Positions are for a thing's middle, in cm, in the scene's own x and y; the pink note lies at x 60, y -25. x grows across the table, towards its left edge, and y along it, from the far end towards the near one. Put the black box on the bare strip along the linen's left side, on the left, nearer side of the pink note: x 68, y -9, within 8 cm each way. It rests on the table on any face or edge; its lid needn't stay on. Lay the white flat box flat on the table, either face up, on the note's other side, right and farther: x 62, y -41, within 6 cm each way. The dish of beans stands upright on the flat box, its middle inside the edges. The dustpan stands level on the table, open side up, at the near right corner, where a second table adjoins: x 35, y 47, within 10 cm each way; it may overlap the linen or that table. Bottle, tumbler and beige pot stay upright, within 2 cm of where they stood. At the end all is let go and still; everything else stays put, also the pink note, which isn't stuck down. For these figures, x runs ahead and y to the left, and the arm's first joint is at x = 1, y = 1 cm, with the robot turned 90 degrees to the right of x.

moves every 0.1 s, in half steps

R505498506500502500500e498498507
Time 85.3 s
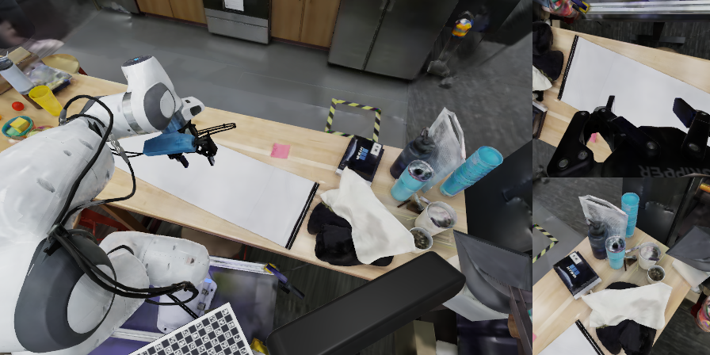C560 R446682359522596481403524507082e424585257

R519492526503510497500e494492526
R544482554506520495500e489484557
R576474591509532492500e487474596
R610470624512544490500e493470636
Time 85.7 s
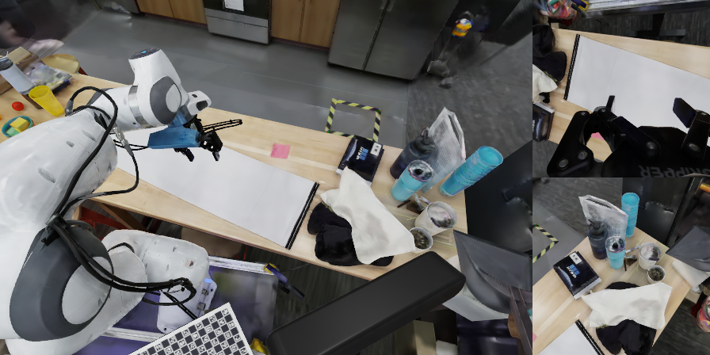C560 R452679365522596483405525517082e424584262

R648476650512554490500e512468672
R684486666515562490500e541476700
R722500670518568493500e577488714
R668508630510550496500e573496664
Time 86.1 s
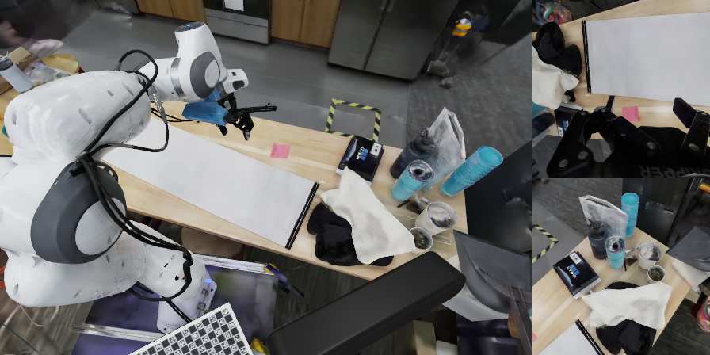C560 R478676385521597485416526547082e427581283

R694520620513554500500e604512656
R727526613520562499500e633530644
R681518587516550497500e604528605
R729528569520556499500e633544599
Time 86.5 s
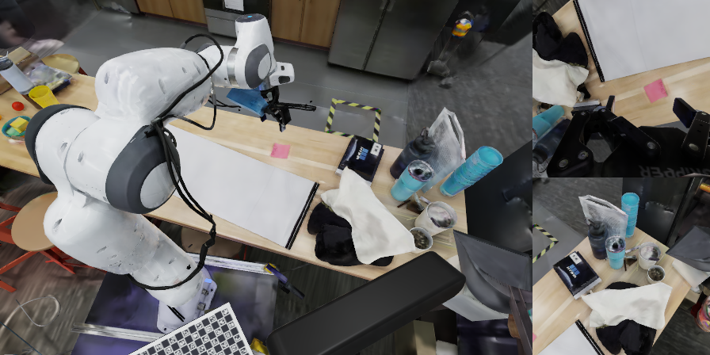C560 R506679398517598488431521570082e442583302

R766540547524566500500e660560581
R713530538521552500500e633552556
R754540513527560503500e660568541
R769548490530566504500e670582519
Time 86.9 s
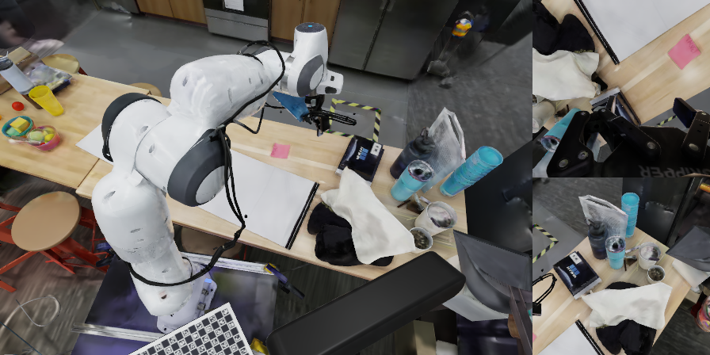C560 R541684398514599494455512588082e460590309

R700534493524550500500e628566511
R712540470525554502500e632576494
R708540453527556501500e626580481
R709536436528556499500e620582470
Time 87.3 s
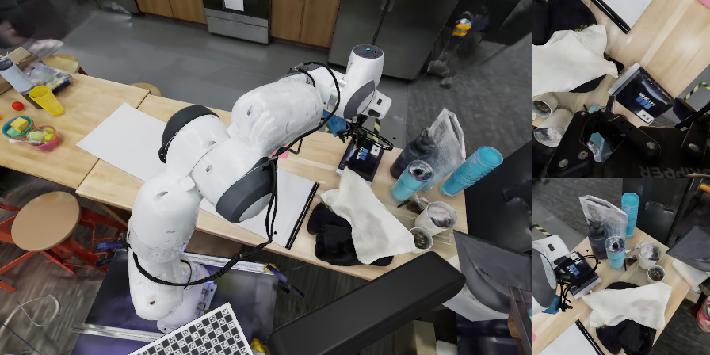C560 R573690390513599502482500598082e478599308

R686534431526550499500e605576465
R636526449518536500500e577562473
R576514481513522500500e549542487
R533504511507510499500
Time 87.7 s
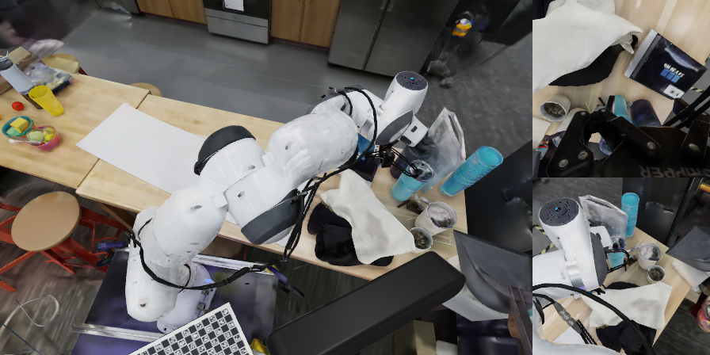C560 R593695379513599509499491600082e489607304

R510496523504504499500
R503494519
R504494510
R505498503
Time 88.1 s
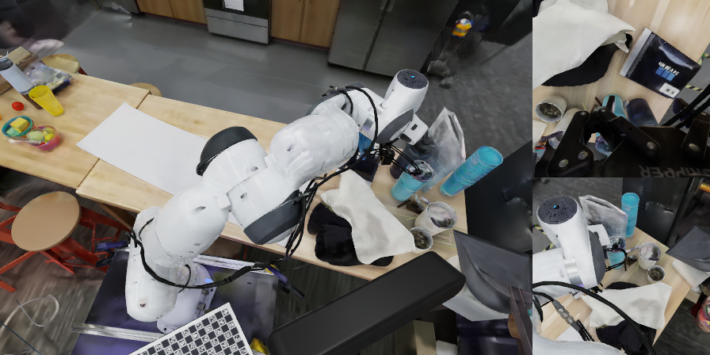C560 R593694382514599510500490599082e490608304

R505500503
R504502502
hold
hold
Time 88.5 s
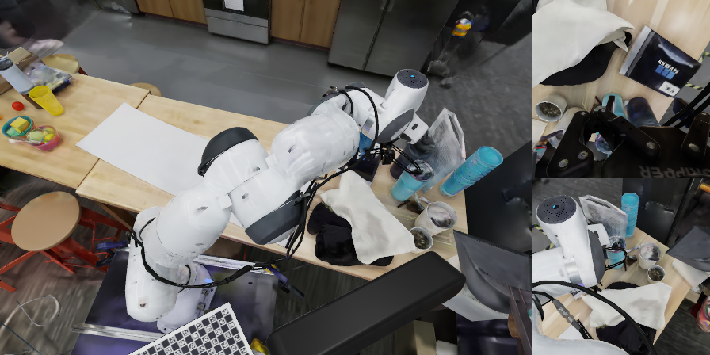C560 R594694382514598510501490599082e490608304

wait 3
R497498497
R497500497
R497500497
R497500497
R497500497
R497500497
R497500497
hold
hold
R508522501501516502460
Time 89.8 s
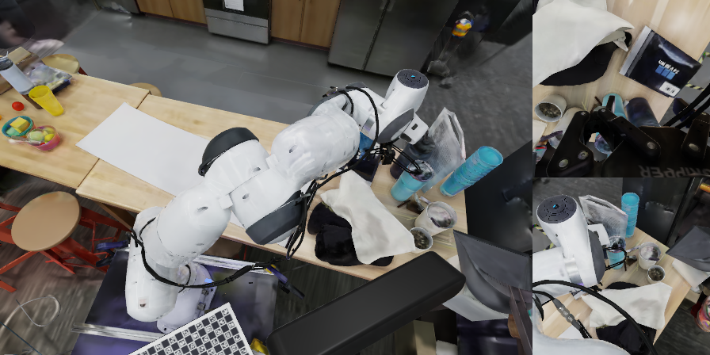C560 R594694382514599510502490599081e491609304

R521546503503532503460
R531570505504544505460
R543586510505550506460
R548590516507552505460
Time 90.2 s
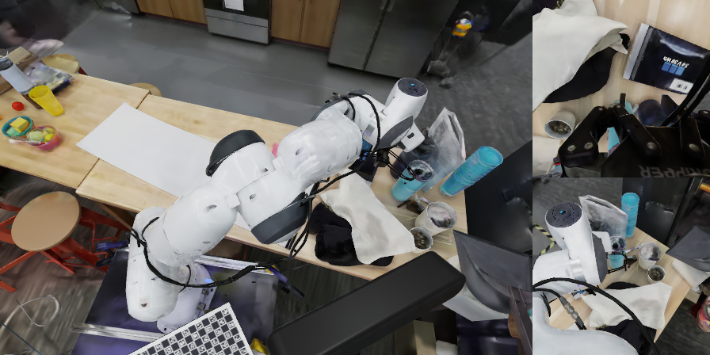C560 R595703381511599508523490597048e494613306

R554588519508552503460
R557586522507554502460
R558584524508554501465
R556584525508554501474
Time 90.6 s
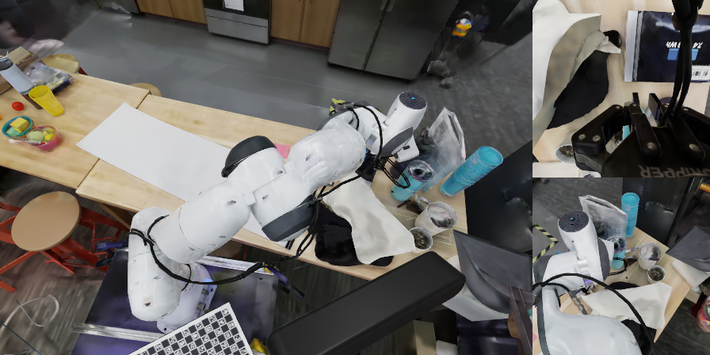C560 R601715382510599506548490587013e499623310

R555584527510554502483
R550580528510552502491
R548578528511550504500
R539574527508536501500
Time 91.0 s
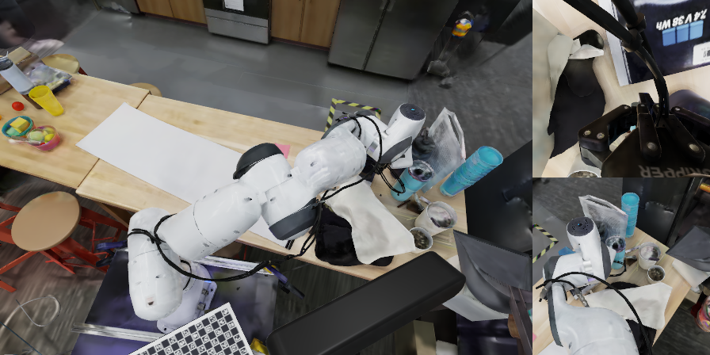C560 R606727383510599506569489572000e502634314

R534570524507522499500
R525564523504510499500
R521560521504504499500
R507546523
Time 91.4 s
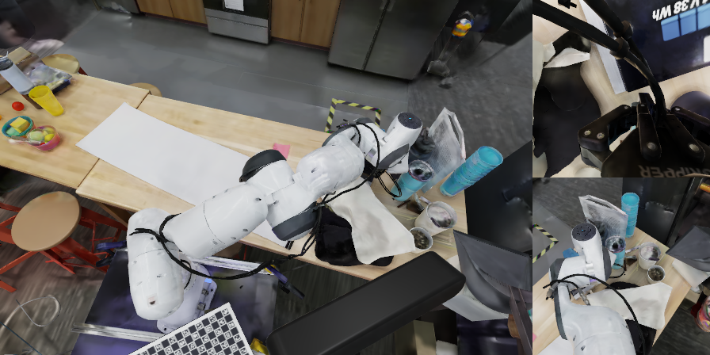C560 R608737384509599506573489568000e504643317

R493534525
R478518530503502500500
R469506532
R460502530503502500500
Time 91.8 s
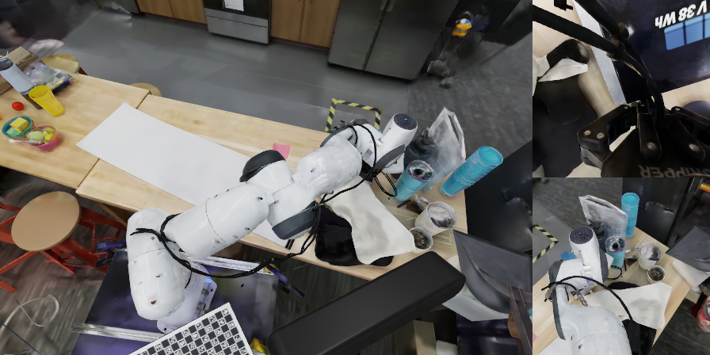C560 R606740387509599506573489567000e504645318

R450502528
R441500527500500503500
R436498527
R434498525
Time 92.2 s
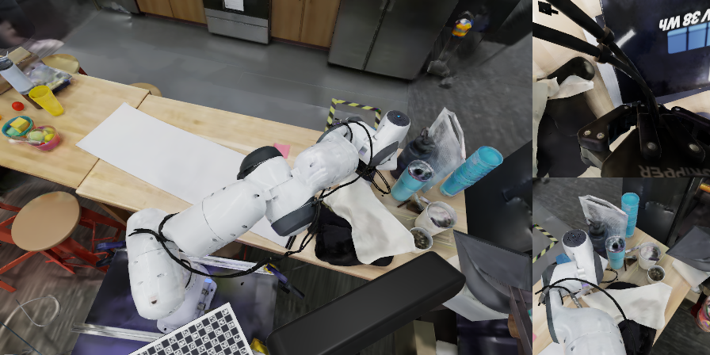C560 R601740390507600506573491567000e503642319

R434498525500502503500
R440498520
R449498515
R459486511
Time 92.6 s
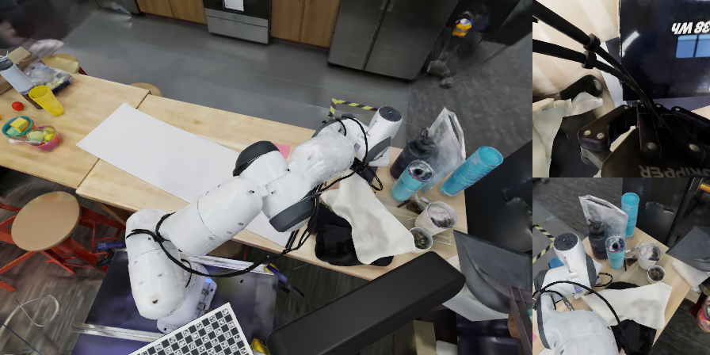C560 R594740393506600504574493567000e501638320

R468476509
R478448511
R484422512
R474394519503500500521
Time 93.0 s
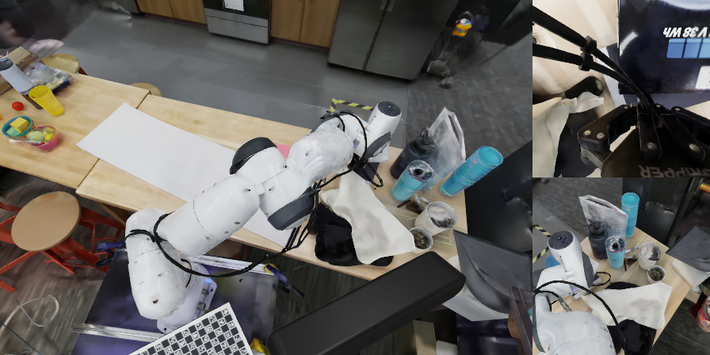C560 R594734394507600505573491567002e500633320

R459374523503500503521
R444360527503500503540
R434354531501502504535
R428354530500502503540
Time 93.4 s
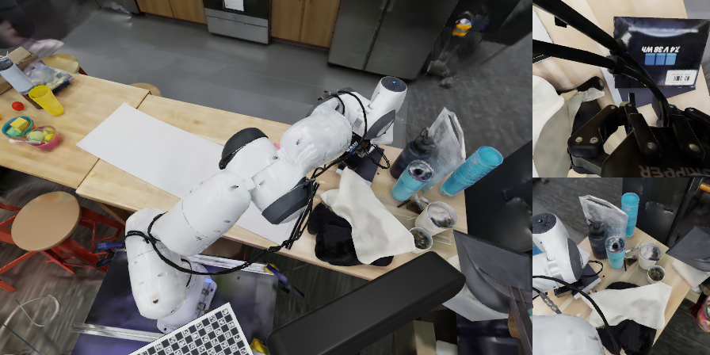C560 R590714400508600506573490567032e495625319

R427358529500502503540
R443404517501502504536
R460448506501502504527
R473486497501502504519
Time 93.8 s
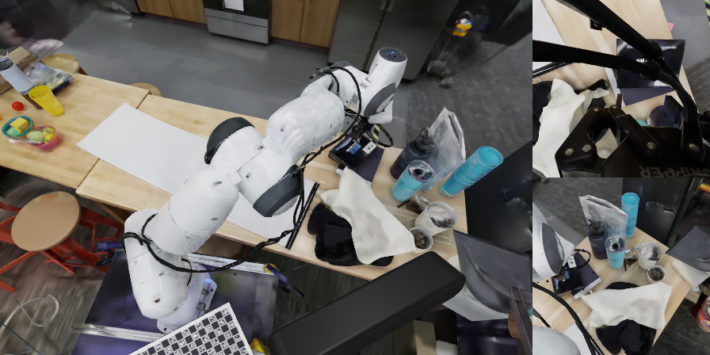C560 R584697403508600505573490567065e490617319

R482508494501500504511
R483510496
R486506496
R492500497
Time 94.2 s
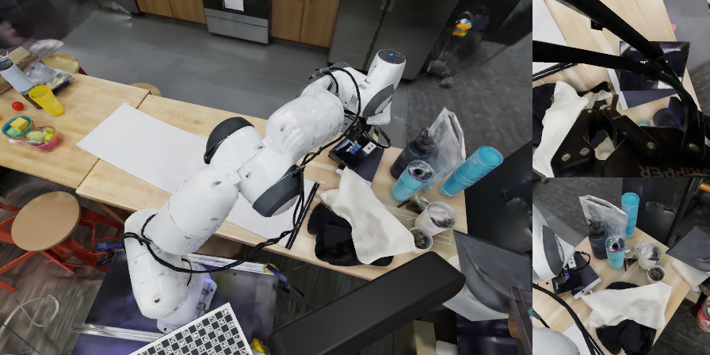C560 R582699403506600505574492567072e490617319

R495496497
R499494498
R502494499
R504498502
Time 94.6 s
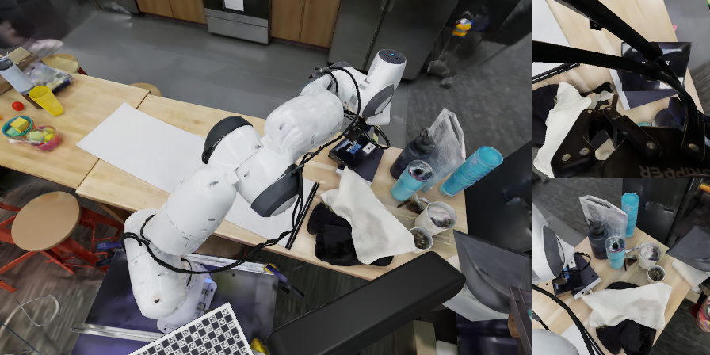C560 R581698402506600505574492567072e489616319

R504500502
R503502503
R503504503
R503502503
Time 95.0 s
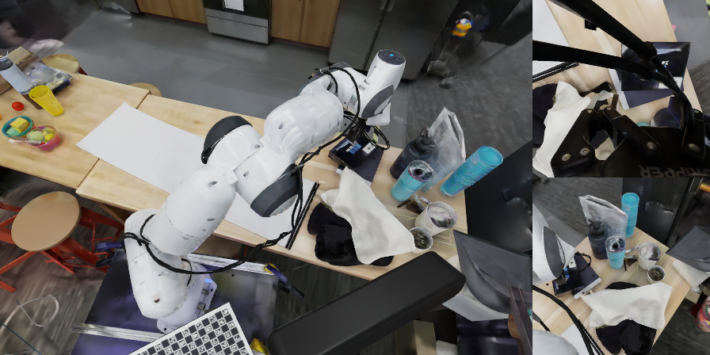C560 R582698402506600506574492567072e489615318

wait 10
R501502502e501504502
R502506496496496498500e501504502
R505514488492490497500e503504500
R507524478485482492500e502502499
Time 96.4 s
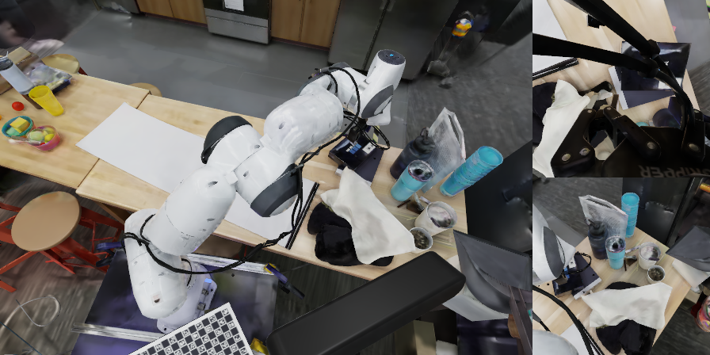C560 R582699402507600505572492569072e489615319

R512534465478474487500e503502497
R512542455471468482500e502498496
R510546454467460481500e502496493
R510546454465452480500e502494490
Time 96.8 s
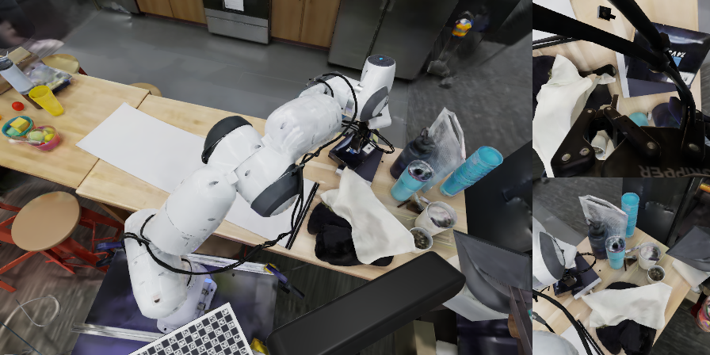C560 R584704396515599493559497581072e489616319

R509546455463444479500e502492487
R512542455460438479500e503490482
R512540458458432479500e503488479
R510536462455426478500e502488477
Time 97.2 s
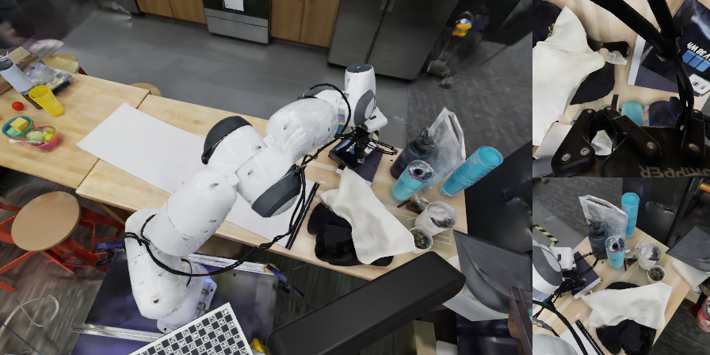C560 R587710390530593479533511594072e490615318

R506532474455422478500e502486477
R501526483452418478500e500484476
R496522493450414479500e500484476
R490516504450410479500e499482474
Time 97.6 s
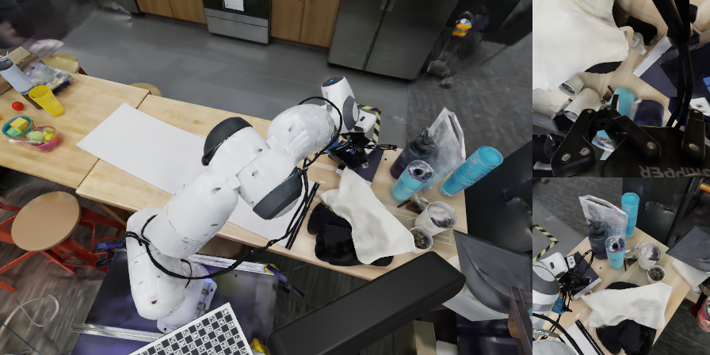C560 R588715387550582472496534594072e490615317

R483514514449408481500e497480476
R476510524449408481500e496480474
R465506533449408481500e496478474
R456502541452408481500e495476473
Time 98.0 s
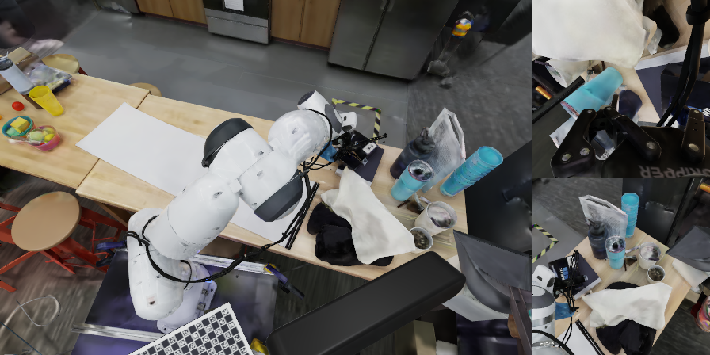C560 R586719391568570479462559571072e490614316

R448500547455410481500e495476473
R443498550455412481500e492474472
R437494549457416481500e491474474
R431492549460420482500e491474474
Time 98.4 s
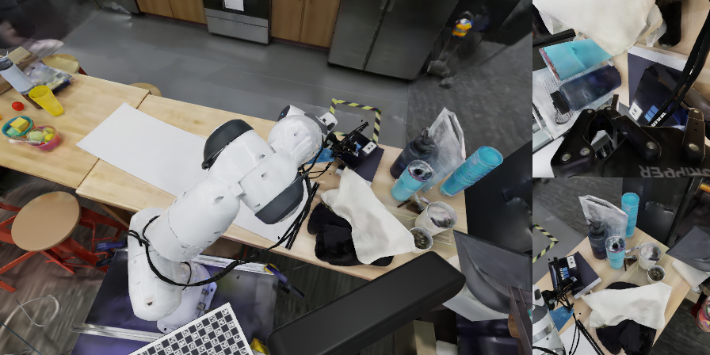C560 R579723399579561495444575535072e491614314

R427488547465424480500e489472475
R427486544469430482500e489472475
R431484539471438482500e488474476
R435482535477446483500e489476478
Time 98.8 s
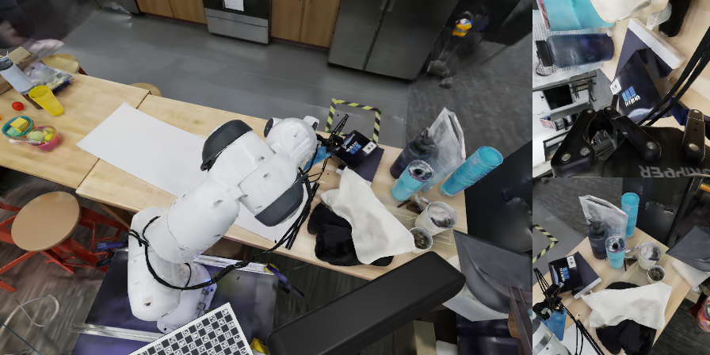C560 R569725406582555512444583502072e491613313

R444480530483454486500e490476479
R453478525488462489500e489478481
R466476516492472491500e490478482
R478472511498482494500e491480484
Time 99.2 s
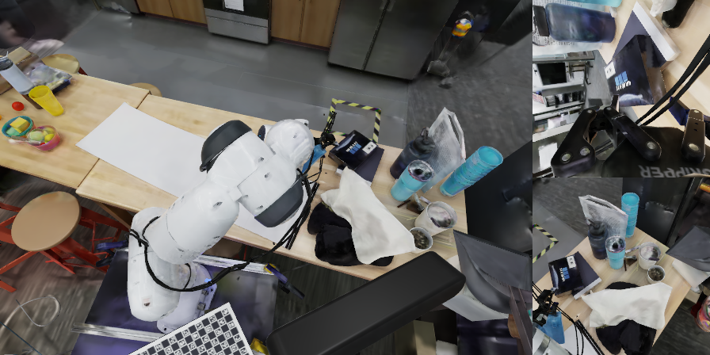C560 R564726409582553521448585487072e490612312

R485470507500488494500
R488470508502490496500
R491470508503490497500
R491470508503492497500
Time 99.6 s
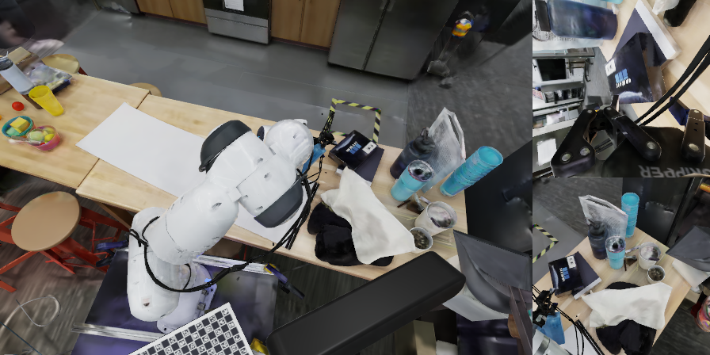C560 R563725409582553522449585485072e490612311

R494474505503494497500
R496482501
R496492501
hold
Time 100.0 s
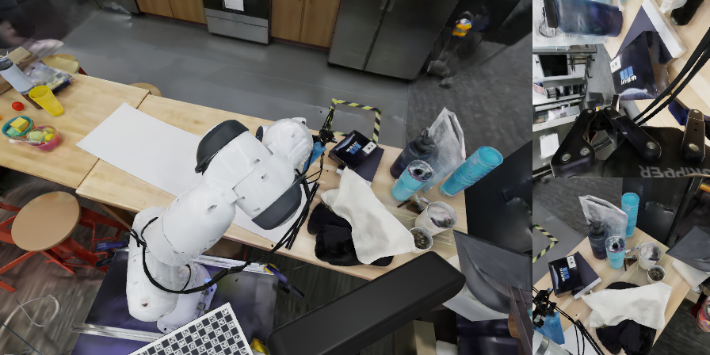C560 R562722409582552525451586484072e489610310

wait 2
R503502503
R503502503
R503502503
R503502503
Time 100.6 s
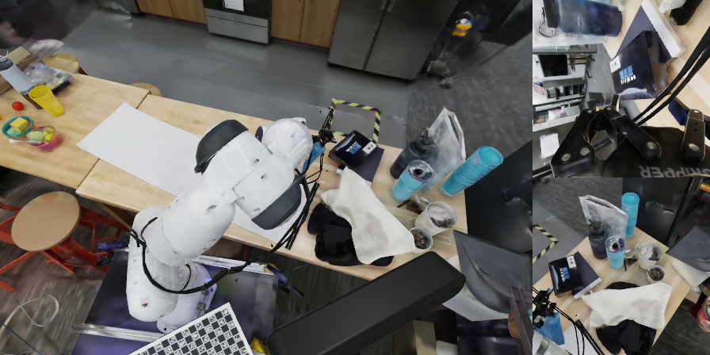C560 R562722409582552525451586484072e489610310

R503502503
R503502503
R503502503
R503502503
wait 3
R501504502
R501504502
R501504502
R501504502
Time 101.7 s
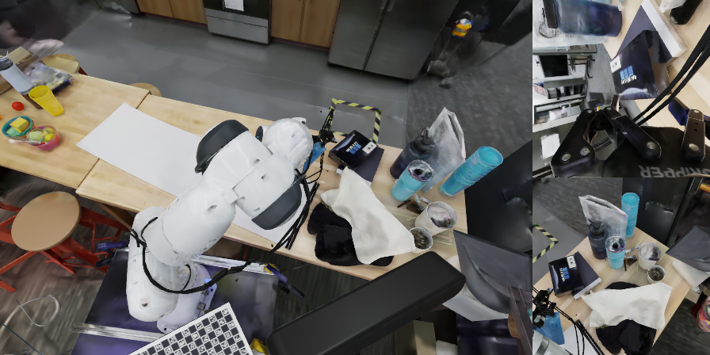C560 R562722410582552525451586485072e489610310

hold
hold
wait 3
R504504499
R509508498500502500500
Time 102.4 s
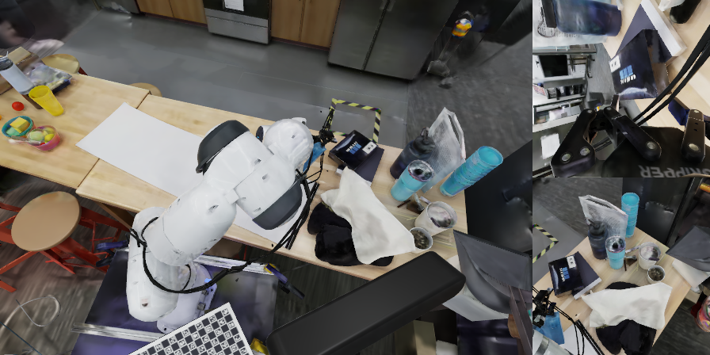C560 R562723410582552525450586485072e490610310

R511512498
R514516498500504500500
R514516498
R513516500500506500500
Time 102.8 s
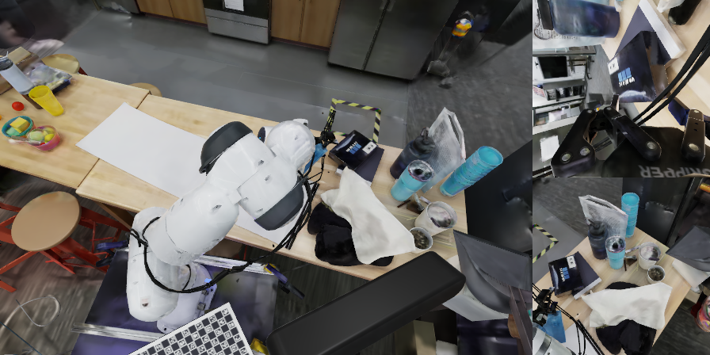C560 R564725410582552524450585486072e491612310

R513516500
R513516500499506498500
R511516498500506497500
R511516498
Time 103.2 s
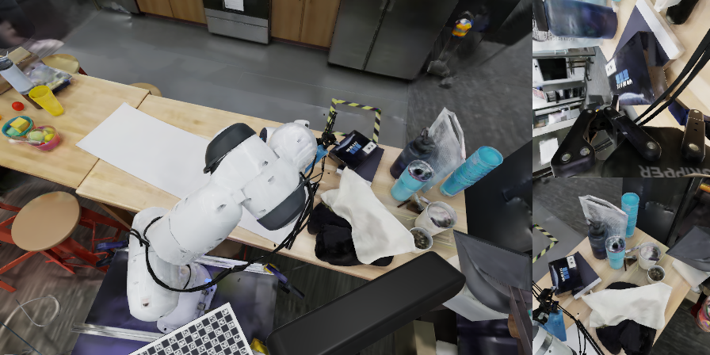C560 R565727410582553523449585486072e492614311

R510518499
R509514498
R509516498
R509516498
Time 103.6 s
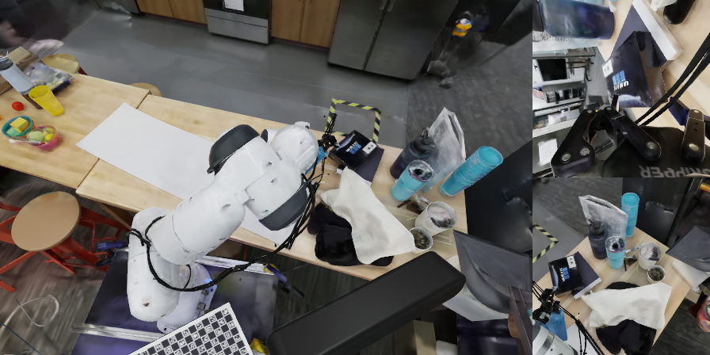C560 R566730410582553523449585486072e493616312

R507514499
R506516498
R506516498
R506514498
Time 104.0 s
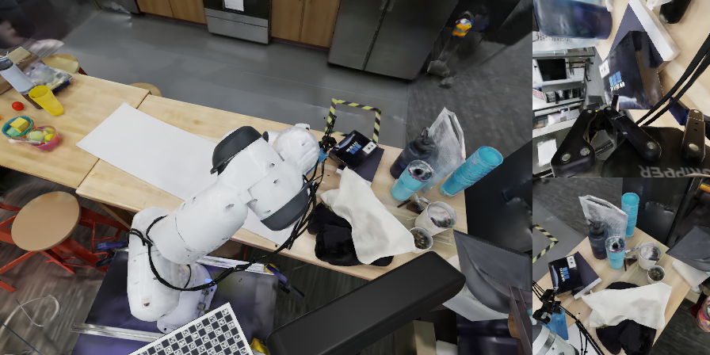C560 R566732410582553523449585486072e494618313

R506516498
R507516499
R506514500
R506516500
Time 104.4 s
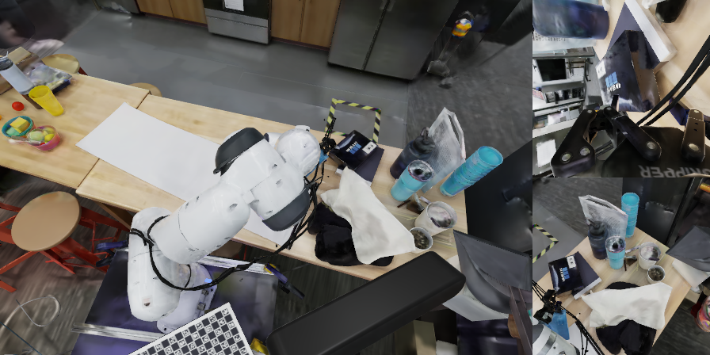C560 R567735410582553523449585486072e495620313

R504516499
R506514498
R506516498
R506516498
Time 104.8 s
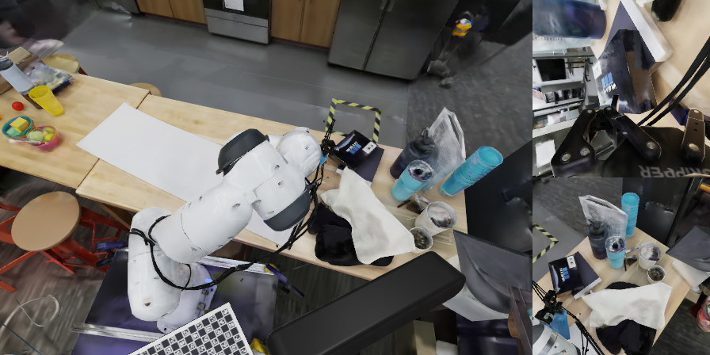C560 R567737410582553523449585486072e496621314

R506514498
R507516499
R507516499
R507514499
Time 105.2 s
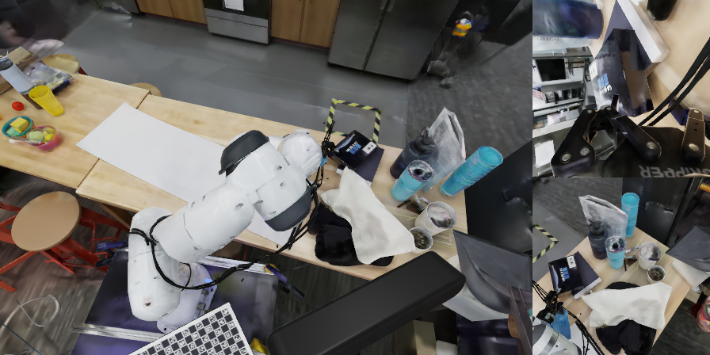C560 R568740410582552523449585486072e497623314

R506516498
R505522496
R500500500500500500500
R500500500
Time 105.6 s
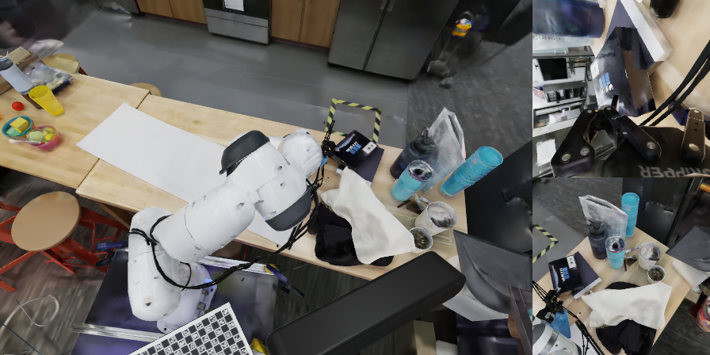C560 R568739411583551523450586486072e497624315

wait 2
R507498502
R515498503
R526498506
R533502508
R531504508
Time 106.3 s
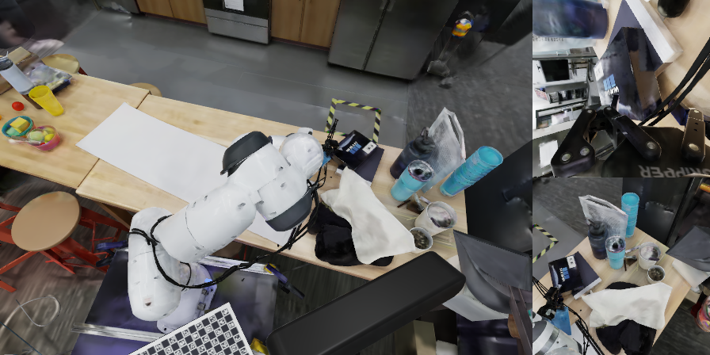C560 R572738412583550523451586488072e498625315

R528506508
R522508507
R522506507
R518506506
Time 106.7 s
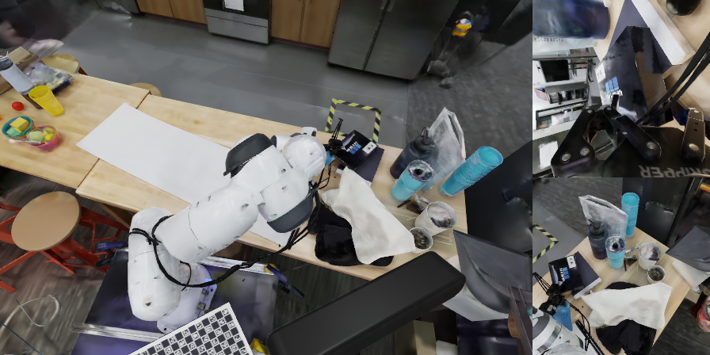C560 R575739412583551523451586488072e499627315

R519504507
R521502506
R521500506
R517500504
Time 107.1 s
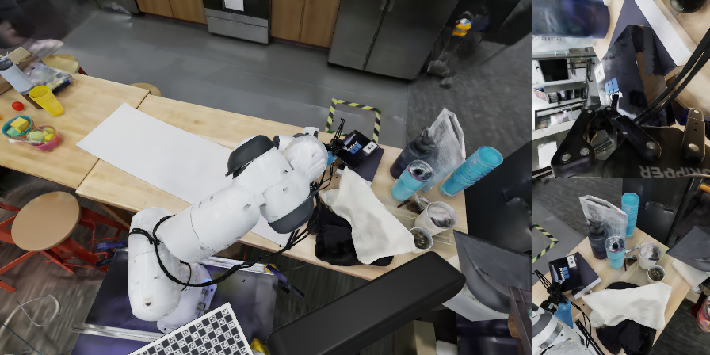C560 R577739413583551523450586488072e499628315

R513498502
R510498502
R508498501
R507498502
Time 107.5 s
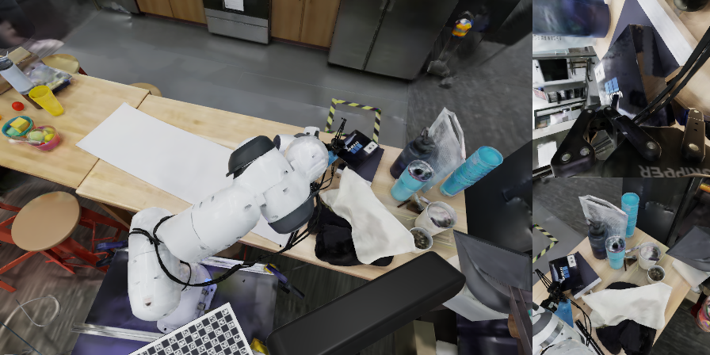C560 R578739413583551523450586487072e500629315

R506498500
R504498499
R503498497
hold
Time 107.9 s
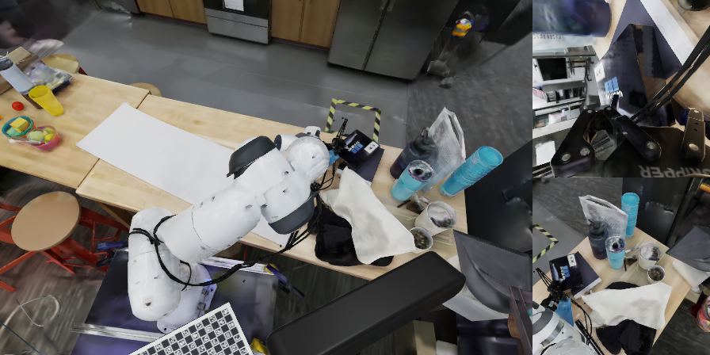C560 R578740414582552523450586486072e500629315

hold
hold
hold
R499498498500500500460
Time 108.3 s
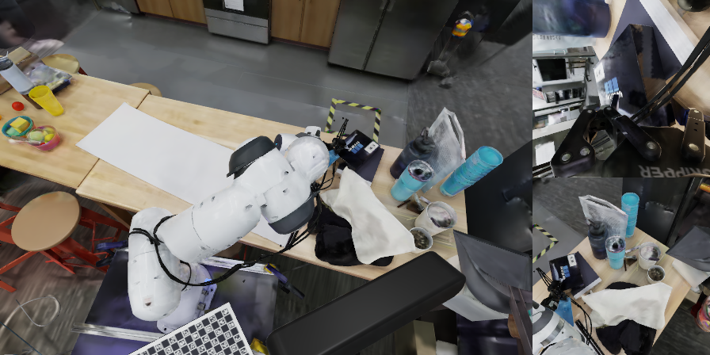C560 R578740413582552523450585486070e500629315

R499498498500500500460
R499498498500500500460
R499498498502500499460
R496500498500500500460
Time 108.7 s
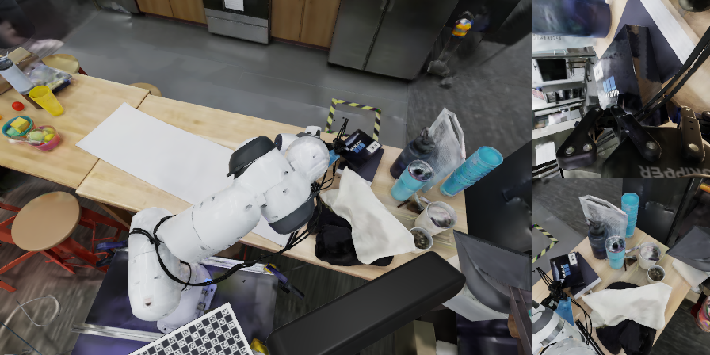C560 R579739413582552523450585486058e500629315

R496500498500500500460
R496500498500500500460
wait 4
R499474498
R503446500498502504490
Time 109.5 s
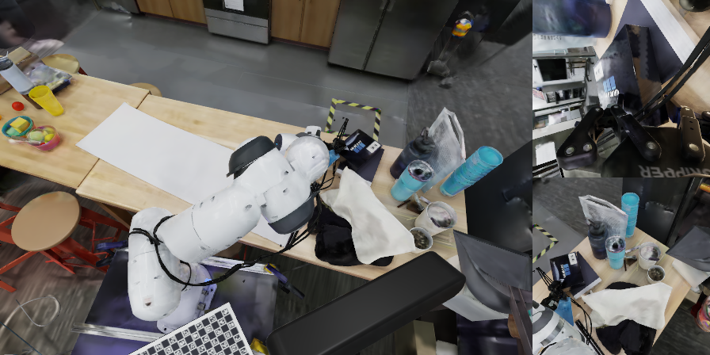C560 R579739414582552523450585486058e499628315

R508422501497504508490
R514406501496504511460
R525400502495502515460
R533406501494500521460
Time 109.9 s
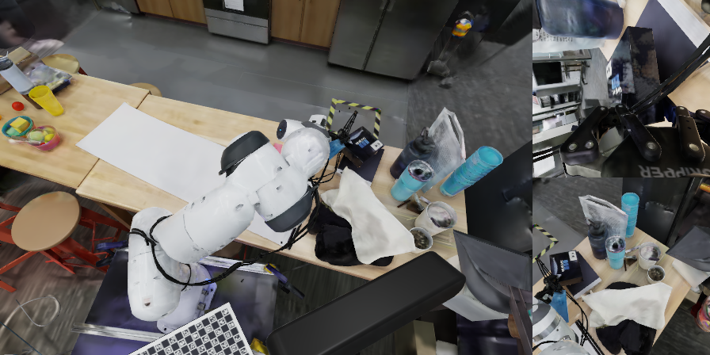C560 R580726415580557520445582486047e497622313

R542414503494498524460
R546420508494498526460
R553426512494498529460
R558432516495498531460
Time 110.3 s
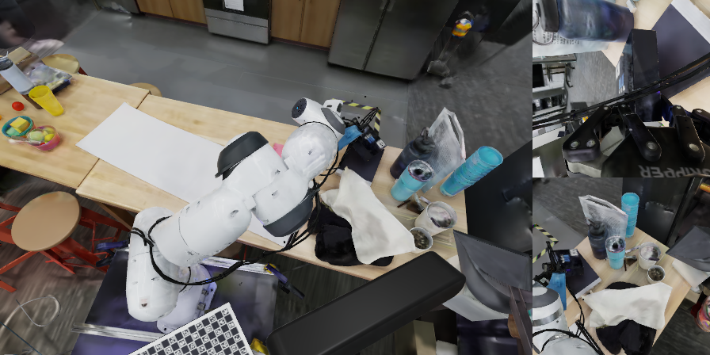C560 R586714415571568516434573483042e496619310

R564436519493498532460
R569444525493496535460
R576456527492498539460
R579464527491498545462
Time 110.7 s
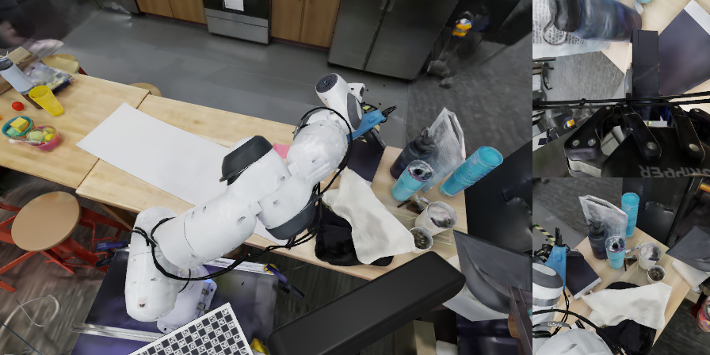C560 R594704417559580514423560479038e498623310

R575464525493500541462
R568460523495500536462
R541452517495500525490
R516444513499500517490
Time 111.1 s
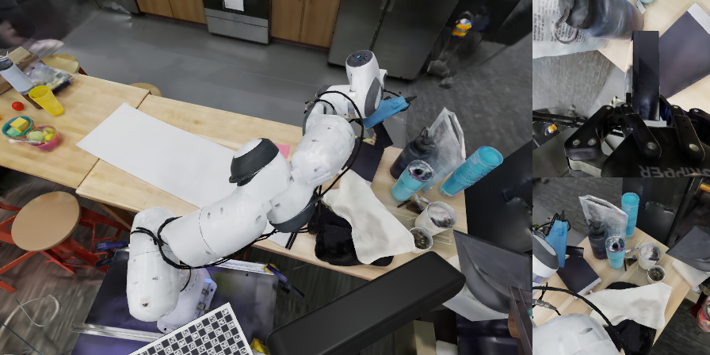C560 R600696420545588511415547477037e500631315

R478456511501504510490
R448468510500506506490
R439480506498506504490
R423488500497510503490
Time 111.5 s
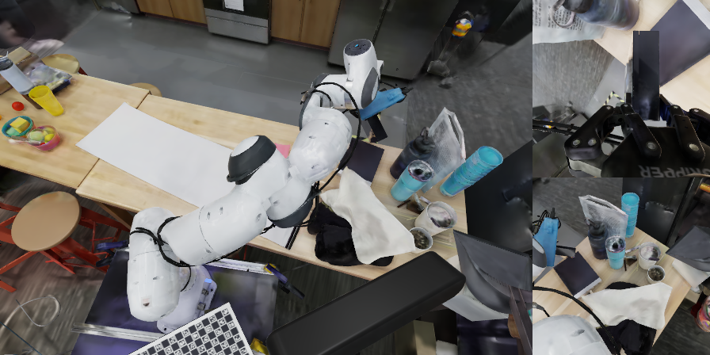C560 R593693425542590513413544477037e499630317

R415488494496512501490
R411488489494512500490
R433486481496512498490
R434486478495512497490
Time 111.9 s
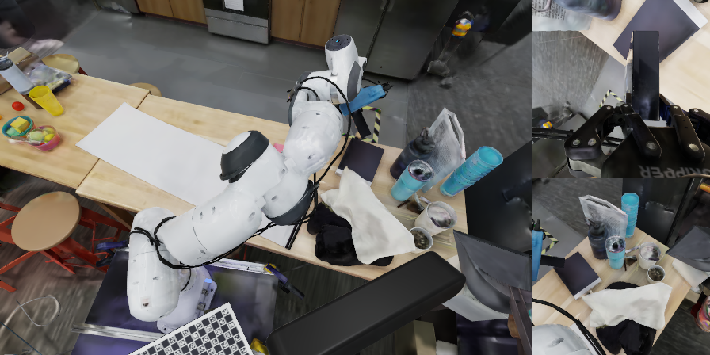C560 R580693429541590512412543479037e497624316

R432484480495512497490
R422484483496512495490
R439482484496510495490
R436480484496510495490
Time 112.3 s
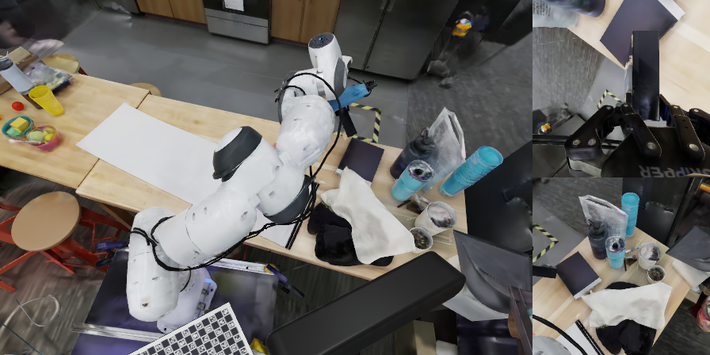C560 R568694431540591511411542481037e494619315

R434480485496512493490
R427480489496512493490
R443478486496512493490
R441476490496512493490
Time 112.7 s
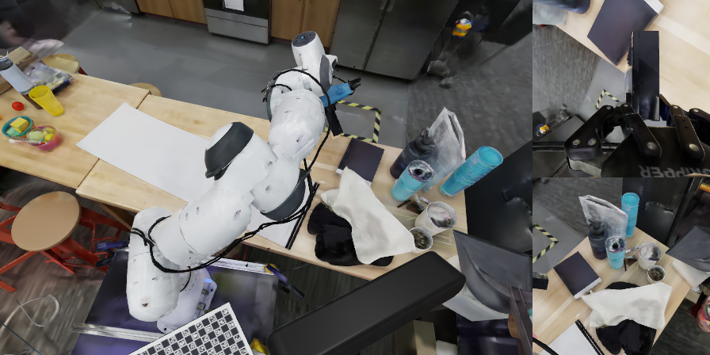C560 R556695433540591510410541483037e492616315

R440474491496512493490
R429476498496512493490
R445474495496510493490
R442474497496510490490
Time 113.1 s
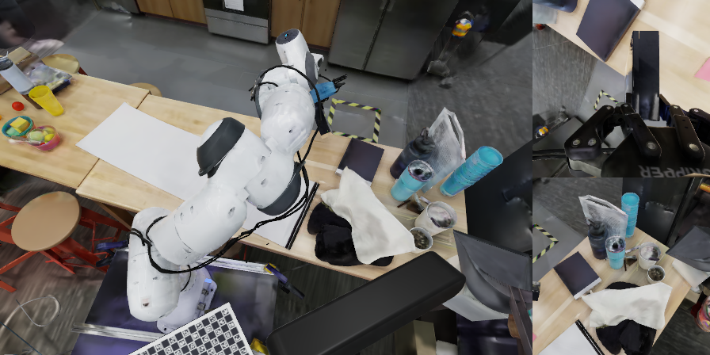C560 R545696435540591508410541485037e489613316

R438472498496512490490
R429472501498512491490
R446470499498510491490
R445470500498510491490
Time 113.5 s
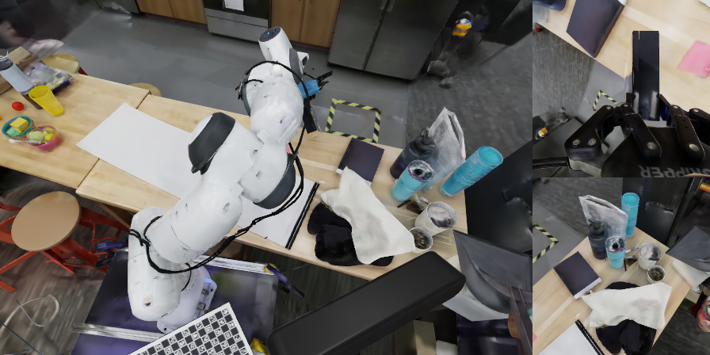C560 R533696437540591507410541487037e486610317

R442470500498512491490
R432472504498512491490
R446472502498512491490
R442470503498510491490
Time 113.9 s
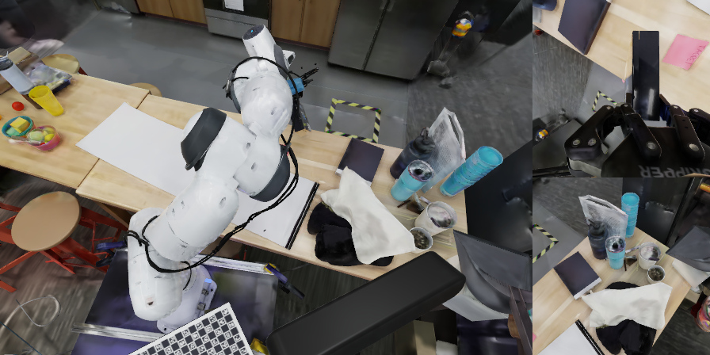C560 R522697440541591505410541489037e483609320

R439470503499512493490
R430470505499512493490
R446470502499510493490
R442470503499510493490
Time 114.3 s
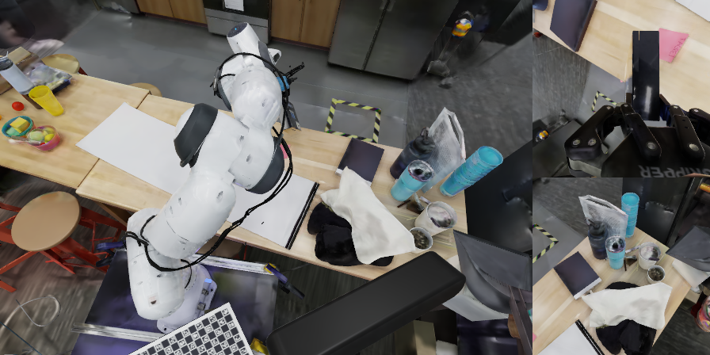C560 R510697442541591505409541491037e480608323

R439470506499512493490
R429470506499512493490
R446468505499512493490
R441472506499510493490
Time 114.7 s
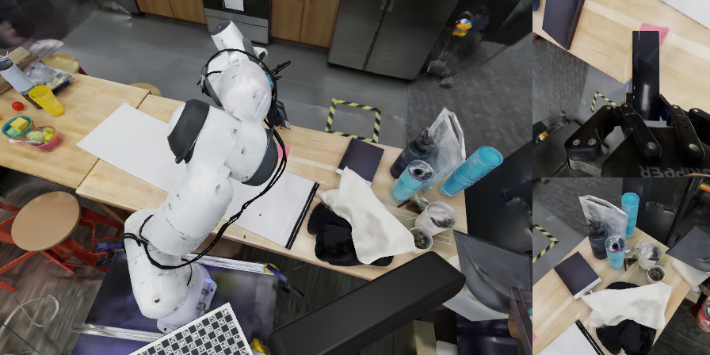C560 R498698445542591503409542493037e477608326

R444476506499510493490
R444478506498510494490
R456478504499510496490
R464482505499508496490
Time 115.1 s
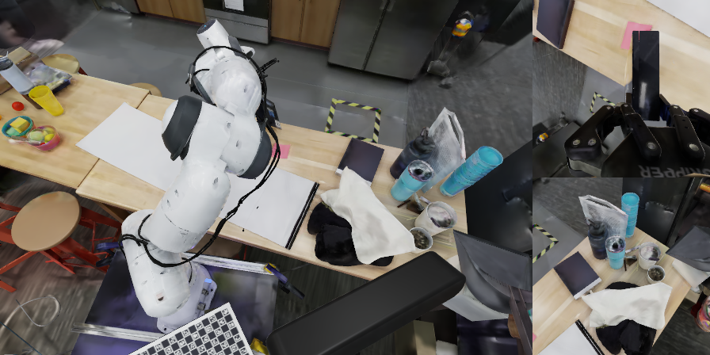C560 R488698446542591502409542494037e474608329

R476484505500508494490
R483488504500508494490
R485490505499508496490
R491490505499506496490
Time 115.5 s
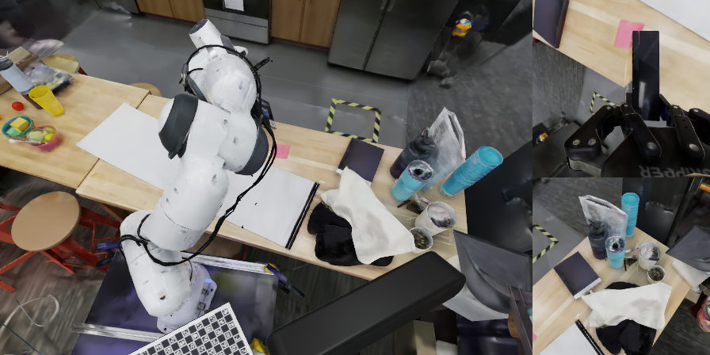C560 R482699447542591502410542495037e472608330

R494492505499506496490
R497490505499506496490
R500490506500506494490
R498490507500506494490
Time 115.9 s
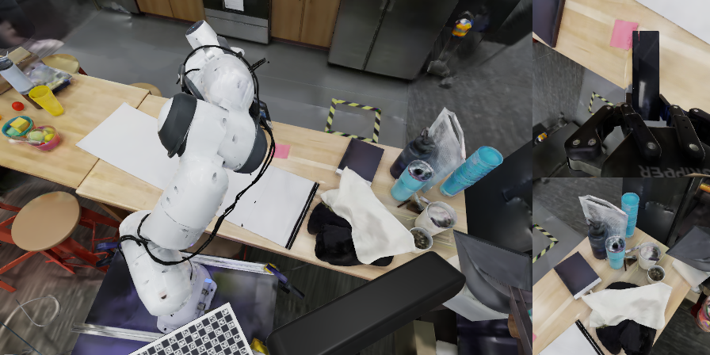C560 R479700447542591502409542495037e471609331

R502488506500506494490
R508486506500506494490
R514484504500506494490
R517482504500506494490
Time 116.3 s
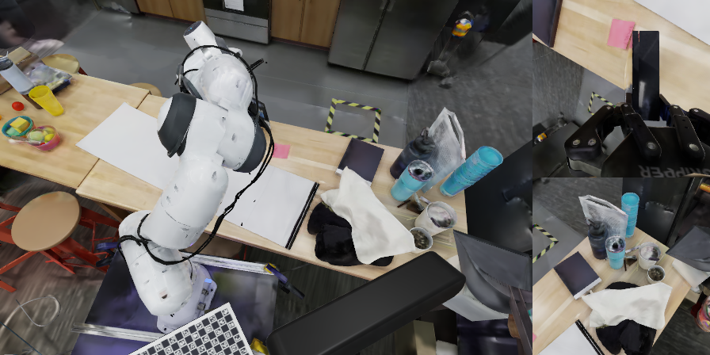C560 R478701448542591502409542495037e471609332

R518482503500506494490
R517482504500506494490
R515482505500504494490
R512486508
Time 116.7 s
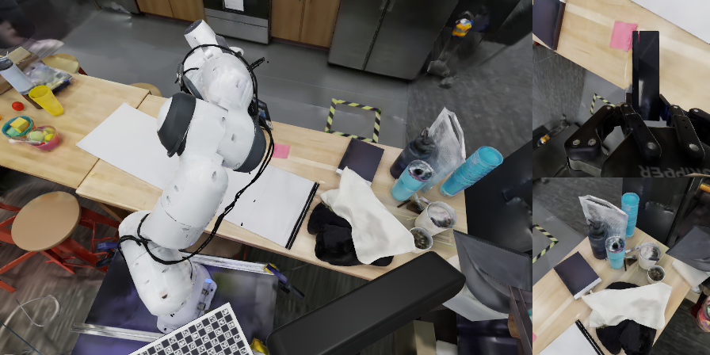C560 R479699447543590501410543497037e471609332

R508490506
R503496503
hold
hold
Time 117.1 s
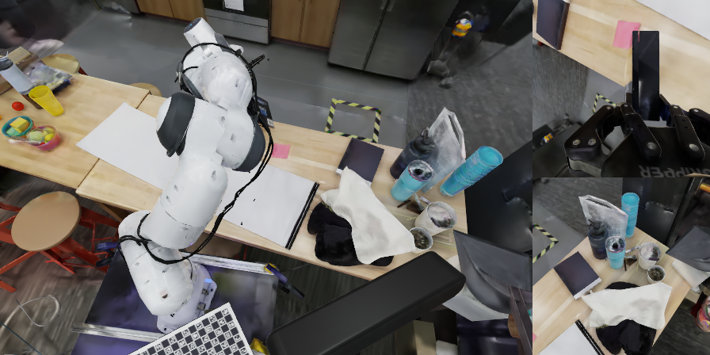C560 R480698448544590501410545497037e471609333

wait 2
R500518500
R497530500
R493542501499500498490
R489550502497498497490
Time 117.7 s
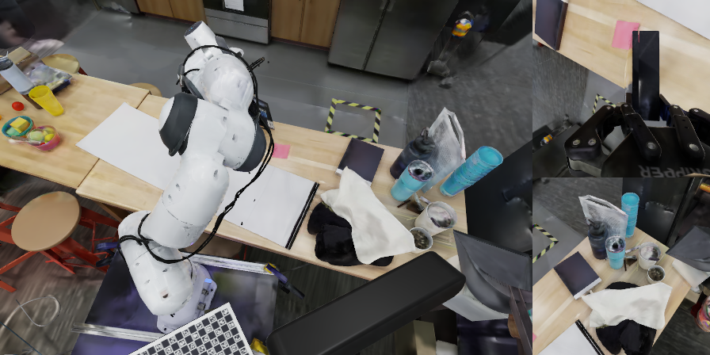C560 R480702448545589500411545497037e470610334

R467550508493494482490
R448548513487490469490
R432548516480486459490
R426554519476486454490
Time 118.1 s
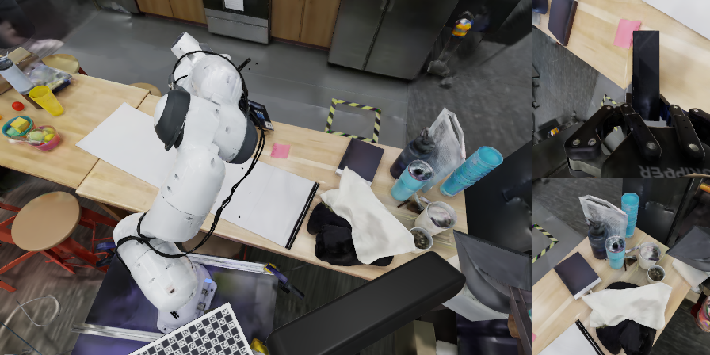C560 R473707450559581498420558489037e465614341

R429562516476486454490
R437566515476488454490
R444570514476488454490
R448574513475488456490
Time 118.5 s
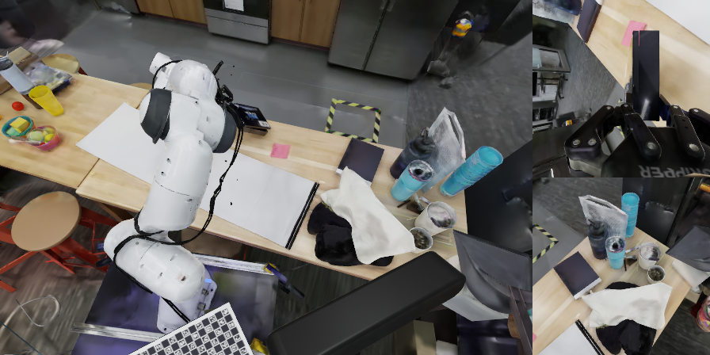C560 R462715452578563495438575476037e452623353

R465558509481492469490
R484540506486496483490
R500524503492500497514
R508514501494500502500
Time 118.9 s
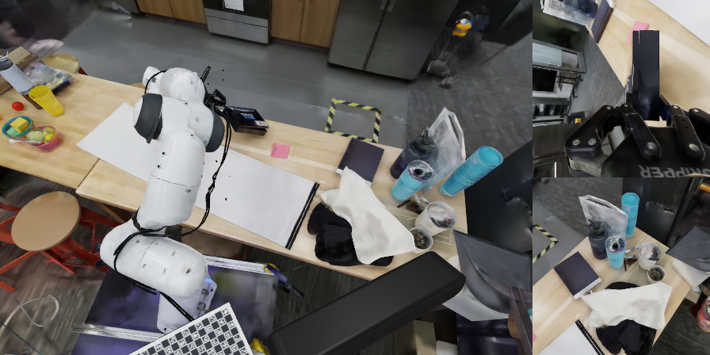C560 R458719453585553495448581472039e444631358

R510512499493500504500
R506516495493498504496
R503518492493498504488
R502520493493498504488
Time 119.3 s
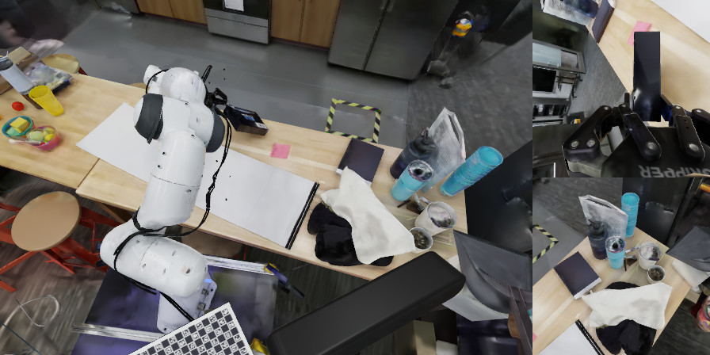C560 R459719453585553494448580471040e444631359

R502516493
R500512494
R500506497
hold
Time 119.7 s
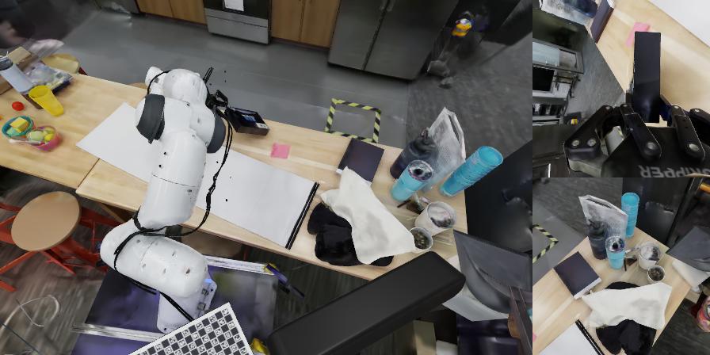C560 R460721453584553493448579469038e445632359

hold
hold
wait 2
R493524498506500495508
R492548497509500487508
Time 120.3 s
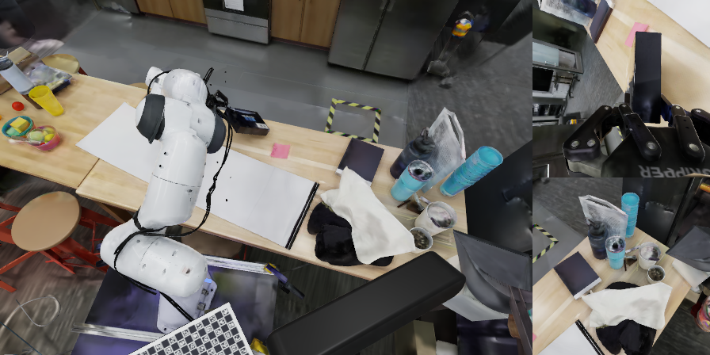C560 R459722452584553493447579469044e445633359

R490568495509500487514
R490580498509498487508
R496576501509498489512
R501566507508498491506
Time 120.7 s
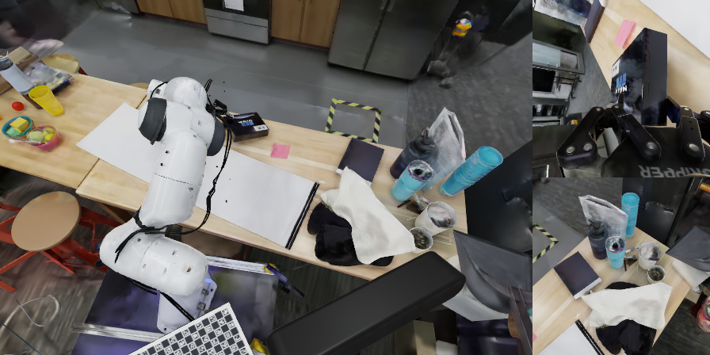C560 R457734450585551493449580469059e444638361

R499548511509498492508
R492534515509500492500
R475518517509500492500
R462508517508500493500
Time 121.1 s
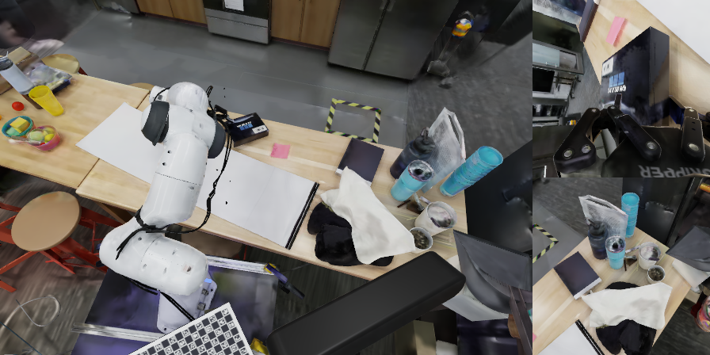C560 R456740449585552493449580469065e443641362

R451500516509498492500
R445496513508500491500
R446488507506502492500
R447484503505504490500
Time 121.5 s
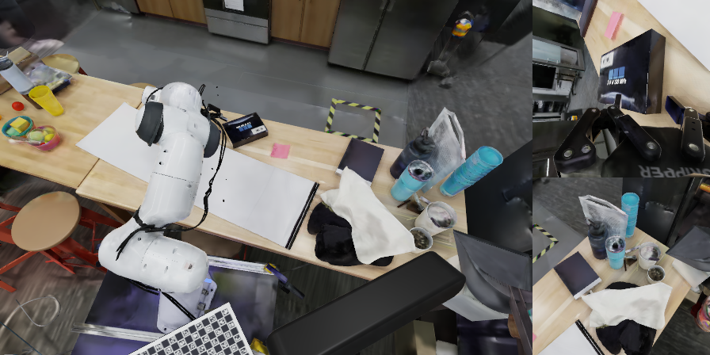C560 R449739451586551496450581469065e439642363

R453462498505504493500
R458440494503506495500
R477418491511510506493
R495398491519514516493
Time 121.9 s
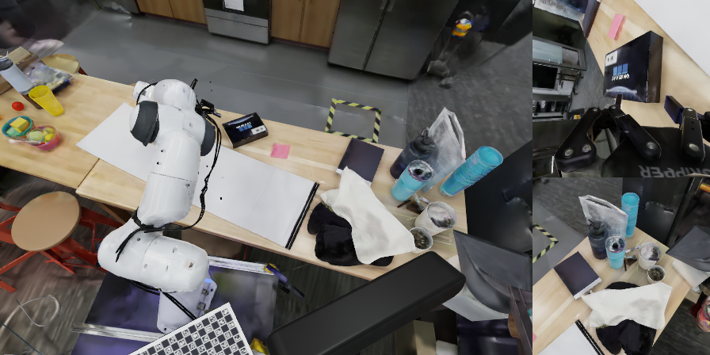C560 R443732452585553496449581472060e438639362

R518386490527516525486
R534384487532518531491
R542390485536516535485
R542394482537516537492
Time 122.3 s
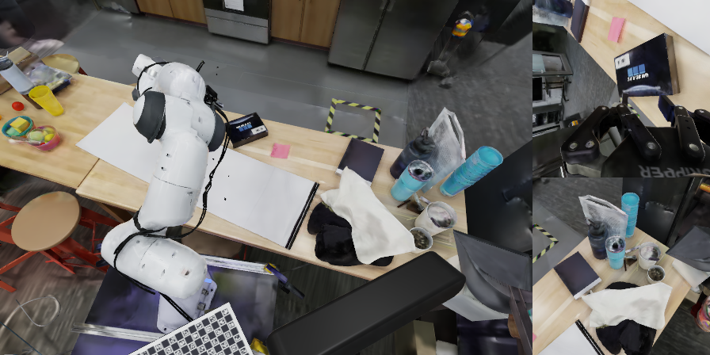C560 R448714454574567497433574488043e447627356

R527430479528510526494
R512462477519506513500
R496492477510502502500
R484508482506502498500
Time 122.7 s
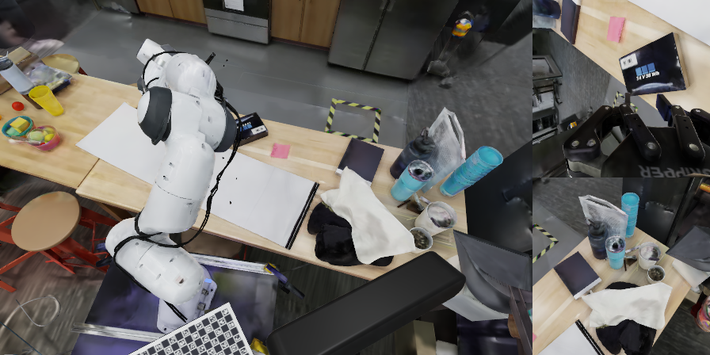C560 R452707453568574500427568496040e454618349

R483510486
R488504492506502498500
R493498495
R499494498
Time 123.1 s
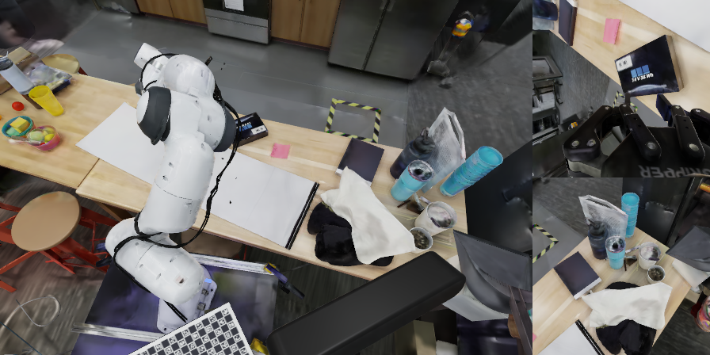C560 R450708451568573501427568497040e454618349

R503492500
R504494502
R504498502
R504502502
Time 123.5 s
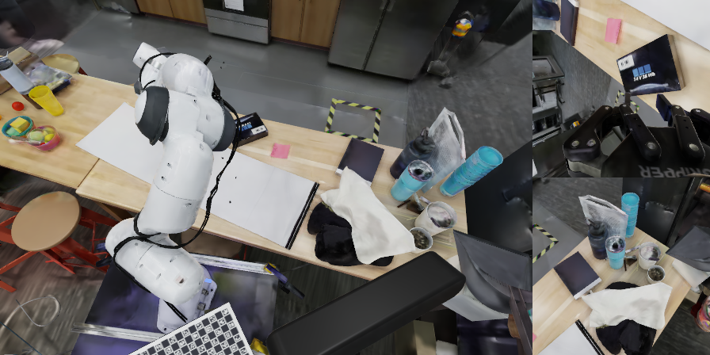C560 R450707451568573502427569498040e453617349

R503504500
hold
hold
hold
hold
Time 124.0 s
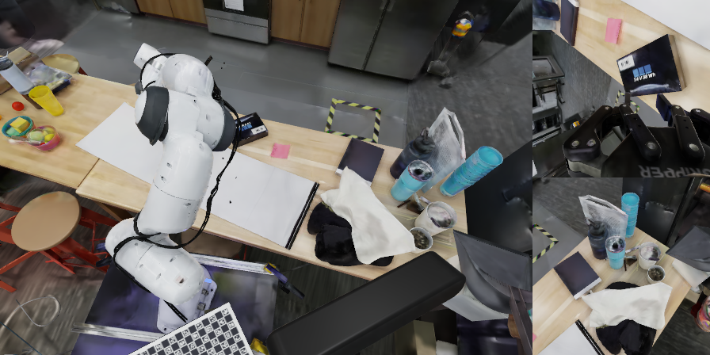C560 R450708451569573502427569498040e453617349

hold
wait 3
R511502498498504501500e503502500
R539512493498510507500e513500497
R582526482496522514500e528500489
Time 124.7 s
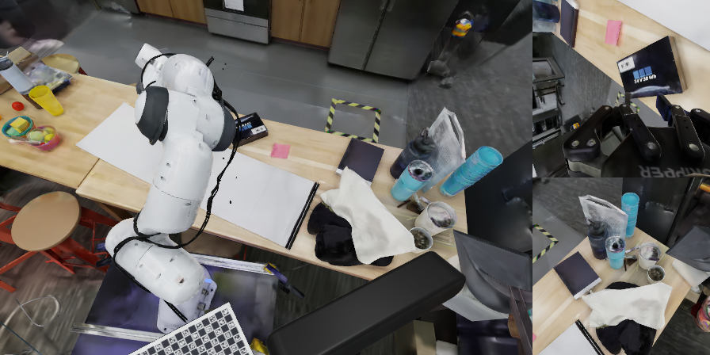C560 R452709450568573500427568499040e454617348

R631538471497536524500e545498482
R679546459502550533500e563498472
R716546447506562540500e578496462
R744540437514572544500e586496452
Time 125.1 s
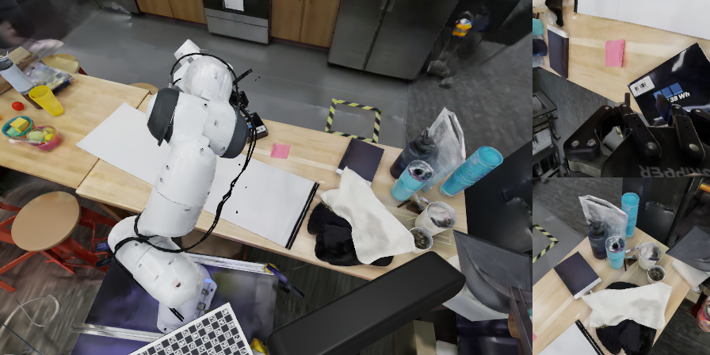C560 R480715443554583484420556522040e462616344

R762530427521578545500e586494444
R774516416531584542500e585494437
R783498406538586538500e582492429
R691496433528558523500e557496450
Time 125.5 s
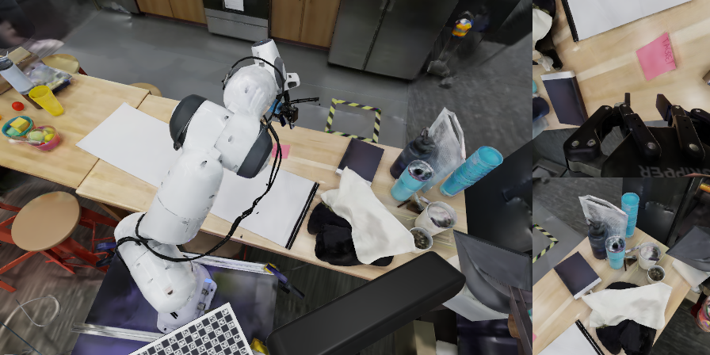C560 R525716429527594481431533565040e475614334

R693484423533558519500e552496447
R701474411537564515500e548496445
R735458384545574512500e549494434
R677470405532552507500e539498450
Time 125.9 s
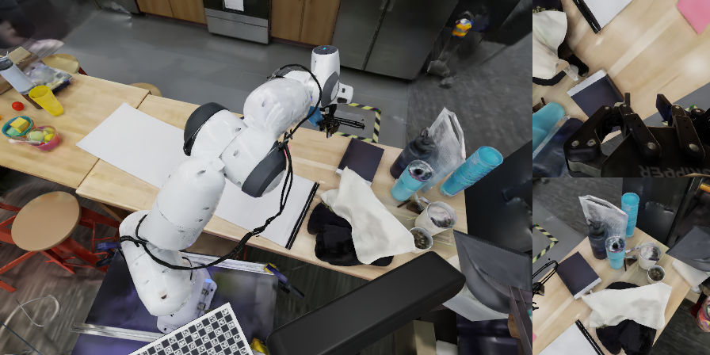C560 R560709414517598494459513590040e482612325

R676466392532550504500e538498446
R660466391533548501500e532500451
R656462386533548498500e529500454
R635466391527540498500e526500456
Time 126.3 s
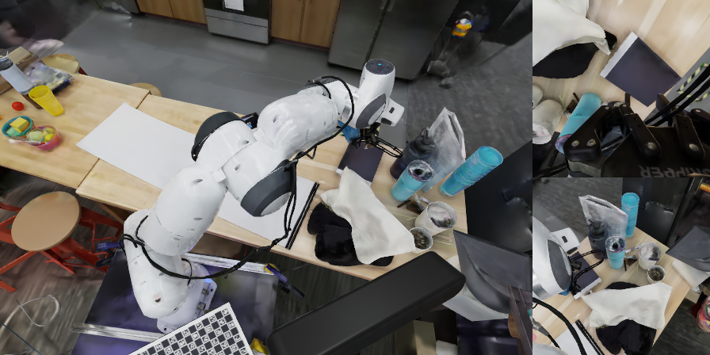C560 R590698395521597507487495599040e486610316

R588484421518526500500e521504469
R534508466508510503500e515508487
R496528501501500507500
R477536520499494508500
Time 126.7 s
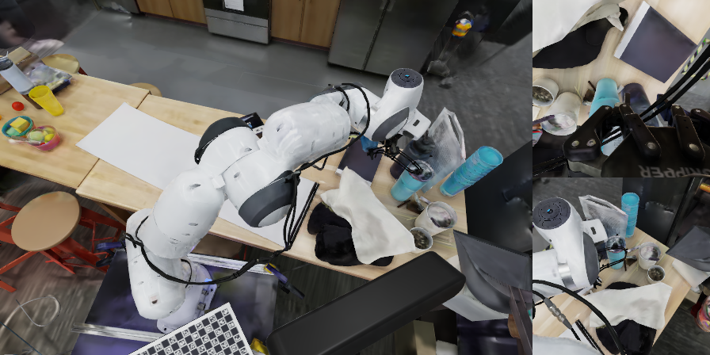C560 R601693386525596512497488599040e487609312

R476538521497492508500
R478538517497494508500
R479538513497494508500
R482538510497494508500
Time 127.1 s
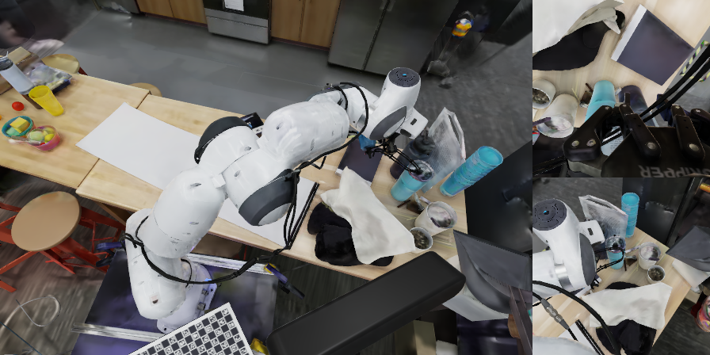C560 R599695388524596512497488599040e487609312

R485532505498494507500
R490520501498496504500
R496506498
R499496496
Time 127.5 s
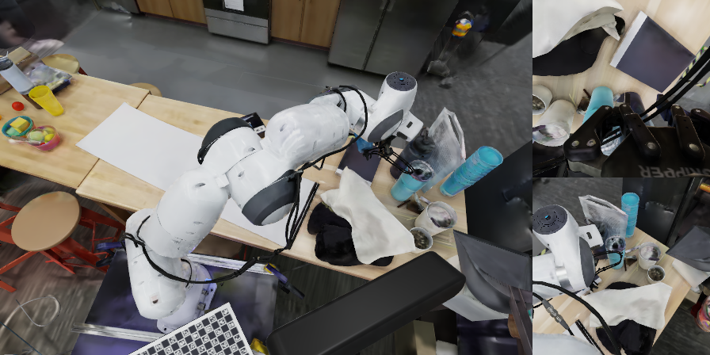C560 R598699389521597512495489599040e488611313

R500494494
R502494496
R500494497
R499494498
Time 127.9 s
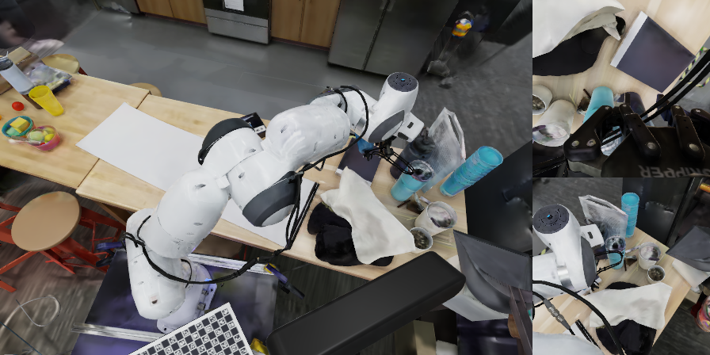C560 R598699389521597512495489599040e489611313

R499494498
R499496498
R500496497
hold
hold
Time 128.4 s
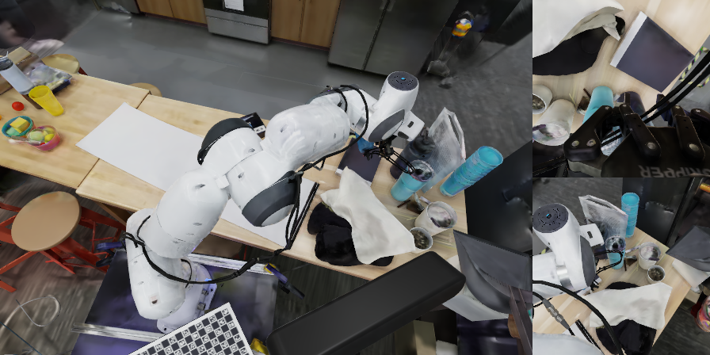C560 R598698389521597512495489599040e488610313

hold
hold
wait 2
R514528504502508499460
R528554510502514496460
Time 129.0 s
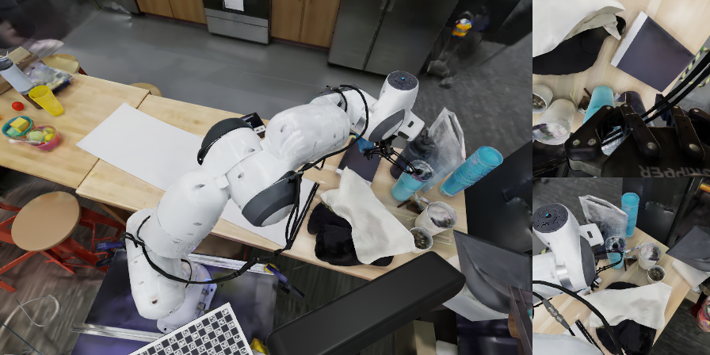C560 R598698388521597511495489599033e489611313

R543578516505522493463
R545576519505520490472
R555584529506522489481
R560584533507524486490
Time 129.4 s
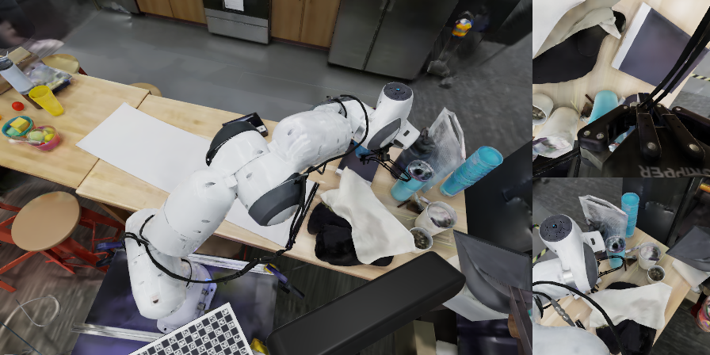C560 R601708388523597510504489599001e492616315

R567588537508526485500
R560574535508522485500
R561578534508522485500
R564580534508524485500
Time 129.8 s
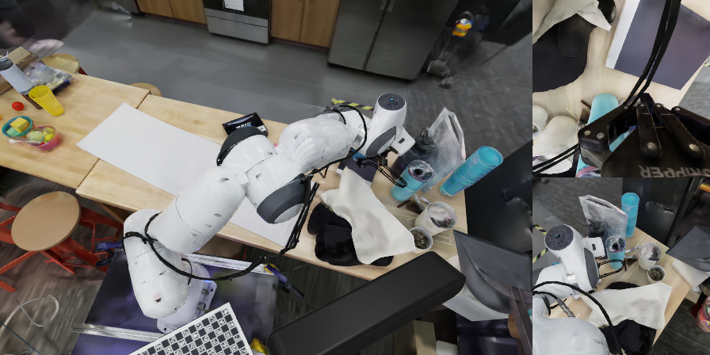C560 R607719390528596509514487598000e495624319

R568586536508526485500
R560574533508520485500
R560580535508520485500
R560584535508520485500
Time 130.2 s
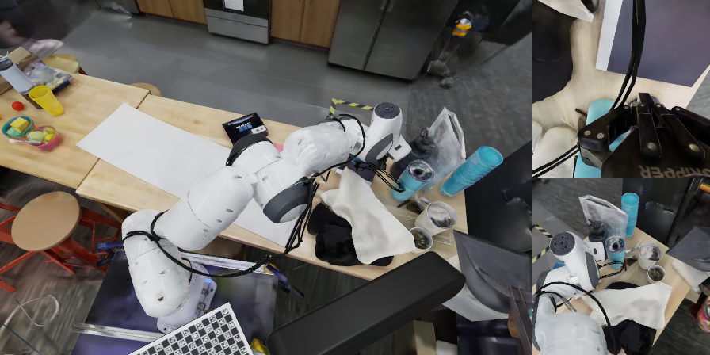C560 R612730392532595507523485596000e498635323

R554574532508518485500
R549574529507514486500
R542572527505508488500
R532564528505504490500
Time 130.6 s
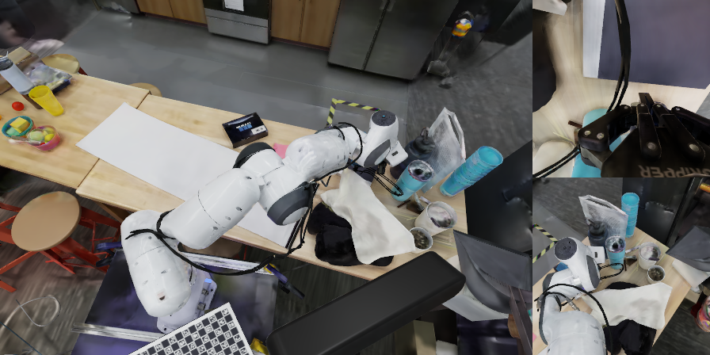C560 R616739394534594506529483594000e500645326

R522556529505504493500
R505540536505504496500
R490526543504504499500
R479514555503504497500
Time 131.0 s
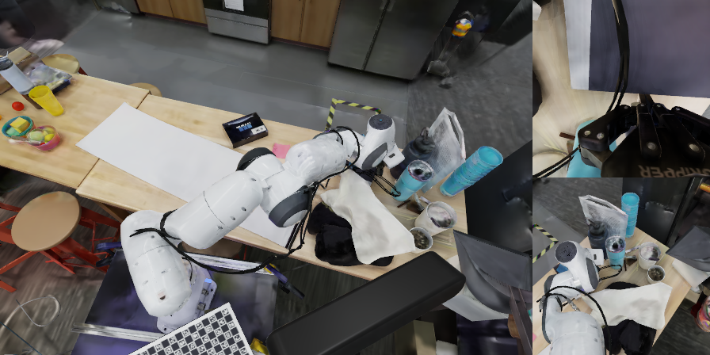C560 R617744397535593507529482594000e500652327

R473510566
R465512573502502496500
R463516577500502494500
R459518572
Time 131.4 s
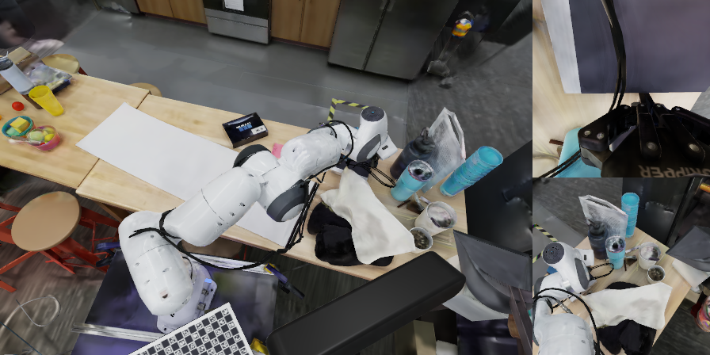C560 R612743406536593508528481594000e498652331

R455520568500504497500
R449520560498504501500
R444520554498504504500
R439520545498504510500
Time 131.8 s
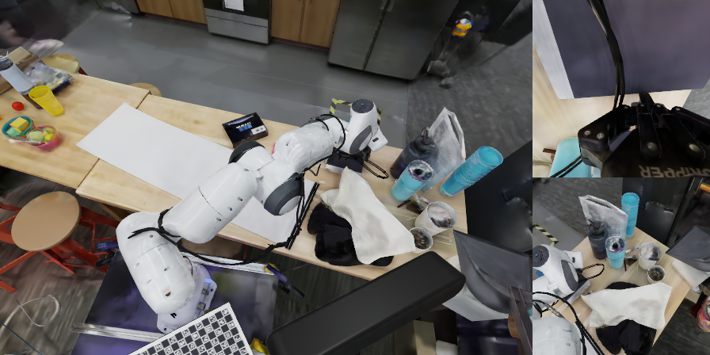C560 R606743414535593508528482594000e495653334

R434520536497506515500
R425520520497506524500
R417518508496508532500
R411516498497508539500
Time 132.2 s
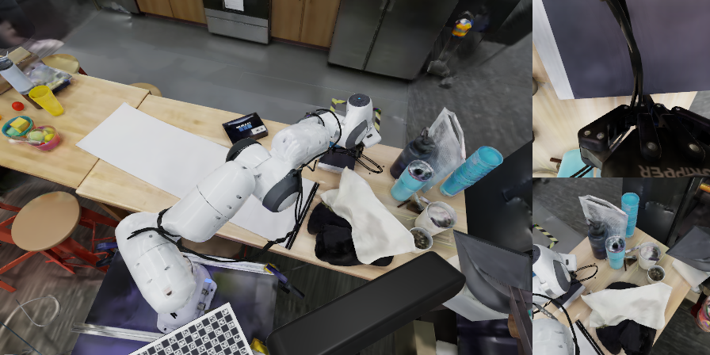C560 R597745415527596503532488594000e494652336

R407512493497506542500
R408510492499504535500
R410510491501502526500
R407510488502500517500
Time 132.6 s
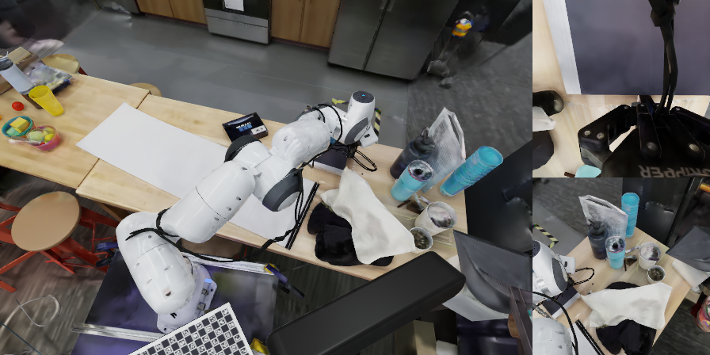C560 R588746414514599500536495593000e494648335

R402508482502500514500
R410506485504500510500
R422504486505502509500
R440490491505504506500
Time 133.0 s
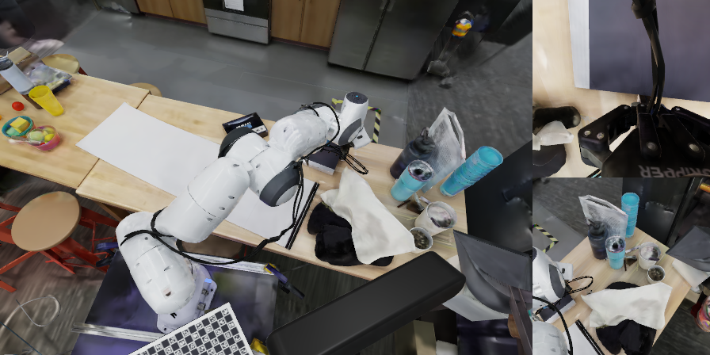C560 R579746411510600499534498594000e492639334

R454476495507504505500
R467444499508502503514
R476416500507500502506
R471382491507492502524
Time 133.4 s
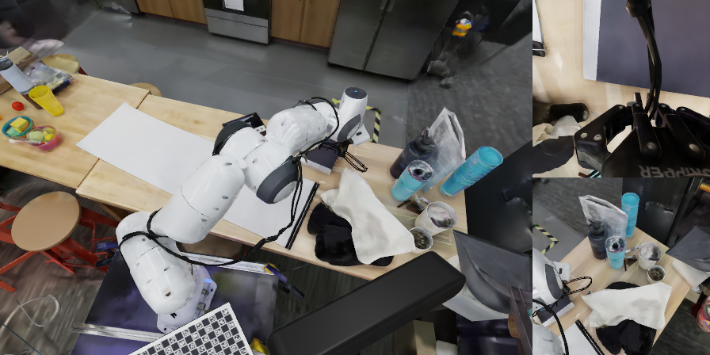C560 R577738411510599500533497594010e490631332

R462360480505482503516
R453348470505474506539
R446342462502470506531
R443344459501470507540
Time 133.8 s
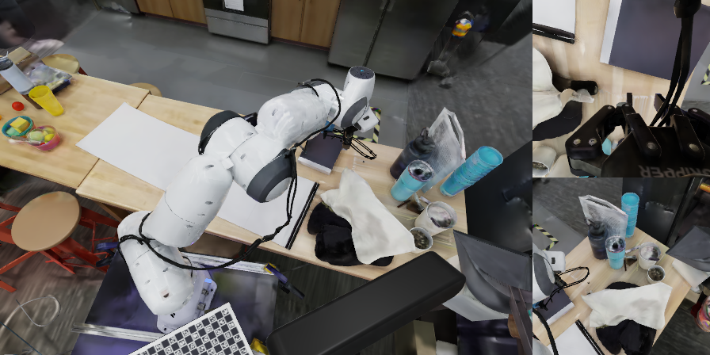C560 R574715408511599502522496597039e485617326

R442348460501468507536
R452400472502478506527
R463448482504486507519
R474492491505494506511
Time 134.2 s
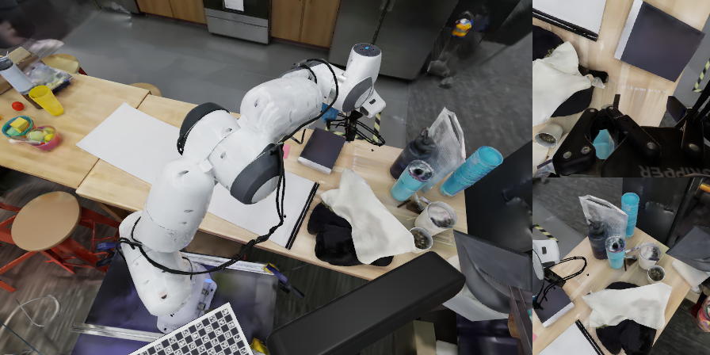C560 R570697404510599502512497599069e480607320

R480516499505496506500
R486518502504498505500
R490512506505498503500
R495506510507498502500
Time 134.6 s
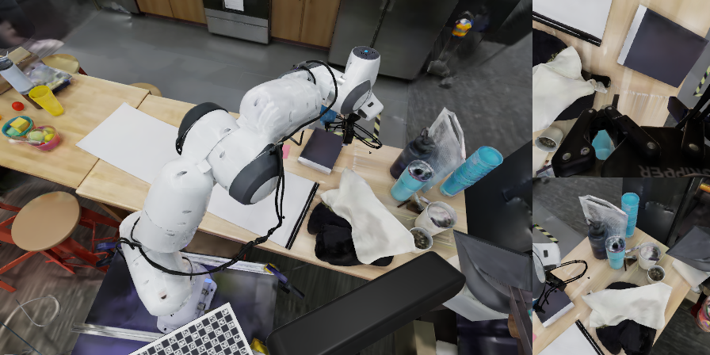C560 R568699403508600502511498599070e479606320

R499500508
R502498506
R503498503
hold
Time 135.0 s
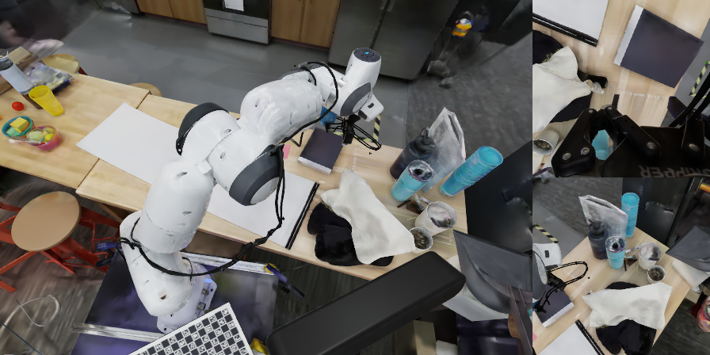C560 R568699404507600504510495599070e480606319

hold
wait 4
R505500496e501502502
R514500488499498498500e500500500
R530500474498492494500e502500499
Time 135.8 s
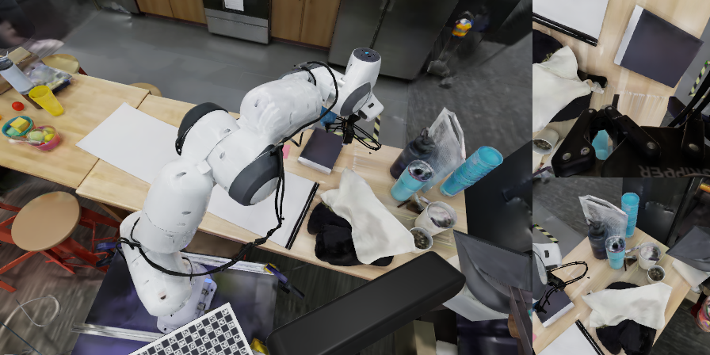C560 R568699404508600504509495599070e479606319

R551500458498488491500e503500495
R571500438497482487500e503498492
R585500421494478484500e504496489
R598496405491472481500e502496487
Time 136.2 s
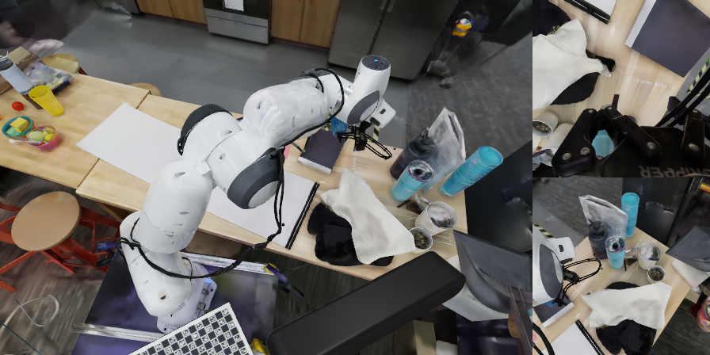C560 R579699395514599504500496600070e480605318

R604492391490468479500e502494487
R611486378488466476500e501492486
R615480366485462476500e500492484
R613472355481460474500e498490483
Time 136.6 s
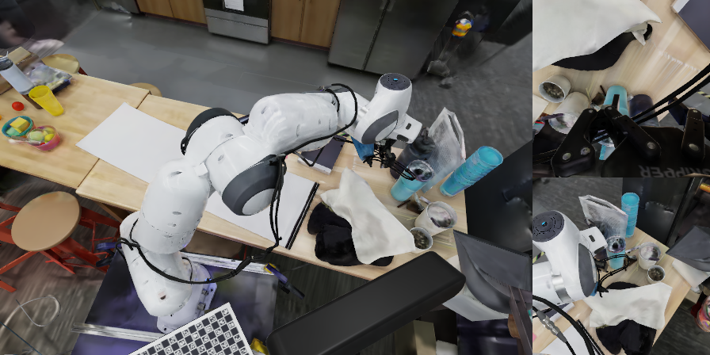C560 R597697375525597502483503599070e481605315

R612466345476458473500e498490483
R608458338474458473500e496488483
R602450330469456474500e496488483
R592444325466456473500e493486482
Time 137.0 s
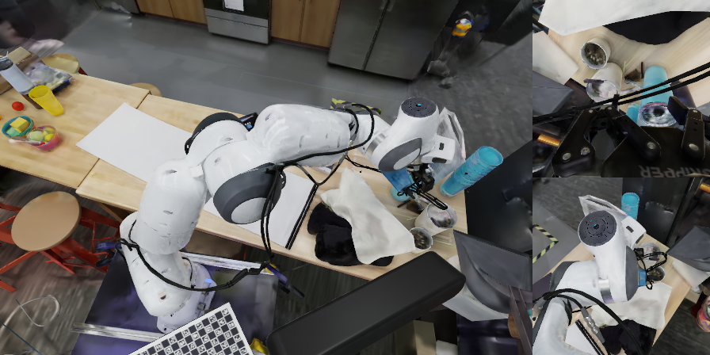C560 R615691348539592496465519592070e482603311

R585436323462458475500e493486482
R572432324461458476500e491486484
R562428327458460479500e491486484
R552426334457462481500e490486485
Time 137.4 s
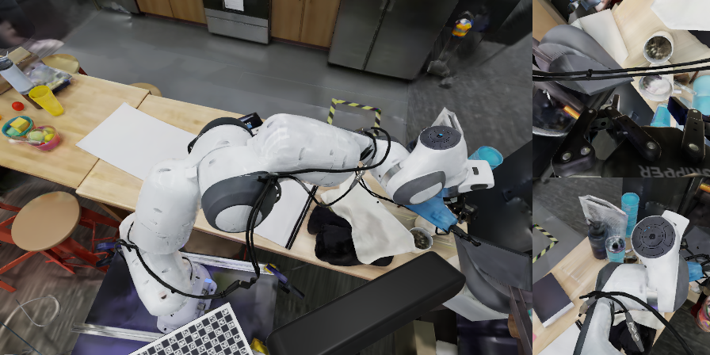C560 R628681317552585488453541578070e481601306

R542424344457464484500e490486485
R533424355458468486500e490488488
R525428370460470487500e489488491
R517432388461474489500e489490494
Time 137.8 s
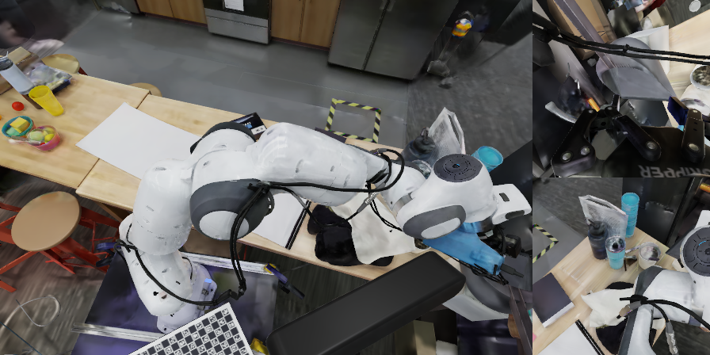C560 R633670290560577479447559561070e481599303

R511440409465476490500e490490495
R508448432471480494500e490492498
R506456455476482497500e493494501
R506468482482486497500e494496505
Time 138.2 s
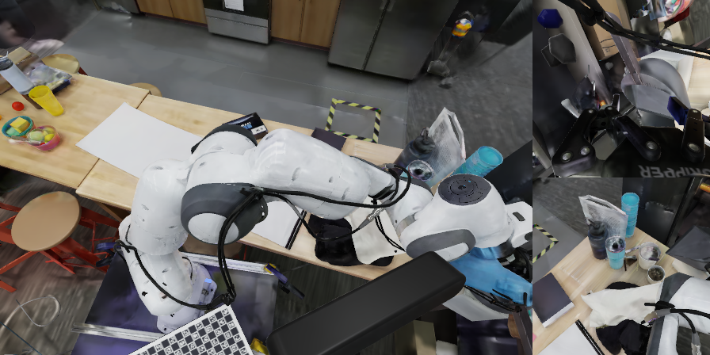C560 R634664274565572473445568549070e480598301

R505476506490490498500e495498507
R504484520493492498500
R505488527494492500500
R505488527496494498500
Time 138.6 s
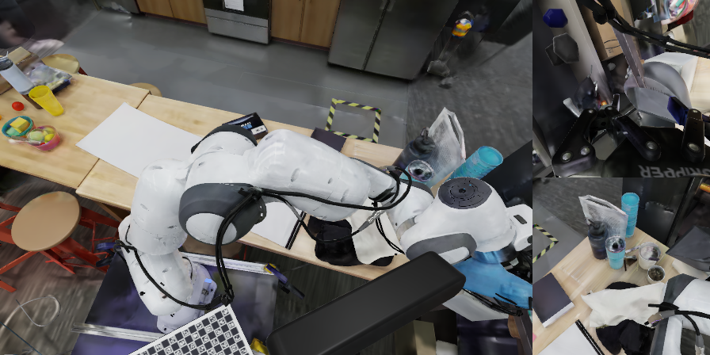C560 R634663273565571473445569547070e480598301

R507488526496494498500
R505486524496494498500
R504488520497494500500
R503492513
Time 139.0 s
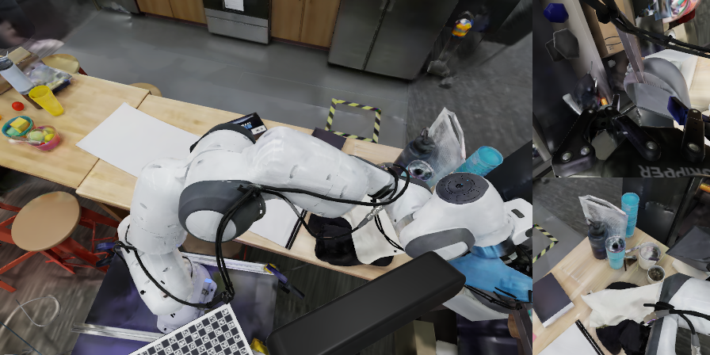C560 R634662276566570473444570545070e479598302

R504494505
R503496500
R503498497
hold
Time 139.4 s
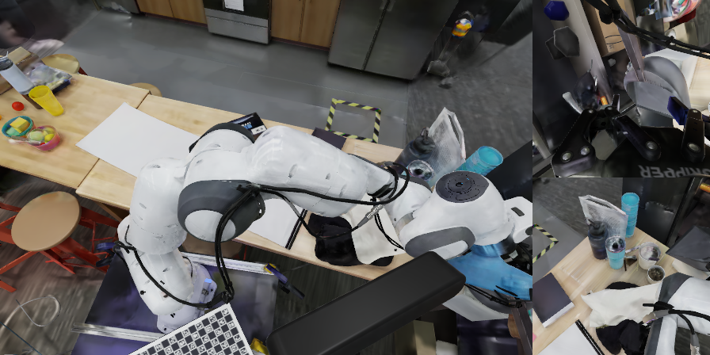C560 R635661276566570474444570544070e479597302

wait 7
R501504502
R503504503
R503504503
R503504503
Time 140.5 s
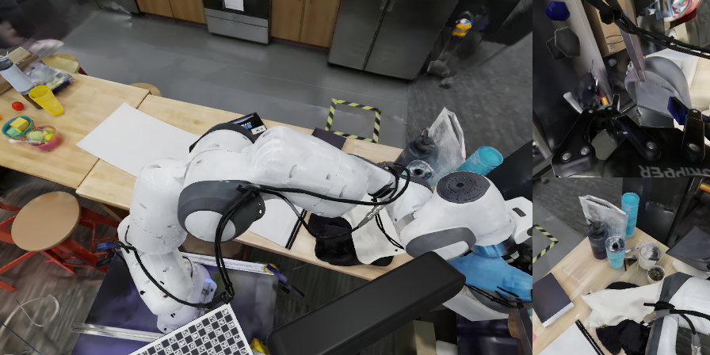C560 R635661276567570474444570544070e479597301

R501504502
hold
hold
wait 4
R511518485485496507500
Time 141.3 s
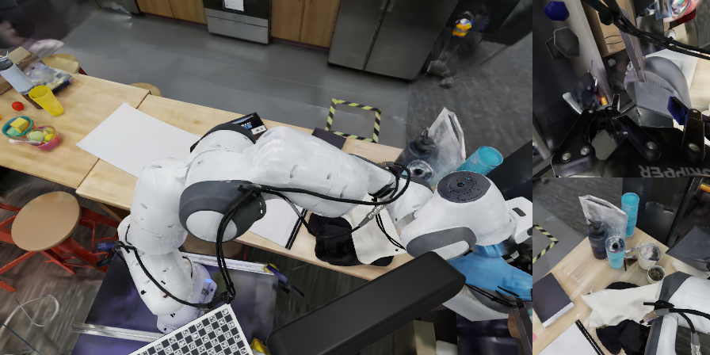C560 R635661276566570473443570544070e480598302

R523538469473492515500
R536554453462488523500
R545562445456488525500
R551562443451486526500
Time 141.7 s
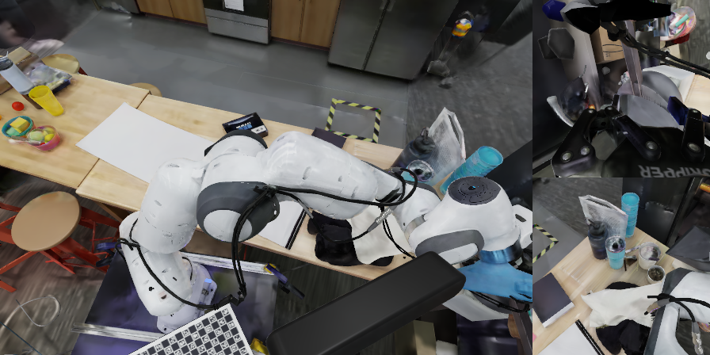C560 R638669270559573466433568530070e486604303

R554560443450486525500
R555556447453486522500
R555552450459486520500
R553546454471490512500
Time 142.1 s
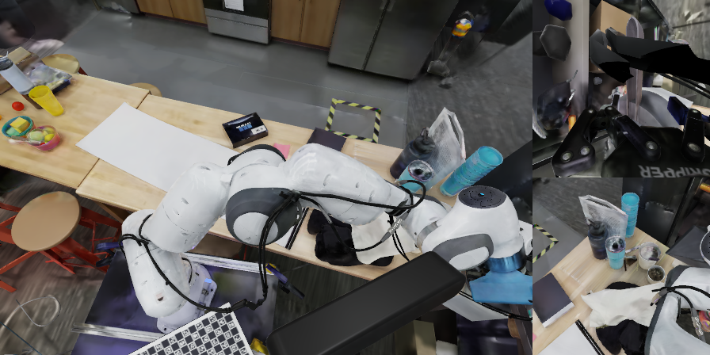C560 R644680263553572455423563512070e495614303

R553542457481494506500
R550538460489496502500
R548536464492498499500
R542526475
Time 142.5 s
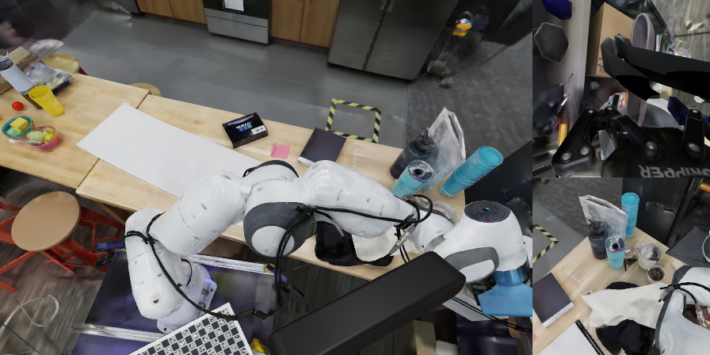C560 R649687256551571452422562508070e501622300

R534518484
R528510492
R523506496
R517502501499498498460
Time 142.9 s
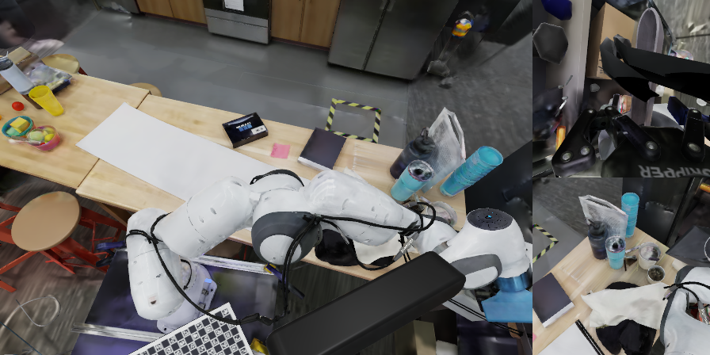C560 R653690253552570451422562507069e504627298

R513498502499498498460
R508496503500498500460
R505496506500498500460
R505494506500498500460
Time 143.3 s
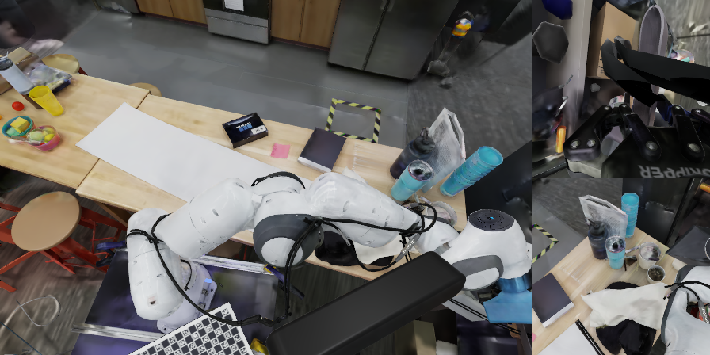C560 R653690253552570451422562507036e505628298

R504496505500498500460
R503498503500500500468
R501500502500500500469
R500500500500500500469
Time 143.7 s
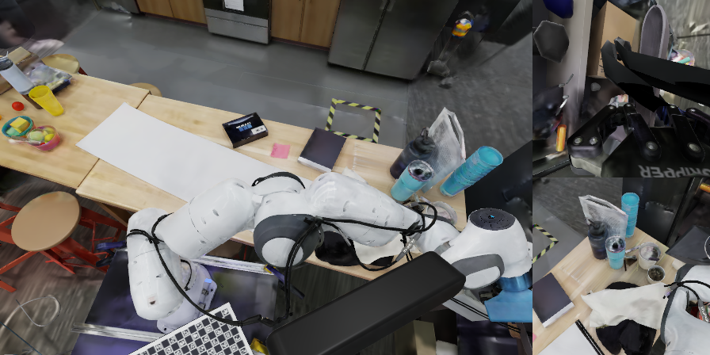C560 R654690254552570451422562506031e505628298

R500500500502500499469
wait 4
R495474504
R492448509
R480420520
R465400530
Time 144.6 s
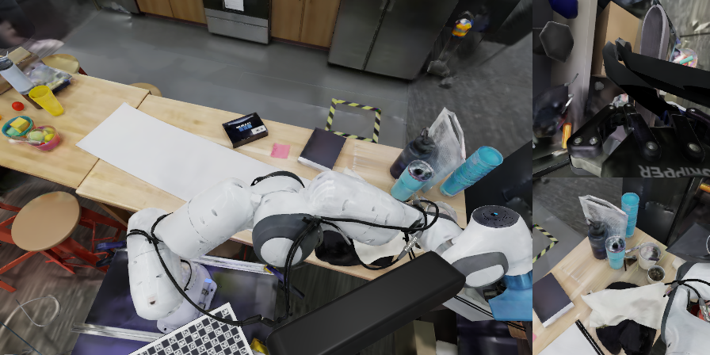C560 R655684255554570452423564506031e504626298

R438386551
R414380569
R395390583497502505490
R382404589500504506490
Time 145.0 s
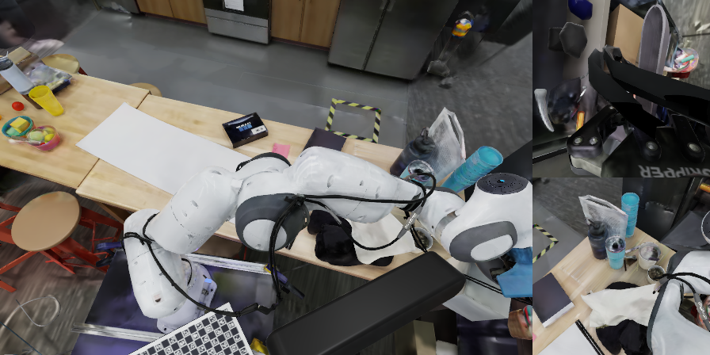C560 R649667266555569453423564504031e496615303

R382434584501502504490
R388458576501498504490
R395476565503496503490
R416490538
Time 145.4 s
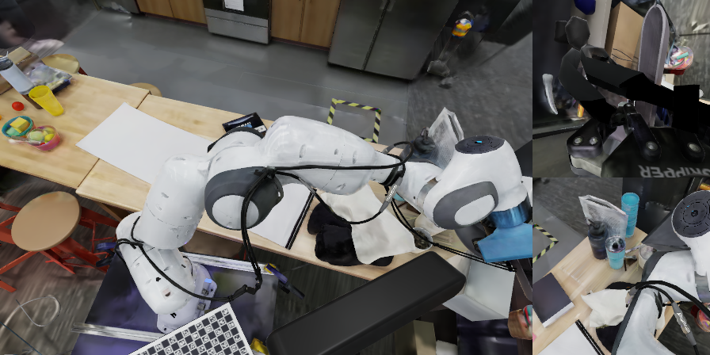C560 R638658280556569454422563501031e485604308

R422496538503496500490
R426498546503494500490
R422498560502490499490
R434498552503492497490
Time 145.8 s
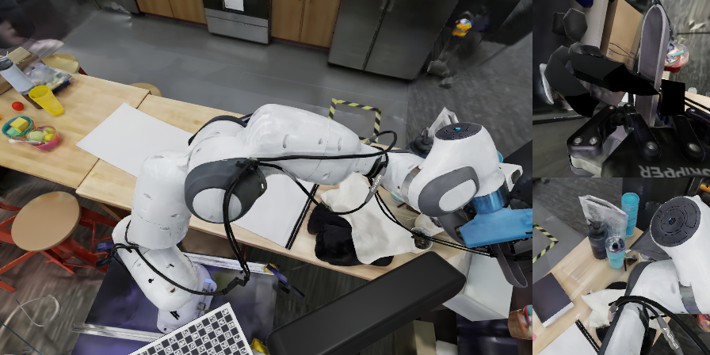C560 R631658288556570456421561497031e477599309

R432498556505490496490
R432500559505490496490
R427500566505488496490
R435500553505490496490
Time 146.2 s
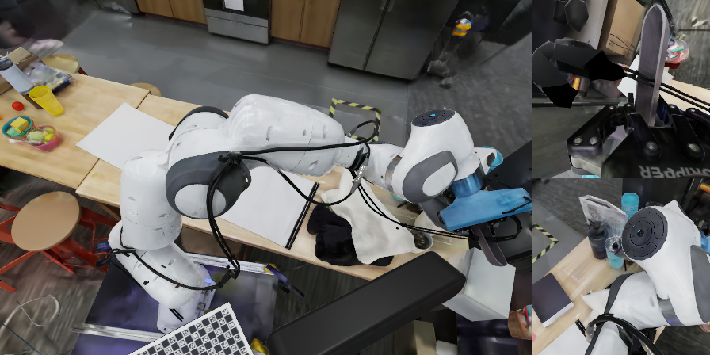C560 R624658299558570459421561492031e471595309

R433500558506490495490
R433500558506488495490
R429500564506488495490
R438502554507490496490
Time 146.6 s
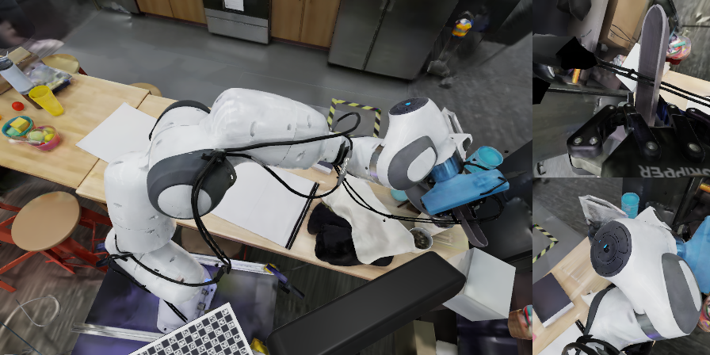C560 R617658309561569462422562487031e465591308

R435502556507488496490
R433502558506488498490
R429502564506488498490
R438504554507490499490
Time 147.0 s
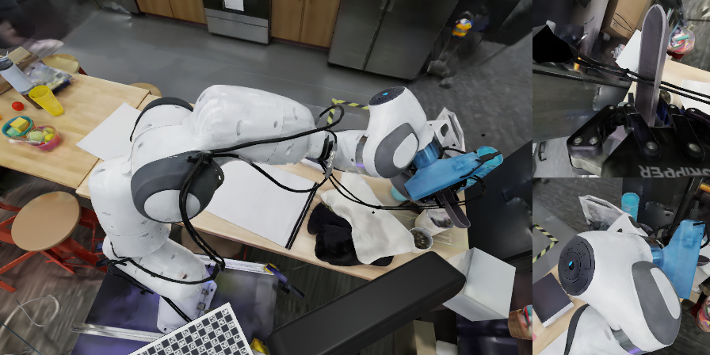C560 R610657320564569467424562482031e460588306

R435504553507490499490
R435504553504490499490
R429504562504490499490
R435506551506492500490
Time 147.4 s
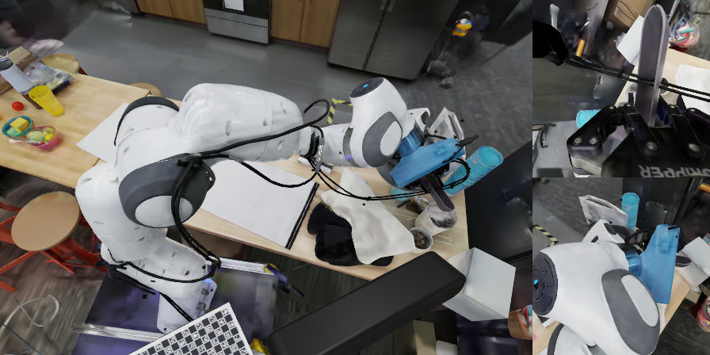C560 R604657330567569472425563477031e456586303

R432506553506492500490
R431504555504492502490
R426504561503490500490
R434504549503492500490
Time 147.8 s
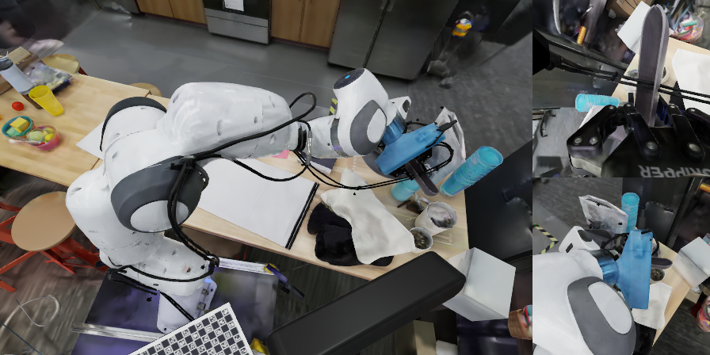C560 R597657341568569476427562473031e453585301

R434504552504492502490
R432504553504492502490
R430504560503490500490
R438504548504492499490
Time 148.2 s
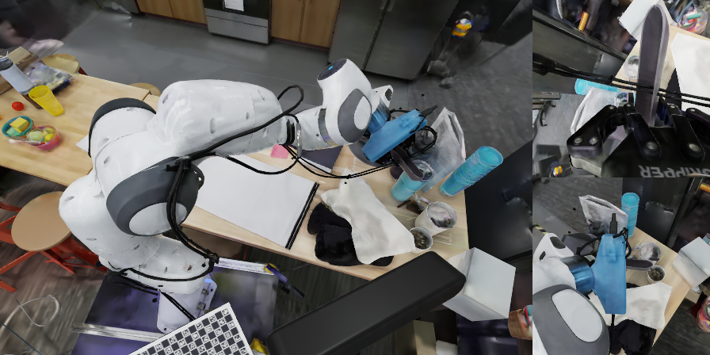C560 R590657351569570481428562468031e451584299

R437504549504492499490
R435504551503492500490
R432504559503490500490
R440504547503492500490
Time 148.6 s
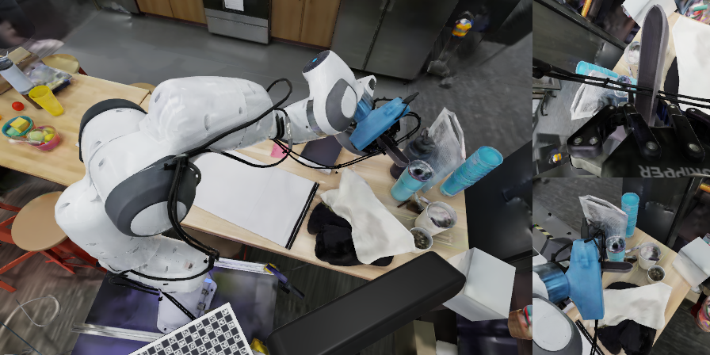C560 R583657362570570486430562464031e450584299

R440504550503492500490
R440504550502492499490
R436504555502492499490
R443504544502494499490
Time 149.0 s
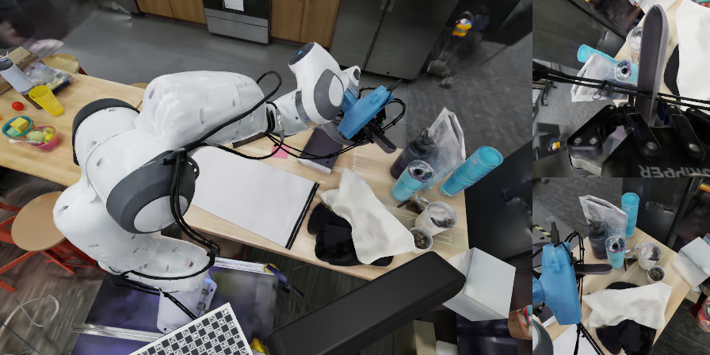C560 R576658372571570490433562460031e448583299

R446504539502494499490
R454502529503496497490
R459502523503496497490
R462502517
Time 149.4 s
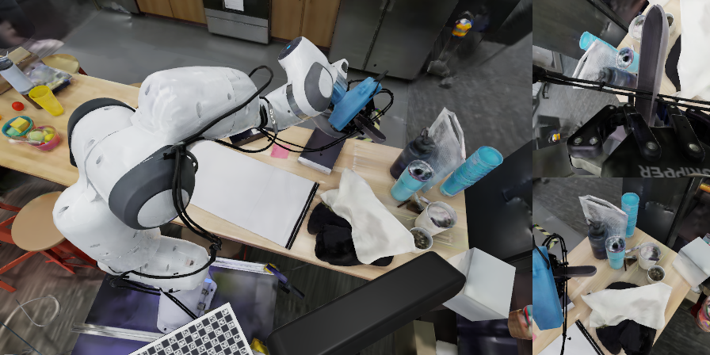C560 R571658379571570493435562457031e448583300

R467502510503498500490
R471502506
R473502502
R473502502503500500490
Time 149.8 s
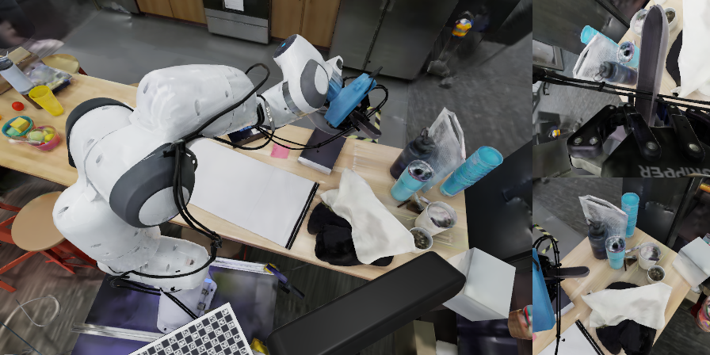C560 R569658383571570495436562455031e447583301

R474502504
R474502504
R476502500
R480502496
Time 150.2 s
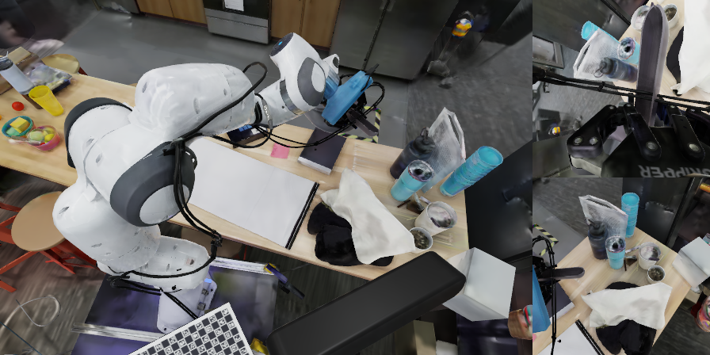C560 R567658385571570496436562454031e447583301

R484502490
R487502488
R487502488
R487502488
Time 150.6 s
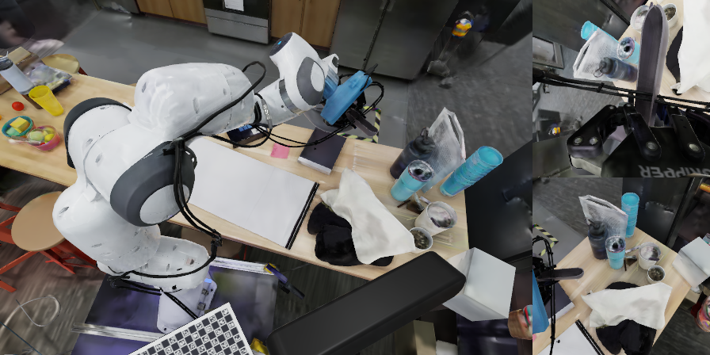C560 R567658385571570495436562455031e447583301

R488502489
R491502489
R495502491
R499502493
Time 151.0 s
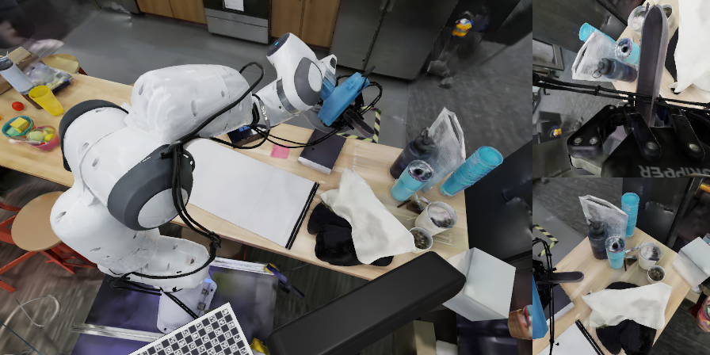C560 R565658384571570495435563457031e446583299

R502500496
hold
hold
R503500503
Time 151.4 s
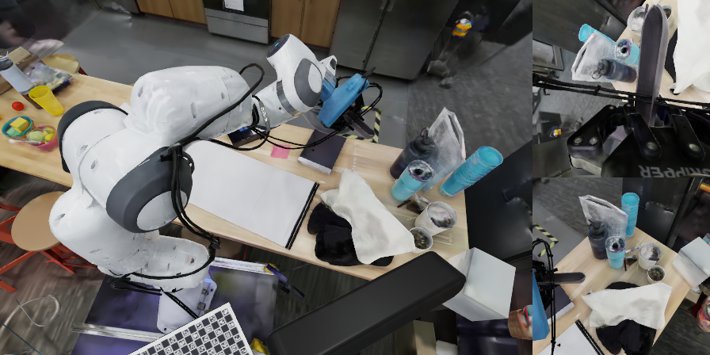C560 R565658383571570495435563457031e446583299

R503500503
R503500503
R503500503
R503500503
R503500503
R503500503
R503500503
R503500503
R503500503
R503500503
R503500503
R503500503
R492502515499496498490e498500504
R458512549500488500490e495500507
R404524599500478500490e488500513
R333542652501468502490e479500518
R260558690503456503490e469500522
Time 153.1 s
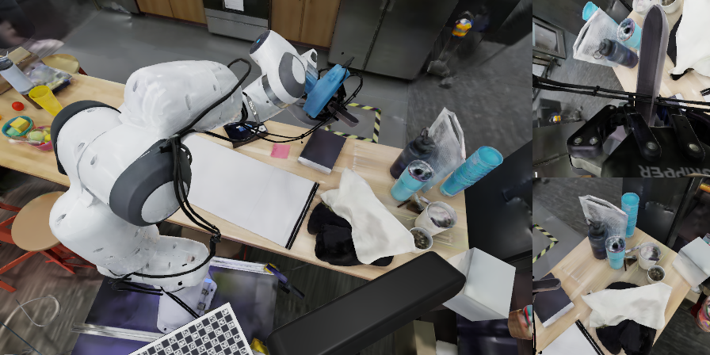C560 R550661399571570503441563449031e444583300

R309550639503468503490e476500515
R266556636501462504490e469500513
R216560630500454503490e463498509
R274546593500464503490e470498502
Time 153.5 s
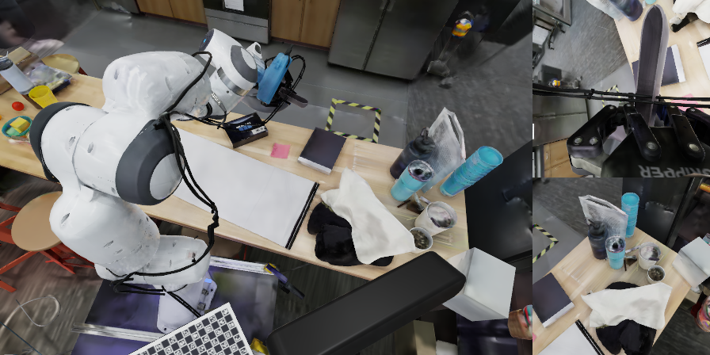C560 R512669423568571520453562437031e439583303

R206556588500454503490e460498500
R305536544500470500490e475498495
R232548536500458500490e464496492
R160558517500448500490e454496487
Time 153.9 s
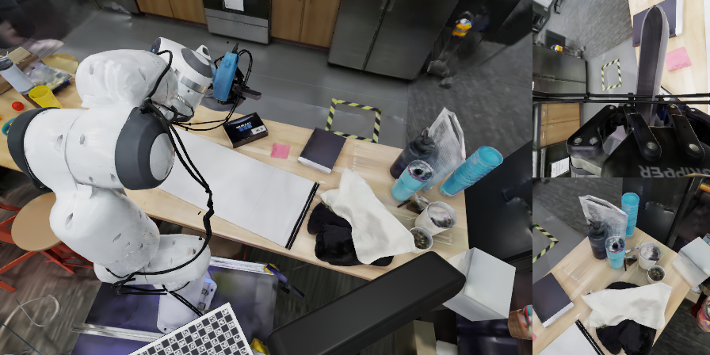C560 R472676435561571534468562429031e434583305

R223546501500458500490e463496485
R179552468501450502490e456496480
R304532463500468500490e473496478
R258540432500460500490e468496472
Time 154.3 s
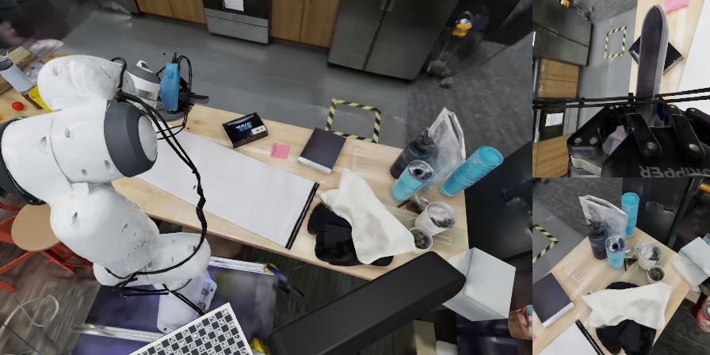C560 R425684435550572549486562423031e427583304

R220546396502450499490e461494465
R280534408502462499490e470494468
R265538375502456499490e467494459
R283536357503456497490e470494457
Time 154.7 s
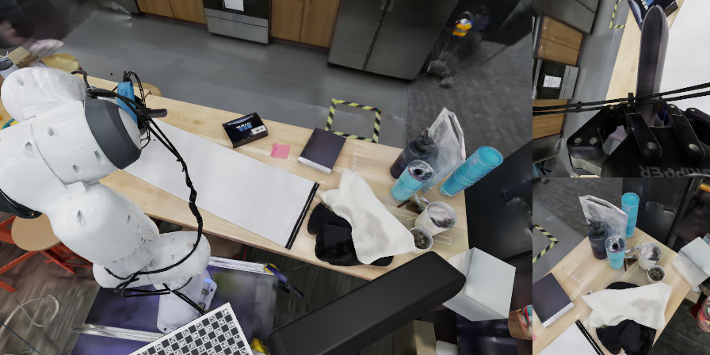C560 R384691421536572559505562422031e422583302

R289536339505454496490e471494451
R313534333505456496490e475494450
R366524357505466496490e482494452
R429512403505478496490e492494460
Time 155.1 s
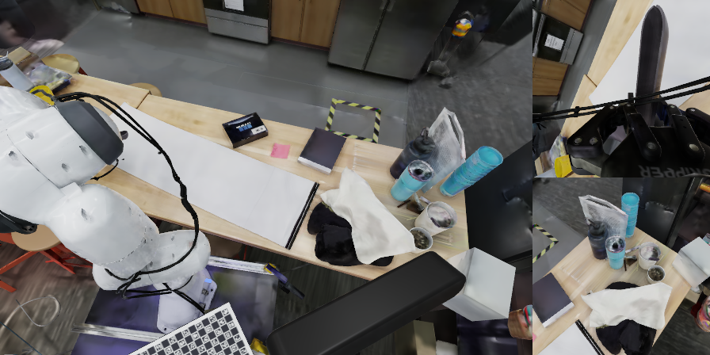C560 R352698397520572566524562425031e417583298

R481500450505492496490e499496469
R510492484505498496490
R520490496505502496490
R520490499506502498490
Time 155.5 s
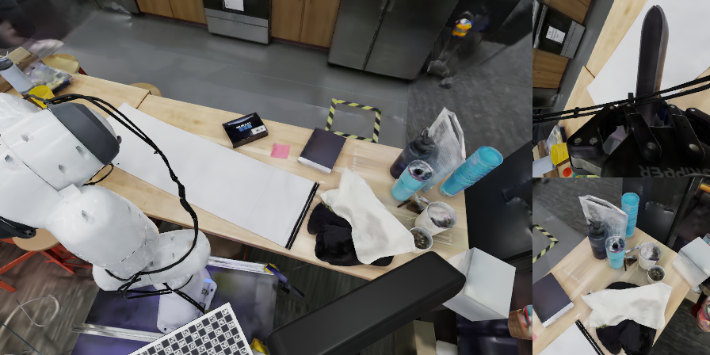C560 R349699393518572567527562426031e417583297

R520490499506504498490
R520490499504504499490
R519490497
R513492497
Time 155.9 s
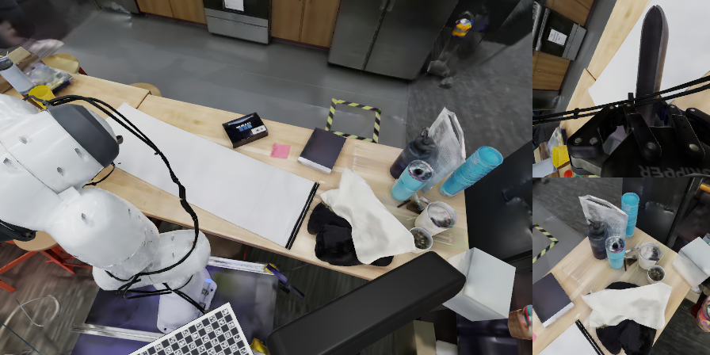C560 R351698394519571568526563427031e417582296

R506494495
R500498494
hold
hold
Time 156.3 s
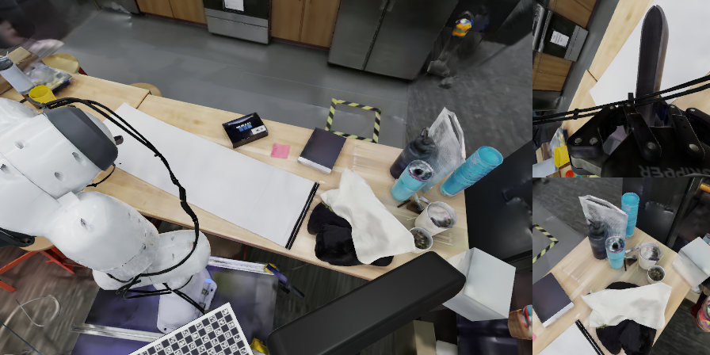C560 R352697393519570569526564428031e417582294

hold
hold
hold
hold
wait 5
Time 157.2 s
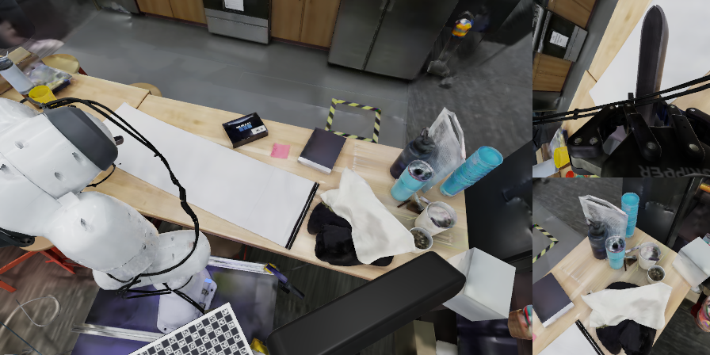C560 R352697393520570568526564427031e417582294

hold
hold
hold
hold
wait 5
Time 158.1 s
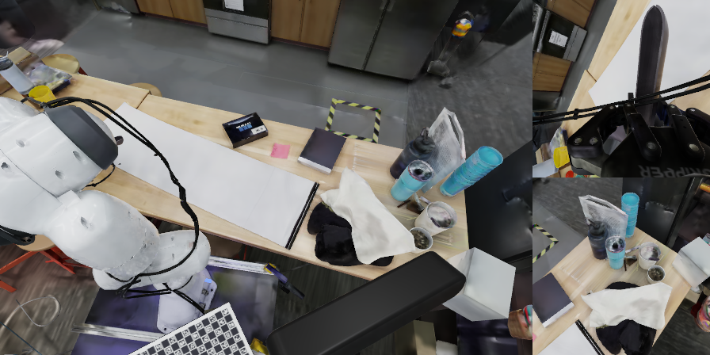C560 R352697393519571568526563427031e417582295

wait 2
R501528502
R501558502
R498560501
R497578503
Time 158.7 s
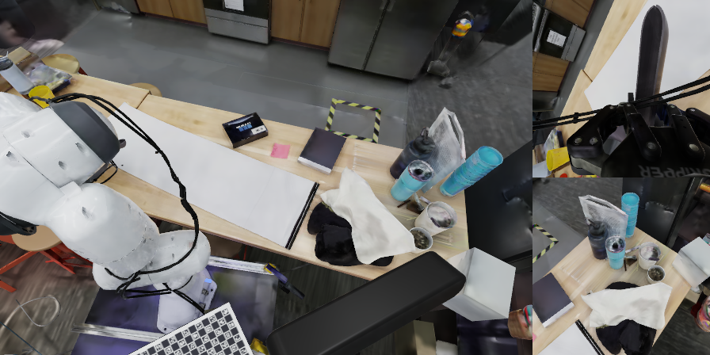C560 R352703393520571568527562427031e416583299

R495586504
R494570505
R491578505
R491582505
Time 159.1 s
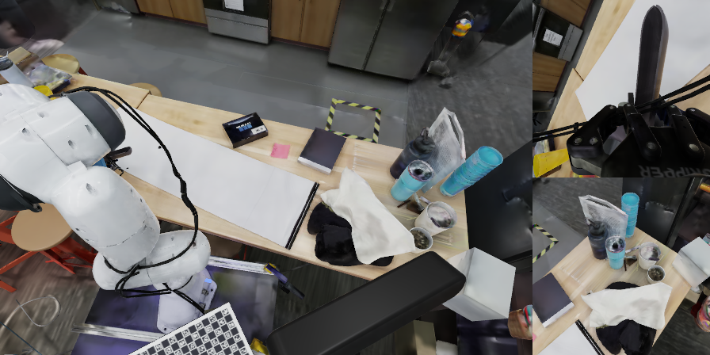C560 R353714393521571567527562426031e414586309

R491566505
R493562504
R491554505
R492542507
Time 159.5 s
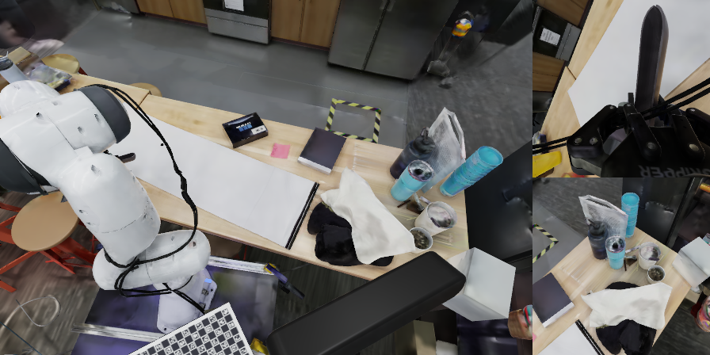C560 R352723393521571567527562426031e412590317

R494534505
R495528504
R497524505
R498518504504498502536
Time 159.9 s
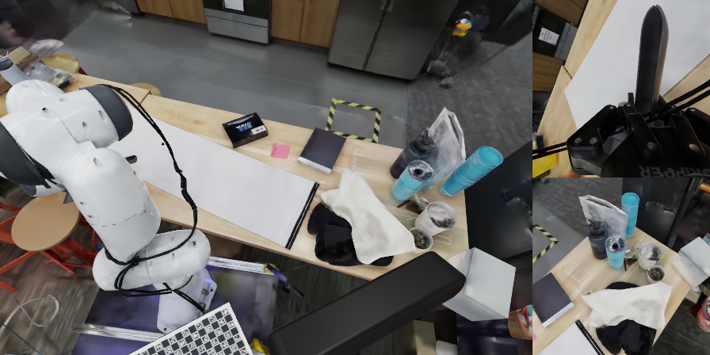C560 R352727393521571567527561426031e411592321

R498512504504498502536
R498506504505498503536
R497504503505500503527
R500506500504500505519
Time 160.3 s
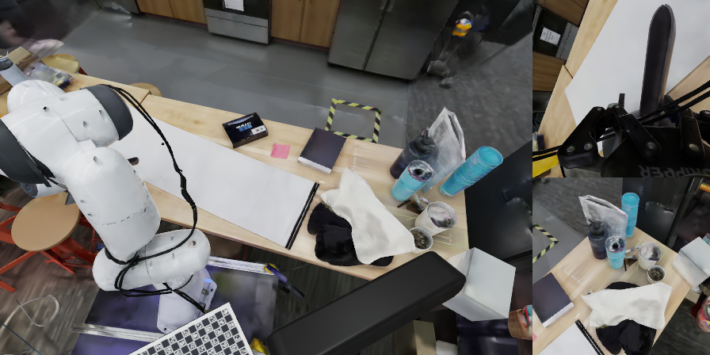C560 R352727393521571568527563427059e411592321

R502506499503500503511
R502506499
R503504497
R503504497
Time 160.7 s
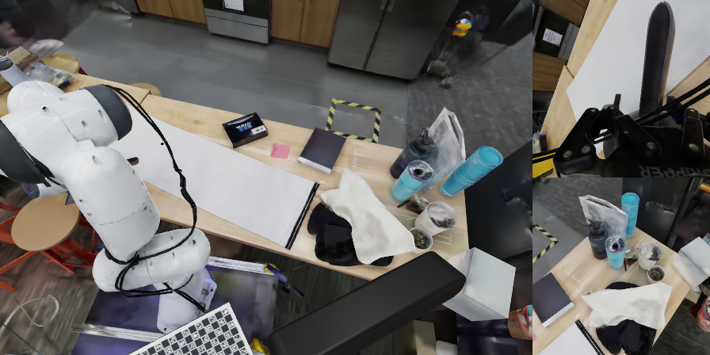C560 R351728394520570569526564427066e410593322

R503502497
R502500496
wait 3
R496478483
R490460467
R489438451
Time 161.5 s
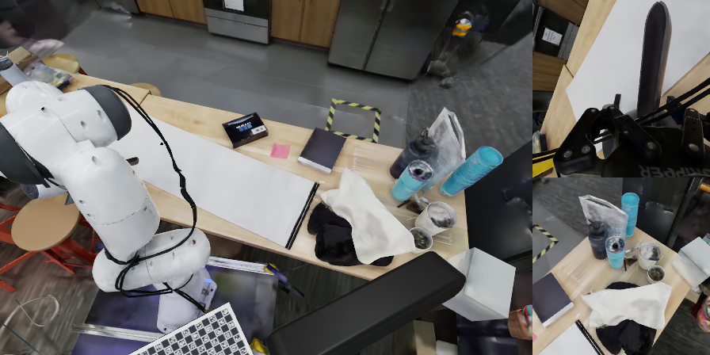C560 R351727392520570568526564427066e410592320

R491420441
R508396442
R525380447
R545362451
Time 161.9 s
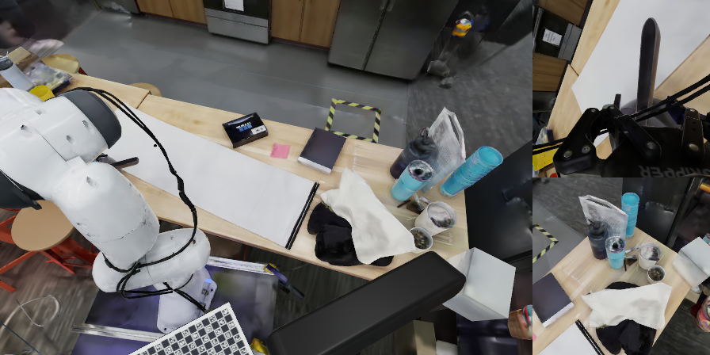C560 R349716384520571567524563426066e413586306

R557350453
R566344454502496496500
R569342454505496496500
R555382466505496496500
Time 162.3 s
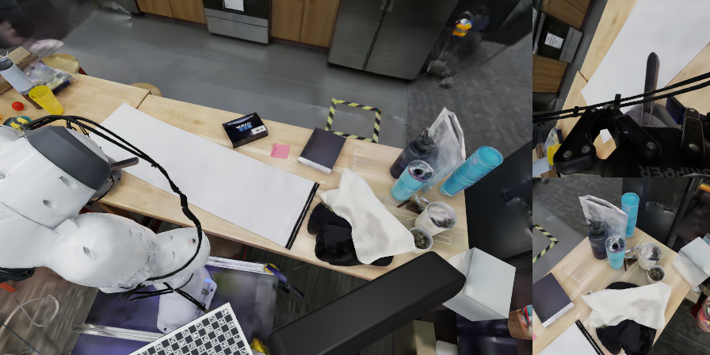C560 R356696379521571567524563426066e420581281

R539426474503494497500
R524468485
R515494490
R509502495496498498500
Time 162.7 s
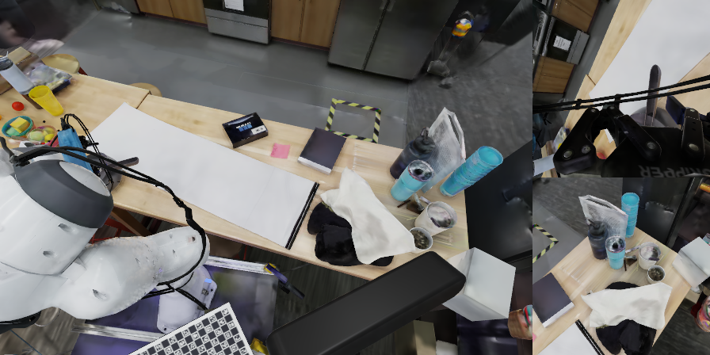C560 R359689377520569569525565428066e425582269

R503502497494498500500
hold
hold
hold
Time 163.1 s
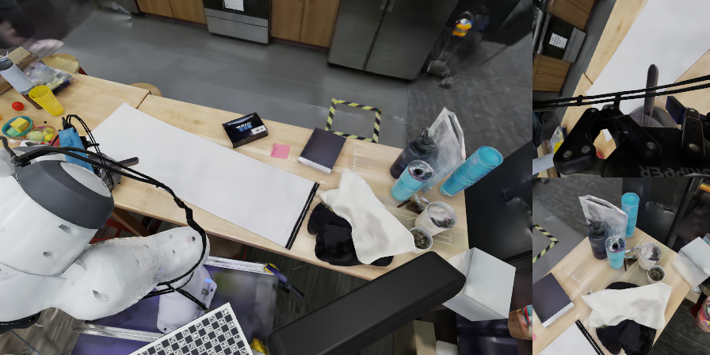C560 R359689376520571568526563427066e425582269

hold
hold
hold
hold
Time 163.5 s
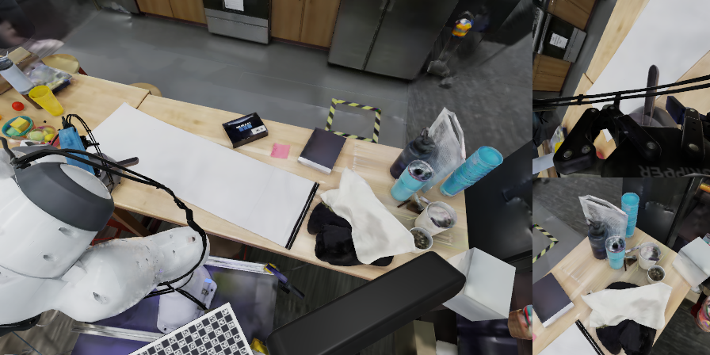C560 R360689377520571568526563427066e425582268

R504500507500504500500e497500505
R515494529498516507500e492498518
R534486566497534515500e487496537
R560474612495556525500e481492564
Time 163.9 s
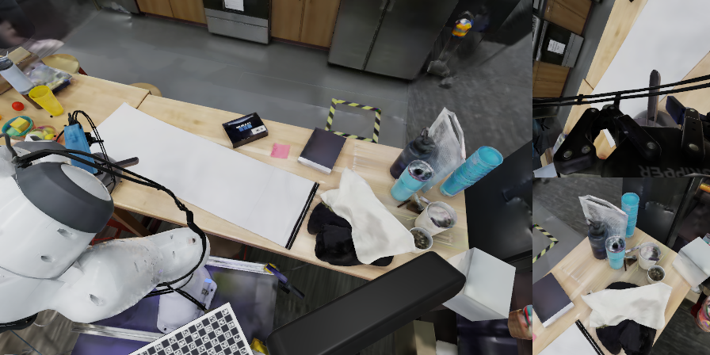C560 R364687381522572566517564425066e424582270

R595468656495578536500e480490596
R639470691491600545500e485492632
R696478714491620550500e495494663
R649496660492592536500e500498640
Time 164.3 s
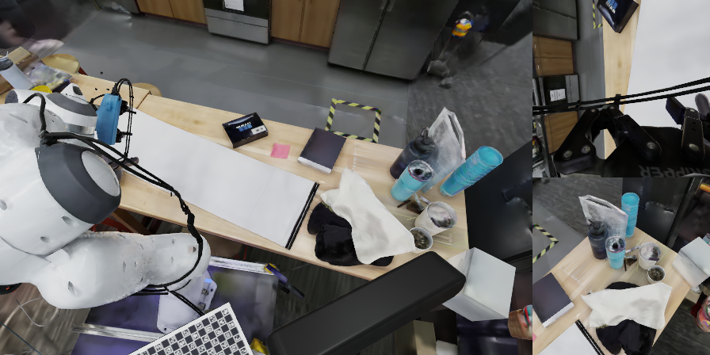C560 R387679407532579552468561427066e423581280

R691506663493604541500e514506654
R752514657494624545500e535514663
R704514620495600534500e532514631
R781516619497616537500e551526644
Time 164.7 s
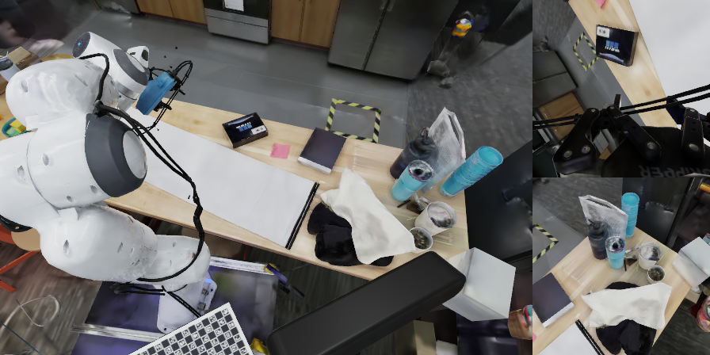C560 R423676428536587534424548456066e427581296

R689528575494582524500e536522612
R778530564498608531500e564534622
R697530541494582521500e551530596
R806534521499614530500e589542608
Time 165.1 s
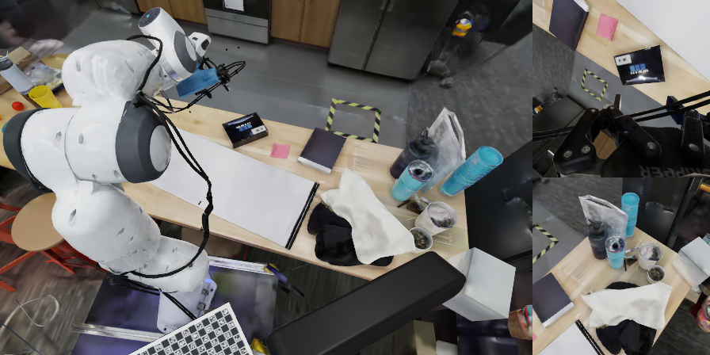C560 R460676436535592520407536495066e434584307

R732534511497588524500e574538589
R826542477502612530500e610552593
R723542479498582523500e584546576
R810548430501608528500e617562574
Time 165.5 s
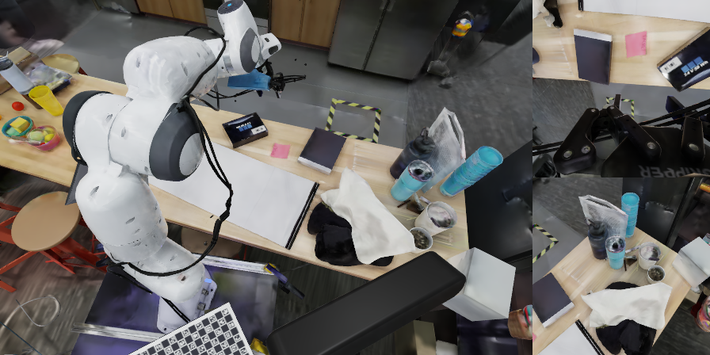C560 R505677431529595509412523541066e447588315

R712546446497580521500e589552560
R793552386503606524500e622568553
R703550417499578520500e593558544
R770556351503600521500e625574532
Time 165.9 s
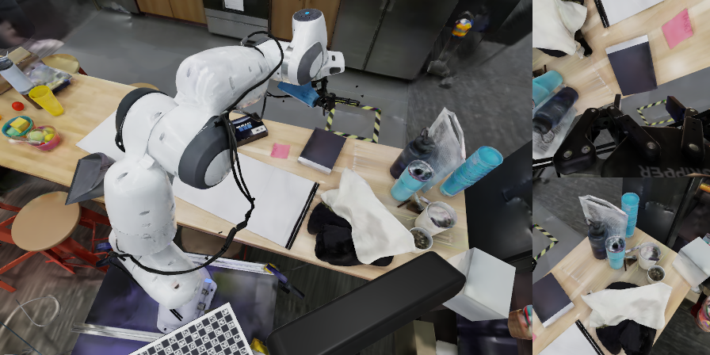C560 R547679415522597504437512577066e460593318

R684552391499574517500e596562528
R737556324503594521500e621578512
R658552377500570518500e591566514
R699556312503586519500e614582497
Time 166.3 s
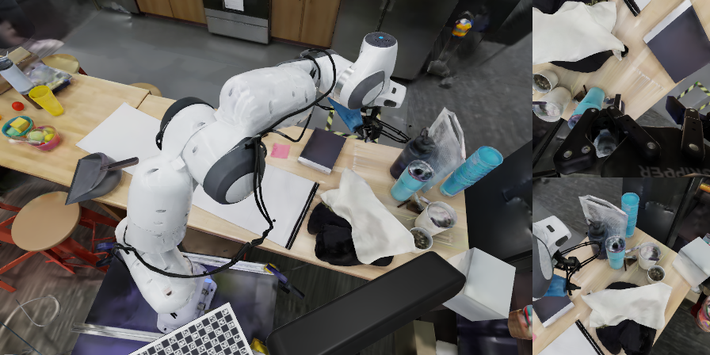C560 R581681389517599502471503596066e474600316

R715560256506598519500e626594478
R661556307503578516500e603582485
R659560277503580516500e609590467
R635560277503580516500e603594461
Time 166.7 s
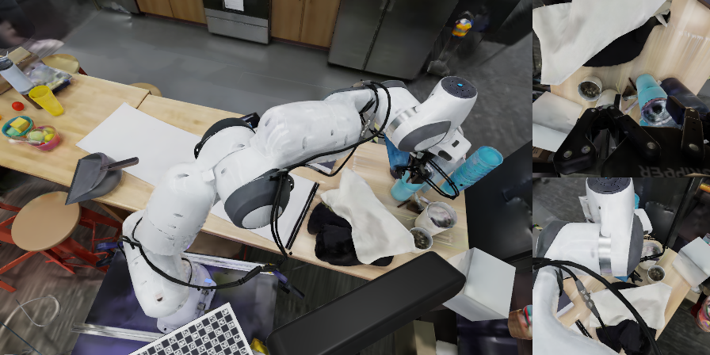C560 R609684352514599502512496599066e487607309

R622560268505580515500e600598453
R601558280503572513500e589596450
R569558326500558513500e574586457
R537552399499540514500e556572476
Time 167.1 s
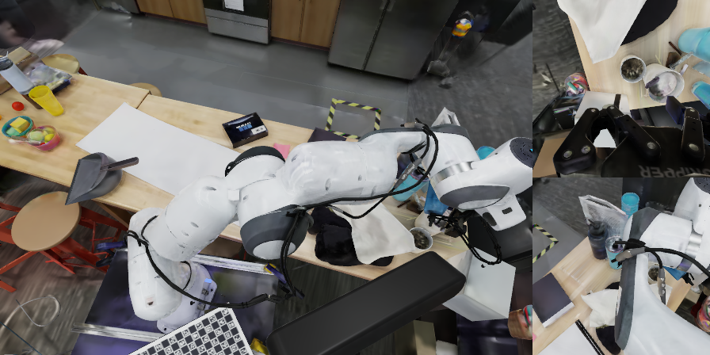C560 R626686315514599503544491589066e497615300

R512548468496524514500e538558499
R496544511495514512500
R487542527493508514500
R483542526493506514500
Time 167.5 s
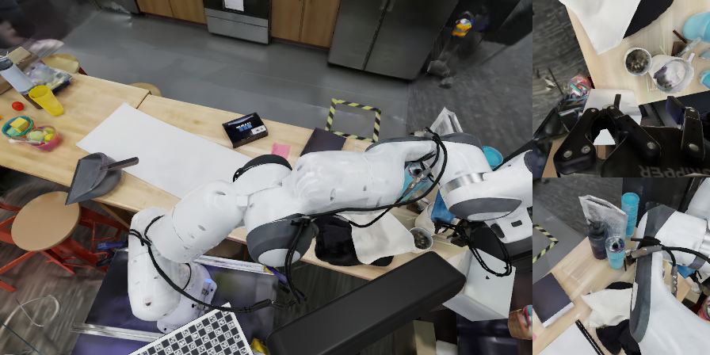C560 R629686312514599504549490587066e500619298

R482542519493506514500
R482544513493506514500
R485540507494506511500
R491530505495504507500
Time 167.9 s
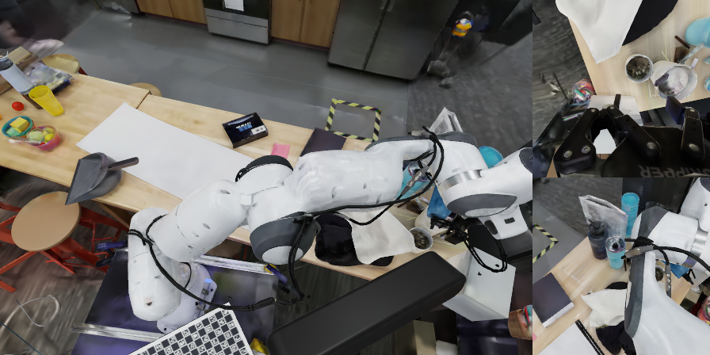C560 R627691314509600502551494586066e501621299

R497514500
R497500497
R498492494
R498492494
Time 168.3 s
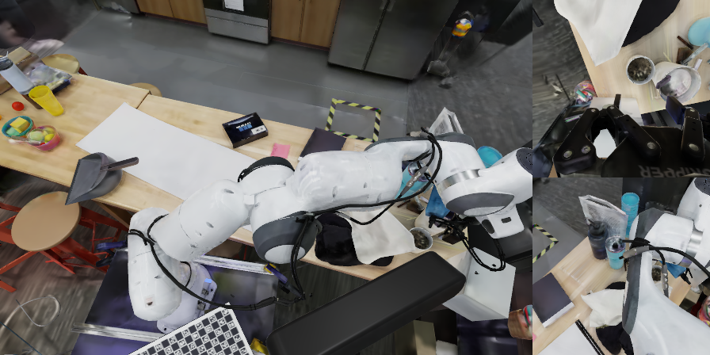C560 R627692314508600501552495585066e502623300

R497494497
R496498498
R496498498
R496498498
R496498498
R496498498
R494498500
R494498500
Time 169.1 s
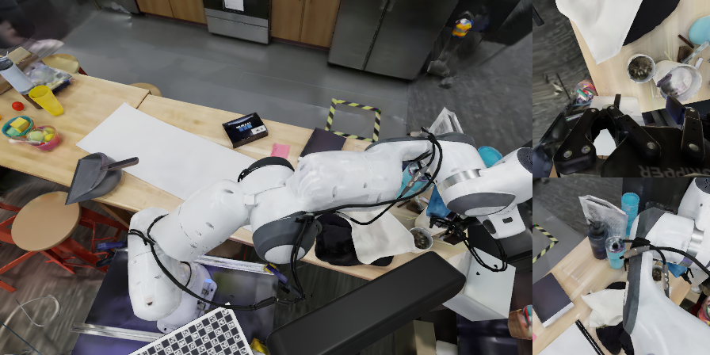C560 R627692313509600500552495585066e502623300

R496500501
R494502502
R496502501
R497502503
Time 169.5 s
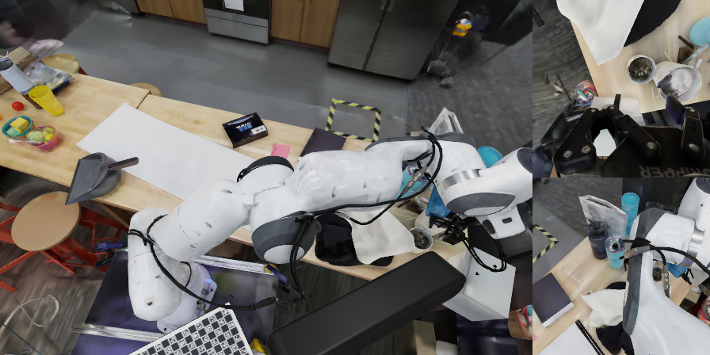C560 R627692313508600500552495585066e501622300

hold
hold
hold
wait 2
R504504499503516500500
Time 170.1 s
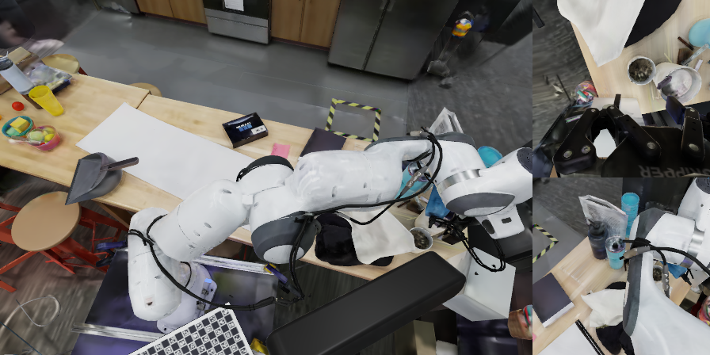C560 R626692313508600501552495585066e501622300

R505508496506532500500
R506510495510546502500
R507514496511552504500
R507516499514554504494
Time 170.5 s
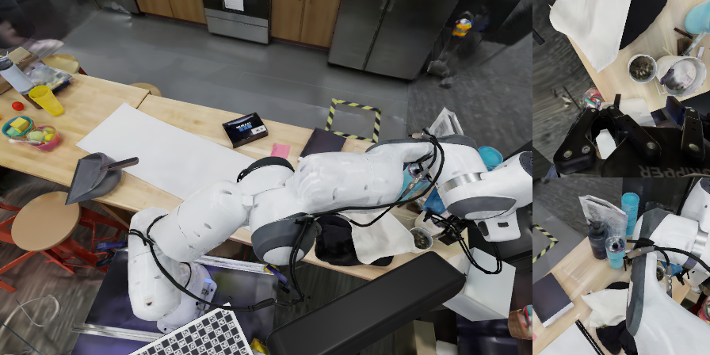C560 R626692312508600502568493573066e501622299

R508518501514556504494
R508520501514558504492
R511522501514558504500
R513522500514558504500
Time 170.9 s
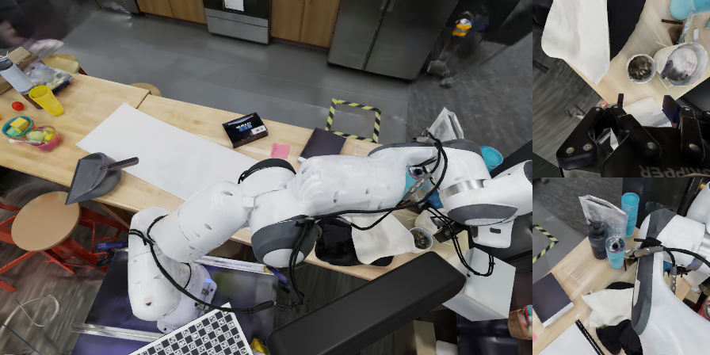C560 R626694311507600506586491550058e502622298

R513522500514558504500
R516522500513558502495
R516522500513558502495
R518522500513558502495
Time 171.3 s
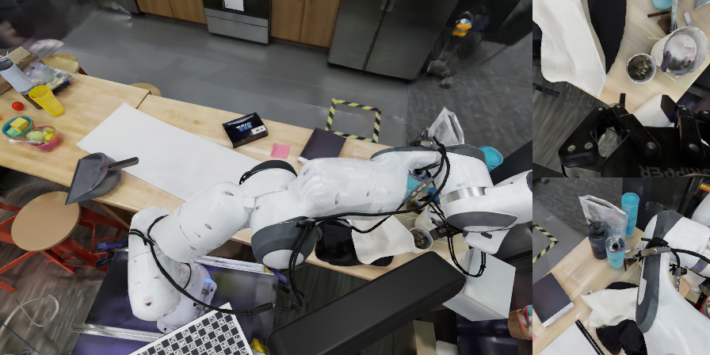C560 R626696311506599510597492524053e502622298

R521522500511558501500
R523520499513558500500
R524520500511558498500
R520514499513558500495
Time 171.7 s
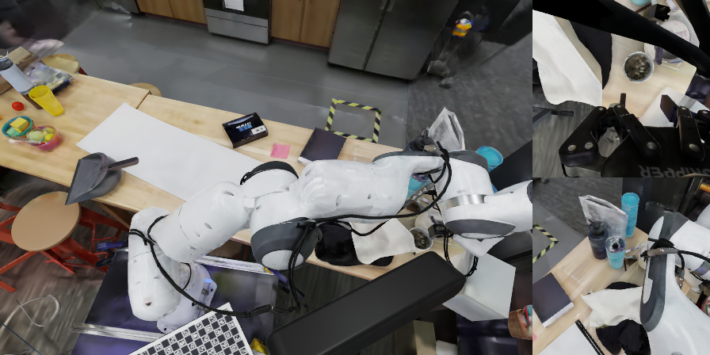C560 R627697309507599514600493496051e502622297

R517506498511558501495
R513496497511558501495
R513488497511558498500
R510482496511558498500
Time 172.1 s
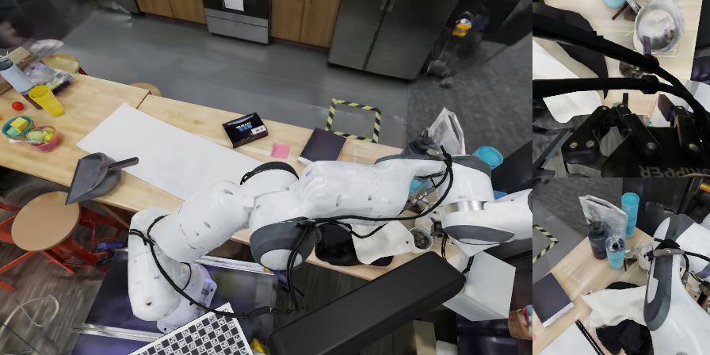C560 R628698308510598516595496468045e502622297

R505478496513558500500
R502480496513558500495
R503482497514560501495
R504492499514560501495
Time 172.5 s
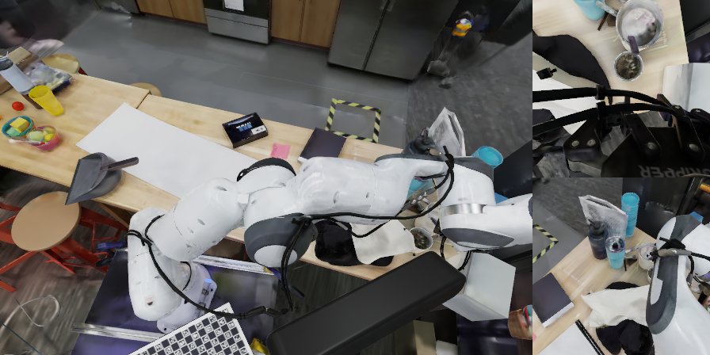C560 R627695306513598518582500443040e500619298

R507502502513560500500
R512518505513558500500
R515532508513558500500
R520554514513558500500
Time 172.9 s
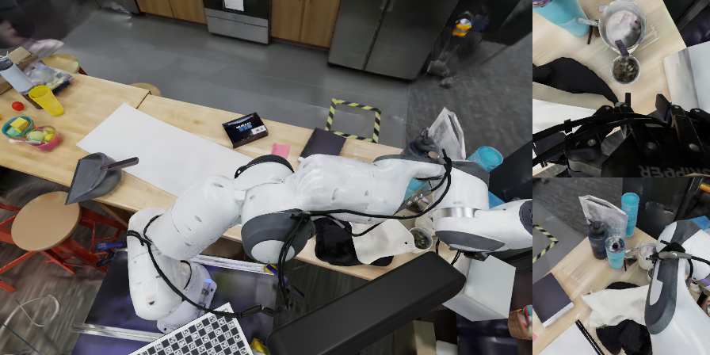C560 R628698306516597519563505423039e499618299

R527572516511556498500
R533586519509540498500
R540596521505526496495
R542596521502514496500
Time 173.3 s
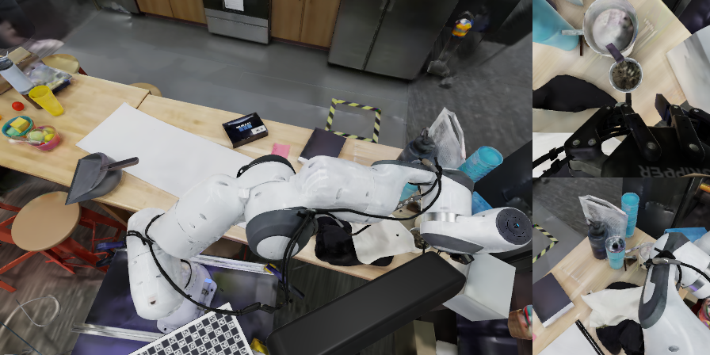C560 R628710308518596520548509413035e500621301

R541572517500510494500
R544558520500506494500
R545546522502504493500
R545542522502504493500
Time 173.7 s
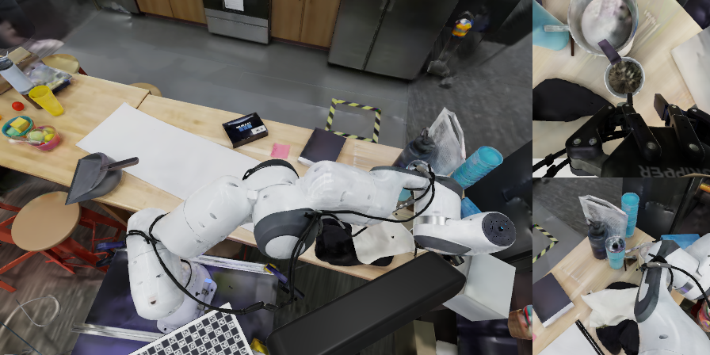C560 R630720309517597518546509412034e503626302

R545540522503504492500
R543536519503504492500
R540530518503504492500
R538526517503504492500
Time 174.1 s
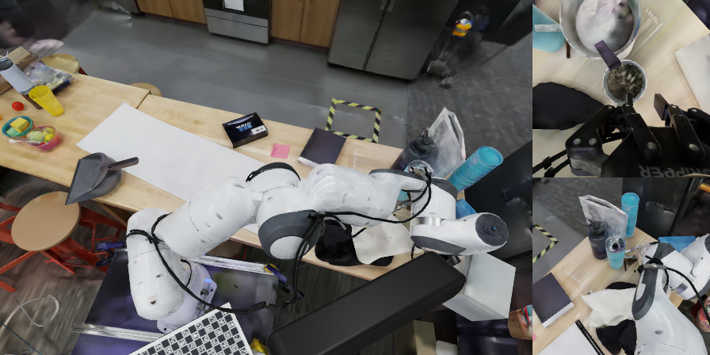C560 R631725310518597518546508412034e505630303

R537522515503502492500
R537522515503502495500
R537522515503502495500
R536518514503504495500
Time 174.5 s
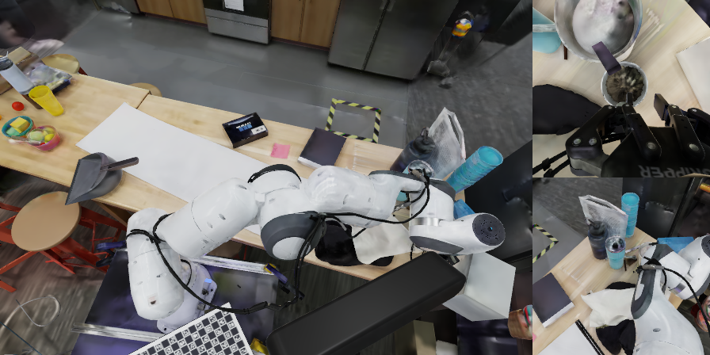C560 R632727311518597518546508412034e505632303

R532514512505504493500
R532510512505502493500
R530506511505502493500
R530504511505502493500
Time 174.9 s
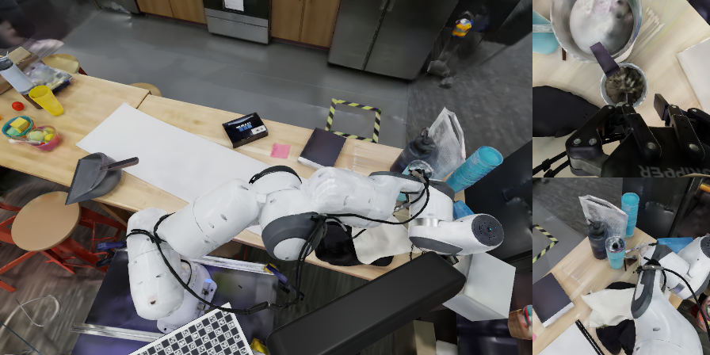C560 R632728311518597518546508411034e506633303

R529504512505502493500
R528504510503502495500
R521502509
R515498505
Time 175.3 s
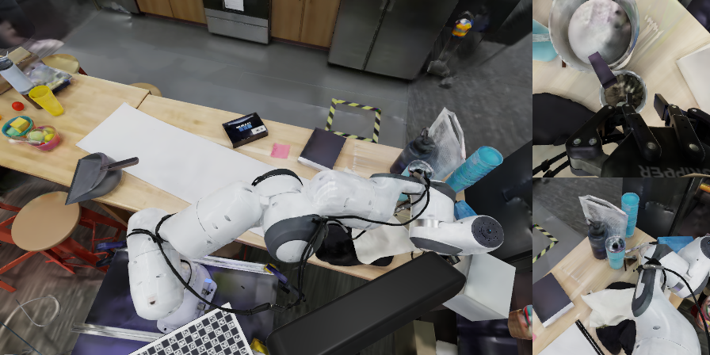C560 R635729312520596520545509411034e507636303

R507496502
R503496500
R499496498
R496498498
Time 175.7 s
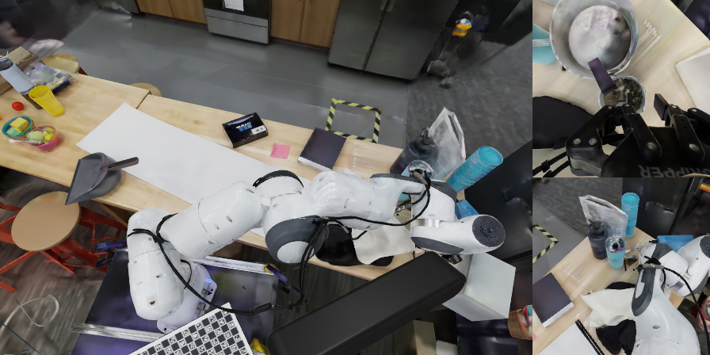C560 R637729312521596520545508411034e507637303

R495500497
R495500497
R495500497
R495500497
R493500498
R493500498
R494500500
R494500500
R494500500
R496498501
R496498501
R496498501
R496498501
R496498501
R496496501
R497496500
R497496500
R499502498
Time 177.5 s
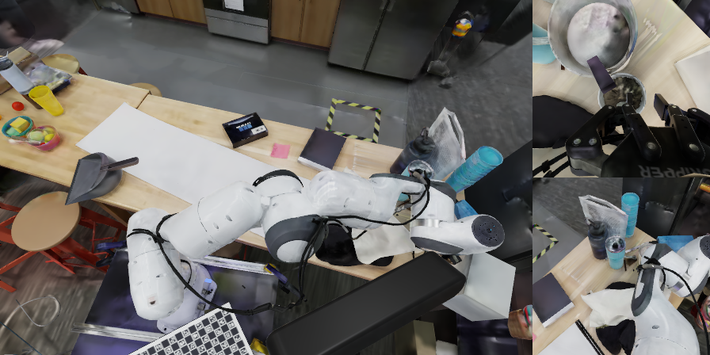C560 R636729312521596519545508411034e507637303

R502508496
R502512496
R505516496
R508520493
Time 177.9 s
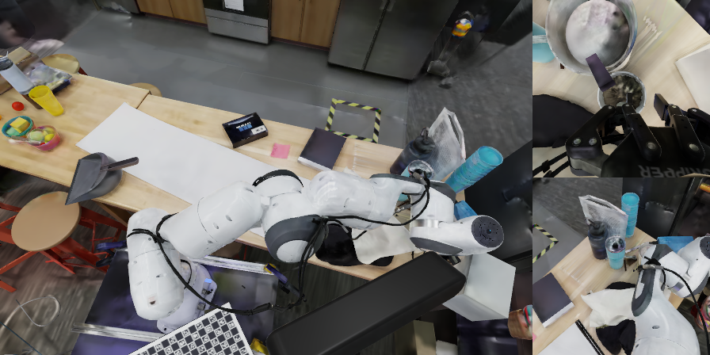C560 R636730312520596519545508411034e507637303

R510520494
R510524494
R512528495
R513528497
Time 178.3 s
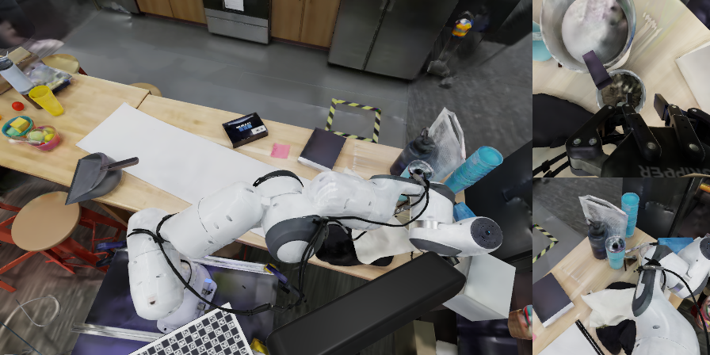C560 R635731311520596519544508411034e507637303

R514530498
R516530500
R517526498
R518526500
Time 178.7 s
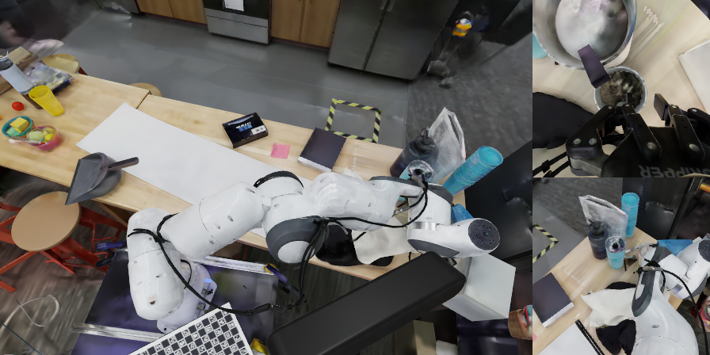C560 R634734311519596519544509411034e508638303

R521528500
R523526502500498494500
R523528502502498493500
R525530502502498493500
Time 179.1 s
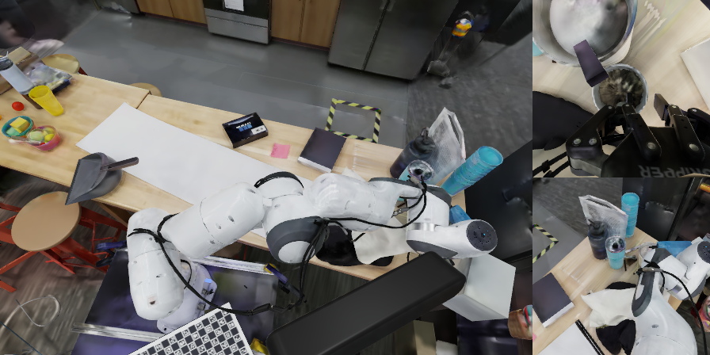C560 R634736310518597518544509411034e508639303

R525526502502498493500
R527528503502498493500
R528530505502498493500
R530528504503498492500
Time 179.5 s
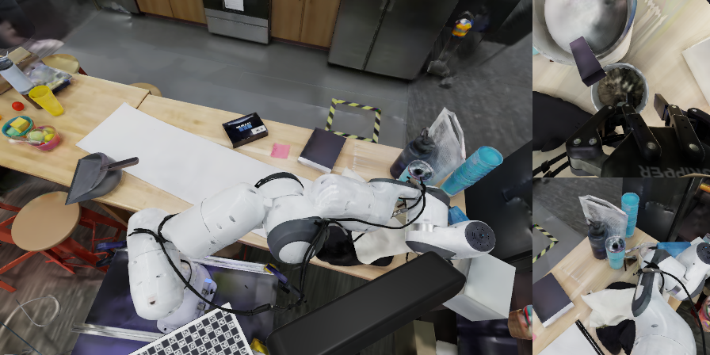C560 R633737310517597518544509411034e508639303

R500500500500500500500
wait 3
R500498500
R500496500
R500496500500500500466
R500498500500500500466
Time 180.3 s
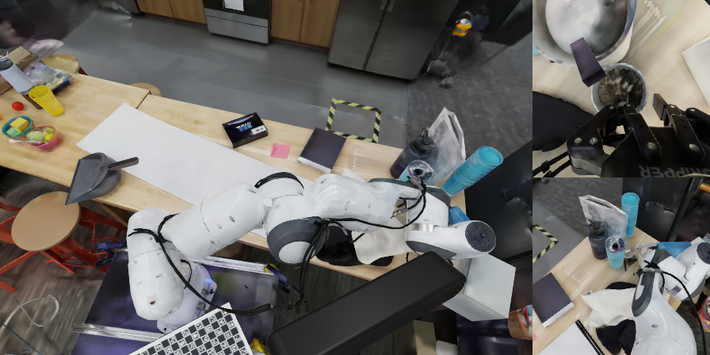C560 R633737310518597518544509411026e508639303

R500500500500500500469
R500500500500500500478
R500500500500500500487
R500502500500500500494
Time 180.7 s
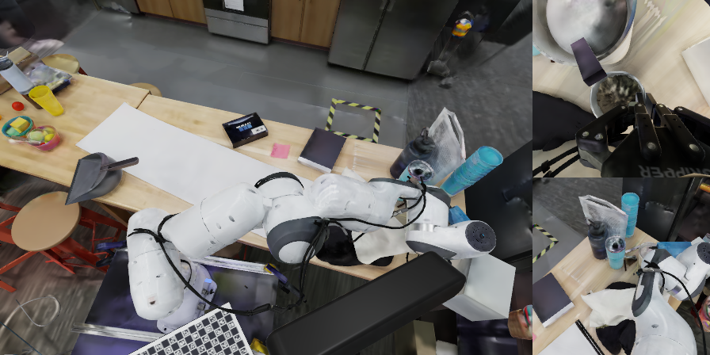C560 R633736310518597518544509411006e508639303

R500502500500500500494
R500502500500500500494
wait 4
R499490493
R497476484
R493460461
R487442440
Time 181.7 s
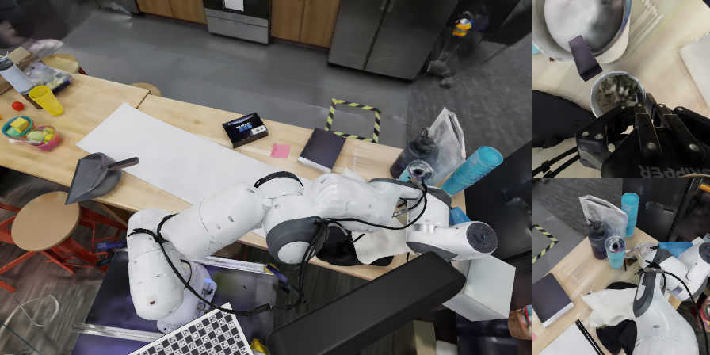C560 R633735308518597518543509410006e507637302

R485418428
R481398426
R484370451
R486350475501494502494
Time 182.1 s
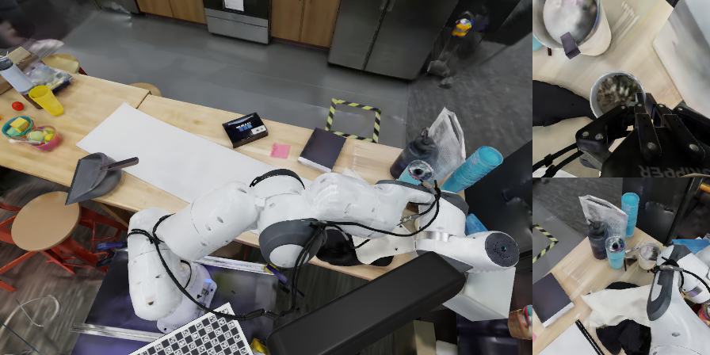C560 R632722298518597517542509410006e505629299

R489336494501494502494
R490332501
R488334510
R486336520
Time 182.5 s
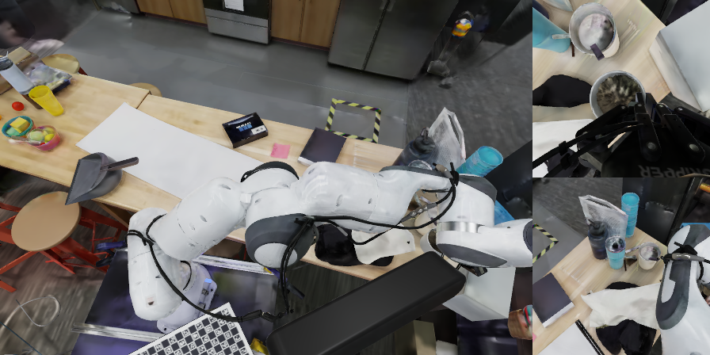C560 R630698298517597519544510411006e500620297

R490386519
R496434514
R502474506
R506496498
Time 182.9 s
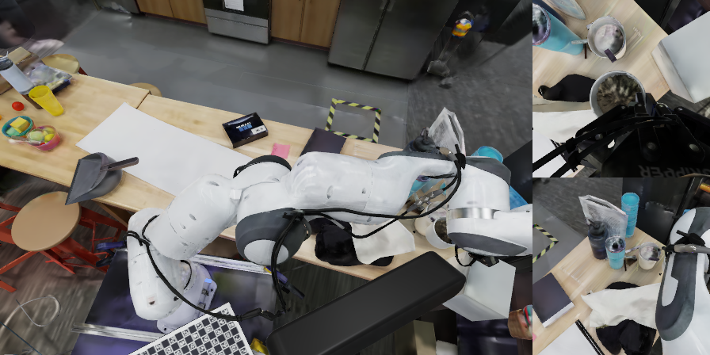C560 R628687301517596520544510411006e498615297

R507500496
R509498498
R510498499
R510496502
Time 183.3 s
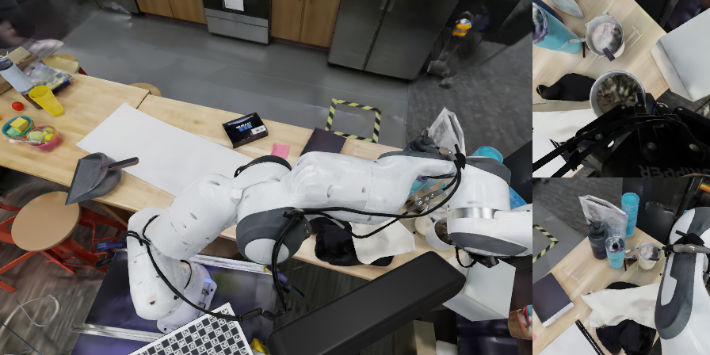C560 R628687300517597519544510411006e498616297

R510498502
R506498500
hold
hold
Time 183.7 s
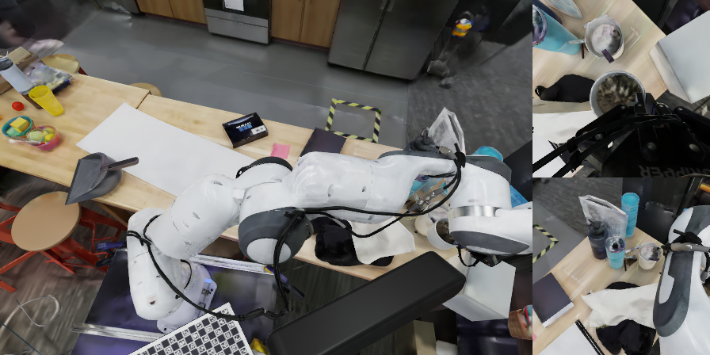C560 R629687300517597518544509411006e498617298

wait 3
R487494527502494499494
R473490555502488499494
R460486579502480499494
R458486574503482497494
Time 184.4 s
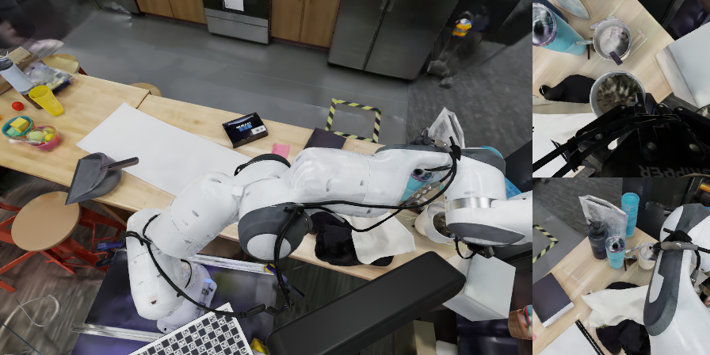C560 R628686307516597519547509412006e498616300

R449482576503478497494
R445482571502478496494
R441482575502476496494
R449484563502478496494
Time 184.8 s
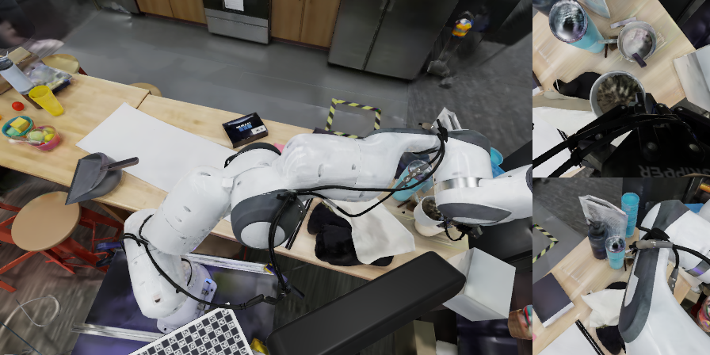C560 R623684318514597520554510417006e494612304

R450486567502478493494
R448486571502476493494
R445486580502474493494
R451488566502478493494
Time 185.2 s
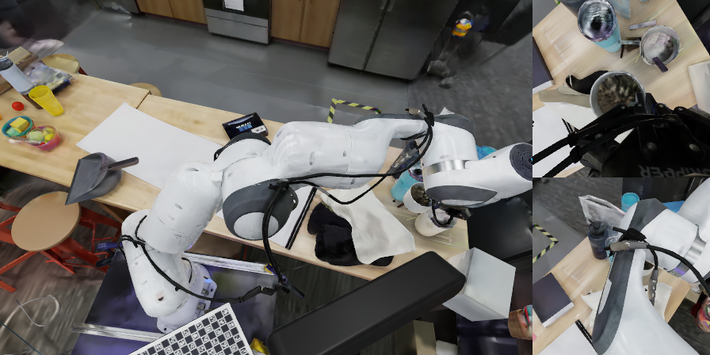C560 R617682329512597522562510422006e490609306

R451486569502478493494
R451486572502478493494
R446486578502474493494
R454488566502478493494
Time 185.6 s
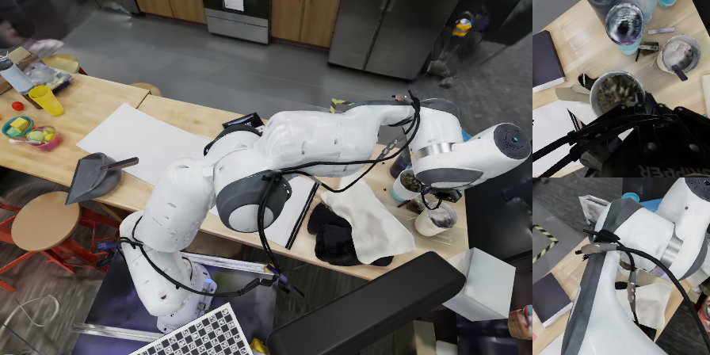C560 R612680340511597524568510428006e486606309

R451490569502478493494
R450490570503476492494
R446492578503474492494
R453492562503478492494
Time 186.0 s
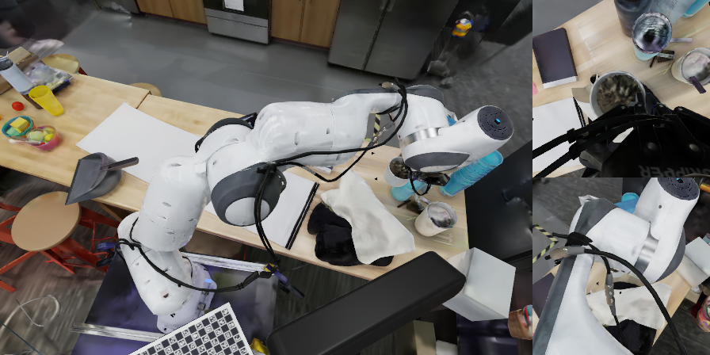C560 R607679351509596525575510434006e484605311

R450496564502478493494
R447498567502476493494
R444500575502472493494
R453500562502476493494
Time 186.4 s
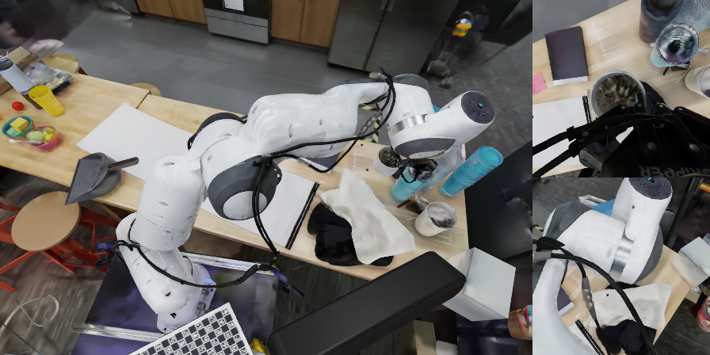C560 R601679362507596527581511442006e481603313

R452504563502474493494
R450506564502472493494
R444510573502468493494
R453508559502474493494
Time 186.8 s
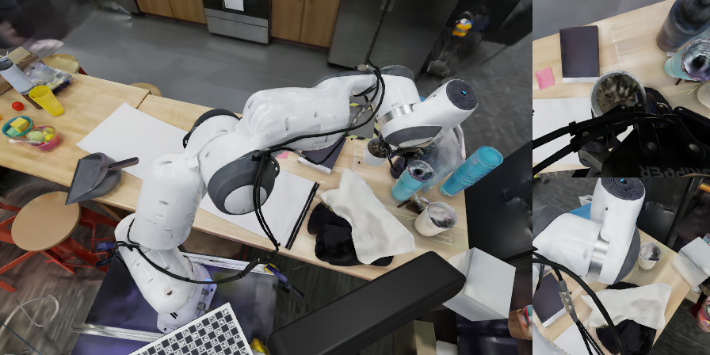C560 R595680372504596528587511451006e480603315

R450510562502472493494
R449514563502470493494
R444518570502468493494
R453516559502474493494
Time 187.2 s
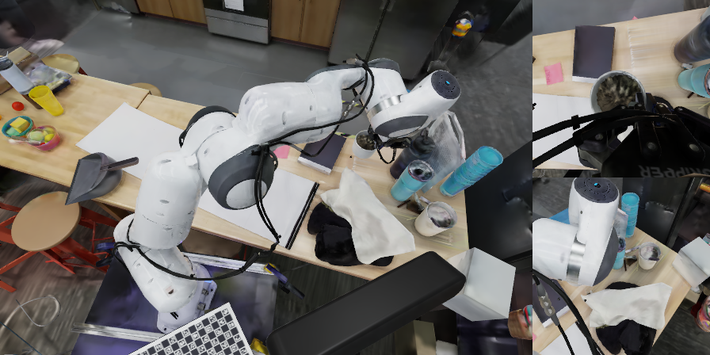C560 R588682382500596528592511462006e478604317

R453520562502472493494
R454526563502470493494
R452534570502468493494
R465530554501474492494
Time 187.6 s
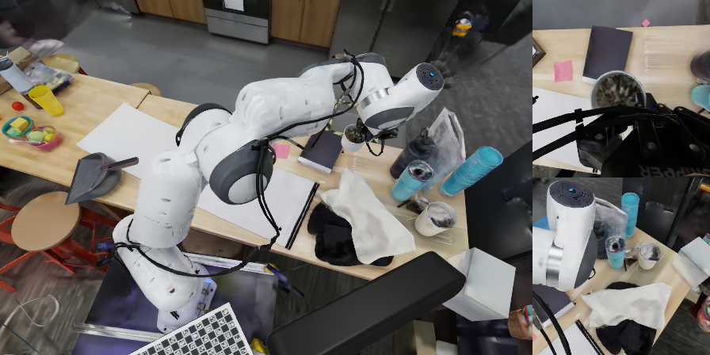C560 R581685392496596529596512474006e477604320

R468542554501476492494
R469550556501478492494
R464560563502478493494
R466572564502482493494
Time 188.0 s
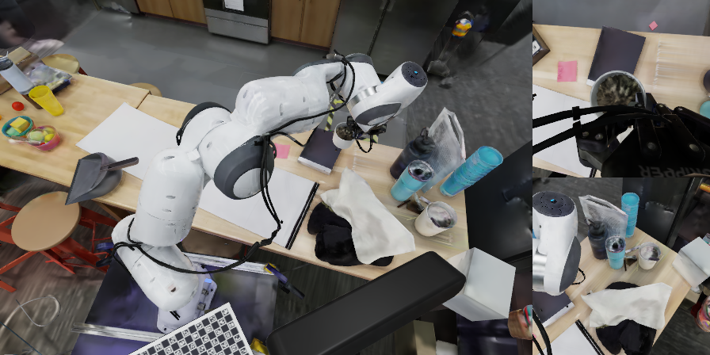C560 R576691400494596528598511482006e477606323

R467580563502488493494
R470584557502492493494
R479564542502494493494
R479564540503496495494
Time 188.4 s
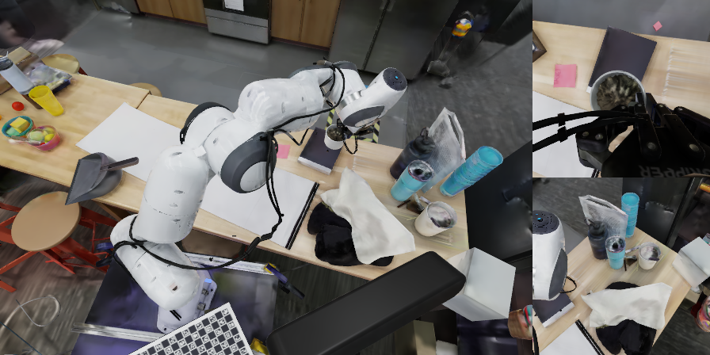C560 R571702408494596527598511485006e478610327

R479566540503498495494
R477574544505498496494
R479566540505500496494
R480562538505500496494
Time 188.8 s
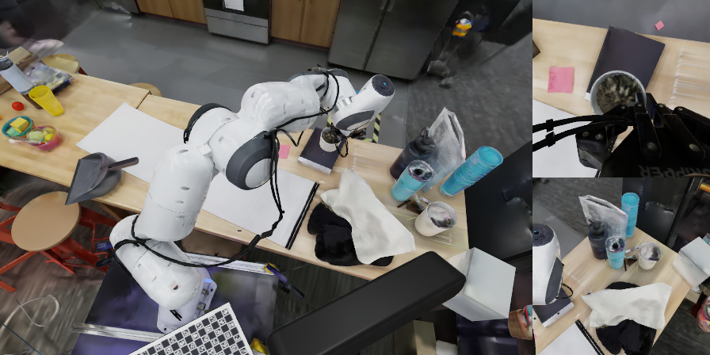C560 R569712412494596526599510486006e479614330

R483554536506500495494
R483546533507500496494
R485538532506502498494
R485532526506502498494
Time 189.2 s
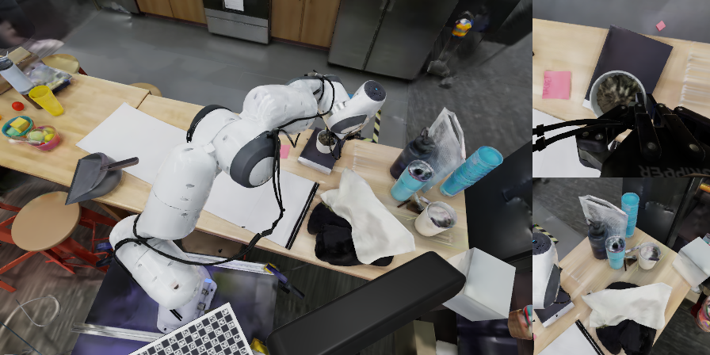C560 R567719416494596526599510487006e479617333

R490526525505502496494
R491520523505500496494
R491518523506500498494
R491518523506500498494
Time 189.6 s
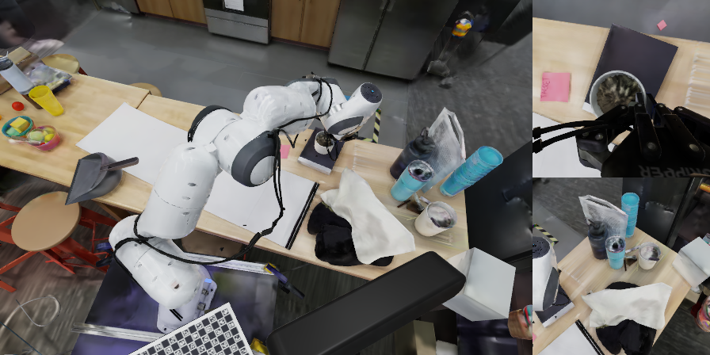C560 R566722417494596526599510487006e479618334

R494518524507502496494
R496516522506502495494
R497512521506502495494
R496506517505500496494
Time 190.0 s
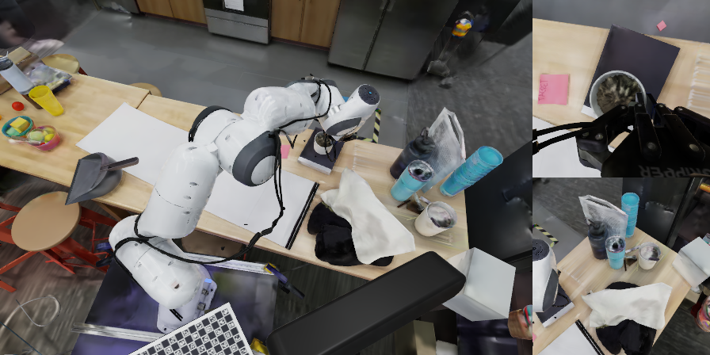C560 R566724418494596526599509487006e479619335

R496502517506500498494
R497500515506500498494
R497502515506500498494
R496502511
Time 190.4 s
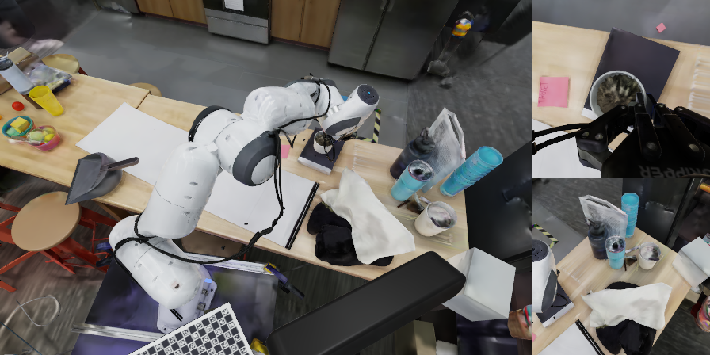C560 R565724419495596528599509486006e479619335

R497502505
hold
R497502497
R498502494
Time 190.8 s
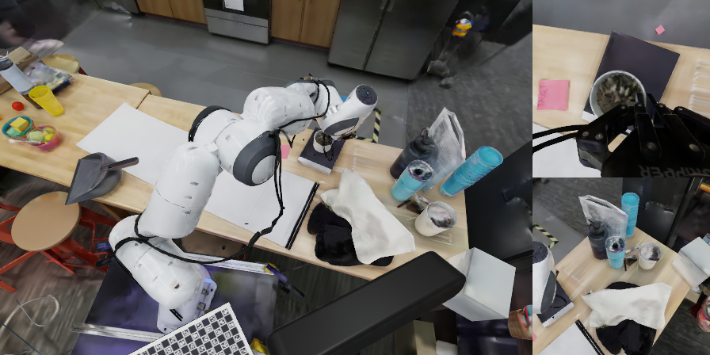C560 R565724420496596529599509486006e479619335

R499500496
R497498497
R499496498
R499496498
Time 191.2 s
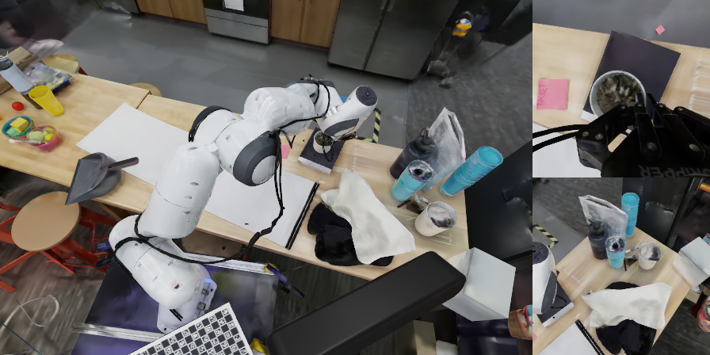C560 R565725420496596529599509487006e479619335

R499496498
R499496498
R497496500
R497496500
R497496500
R499496498
R497498497
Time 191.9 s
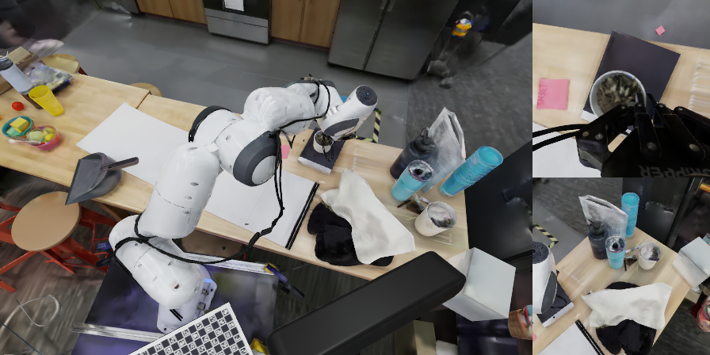C560 R565724420496596529599508487006e479619335

hold
hold
hold
hold
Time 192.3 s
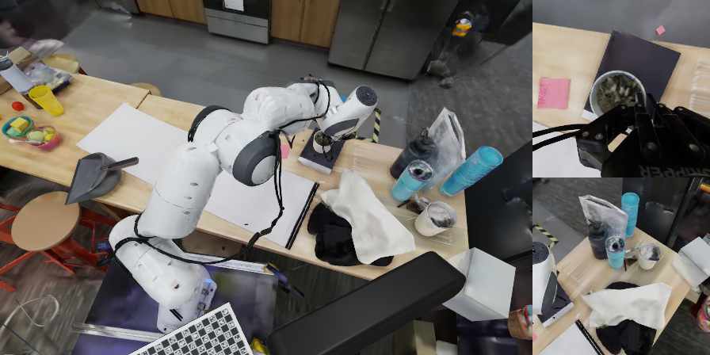C560 R565724420495596529599509487006e479619335

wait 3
R501506502
R501512502
R501514502
R501518502
R503522503
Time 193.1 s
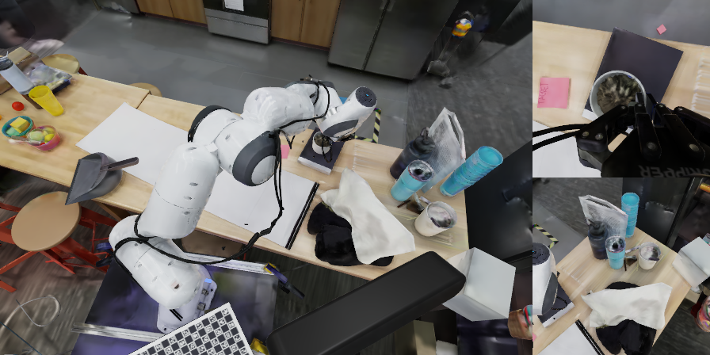C560 R564725419495596529599509487006e479619335

R505522503
R507524505
R508528506
R511526506
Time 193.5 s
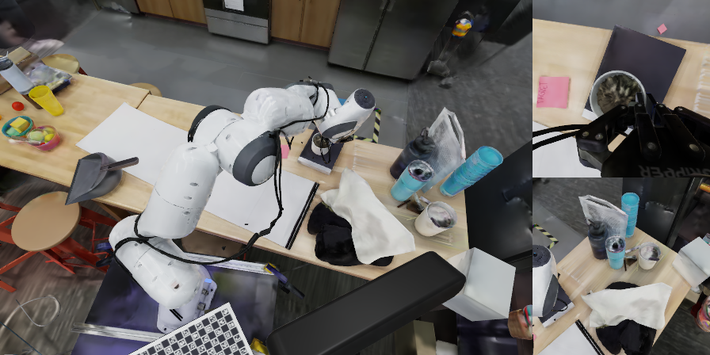C560 R564727419495596529599509487006e479619335

R511528506
R511530506
R512528508
R512530508
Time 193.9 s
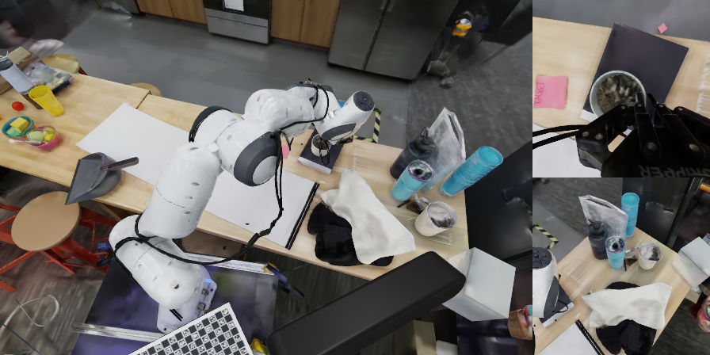C560 R564729419495596529599509487006e480620335

R512530508
R512528508
R512528508
R512530508
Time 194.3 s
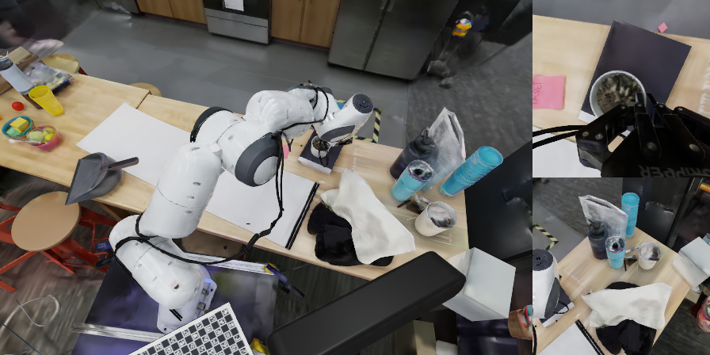C560 R564731419495596529599509487006e480621335

R511526509
R511532509
R511538509
R511538509
R500500500500500500494
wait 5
R500500500500500500524
R500500500500500500524
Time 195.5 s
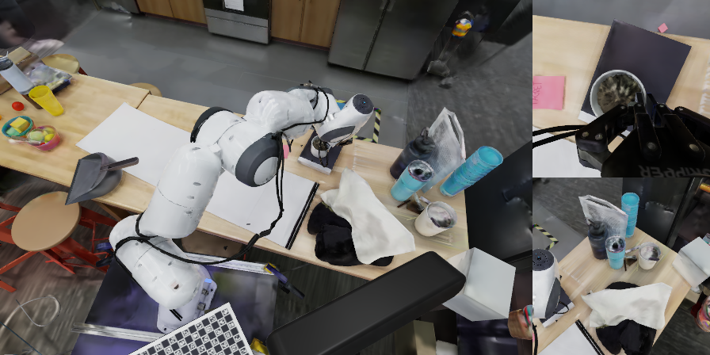C560 R564731419495596529599510487012e480621335

R500500500500500500523
R500502500500500500514
R499504498500500500506
R499504498
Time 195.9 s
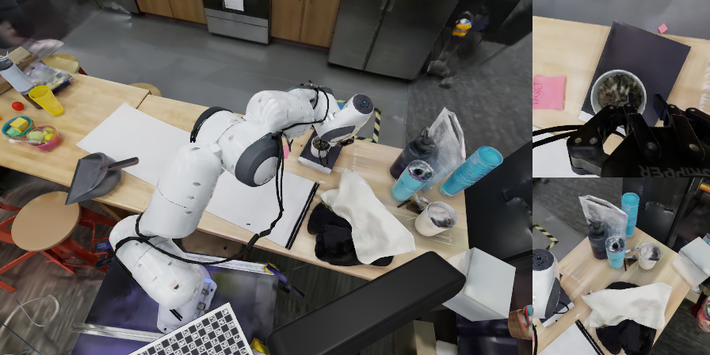C560 R564731419494596529599510487030e480620335

hold
hold
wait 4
R501470502
R500440500
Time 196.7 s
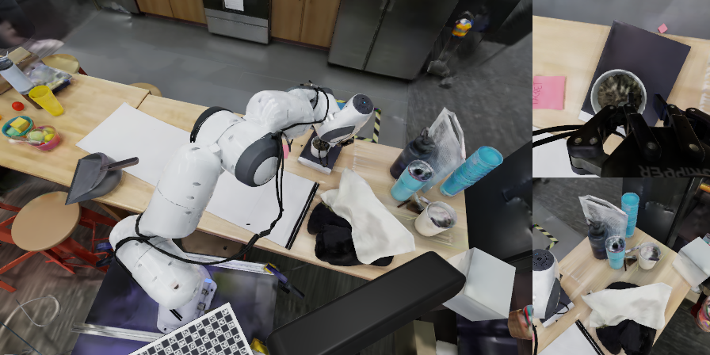C560 R564730419495595530599509487030e480619335

R493398492500500500510
R481366482497500503510
R461354457495500504522
R445352436493502504514
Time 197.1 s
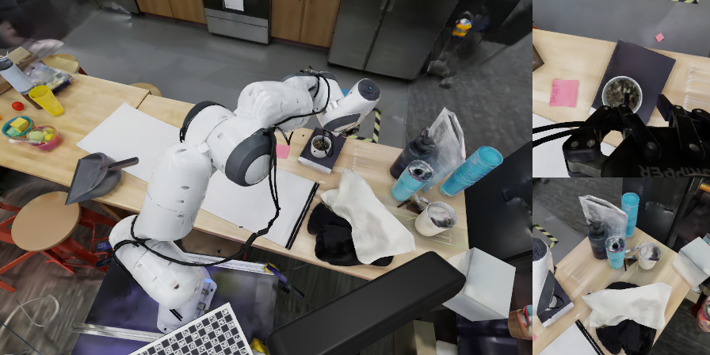C560 R563712419496594533599508488046e476611330

R429368418490502504538
R417386408488504505530
R433428423488504505522
R453464443491504505514
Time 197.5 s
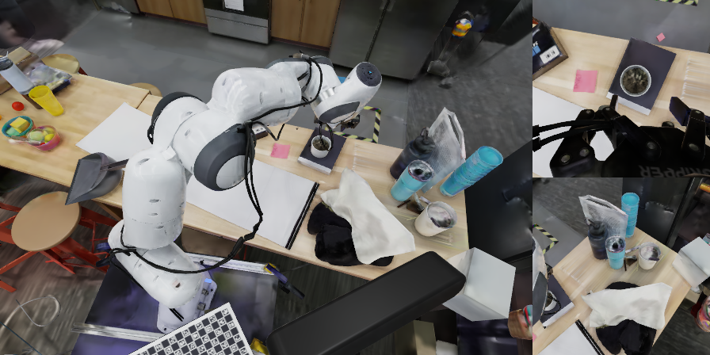C560 R555695411496594533599508489077e467599322

R473490460490504504506
R488506474490504504500
R497508481490504504500
R501504486491504502500
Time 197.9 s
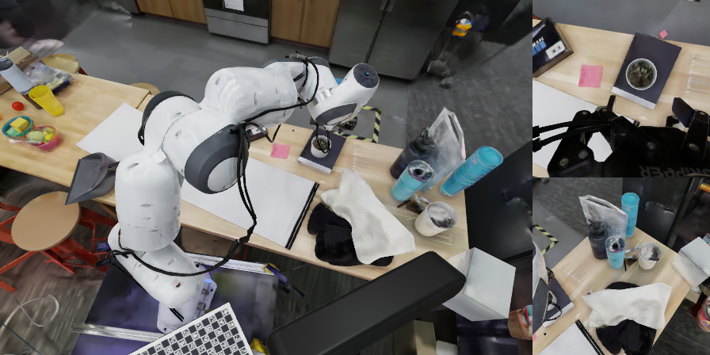C560 R552695408495595531599510488080e465596319

R502500490493502501500
R503498495
R503496500
R503496503
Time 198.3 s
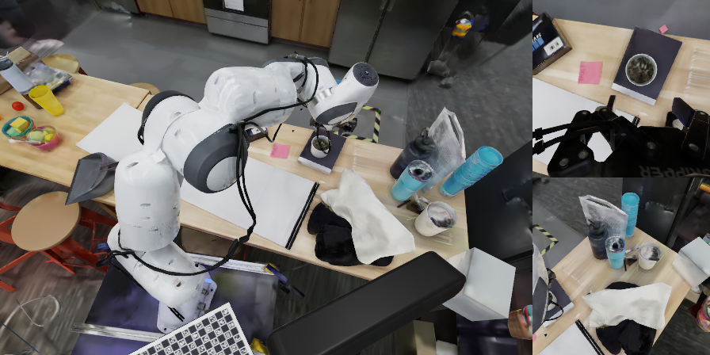C560 R552695407495596529599509487080e464596320

R504496505
R503498503
R503500503
hold
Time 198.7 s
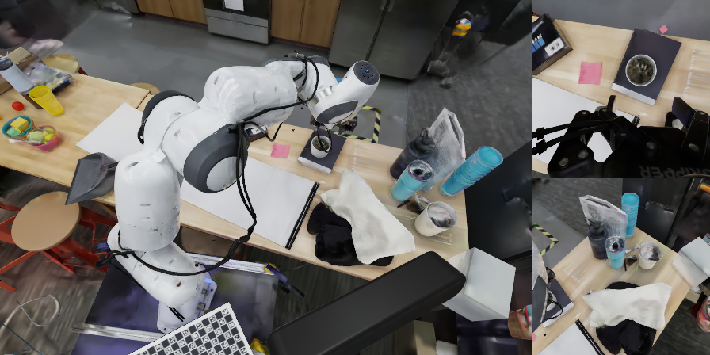C560 R552694407495596529599510487080e464596320

hold
hold
hold
hold
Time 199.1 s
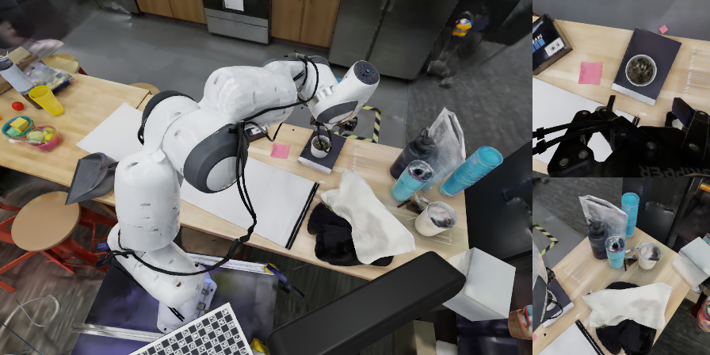C560 R552694407495596529599510487080e464596320

hold
hold
hold
hold
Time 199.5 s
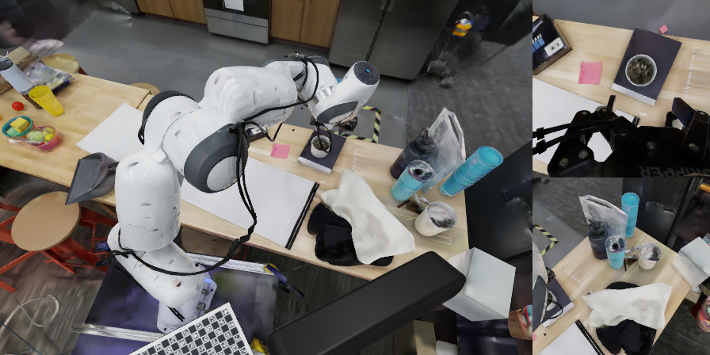C560 R552695407494596529599510487080e465596320

hold
hold
hold
hold
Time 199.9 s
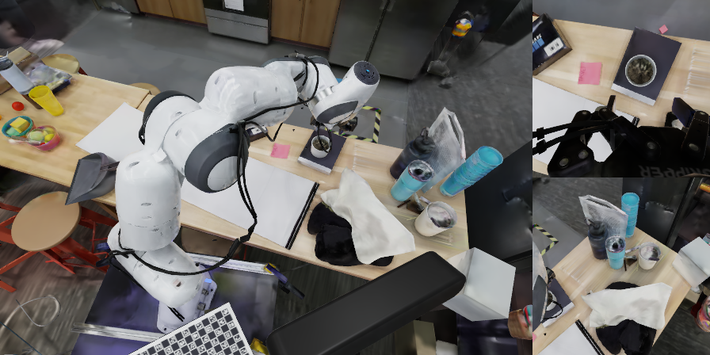C560 R552695407495596529599510487080e465596320

done
